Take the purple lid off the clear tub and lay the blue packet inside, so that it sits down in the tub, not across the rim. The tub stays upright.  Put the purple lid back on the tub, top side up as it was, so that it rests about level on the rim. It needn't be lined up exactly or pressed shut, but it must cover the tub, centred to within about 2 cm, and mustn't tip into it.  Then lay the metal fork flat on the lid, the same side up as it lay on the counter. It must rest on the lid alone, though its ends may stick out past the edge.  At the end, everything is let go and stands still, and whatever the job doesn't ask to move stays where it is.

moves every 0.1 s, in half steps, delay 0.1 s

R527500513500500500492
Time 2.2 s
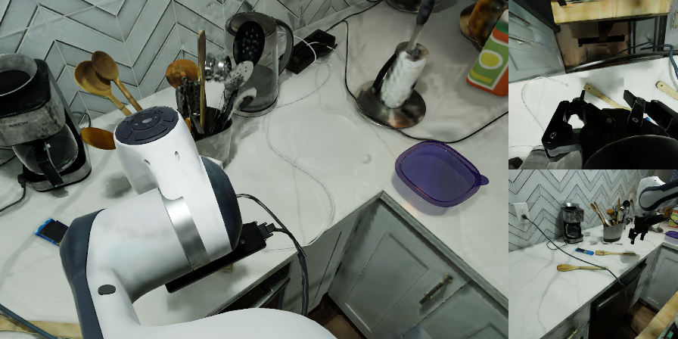C552 R484659324508600499411507455087e528561219

R553500528500498502492
R571500536500498502495
R587500545500496502492
R590500550502494502492
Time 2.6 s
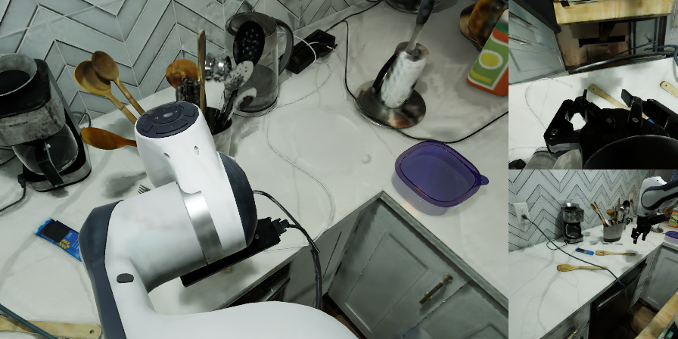C552 R491659326507600498411505456079e528561219

R591500554502492502492
R567500545502494500500
R565498548502494500493
R568498551502494500493
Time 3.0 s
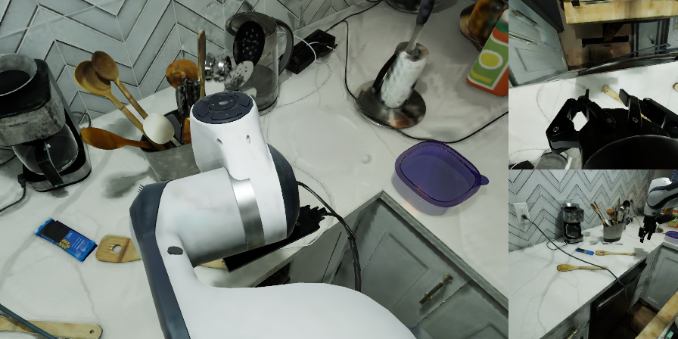C552 R503660331505600498411504455070e529561221

R581498556502492500495
R568498549502494500500
R572498550502494500492
R575496554502494500492
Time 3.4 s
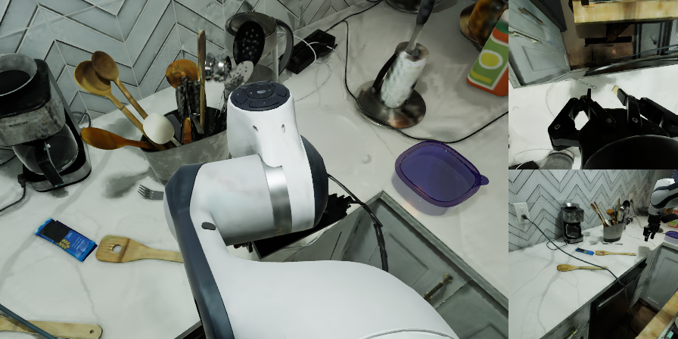C552 R513660336505600498412503454062e529561224

R584496558502492500495
R568496551502494500500
R570498553502494500493
R573498554502494500493
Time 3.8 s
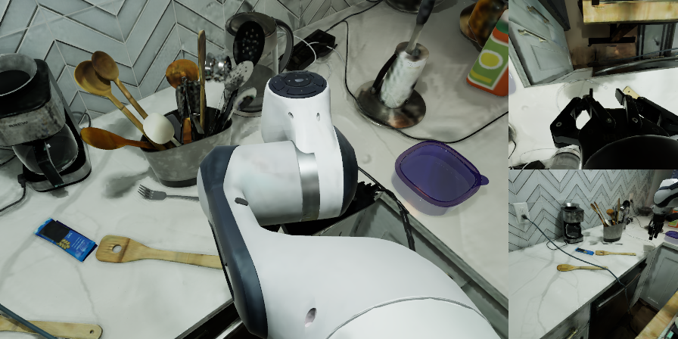C552 R523660342504600498412503452054e529561227

R584498558502494500495
R568498549
R568498551502494502492
R569498555502494502492
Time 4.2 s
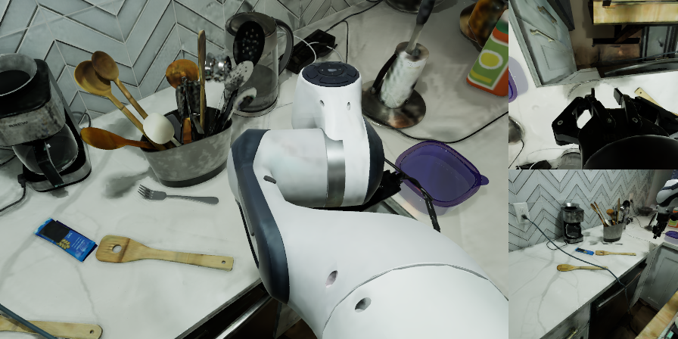C552 R534660347505600498413503451047e529562232

R580498559503494503495
R564498550
R568500553501496504495
R571498555500494502495
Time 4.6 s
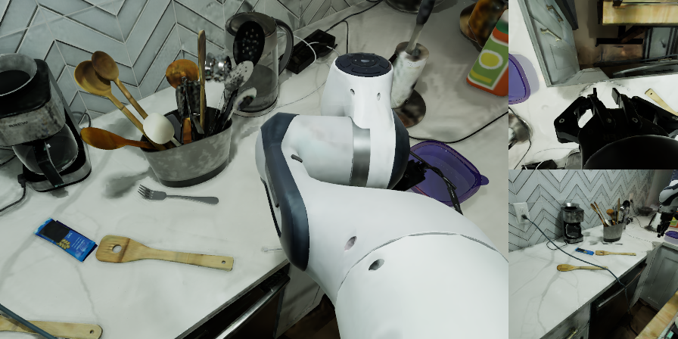C552 R545660352504600499414503450039e529563238

R582498560500494502500
R566498549
R568498551
R572498550500496502500
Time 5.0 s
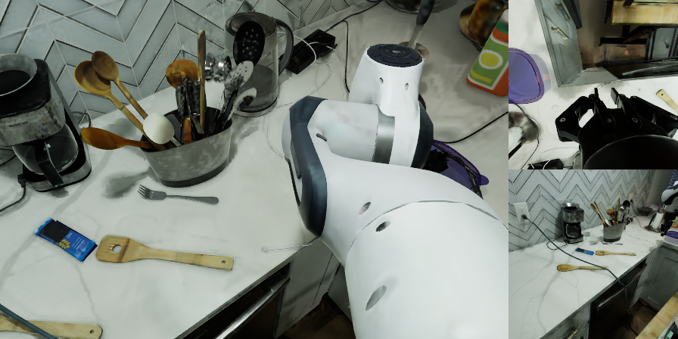C552 R554660358503600499414503449035e529564244

R581496554501494504500
R566496543498494502500
R571498544498494502500
R571498546497494503500
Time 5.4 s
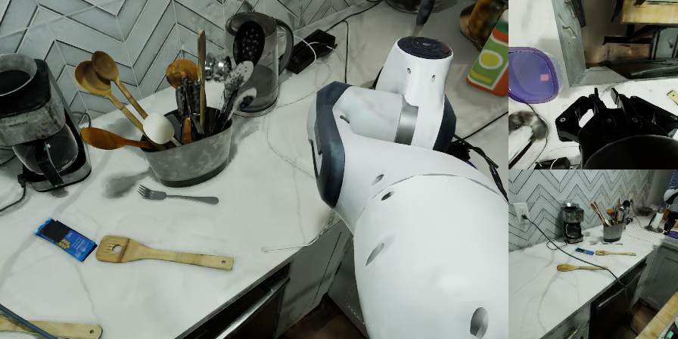C552 R565660363503600501415503448035e529566251

R581496552497494503500
R566496543497496503500
R569500547
R569502547498494502500
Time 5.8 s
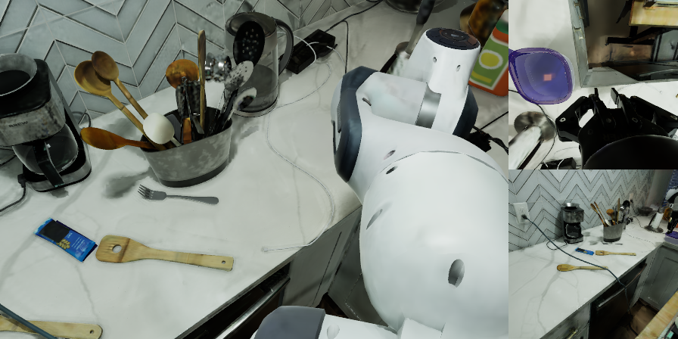C552 R575661368502600500415502447035e530569259

R569502547498494502500
R566502543498494502500
R548500533
R537508529
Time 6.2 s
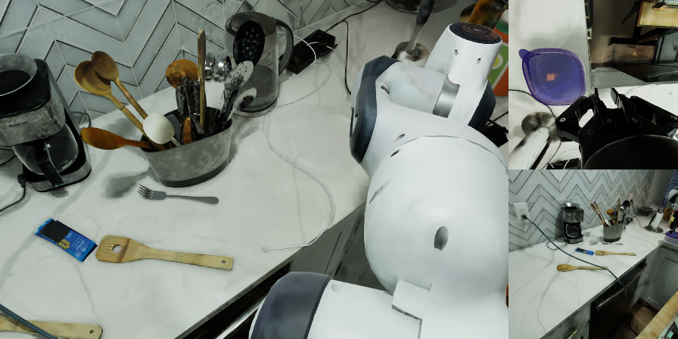C552 R584662373502600500416502446035e532573266

R528512525
R523514522
R523514520
R520510518
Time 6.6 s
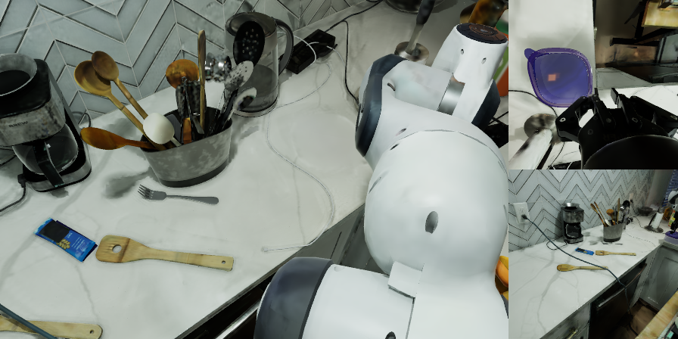C552 R588664375502600500416501445035e533576270

R520508516
R517508515
R517508515499496504500
R515506515
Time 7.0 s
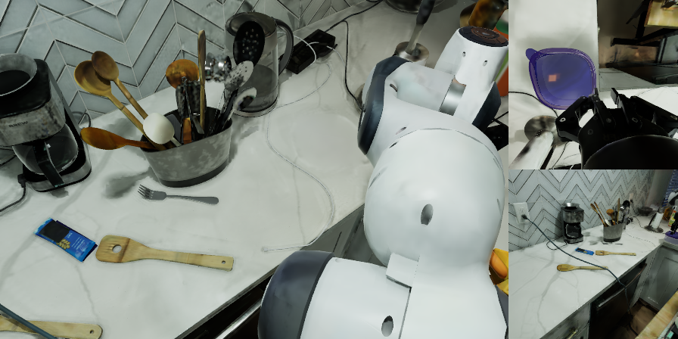C552 R590666377502600500416501445035e534578272

R511502512
R508498510
R504496509
R502494508
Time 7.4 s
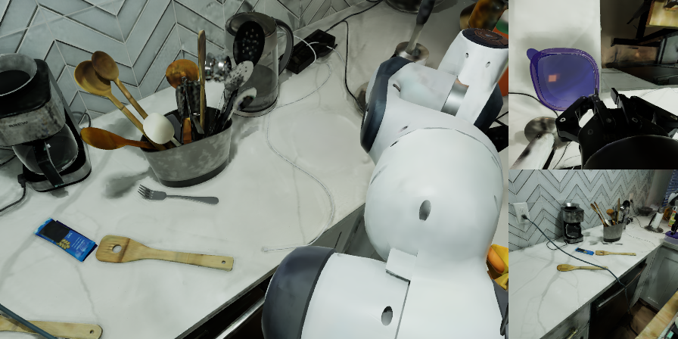C552 R592667377501600499416501445035e535579274

R502496508
R501496506
R501498506
R501498504
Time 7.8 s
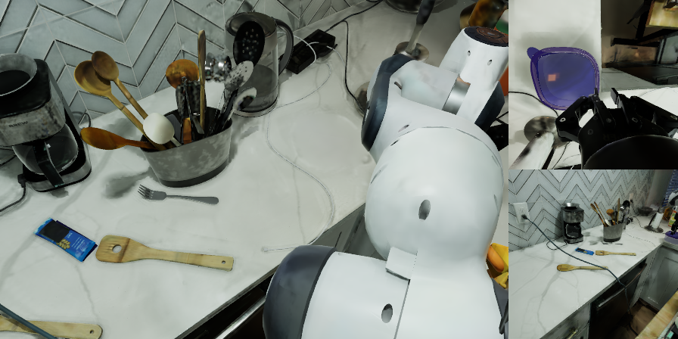C552 R592667378500600499417500444035e535580274

hold
hold
hold
hold
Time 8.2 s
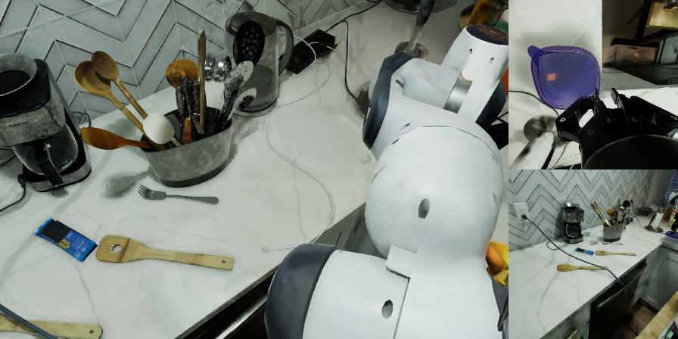C552 R592667378500600499417499444035e535580275

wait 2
R513506495
R525512493
R531516493
R526522497
R516524501
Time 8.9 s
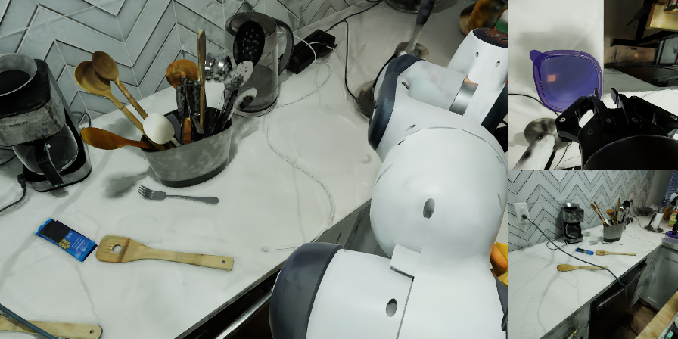C552 R595668377499600499417499444035e536581275

R507524505
R504524507
R504518509503502497500
R506516509
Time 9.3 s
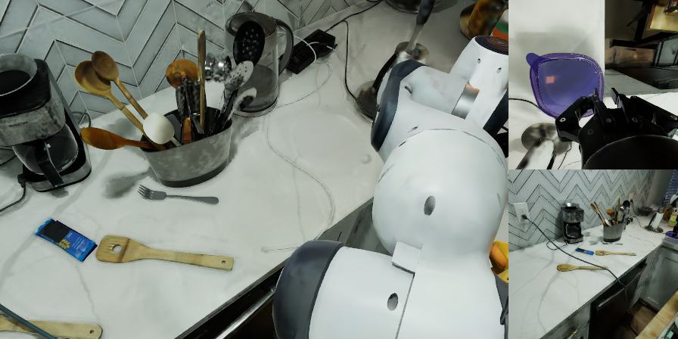C552 R596671376499600497417497444035e537582276

R506516509505502497500
R506516507505502497500
R505516505
R503512505
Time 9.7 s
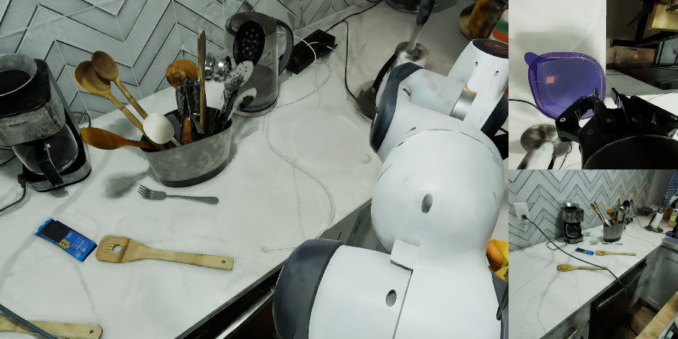C552 R596672377499600497417498444035e537582277

R503510503
R503508503503500497464
R503506503503500497464
R503506503503500497468
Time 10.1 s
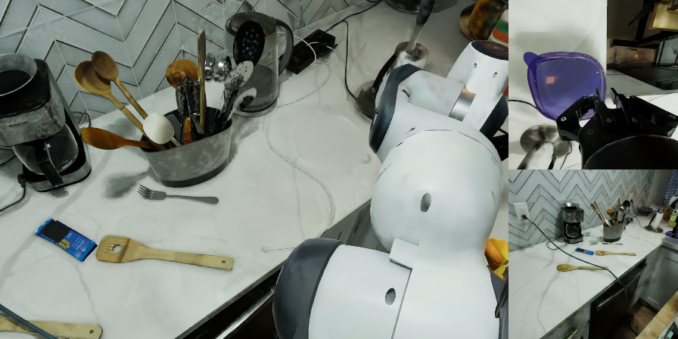C552 R596673377499600498417498444026e537583277

R502506502504500499478
R500504498502502500488
R499504496502500500490
R497504495502500500490
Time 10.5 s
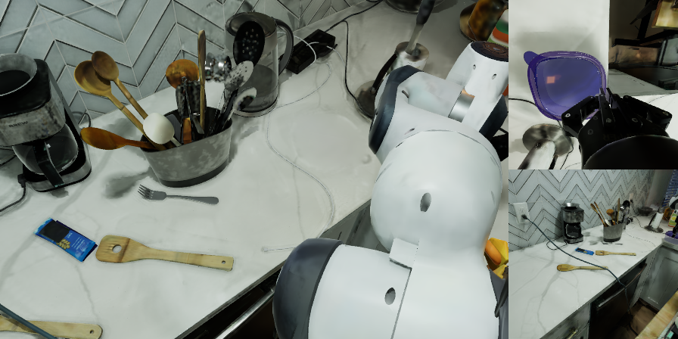C552 R597673378500600499417500444010e537583277

R497504495500500500490
R497504495
R497504495
R497504495
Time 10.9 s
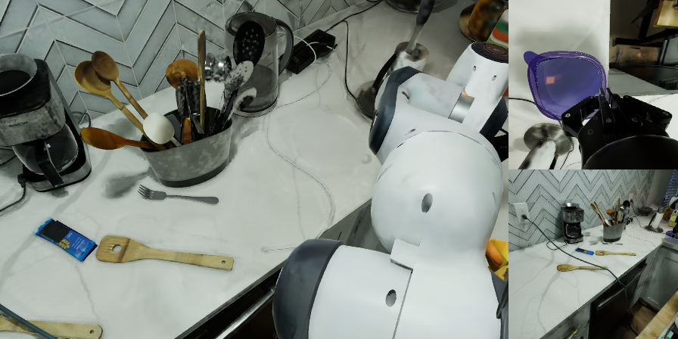C552 R597673378500600500417500444010e537582277

R497504495
R497504495
R497504495
R497504495
R497504495
R497504495
R497504495
R497504495
R497504495
R478476505
R462448512
R436448526
R418452536
R413460541
R415470543496504499490
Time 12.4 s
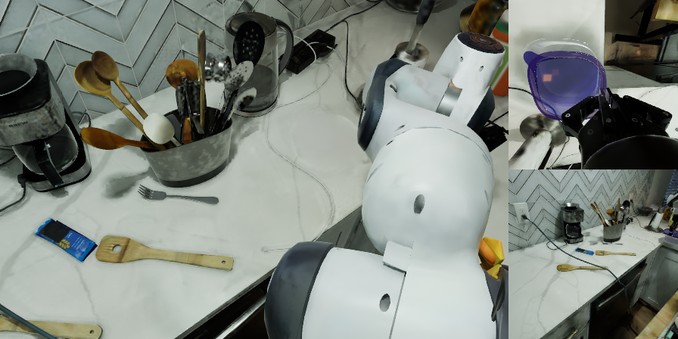C552 R588670382499600502418500443010e535581276

R419476542495506497490
R425478540493506497490
R425480542493506495490
R426482546493504495490
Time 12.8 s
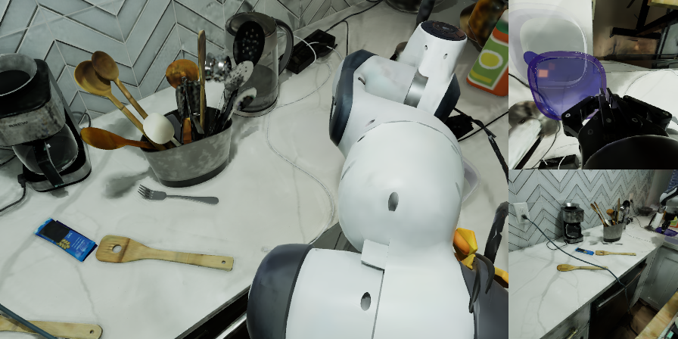C552 R573669389497600502418499443010e531582278

R431486549492504493490
R429488552492504493490
R429488552492506493490
R431488551492506493490
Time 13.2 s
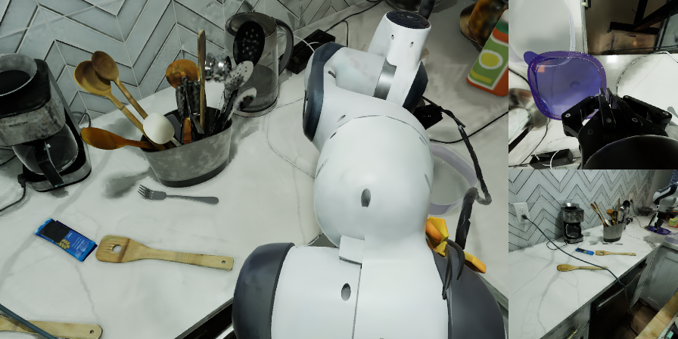C552 R560668395497600502418499443010e528584280

R429492552494506493490
R430498554494504493490
R431502551494504493490
R440524545494504493490
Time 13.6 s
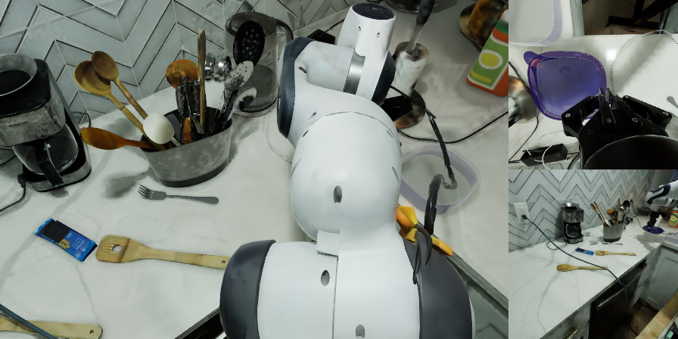C552 R548669402497600502418499443010e525588284

R453540541494506493490
R464550534494506493490
R478540529494506493490
R489534527496504493490
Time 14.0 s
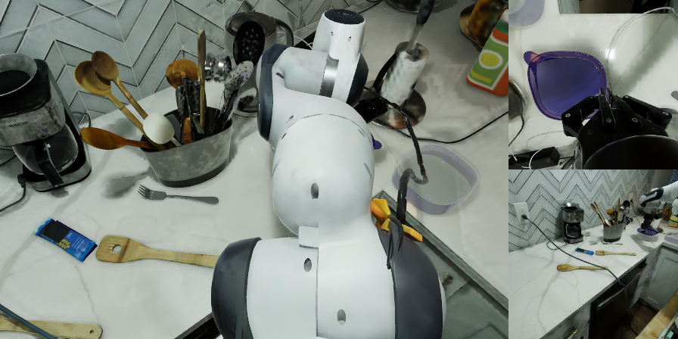C552 R541676405497600500418498443010e523592287

R499528523499504494490
R502522520501504494490
R504518518501504496490
R501516516501504496490
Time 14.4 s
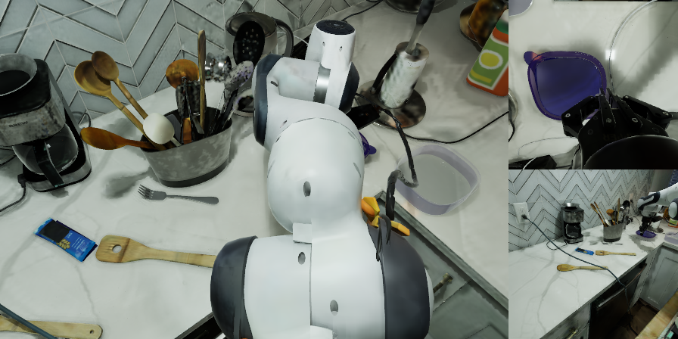C552 R540682406498600499418498443010e522595290

R501514512501504496490
R500512510
R500512508
R500512508
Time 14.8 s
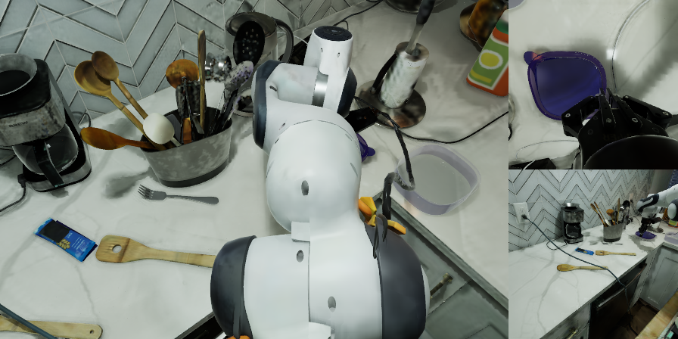C552 R540685407499600500418499443010e522596291

R499508506
R499502506
R499498506
R499498506
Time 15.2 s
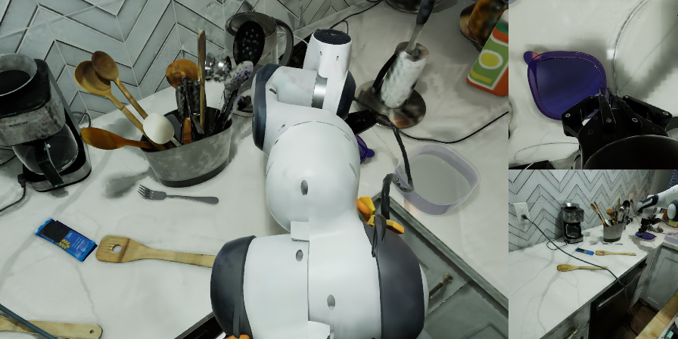C552 R540686407499600500418499443010e522597291

R499498506
R499498506
R499498506
R499498506
R501498506
R503498505
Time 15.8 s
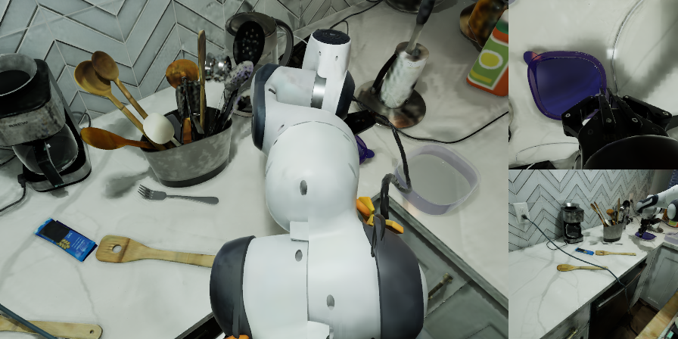C552 R539686407499600500417499444010e522597291

R505498505
R507498503
R506498501
R506498499
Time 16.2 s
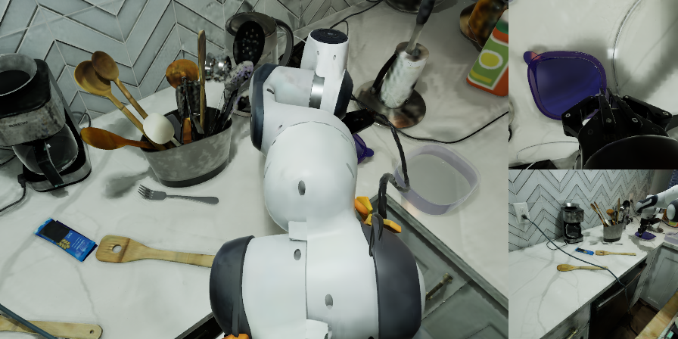C552 R540686408500600500417500444010e522597291

R503498497
R501498496
R499498494
R499498494
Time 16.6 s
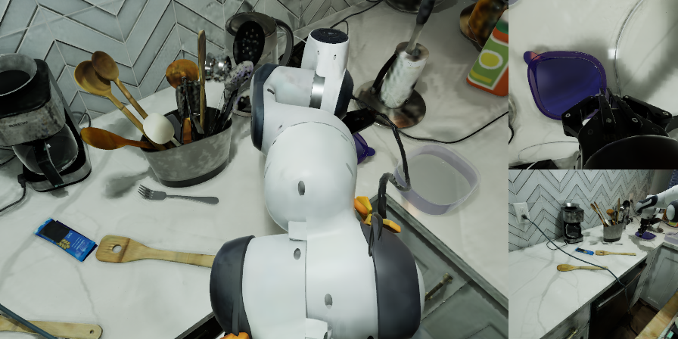C552 R540686409500600500417501445010e522598292

R499498494
R499498496
hold
hold
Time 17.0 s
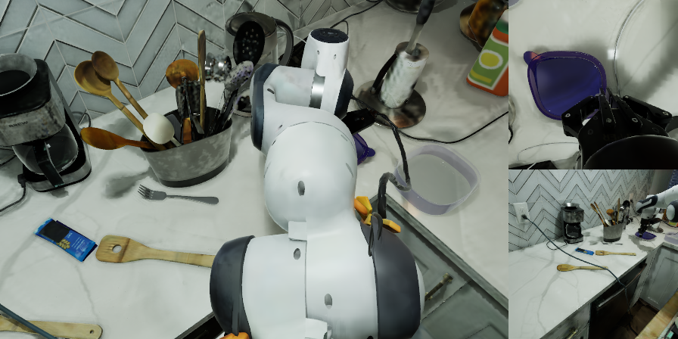C552 R540686408500600500417500445010e522598292

hold
R500498498500500500520
R500498498500500500520
R500498498500500500519
R500500498500500500509
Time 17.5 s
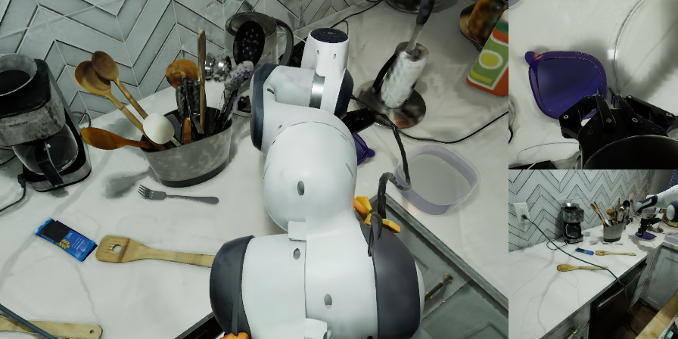C552 R540686408500600500417500445024e522598292

hold
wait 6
R500460490
R500422482
R486390454498498502500
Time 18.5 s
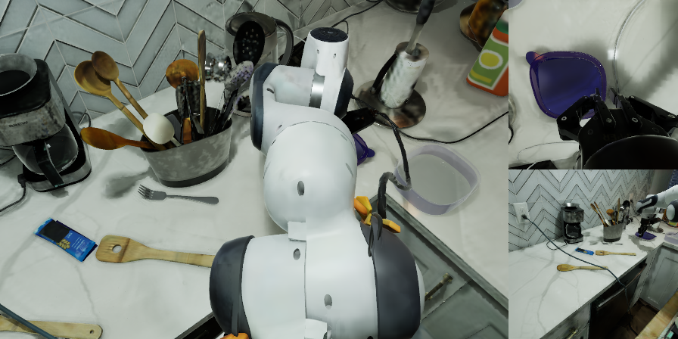C552 R540684408501600499417501444029e522596290

R471376432500494502500
R454404416500492502500
R443442404498492502500
R435474397498492502500
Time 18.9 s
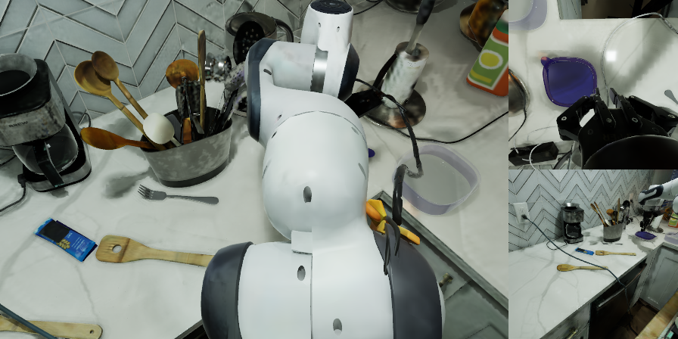C552 R537668402501600500419501442029e521588284

R454496420498494502500
R456506426502494502500
R454508428504494501500
R445508422504494501500
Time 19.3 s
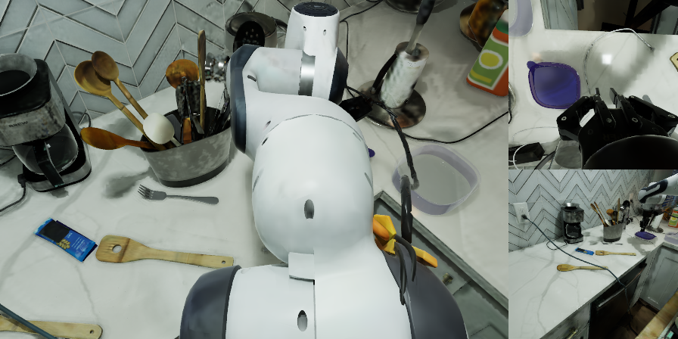C552 R529666390501600497421499439029e519579274

R454504438504494501500
R449502435507494503505
R447500434507494503505
R439502425507494503500
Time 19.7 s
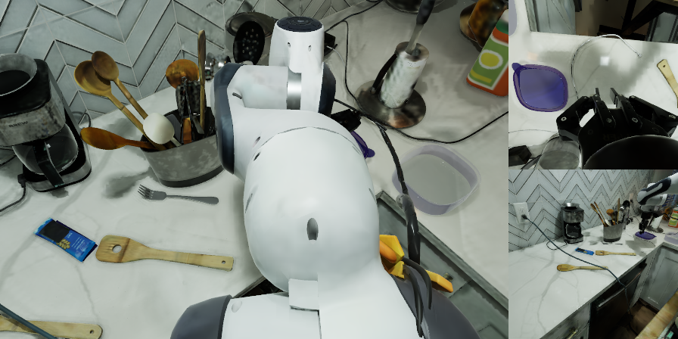C552 R523667380501600496423498436032e518573266

R451500441506494501500
R447500442508494500510
R442500441509494502510
R433500434509494502507
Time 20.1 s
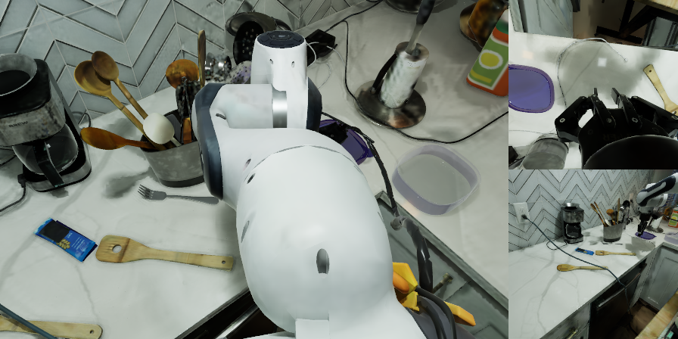C552 R515667371501600496426498433041e519569258

R446500448507494503500
R442498449507494503509
R439498452507494503509
R428500448508494500506
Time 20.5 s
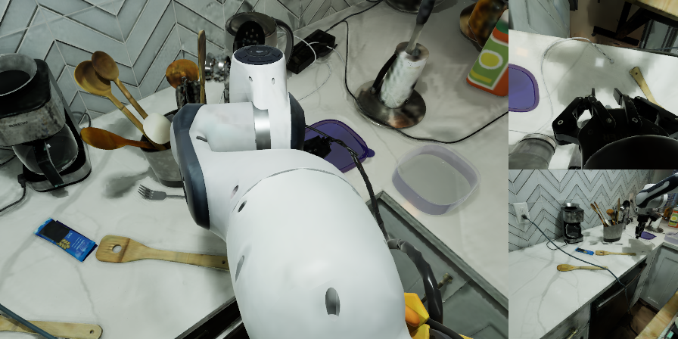C552 R507667363501600496428498430050e519566251

R441498461508496500500
R435498463508494500510
R431498464509494502510
R422498461507494503506
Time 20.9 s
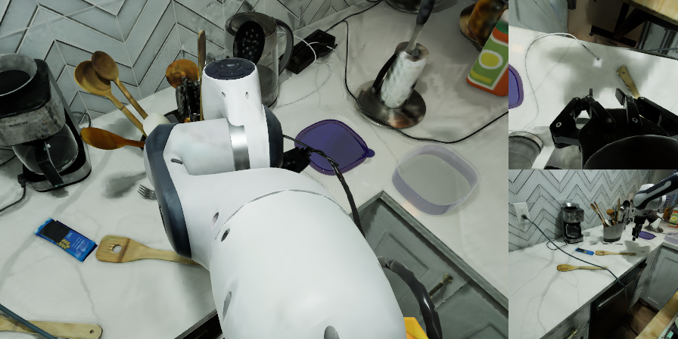C552 R497668356501600496431498428060e519565246

R439498472507496503500
R433498475506494501509
R428498478508494500510
R413498477509494502507
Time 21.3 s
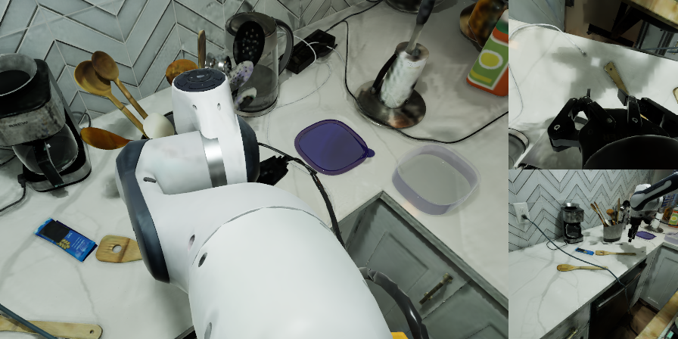C552 R486668350501600496434498425073e519564244

R431498484509496502500
R428498487507494503509
R425498491507494503509
R410498492507494503507
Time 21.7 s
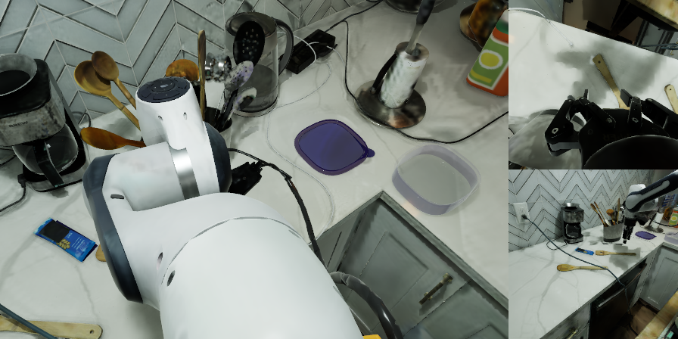C552 R476668346501600497437498423082e517564243

R426498499507496503500
R419500505505496503505
R415500512504494501505
R401502517504494501500
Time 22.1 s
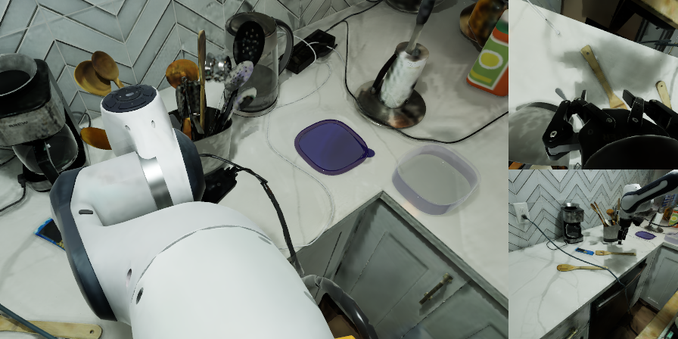C552 R465668343501600498440499420087e515564243

R418504519504496501500
R413506523502496502500
R409506523502494502500
R399504524502494502500
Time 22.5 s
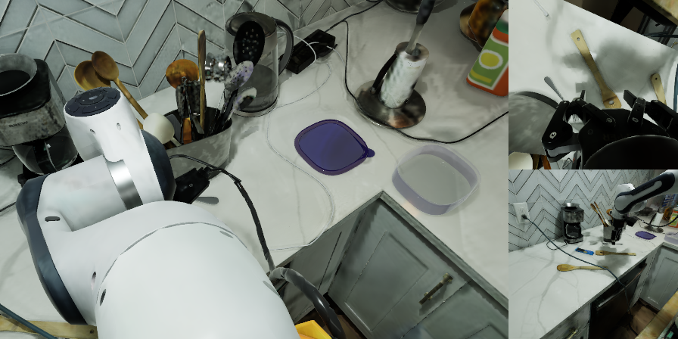C552 R455668342501600499442499418087e512565245

R416504520
R412504519500496500500
R408504519500494500500
R397504518500494500500
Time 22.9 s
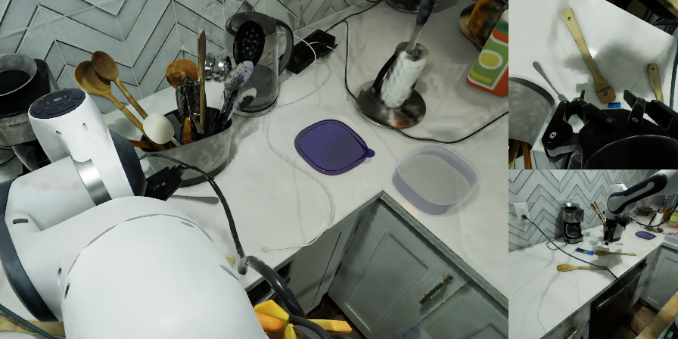C552 R444669343500600499445500416087e508567248

R418504517
R415512516500496500500
R418516517500496500500
R416518518500494500500
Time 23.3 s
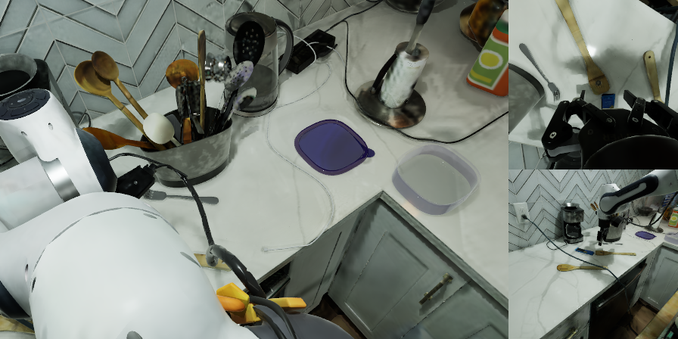C552 R432669343500600500448500415087e503570252

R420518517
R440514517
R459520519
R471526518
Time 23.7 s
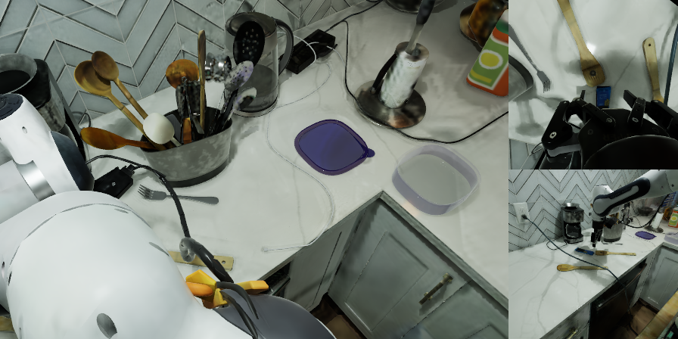C552 R423672343500600500450500413087e499573255

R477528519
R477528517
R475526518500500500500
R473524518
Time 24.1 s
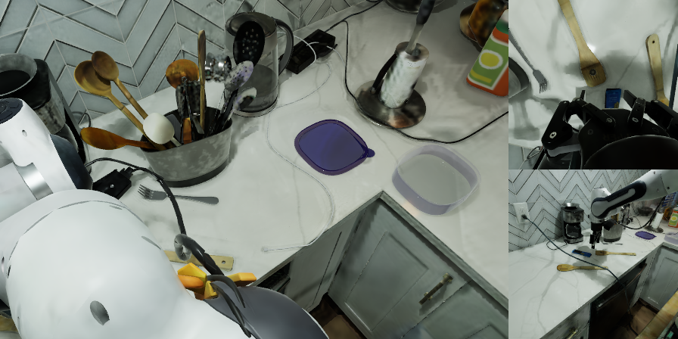C552 R422675343501600499450500413087e497574257

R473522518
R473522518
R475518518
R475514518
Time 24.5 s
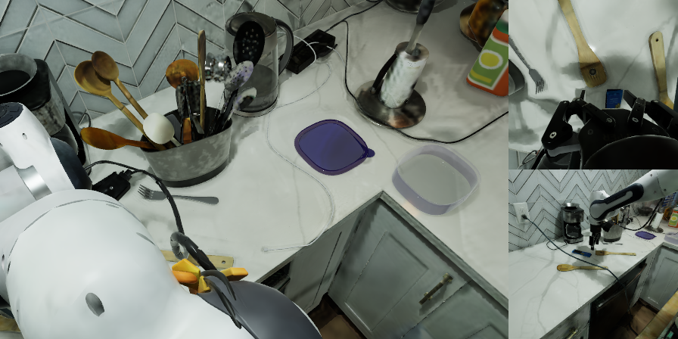C552 R422678344502600498451499413087e496575259

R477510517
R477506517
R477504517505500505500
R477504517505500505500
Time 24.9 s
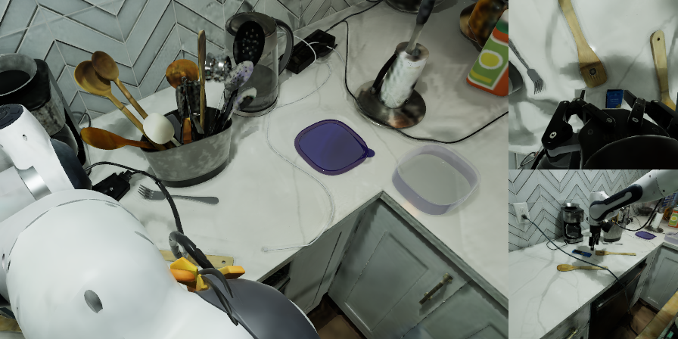C552 R421679344502600498451499413087e495576259

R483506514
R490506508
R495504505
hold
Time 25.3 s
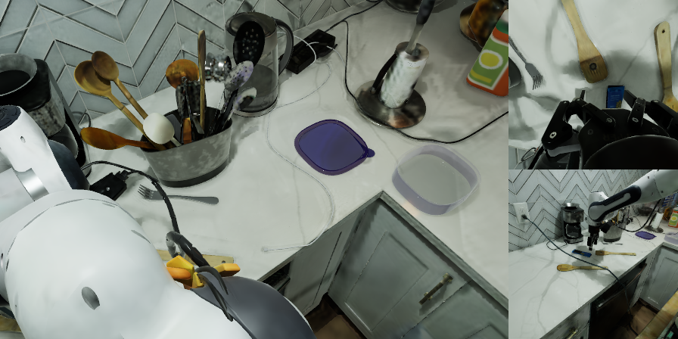C552 R418680346500600500451500413087e494577260

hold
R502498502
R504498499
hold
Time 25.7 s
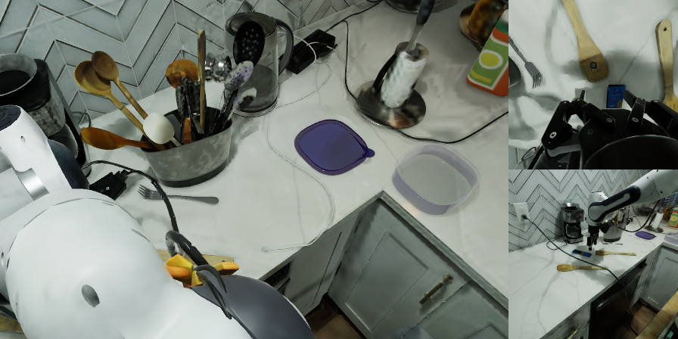C552 R418679346500600500451500413087e494577260

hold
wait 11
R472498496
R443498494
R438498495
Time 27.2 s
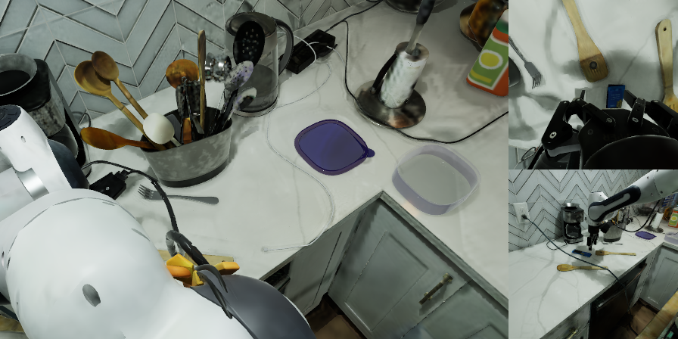C552 R417679346500600500451500413087e494577261

R422508500
R421518502497500497500
R424524506
R434524508
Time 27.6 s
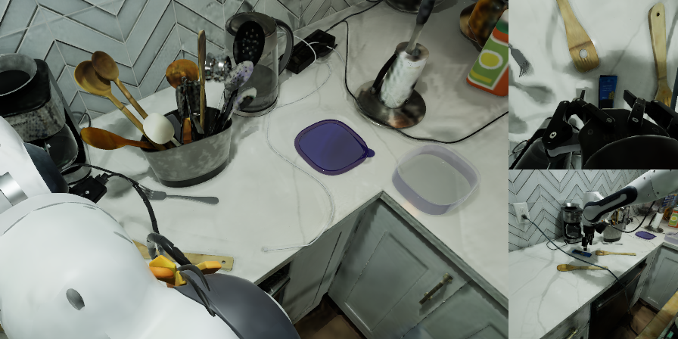C552 R408679343499600501452500412087e491579261

R453530512
R472534512
R482534510
R486532509
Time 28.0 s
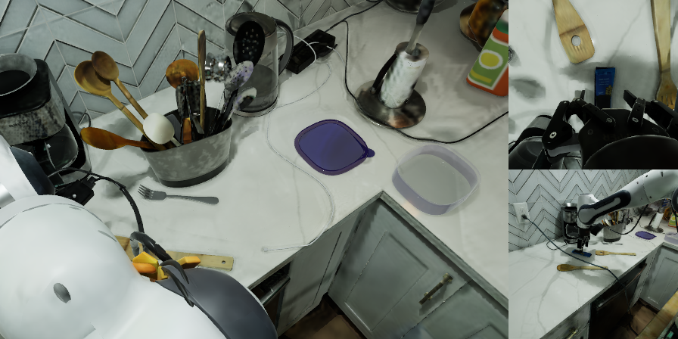C552 R403683344499600500452500412087e487583264

R486528509
R484526510
R484522510
R482522510
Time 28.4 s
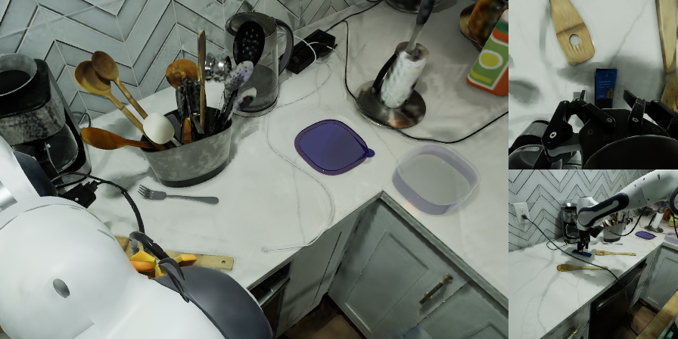C552 R403686343501600499452499412087e486585265

R482522510
R482520510
R482516510
R484512510502502502460
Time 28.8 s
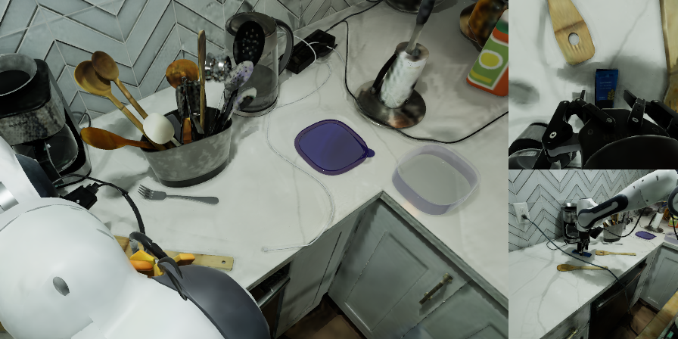C552 R403688343501600498452499412087e486585266

R484510510502502502460
R484508510502502500460
R485508507502502500460
R485508507502500500460
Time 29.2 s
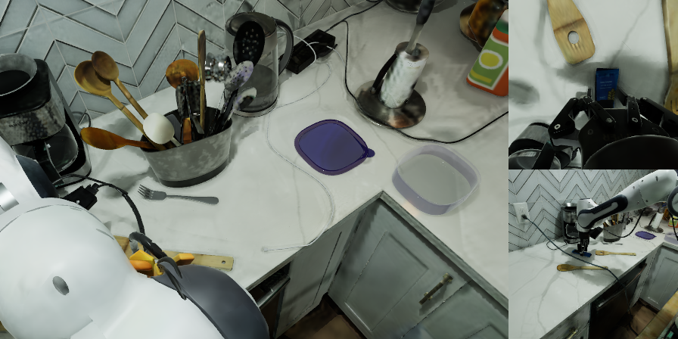C552 R403688344500600499452499412059e485586266

R489506506502500500460
R493506506500500500460
R499506504500500500460
R503506503500500500460
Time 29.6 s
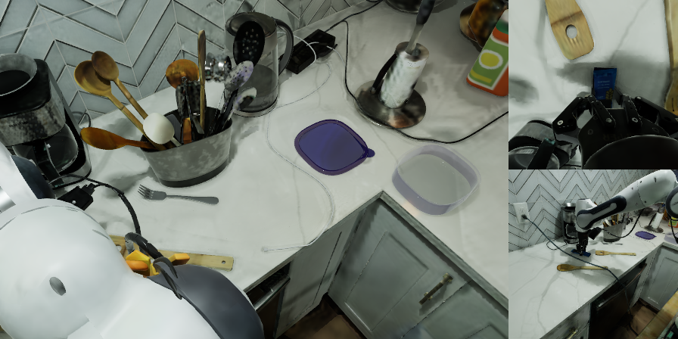C552 R401689344500600500452500412048e484587266

R504506501
R504506501
R504506499
R504506499
R504506499
R504506499
R504506499
R504506499
R504506499
R504506499
R504506499
R504506499
R500472480
R498438460
R509394463500504498490
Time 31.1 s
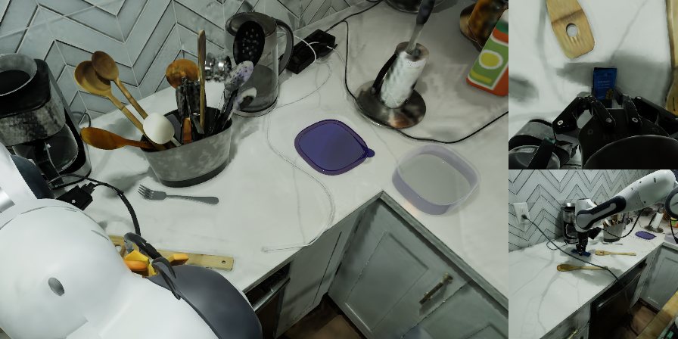C552 R400688344500600500452500412048e485586265

R524350468498506498490
R560358483498510498490
R587386496498514498490
R606422500496516499490
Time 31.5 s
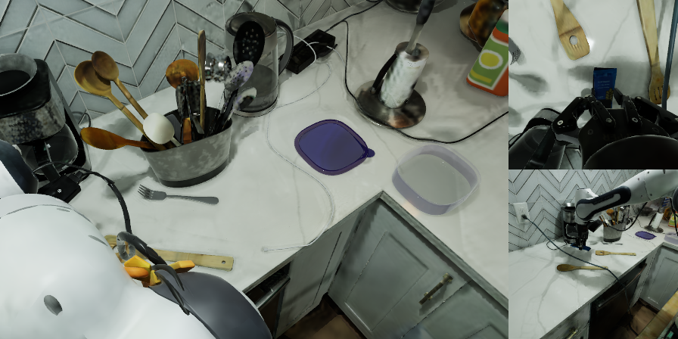C552 R403672344500600502449502414048e488582262

R592456491494514499490
R595474486494514501490
R596482482494514501490
R605482484495514503490
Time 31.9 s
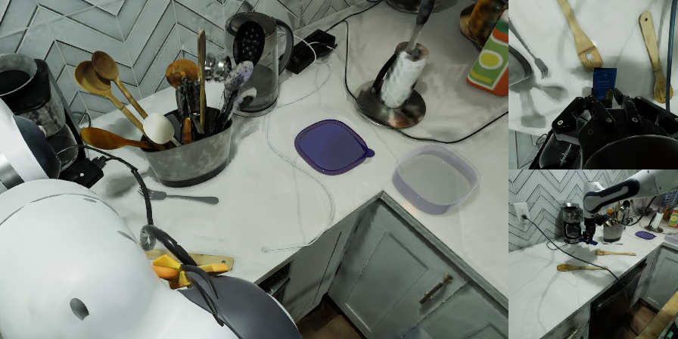C552 R414668348502600501443502418048e493578260

R588480483497512505490
R589478485497512505490
R589480485499512504490
R596480488499514506490
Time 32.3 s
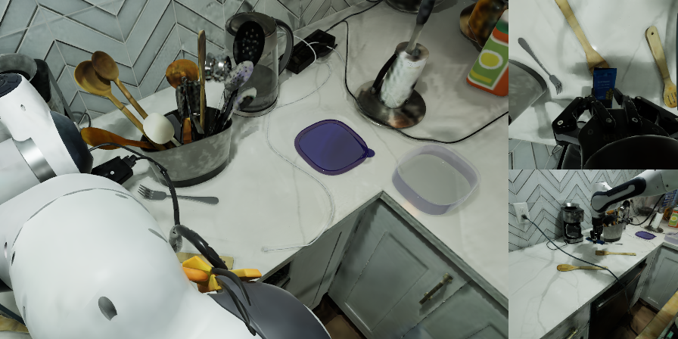C552 R426668350503600500437502422048e498575258

R581482485499512506490
R585482486497512507490
R587482486497512507490
R594482490499512506490
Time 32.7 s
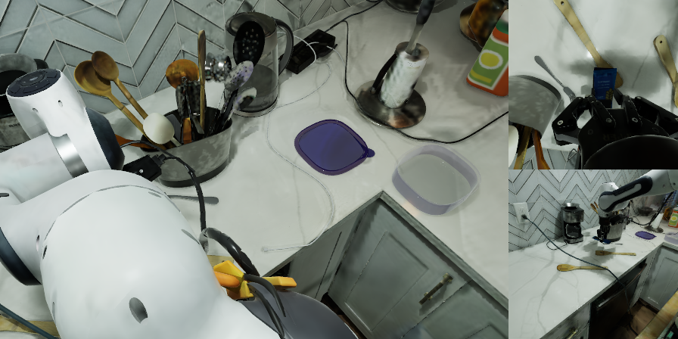C552 R439668353503600500432502427048e502572256

R579482487499510506490
R581482487499510506490
R583482487500510508490
R592484489500510508490
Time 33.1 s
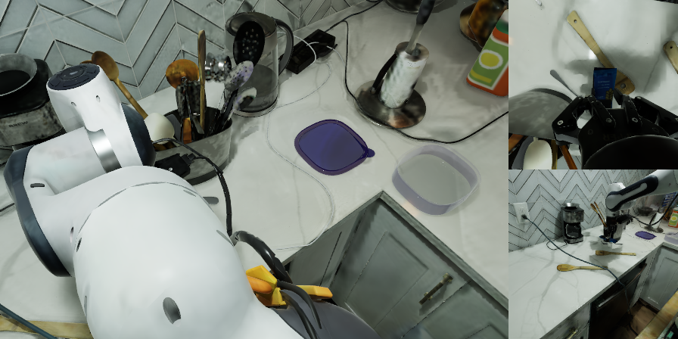C552 R451668355504600500426503433048e506570255

R577484486500508508490
R579484487500508508490
R579484487499508506490
R588484492499508506490
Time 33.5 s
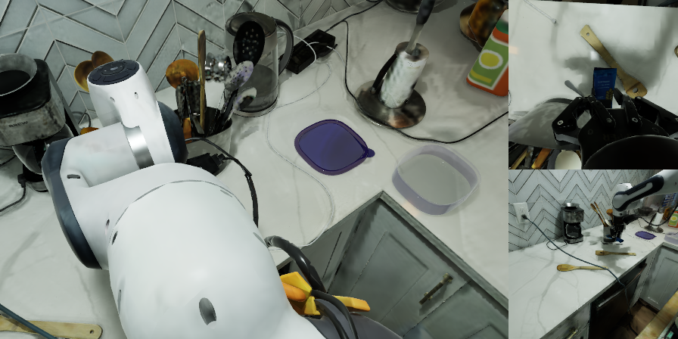C552 R463668358503600500421503439048e510569253

R573484489500506508490
R576484490500506508490
R578484490500508508490
R584484492500508508490
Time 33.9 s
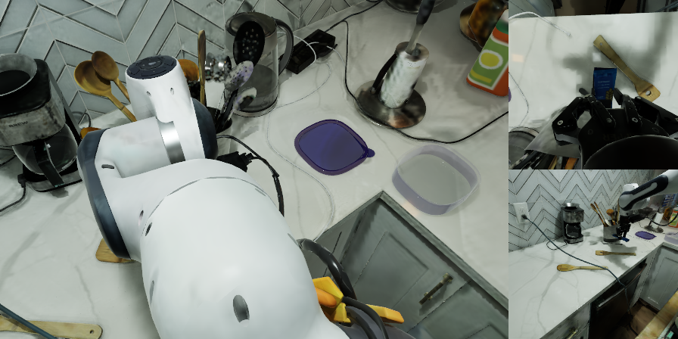C552 R477668361504600499416503445048e513568253

R569484489502506508490
R572484491502506508490
R574486491502506508490
R582486493500508508490
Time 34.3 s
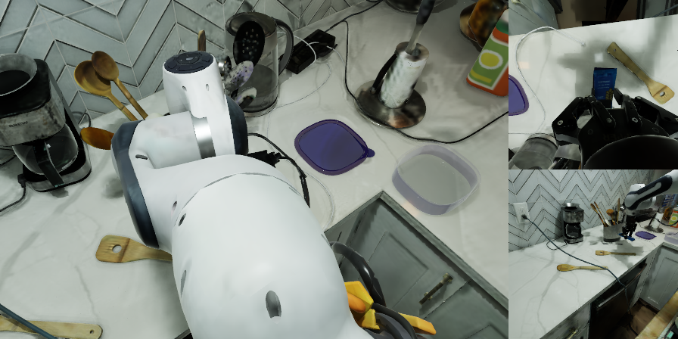C552 R489668363504600499413503451048e515567253

R568486492500506508490
R570486491502506508490
R570486493502508508490
R579486496502508508490
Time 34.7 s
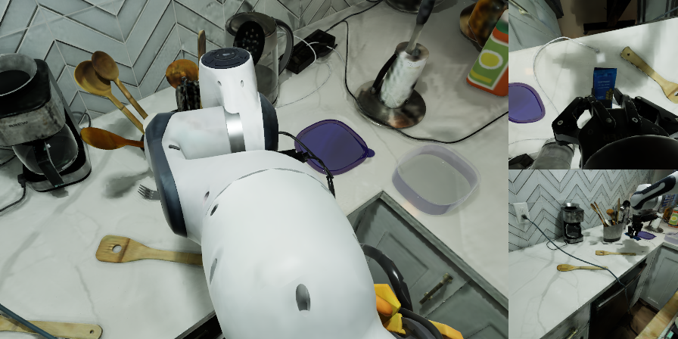C552 R500668366504600499410503457048e517567253

R564486493502506508490
R567486496502506508490
R567488498502508508490
R576488502502508508490
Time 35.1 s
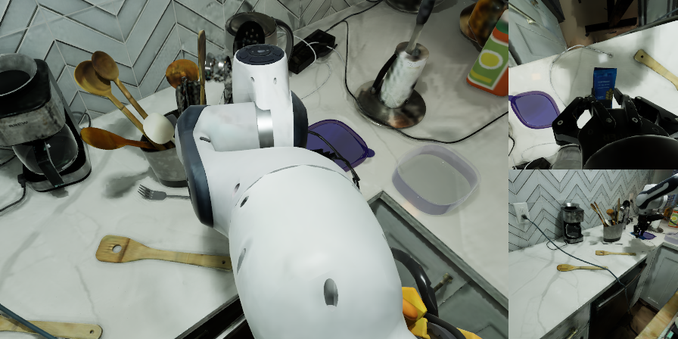C552 R512668367504600499407503463048e519567253

R564490503502506508490
R567490506502506508490
R568492512502508508490
R575492517501508506490
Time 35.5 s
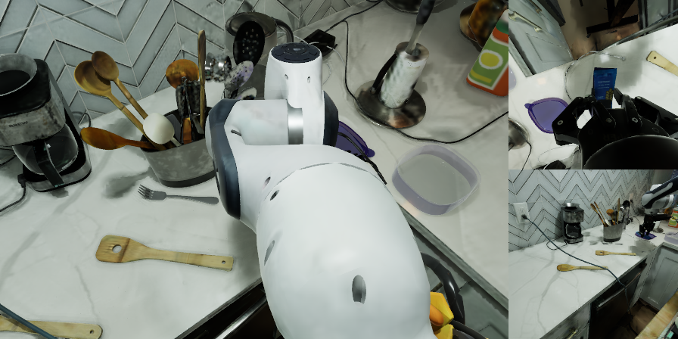C552 R524667368503600499405503470048e521567254

R563492517499506506490
R565492519499506506490
R568492520499508506490
R577492518499508506490
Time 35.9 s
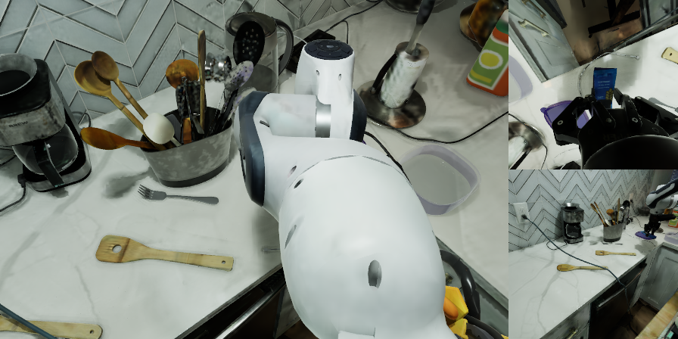C552 R536668371503600500403503477048e523568256

R564490513499506506490
R566490513497506507490
R568490514498508509490
R575490517498508509490
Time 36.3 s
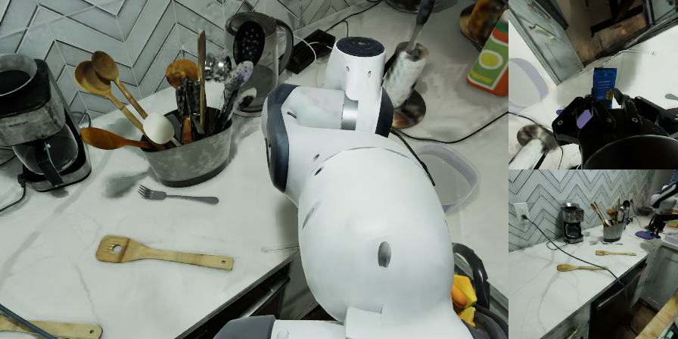C552 R548668374503600501401504483048e524570260

R562490513497506507490
R566490513497506507490
R566490515497508507490
R575490515498510509490
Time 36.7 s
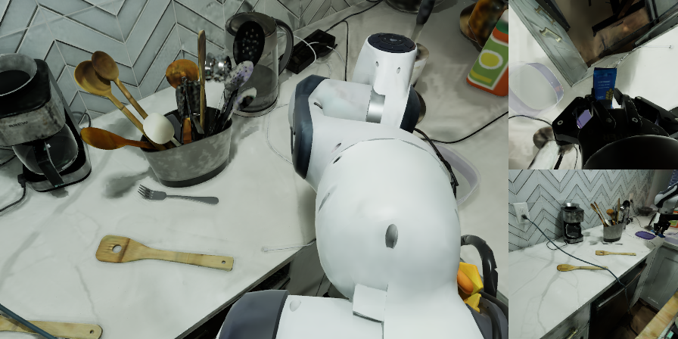C552 R560668377504600501401504490048e526572264

R562490511498506509490
R566490515498506509490
R569490516498508509490
R577490518498508509490
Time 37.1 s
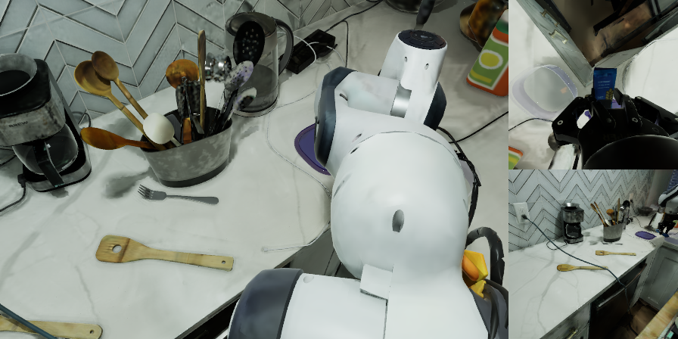C552 R572668379504600501400504497048e529575269

R564490515498506509490
R567492517498506509490
R569490518498508509490
R578490522498510509490
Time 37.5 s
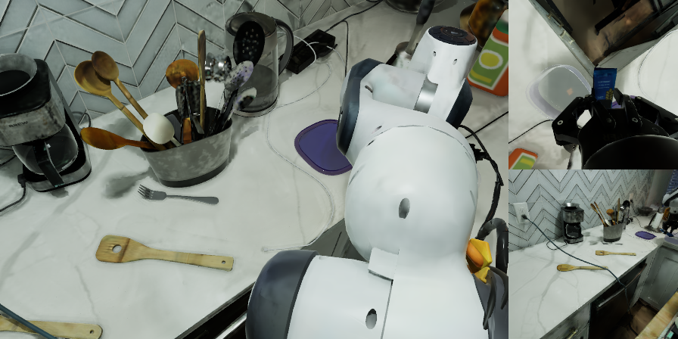C552 R585668382503600500400503505048e533580275

R565490519498506509490
R570492520500506508490
R570492520500508508490
R572492520500508508490
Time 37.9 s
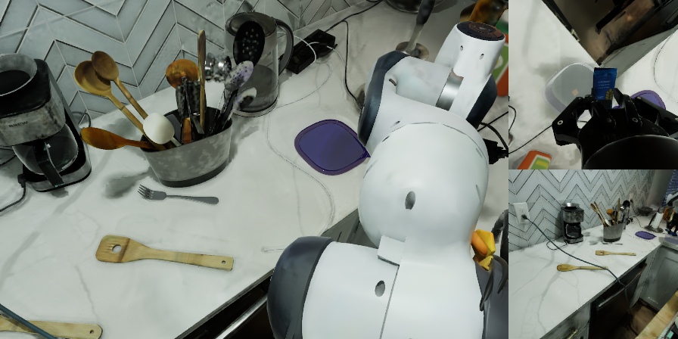C552 R597668385503600500401503512048e537586280

R567490518500508508490
R559496516500506508490
R546498515500504508490
R533500513500502508490
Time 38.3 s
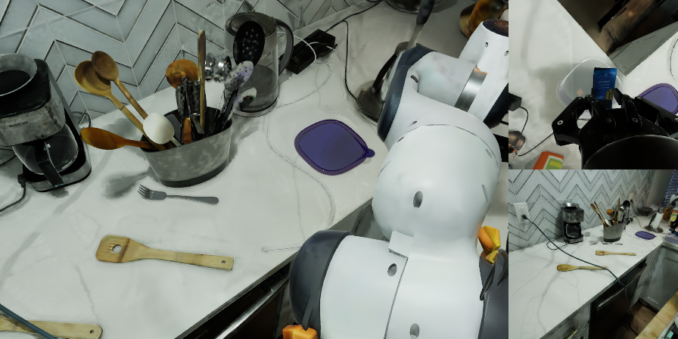C552 R606669387503600500401503517048e542591285

R525498511500502508490
R520496508500502508490
R515492505502502508490
R515492503502502508490
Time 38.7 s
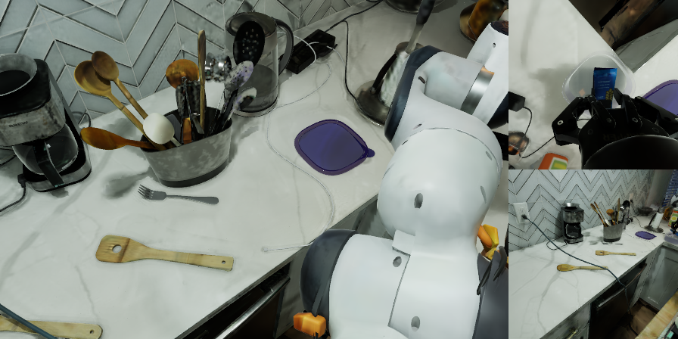C552 R611671389504600499402504518048e545596288

R515492501502502510490
R515492501502502510490
R508490500502502510490
R504488499502502510490
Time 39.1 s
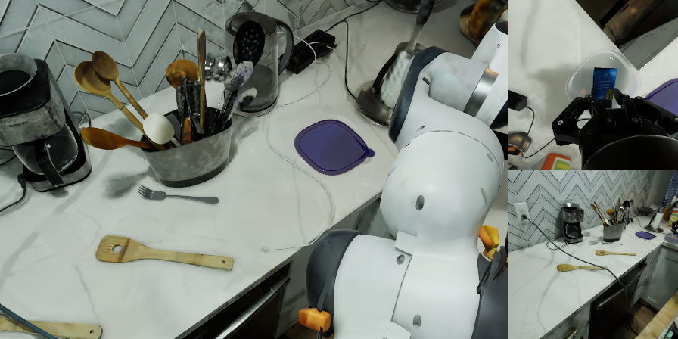C552 R614672389504600499402504519048e547598289

R498486498500500510490
R495486497500500510490
R493486495502500510490
R495486495502502510490
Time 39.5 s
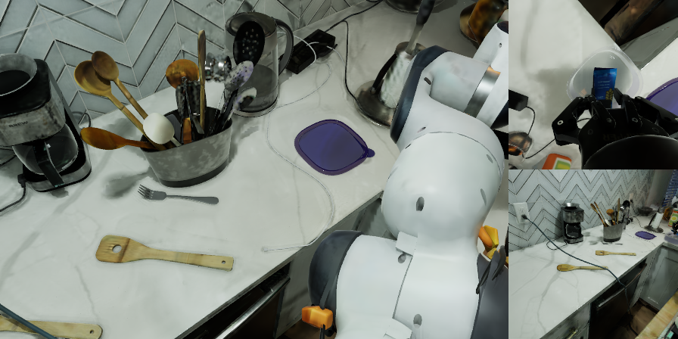C552 R614672390503600499402504519048e548600289

R495488495502500508490
R495490497501500506490
R496494499
R496498499
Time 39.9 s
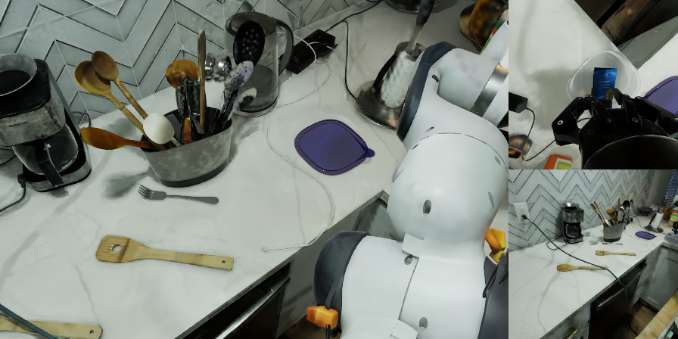C552 R614670389500600499402501520048e549600289

R496498499
R496500499
R497498497
hold
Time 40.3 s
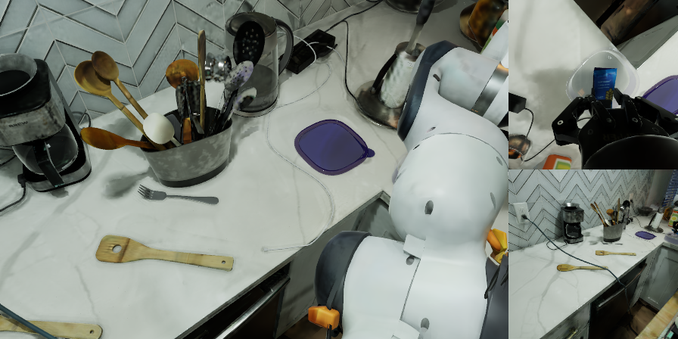C552 R614670390500600500402500520048e549600289

R499498496
R499498496
R499498496
R499500496
R499500496
R499502496
R499502496
R499502496
hold
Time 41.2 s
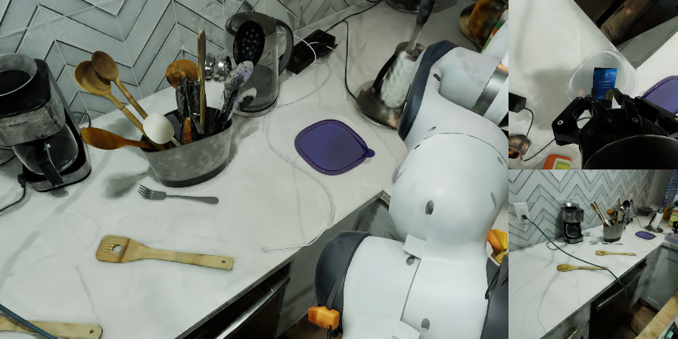C552 R614670389500600500402500520048e549600289

hold
hold
hold
hold
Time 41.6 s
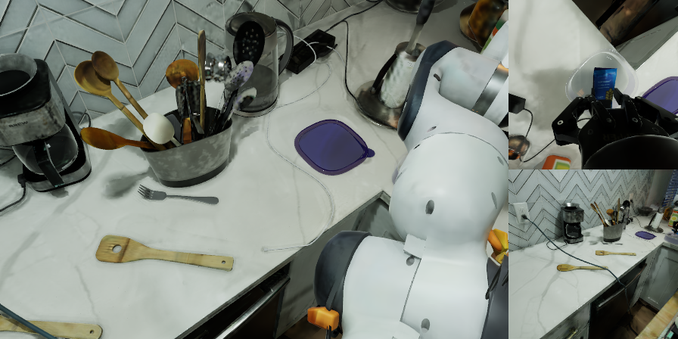C552 R613670389499600499402499520048e549599288

R504500501
R504500501
R504526501
R504548501
R505562503
R503562503
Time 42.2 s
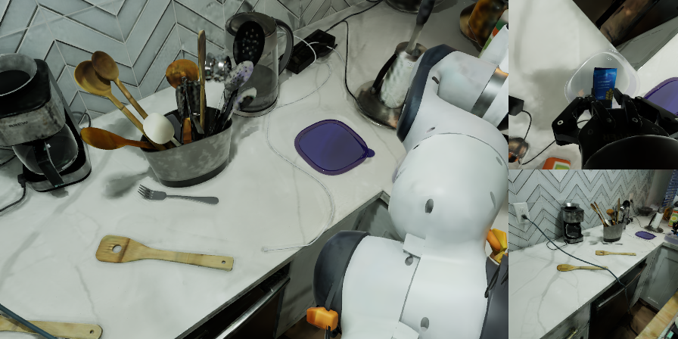C552 R613674388499600499402499520048e549599289

R504556507
R504548509
R504540511
R505534513
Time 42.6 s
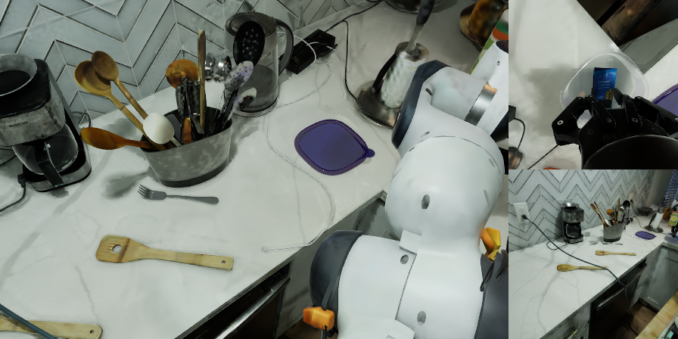C552 R613681388500600498402500520048e548600289

R505532513
R505530515
R503526516
R503524516
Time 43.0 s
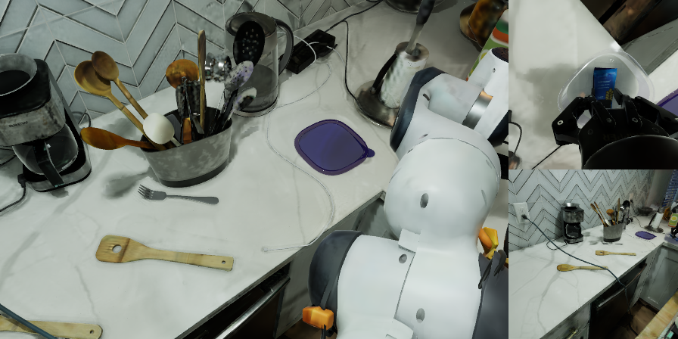C552 R613683387500600498402500520048e548600289

R503524516
R503522516
R505518515
R505516515
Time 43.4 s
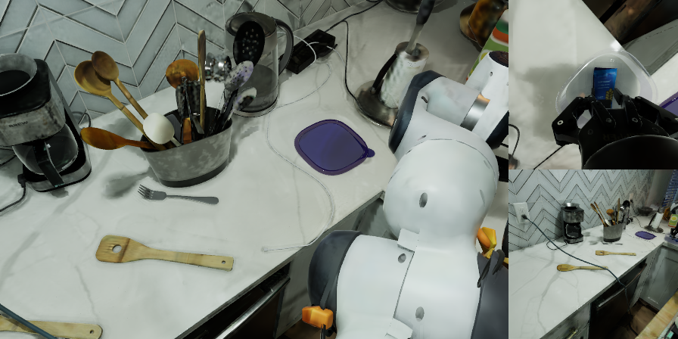C552 R613685387500600498402500520048e548600290

R505512515
R503512516
R503512516
R503512514
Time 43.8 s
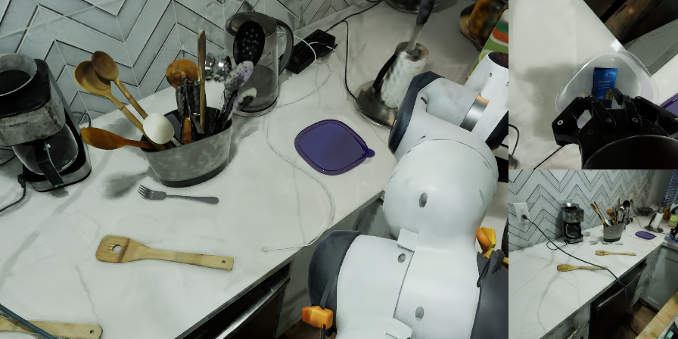C552 R613686388500600498402500520048e548601290

R504508511
R504504509
R504498507
R504496507
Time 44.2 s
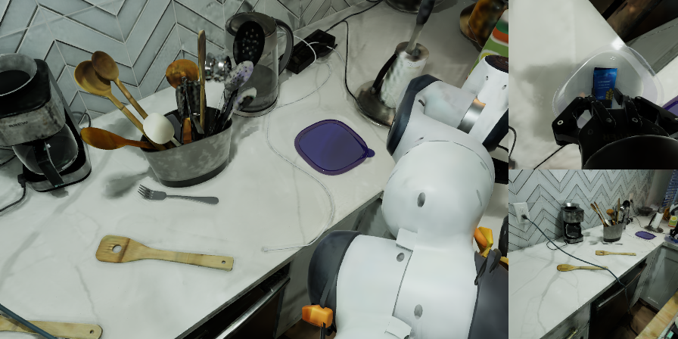C552 R613687389500600499402501520048e548601290

R503496503
hold
hold
hold
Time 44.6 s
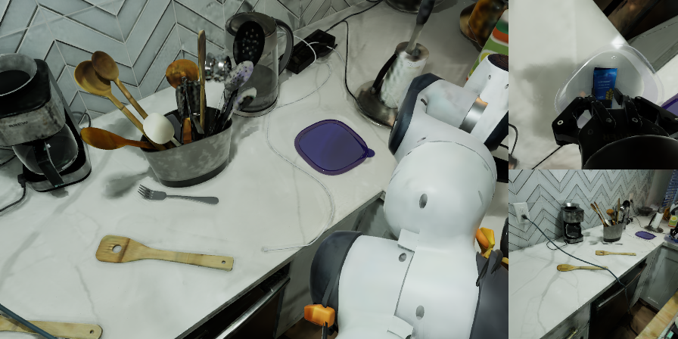C552 R614687389500600500402500520048e548602290

hold
R497500497
hold
hold
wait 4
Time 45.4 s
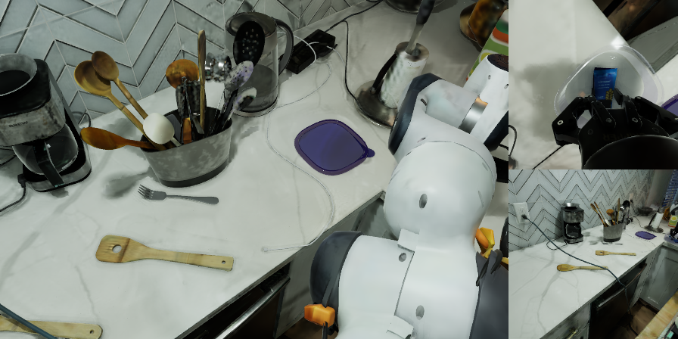C552 R614687389500600500402500520048e549602290

hold
R500498500500500500516
R500498500500500500516
R500500500500500500516
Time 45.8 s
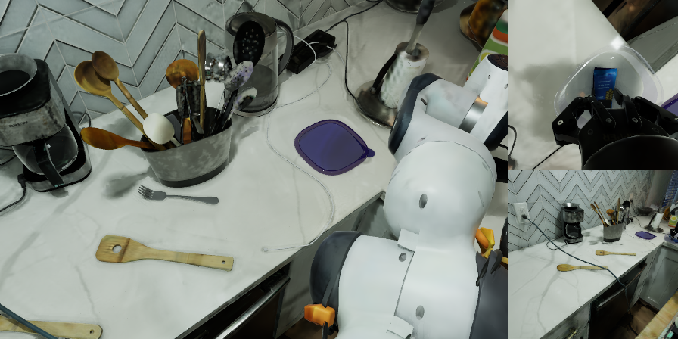C552 R614687389500600499402500520051e549602290

R500500500500500500509
hold
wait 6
R500462500
R500422500
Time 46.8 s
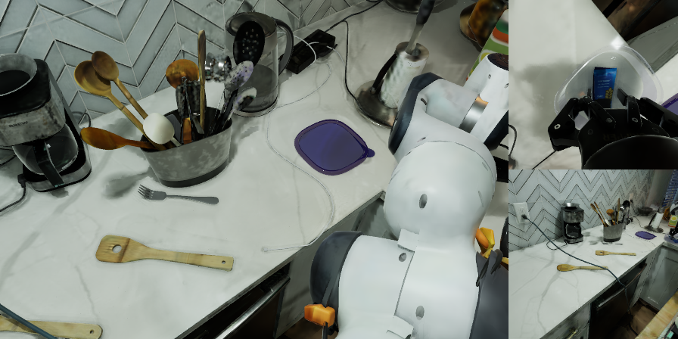C552 R614686389500600499402500520063e549602290

R484388503500492500500
R470364504500484498500
R445392510500476498500
R425430512499474496500
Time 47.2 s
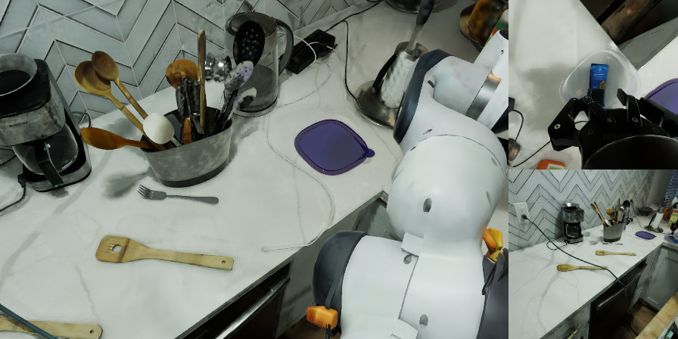C552 R611673391498600500401498515063e548600289

R411468515497472497500
R405494514497472497493
R402504511495472497493
R405504506497474497500
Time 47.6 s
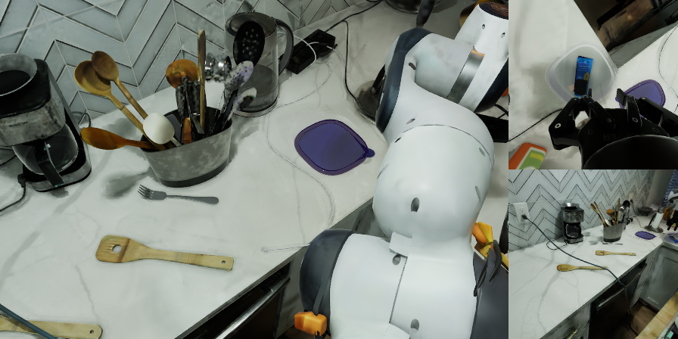C552 R599666395498600501400498501058e544597288

R405500506499474496494
R408496507499474496494
R408496509501472496500
R408498511501472496493
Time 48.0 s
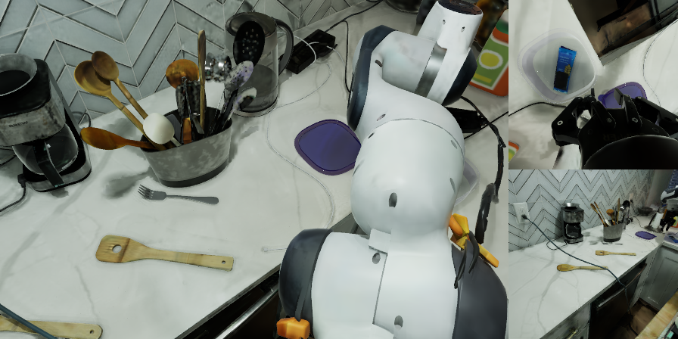C552 R584667399497600499401497488050e539596289

R408500511503472493493
R409500513503474493495
R409500513503474493493
R409498513503472495493
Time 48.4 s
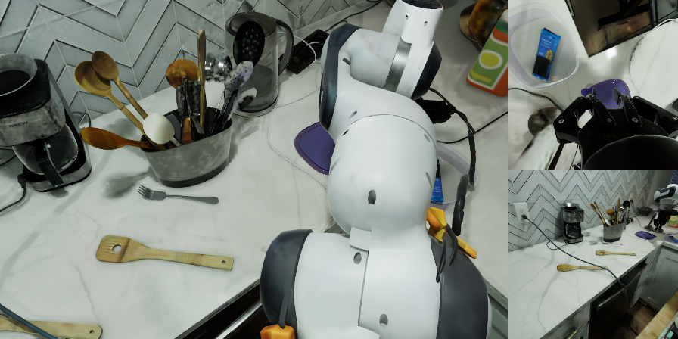C552 R567667402498600498404497473040e534595289

R411498515503472495500
R413502514503472495500
R413506516503472495500
R414508518503472495500
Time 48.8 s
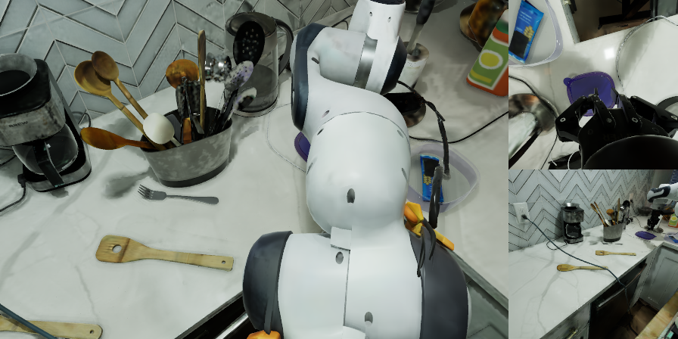C552 R555667405497600498408497462035e530595289

R428532517505474493500
R445552518505478493500
R460566515505480493500
R476562511503486493500
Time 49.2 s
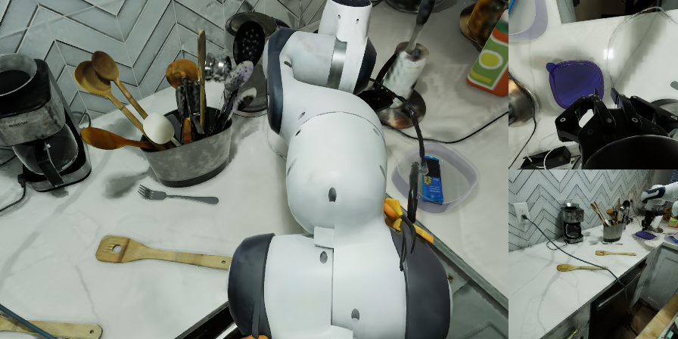C552 R543671407497600498413497451035e527595290

R490558508503490493500
R499548506505494493500
R503542503505496493500
R502536502505498493500
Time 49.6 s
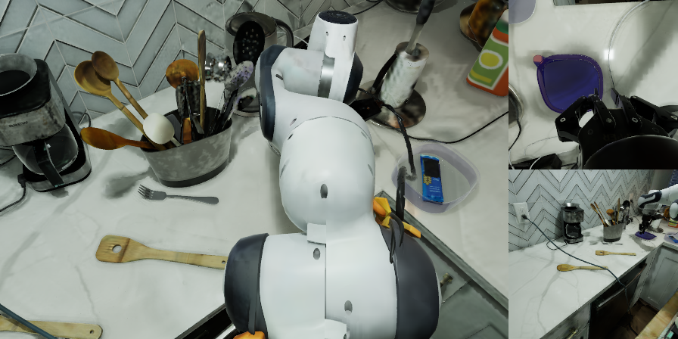C552 R540679408498600498415497447035e526597291

R500532502505498495500
R500528502505498495500
R500526502503498495500
R500520502503498495500
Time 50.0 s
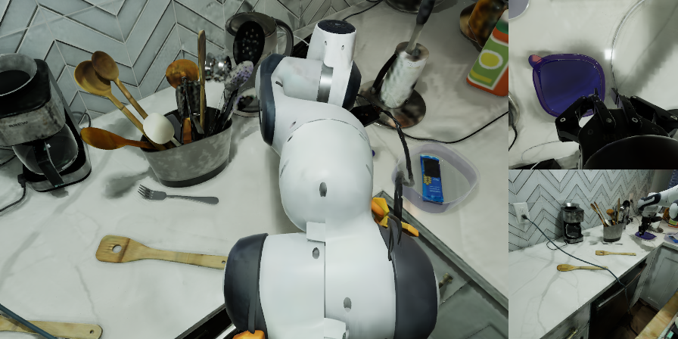C552 R541683408498600498415497447035e526598292

R498520502503498495500
R499522504505498495500
R499518504505498495500
R498514502505498495500
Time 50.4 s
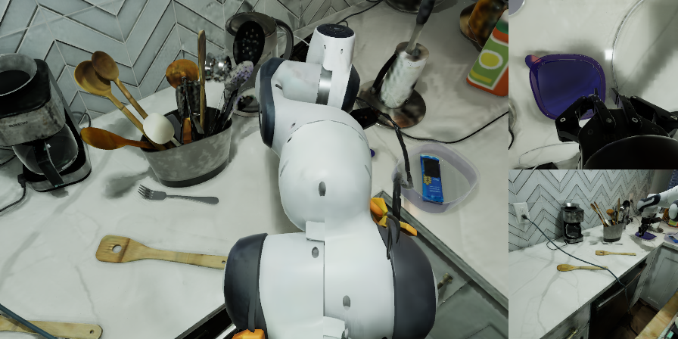C552 R541685408498600498415497447035e526598292

R498510502505498495500
R498508502503498495500
R498506502503498495500
R498506502503498495500
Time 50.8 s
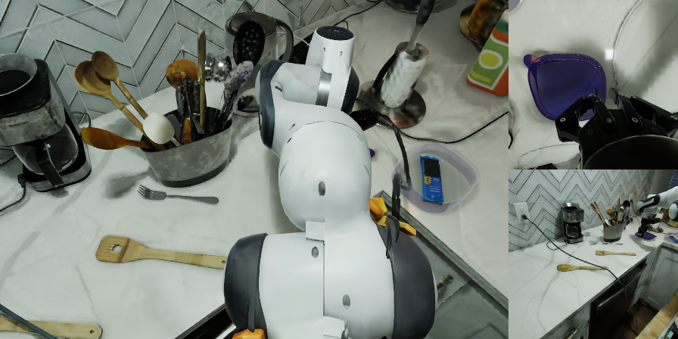C552 R541686408498600498415497447035e525598292

R500506502503498495500
R500504498
hold
R501498496
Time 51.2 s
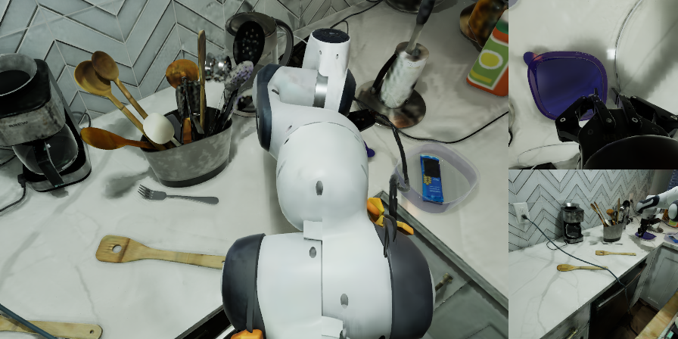C552 R540687409500600499416500446035e525598292

R501498494
R501498494
R501498494
R499498496
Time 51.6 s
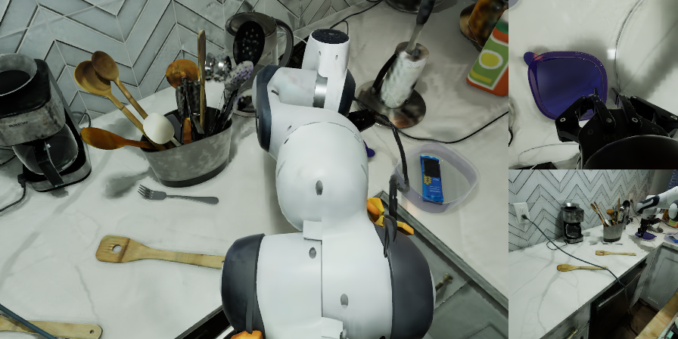C552 R541687408500600500416500445035e525598292

hold
hold
hold
hold
R500498500500502500464
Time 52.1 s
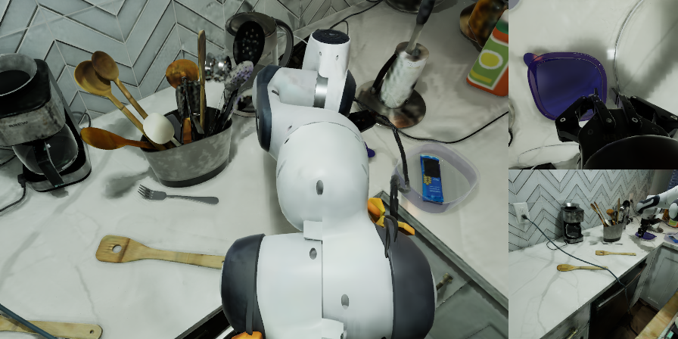C552 R541687408500600499416500446035e525598291

R500498500500502500464
R500498500500502500468
R500500500500502500478
R500500500500502500488
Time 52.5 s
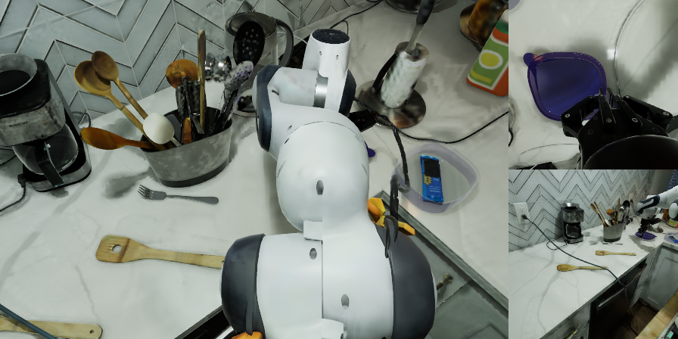C552 R541687408500600499416500446011e525597291

R500500500500502500489
R500500500500500500489
R500500500500500500489
hold
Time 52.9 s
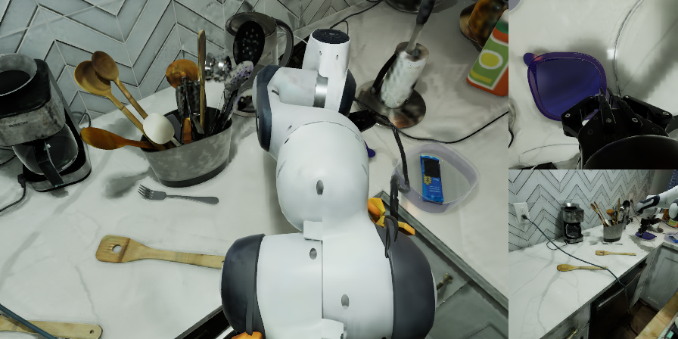C552 R541687408500600499416500446011e525597291

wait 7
R500460500
R500422500
R511384494
R524358487
R551388473
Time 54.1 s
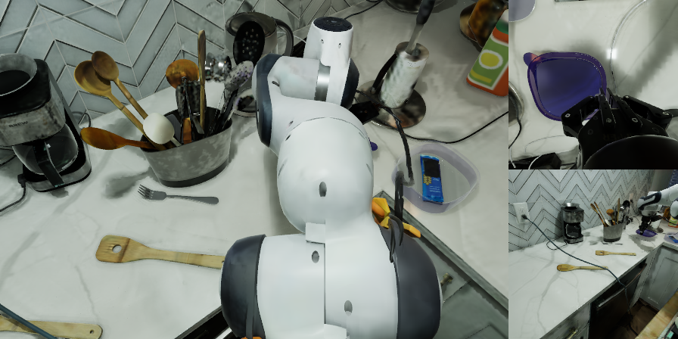C552 R540678408500600500416500446011e525595289

R574430462
R587470455
R591496448496494501490
R590506444496492501490
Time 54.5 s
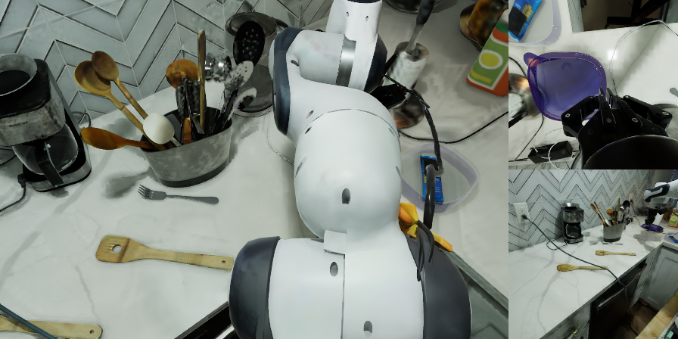C552 R552665402500600500414500448011e528589285

R589504446498492500490
R562500462500492500490
R560498465502492500490
R564496464502492500490
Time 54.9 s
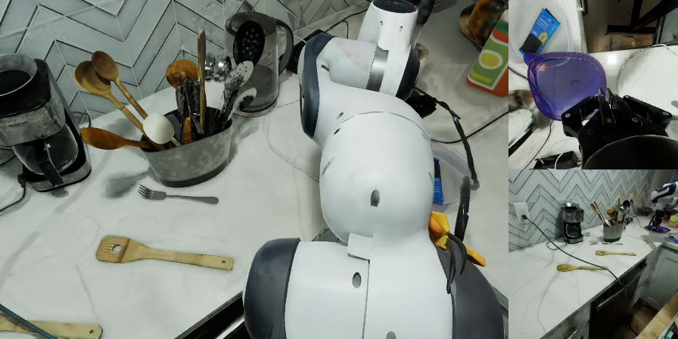C552 R563666395500600498415499448011e532586281

R577498459502492500490
R589498455502492502490
R594498451504492501490
R592496452504492501490
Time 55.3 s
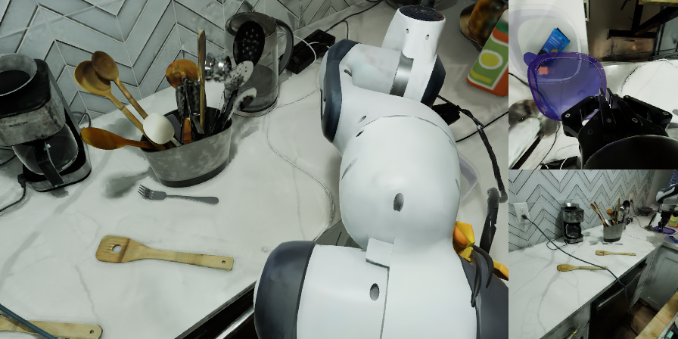C552 R573666390500600498415499447011e534583279

R562496466504492501490
R559496469502492502490
R559498471504492501490
R563498470504492501490
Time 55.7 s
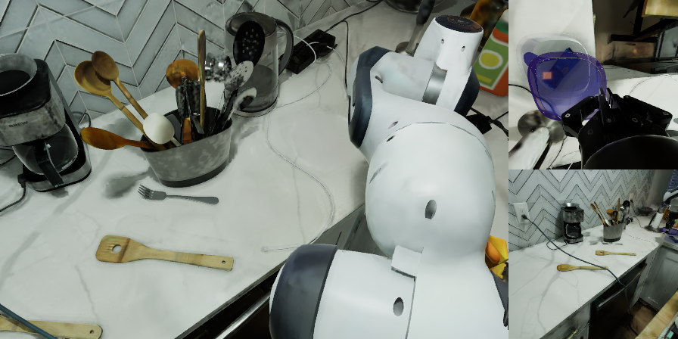C552 R584666383500600498415499447011e537581276

R562498473504494501490
R551506479504494501490
R538514488504494501490
R527518494504492501490
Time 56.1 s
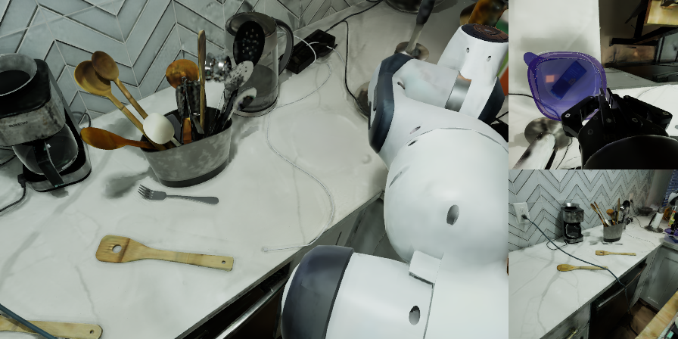C552 R592667378500600498415499447011e539580274

R522518497504492501490
R518516500504494501490
R519512502504494501490
R517508503504494501490
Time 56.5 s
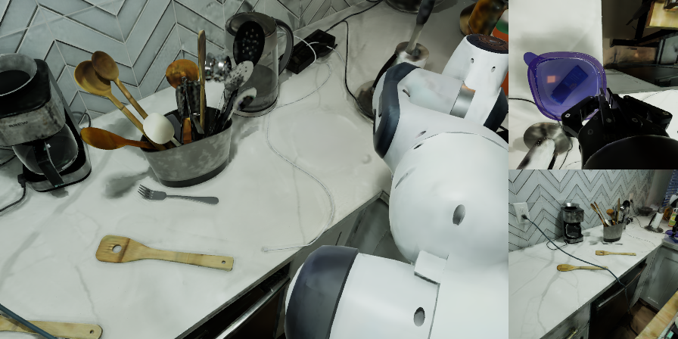C552 R594670377501600498416499446011e540580274

R515508505504494501490
R514510507504494501490
R510510510504494501490
R510508510504494501490
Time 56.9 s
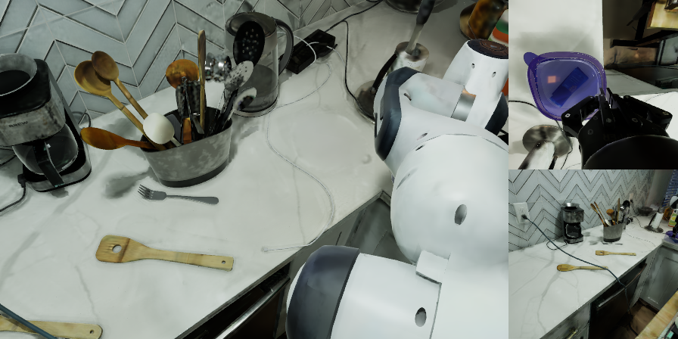C552 R595672376501600497416499446011e540580274

R511506512504494501490
R511504512504494501490
R509502512504494501490
R509500512504494501490
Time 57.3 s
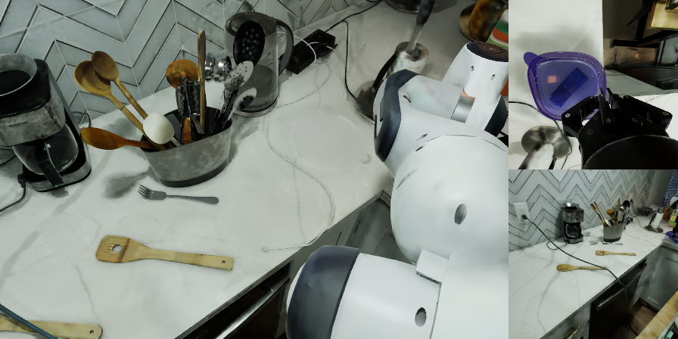C552 R595673375501600497416499446011e540580274

R509500514504494501490
R509500512504496501490
R508502510
R506502507
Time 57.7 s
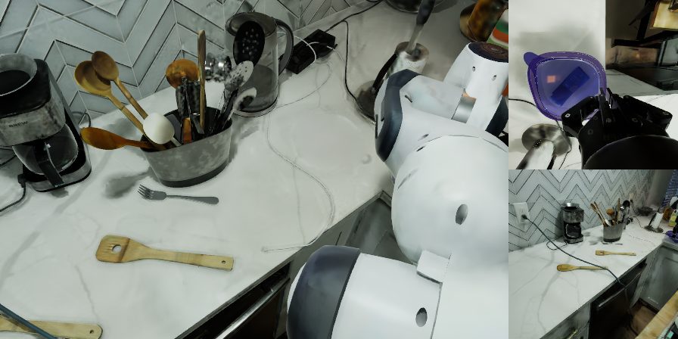C552 R596673376500600499417500444011e540580274

R503502505
R501502506
R501500506
R501500506
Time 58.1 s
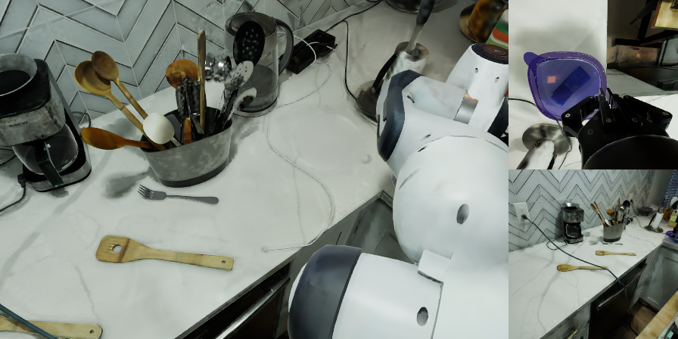C552 R596673376500600500417500444011e540580274

R501498504
hold
hold
hold
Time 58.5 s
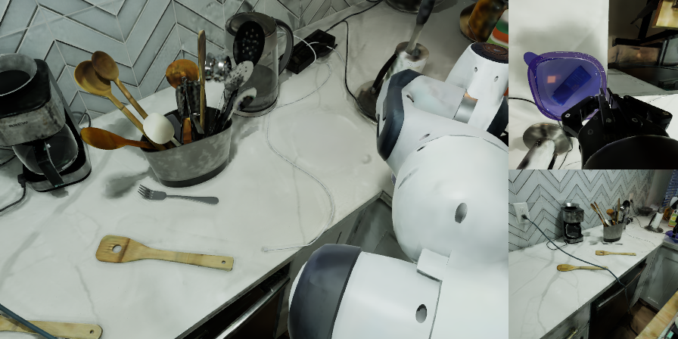C552 R597673377500600500417500444011e540581274

hold
hold
R500500498498500500519
R500500498498500500519
R500500498498500500518
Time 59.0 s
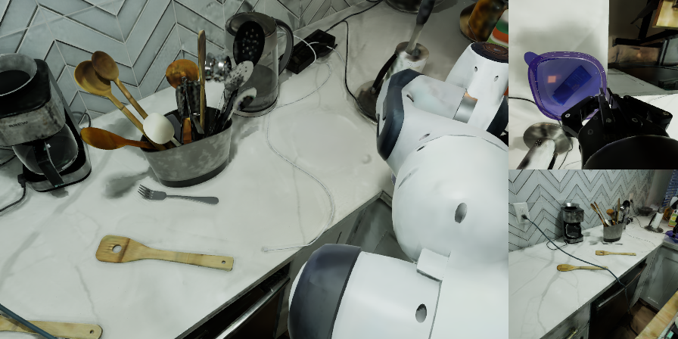C552 R597673377500600500417500444016e540581275

R499500496498500500509
R497500497
R497500497
hold
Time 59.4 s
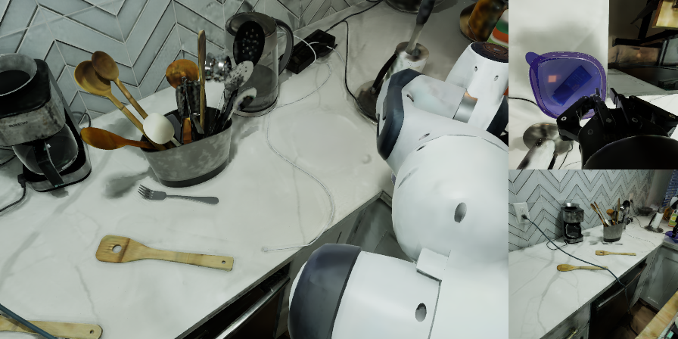C552 R597673377500600500417500444030e540581275

hold
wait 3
R477468499502496502500
R455436499503492503500
R426436497506488507500
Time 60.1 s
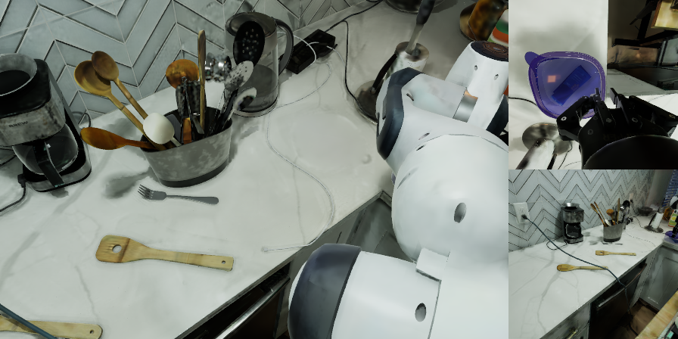C552 R596672377500600499418500443030e540581274

R405444494508482509500
R393464488511480512500
R410484480508482510500
R409496476508482510500
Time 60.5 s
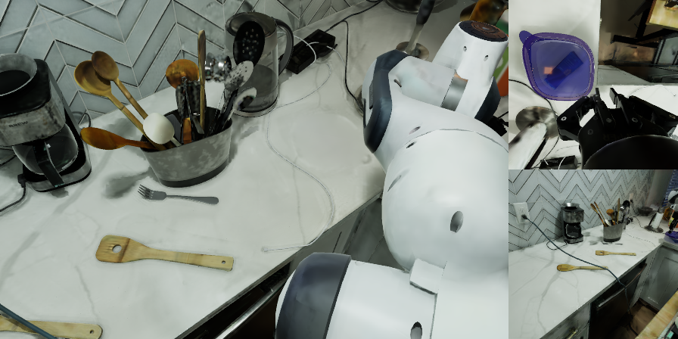C552 R584664379497600502422499438030e537577271

R407502477511482512500
R398504481513480512500
R415504483514484509500
R412502482514482509500
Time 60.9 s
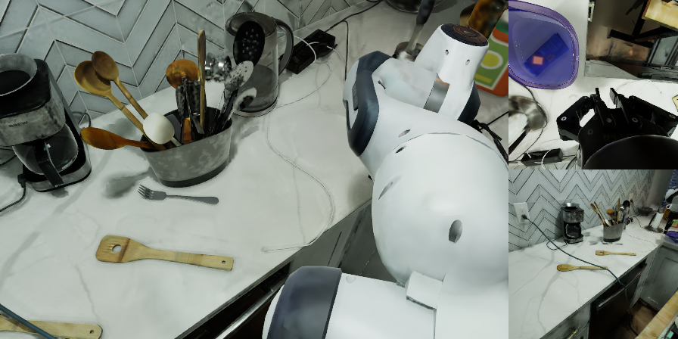C552 R572665378491600503427495431030e535575267

R408502483514482509500
R400502482514480509500
R417500483514484507500
R412500482514484507500
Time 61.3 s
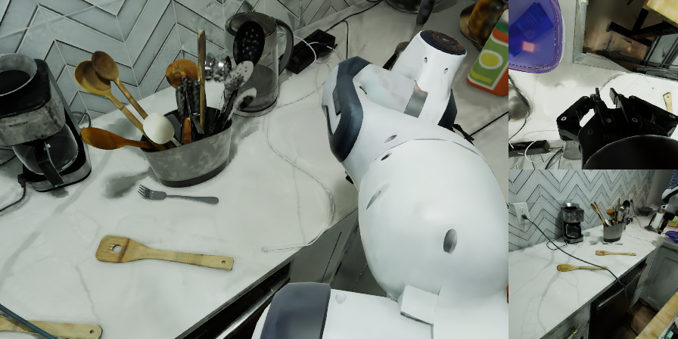C552 R558666378485599506435495425030e532572263

R410500482514482509500
R402502482516480509500
R419500482514484507500
R416502481514484507500
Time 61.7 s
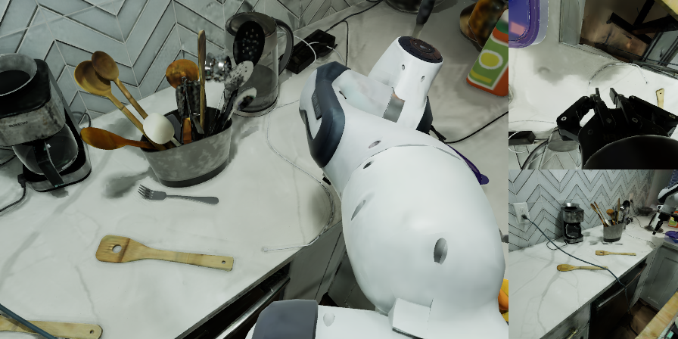C552 R547666378481598508440495420030e530570261

R412500482514482509500
R404502481516480509500
R421500482514484507500
R419502482514484507500
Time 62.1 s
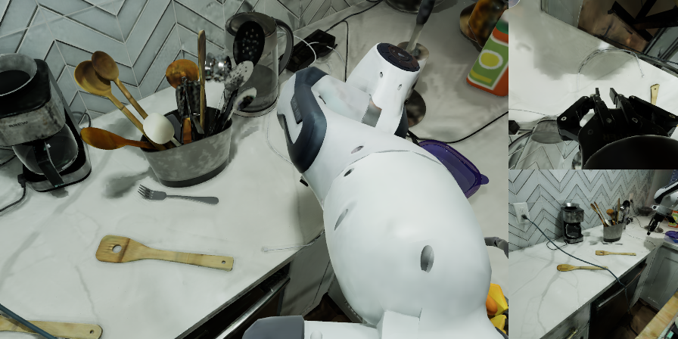C552 R535667377475596509448495415030e528569259

R416500481514484507500
R408502483516482509500
R423500482514484507500
R421500482514484507500
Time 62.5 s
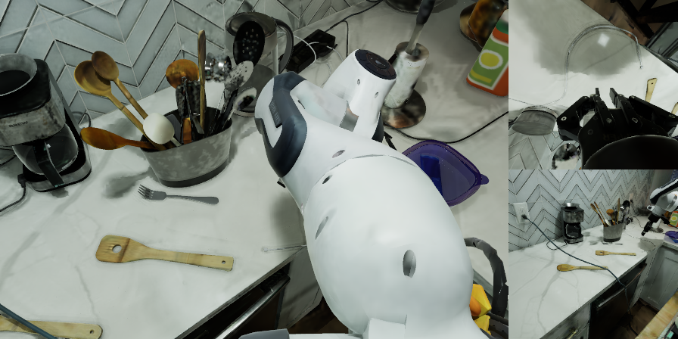C552 R522667377470595511455496411030e527569257

R419500482516484507500
R410502482516482507500
R427502483513486505500
R424502481513486505500
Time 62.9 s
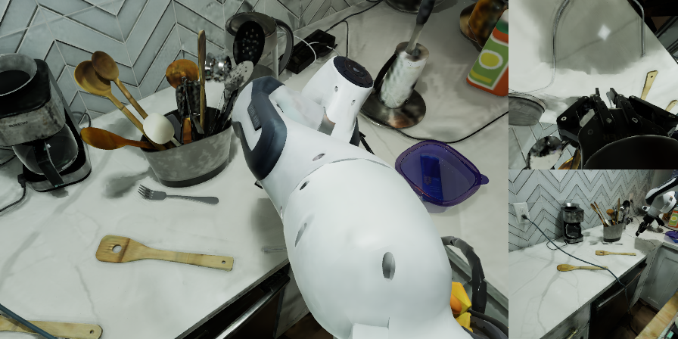C552 R510668377464593512463498407030e525568257

R421500482514484507500
R412502482516482509500
R427500483513486505500
R427506485513486505500
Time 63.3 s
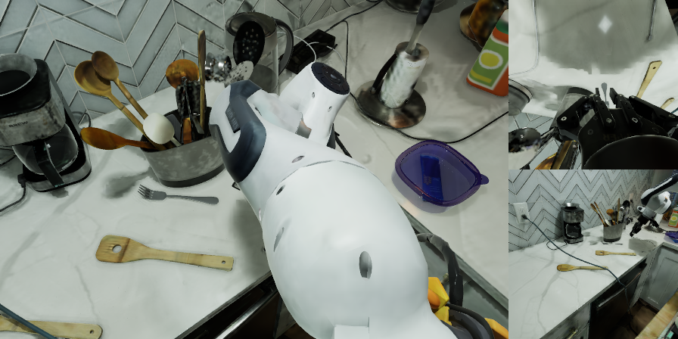C552 R497669376459590512471499404030e523568257

R427510485513486505500
R428514487514486507500
R434516487513486505500
R457516491511490504500
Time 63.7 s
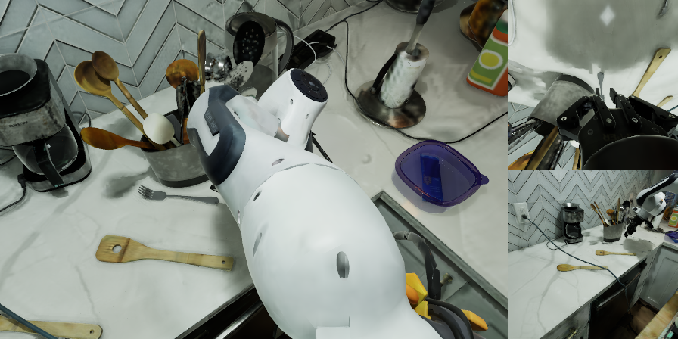C552 R485669375454588512479502402030e521568257

R474524495510494500500
R487532497508496500500
R491536496508498500500
R491536496508498498500
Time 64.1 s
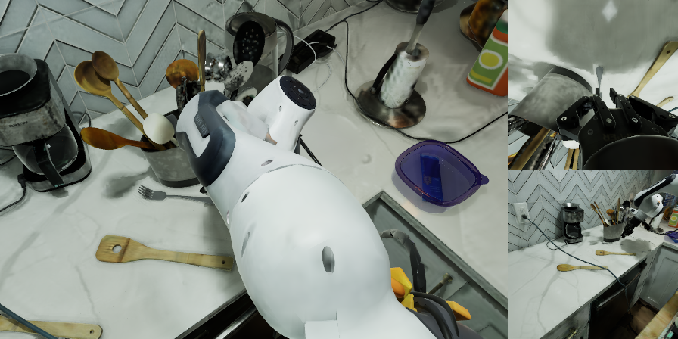C552 R480672374452587511483504401030e520569258

R491532496508500498500
R491528496508500498500
R493526495506500499500
R495524495506500499500
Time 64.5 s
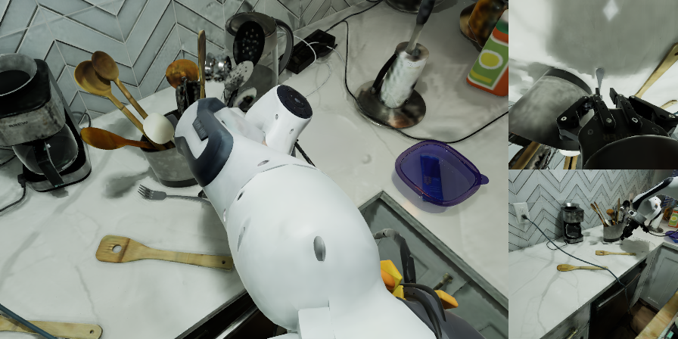C552 R479675374451587512484504401030e520570259

R495522495506500499500
R497516497508500498500
R499512496508500498500
R499508494508500498500
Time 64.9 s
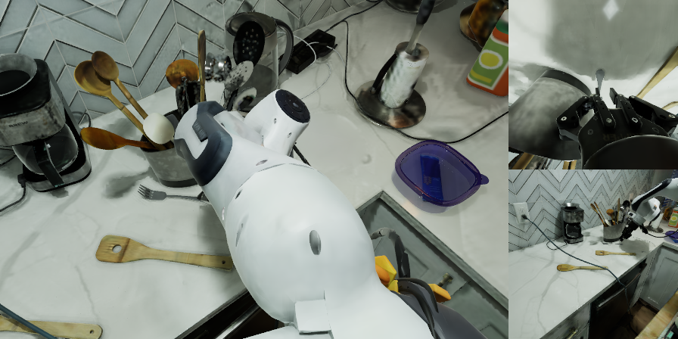C552 R478677374451586511484504401030e520570260

R501506494506500499500
R501506494505502497500
R501506494505502497500
R500506492
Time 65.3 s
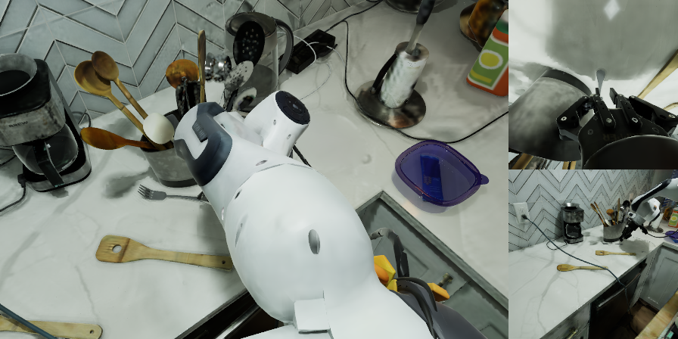C552 R478678375451586512484505401030e520570261

R500502492
R502496491
R503492493
R501490496
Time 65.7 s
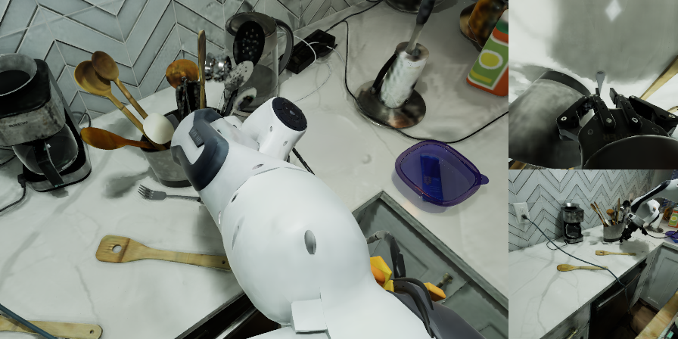C552 R478679374452587514484507402030e519570260

R502492498
hold
hold
hold
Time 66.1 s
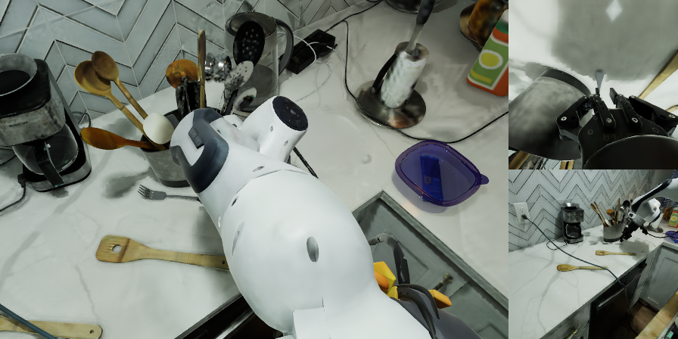C552 R478678374452587515484508402030e519569259

R500504502
hold
hold
hold
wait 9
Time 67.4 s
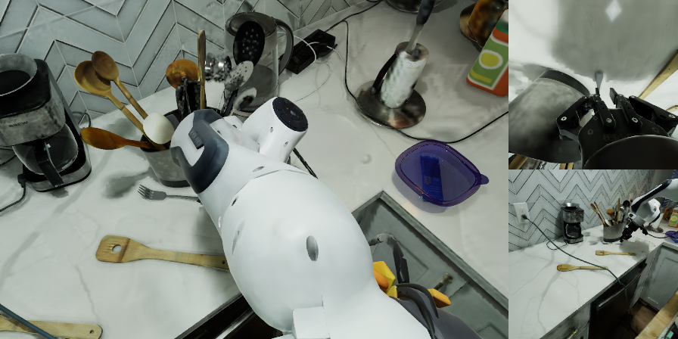C552 R478679373452587514484507402030e519570259

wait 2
R496512509
R495524513500498500500
R493532516
R493528514
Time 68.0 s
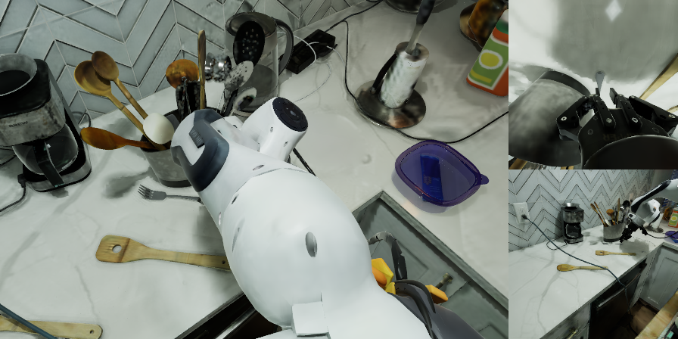C552 R478680374452587514484507402030e519570260

R491524514
R486520513
R484518512
R482516510
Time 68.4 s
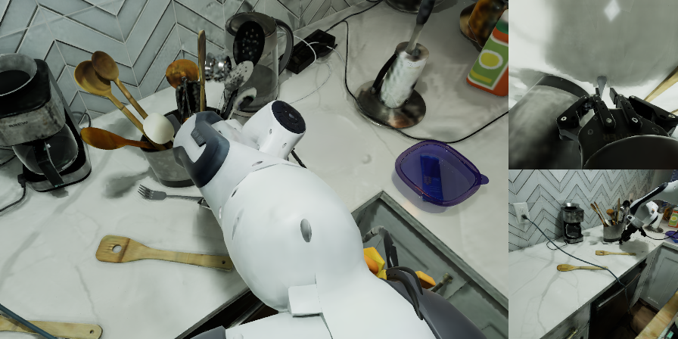C552 R478684375452587513484505401030e519572263

R482516510504496499500
R485516507504496499500
R489516506
R491512506
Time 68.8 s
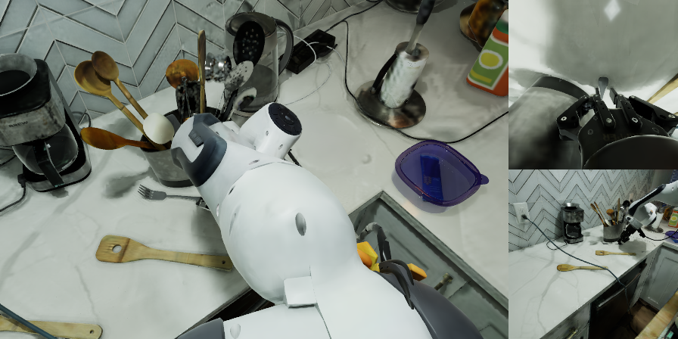C552 R477686376452587512484505401030e519573265

R491508506
R491504504506498501470
R491502504506498501470
R493502504504498499474
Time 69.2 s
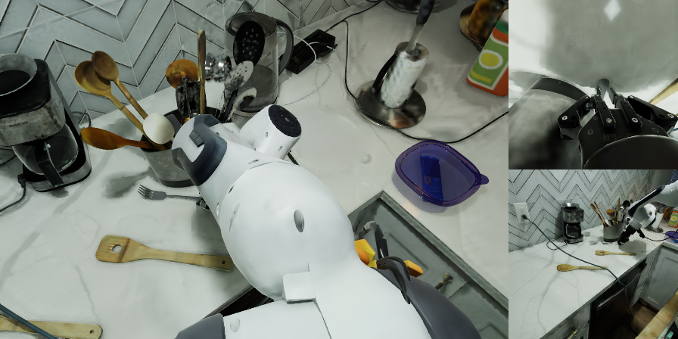C552 R477687376451587512485505401022e519573266

R494502501504498499482
R494502501504498499482
R496502499502498500482
hold
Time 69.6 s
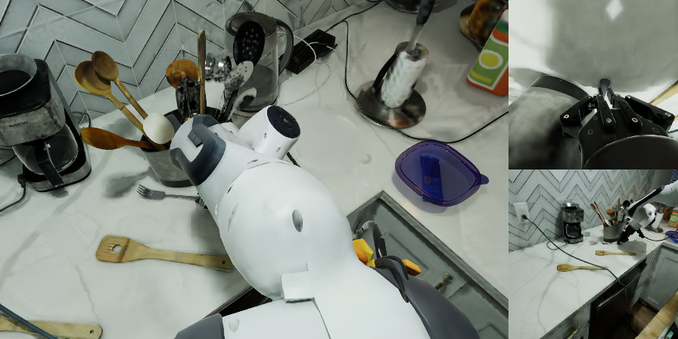C552 R476687377451586513485507401017e518573266

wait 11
R519476492
R534452485
R549428479
R558408473
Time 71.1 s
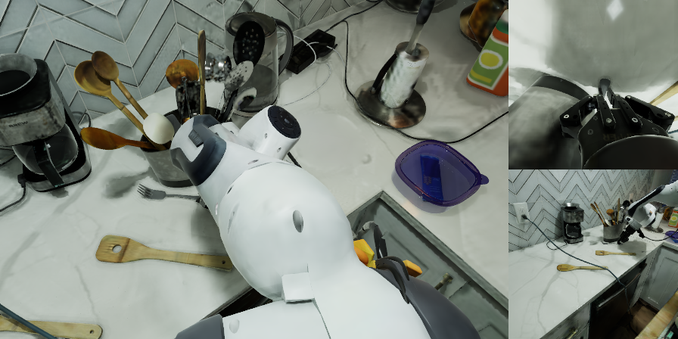C552 R478685377451586514485507401017e519573264

R548418474
R531440475
R518464478
R510482481
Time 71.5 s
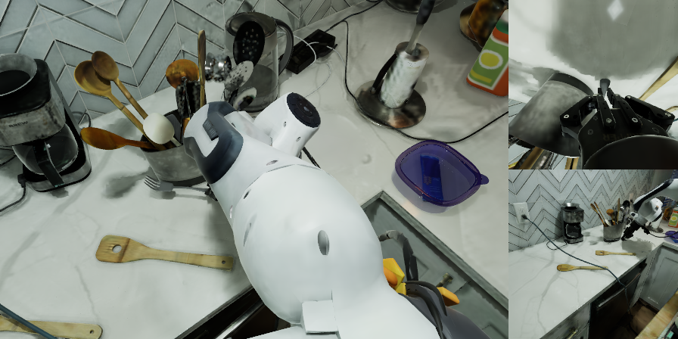C552 R483677376451586515484508402017e521570260

R509486484
R508484488
R508482490
R507484494
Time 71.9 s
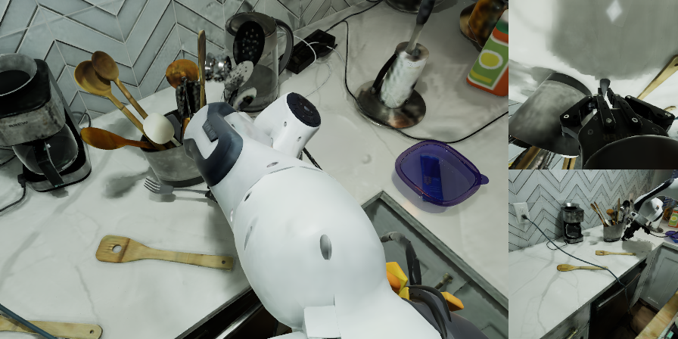C552 R483677374451586513486508401017e521569259

R505488497
R502496498
hold
R498504500
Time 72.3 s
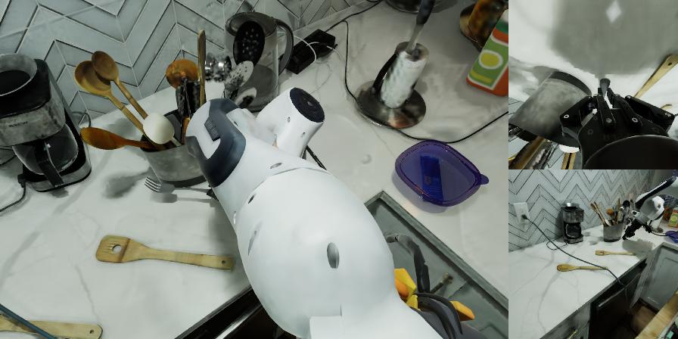C552 R484675374451586513486507401017e521569258

R498504500
R498502502
R497502503
R497502503
R497502503
R497502503
R497502505
R497502505
R499502504
R499502504
R499502504
R499502504
R499502504
R529494500
R558486494
R580480489
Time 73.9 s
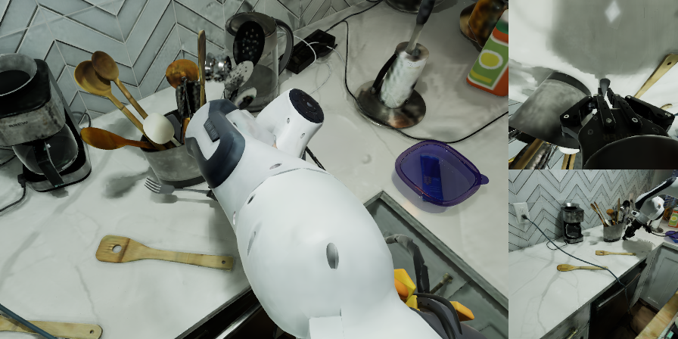C552 R485675374452587513485507401017e522569257

R597472486502502500490
R602466480502502500490
R601464476502504502490
R574470472
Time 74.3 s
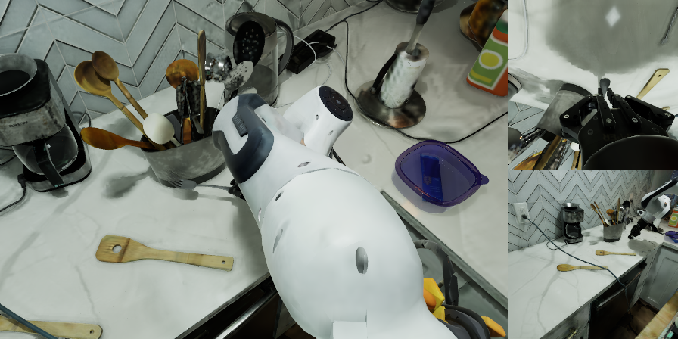C552 R498673375453587515481507402017e524568256

R574474474500510502490
R577476476500518500490
R585476478500524500490
R594474482500532500490
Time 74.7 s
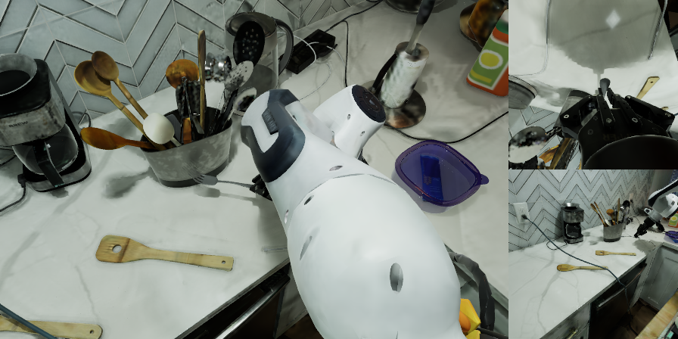C552 R511670374454587519473507404017e526567253

R599474487500536500490
R596476492500536500490
R597478496500538500490
R598482500502538498490
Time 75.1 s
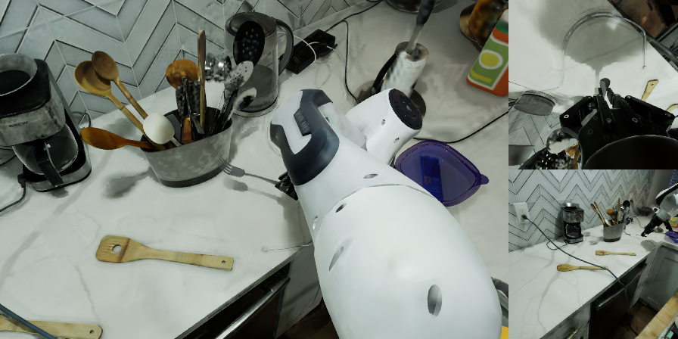C552 R523667374458587525458506409017e528566250

R596484500502538498490
R597484502500538498490
R597484504500538498490
R595484506500538498490
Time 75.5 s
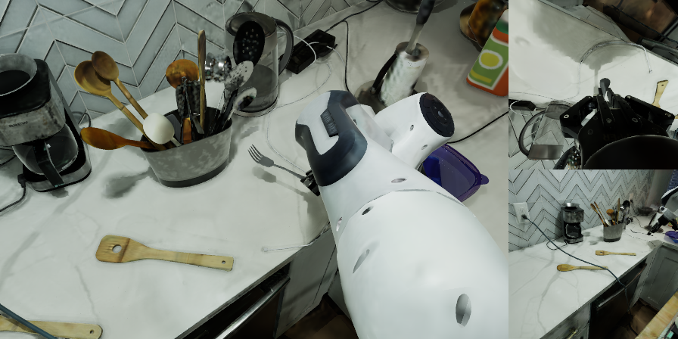C552 R537666376464587533442506419017e529565249

R596484510502538500490
R597484516502538500490
R596486519500536500490
R599486522500536498490
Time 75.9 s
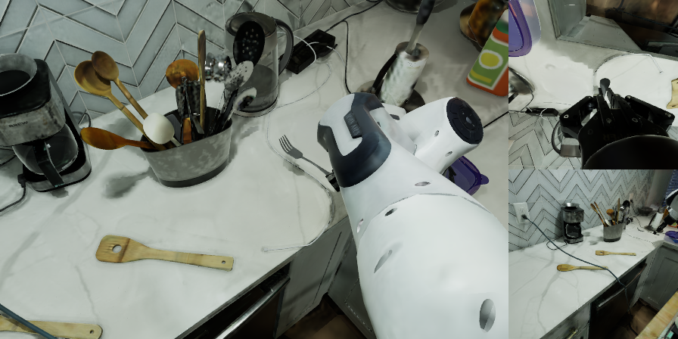C552 R551664377471587539427506432017e531566249

R603490525500538498490
R604492527500538498490
R605496525500538498490
R607496522500538498490
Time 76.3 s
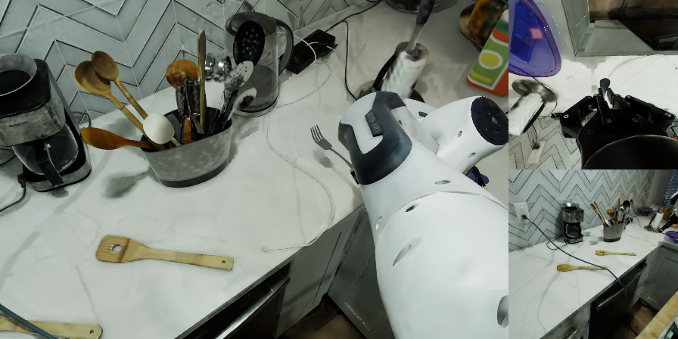C552 R564662380479588543416506447017e532566251

R607496520500536498490
R608494516500536498490
R609494514500538498490
R608494510500538498490
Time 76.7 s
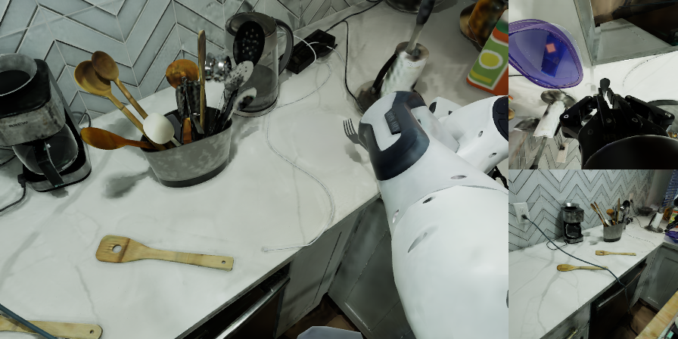C552 R579662381488588546407506463017e534567253

R607494502500538498490
R607494494500538498490
R606492488500536498490
R605498482500538498490
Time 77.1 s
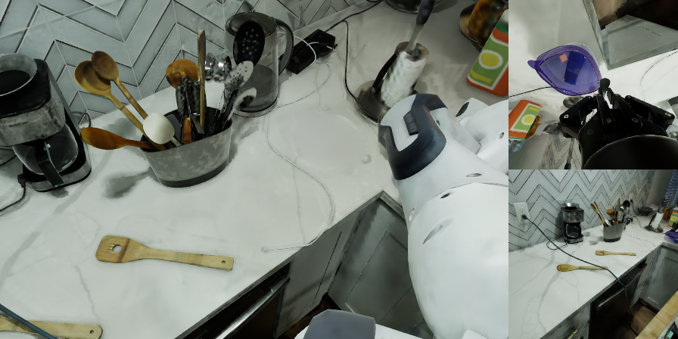C552 R593661381497588547402506482017e536568255

R601502476500538498490
R593506476498534498490
R572506483498526498490
R553518489500518498490
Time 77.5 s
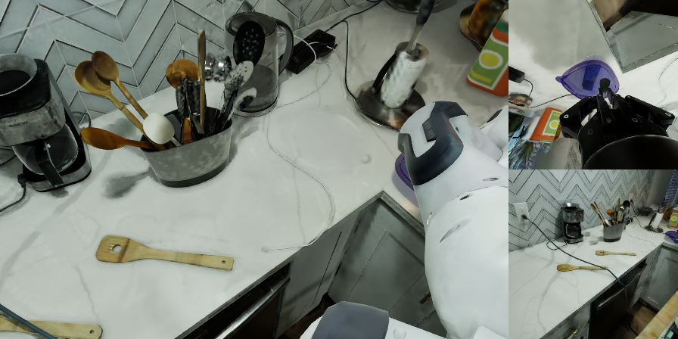C552 R606661377505588546400506499017e537569256

R538528496500512498490
R530536498499508496490
R526536499500506498490
R522532497
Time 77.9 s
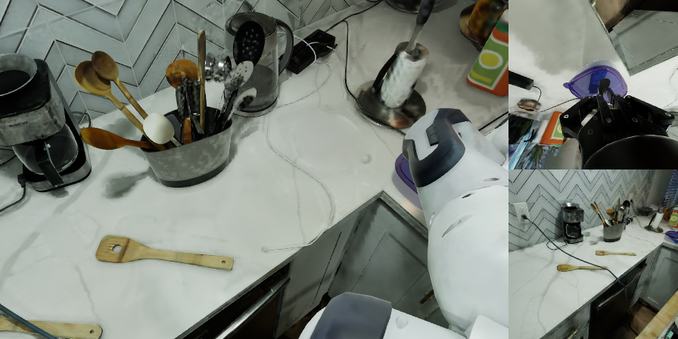C552 R610664376508589545400507505017e538570258

R520526496
R518520496
R514518497
R512516499
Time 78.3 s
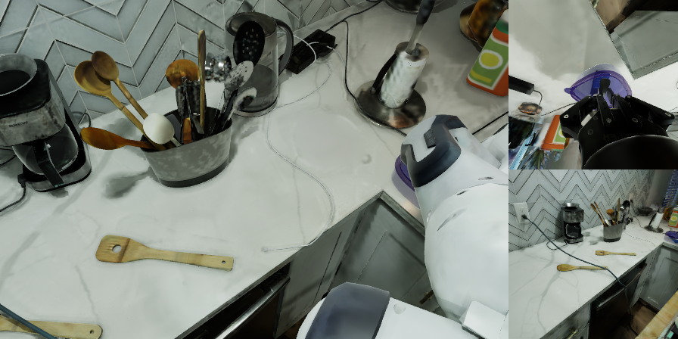C552 R612668375509589544400507507017e539571260

R510514500
R508512498
R508508498
R508506498
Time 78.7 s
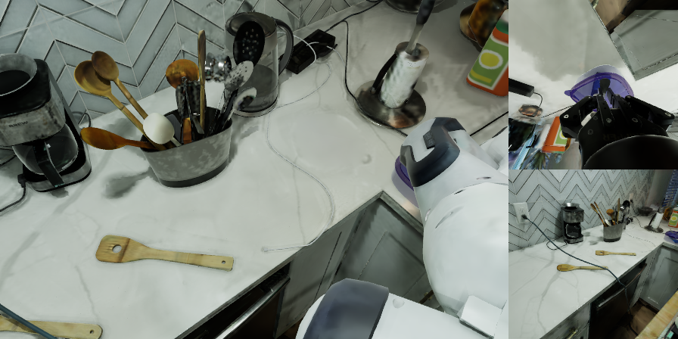C552 R612670375510589544401507508017e539572261

R508504498
R508504498
R505504497
R503502497
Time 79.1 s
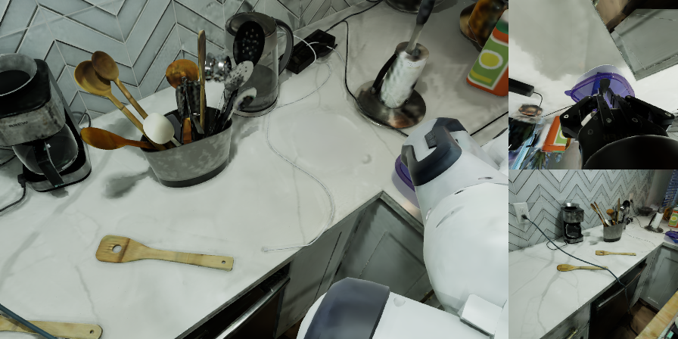C552 R613670376510589545401507507017e539572261

hold
hold
hold
hold
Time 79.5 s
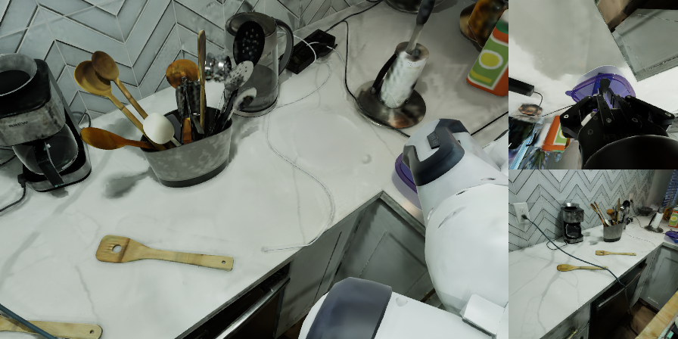C552 R613671375510589545400507506017e540572261

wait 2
R500500498500502500514
R500500498500502500512
R500500498500502500512
hold
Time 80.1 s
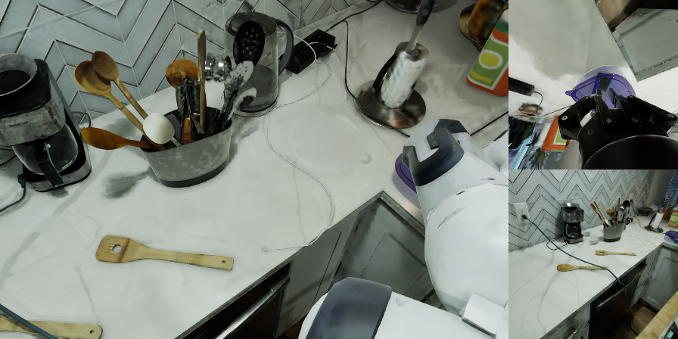C552 R613671375510589545401508507027e540572261

hold
hold
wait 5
R498466498
R498432498
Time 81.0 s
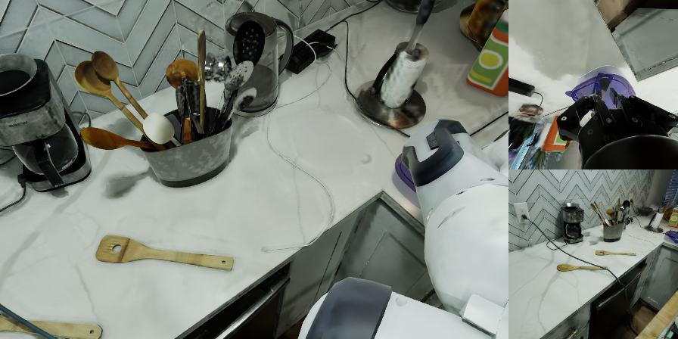C552 R613671375510589545401507507029e540571261

R487406478500498500509
R475390458498498500509
R471414449497498503507
R468446445
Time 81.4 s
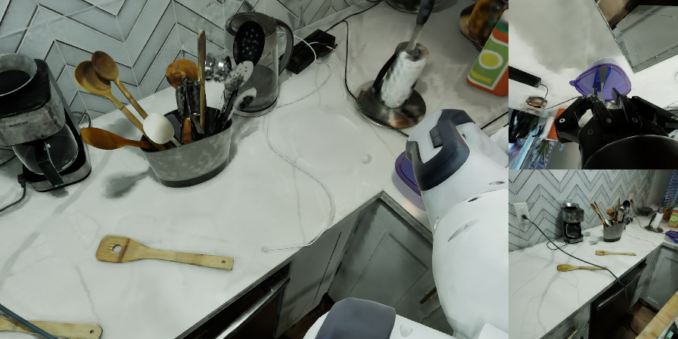C552 R612656374512587547401509508039e538568254

R471476451495498503500
R479494457495498503500
R482500465495498503500
R486498470
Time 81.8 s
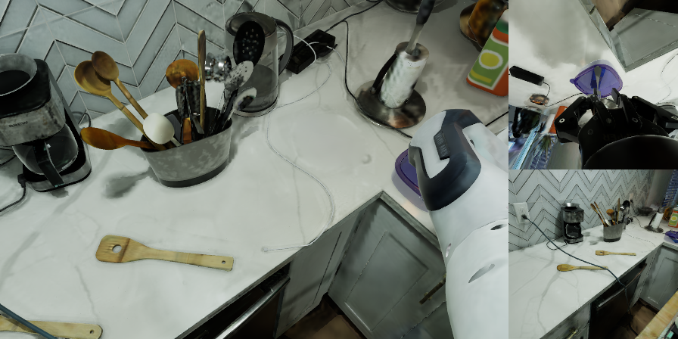C552 R609653369511587547401508508039e536565247

R488494472
R488492474
R491492477
R494494483
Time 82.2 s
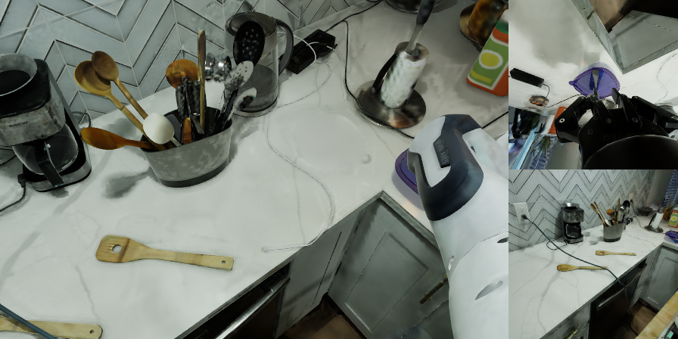C552 R607652367510588547401508508039e536565244

R497496486
R498498488
R500500490
R500500490
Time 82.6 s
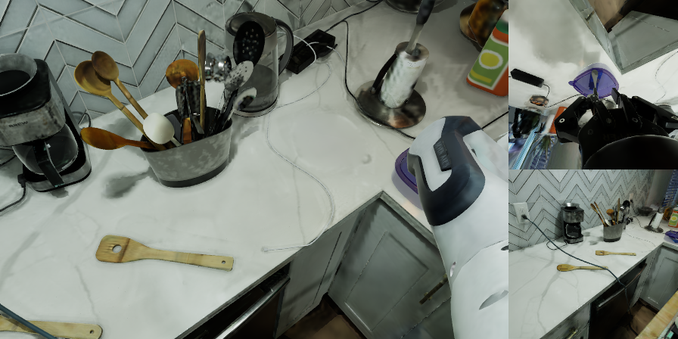C552 R607652365510588547401508508039e535564243

R498500492
R499498494
hold
hold
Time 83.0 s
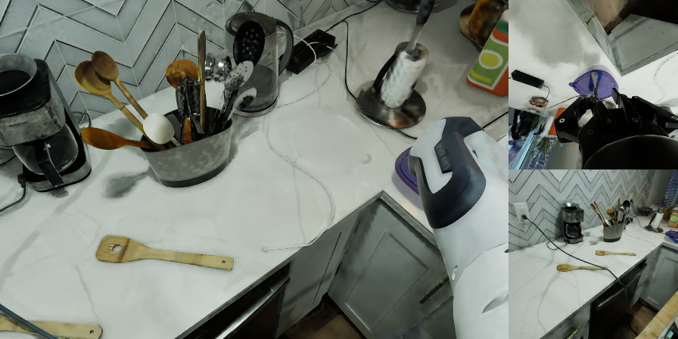C552 R607652364510588546401507507039e535564242

hold
hold
hold
hold
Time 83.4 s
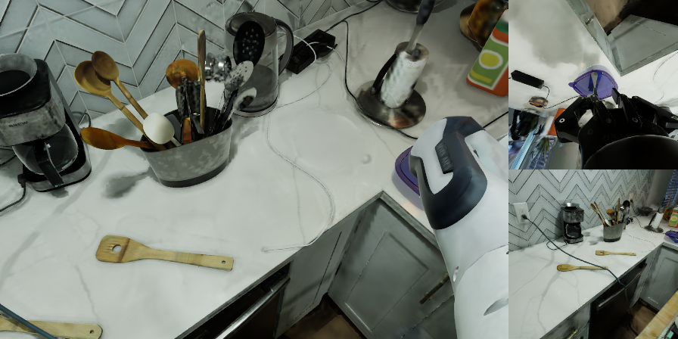C552 R606652364510588546400507507039e535564242

hold
hold
hold
hold
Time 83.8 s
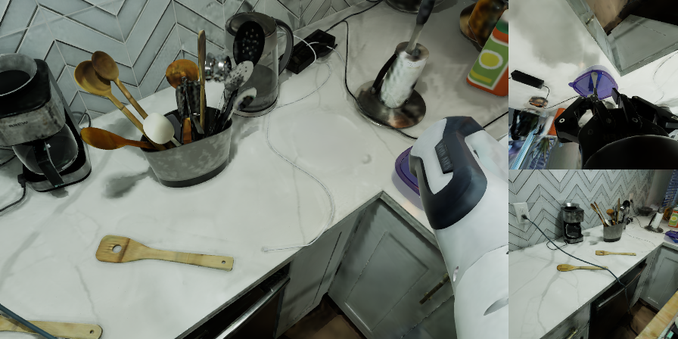C552 R606652364510588546400507507039e535564242

hold
hold
hold
hold
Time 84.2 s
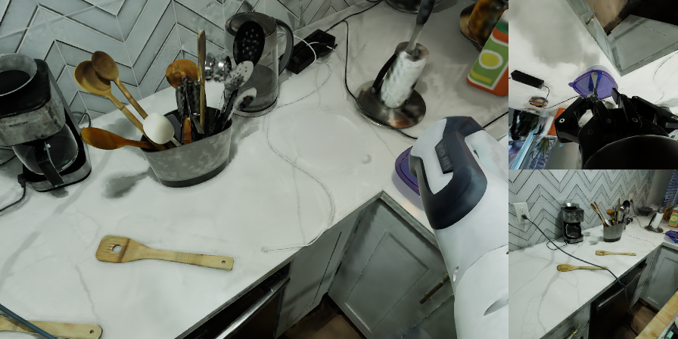C552 R606652364510588546400507507039e535564242

hold
hold
hold
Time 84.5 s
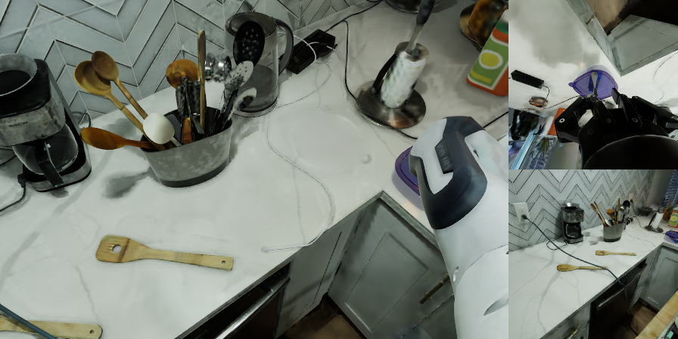C552 R606652364510588546400507507039e535564242

hold
hold
hold
hold
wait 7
done
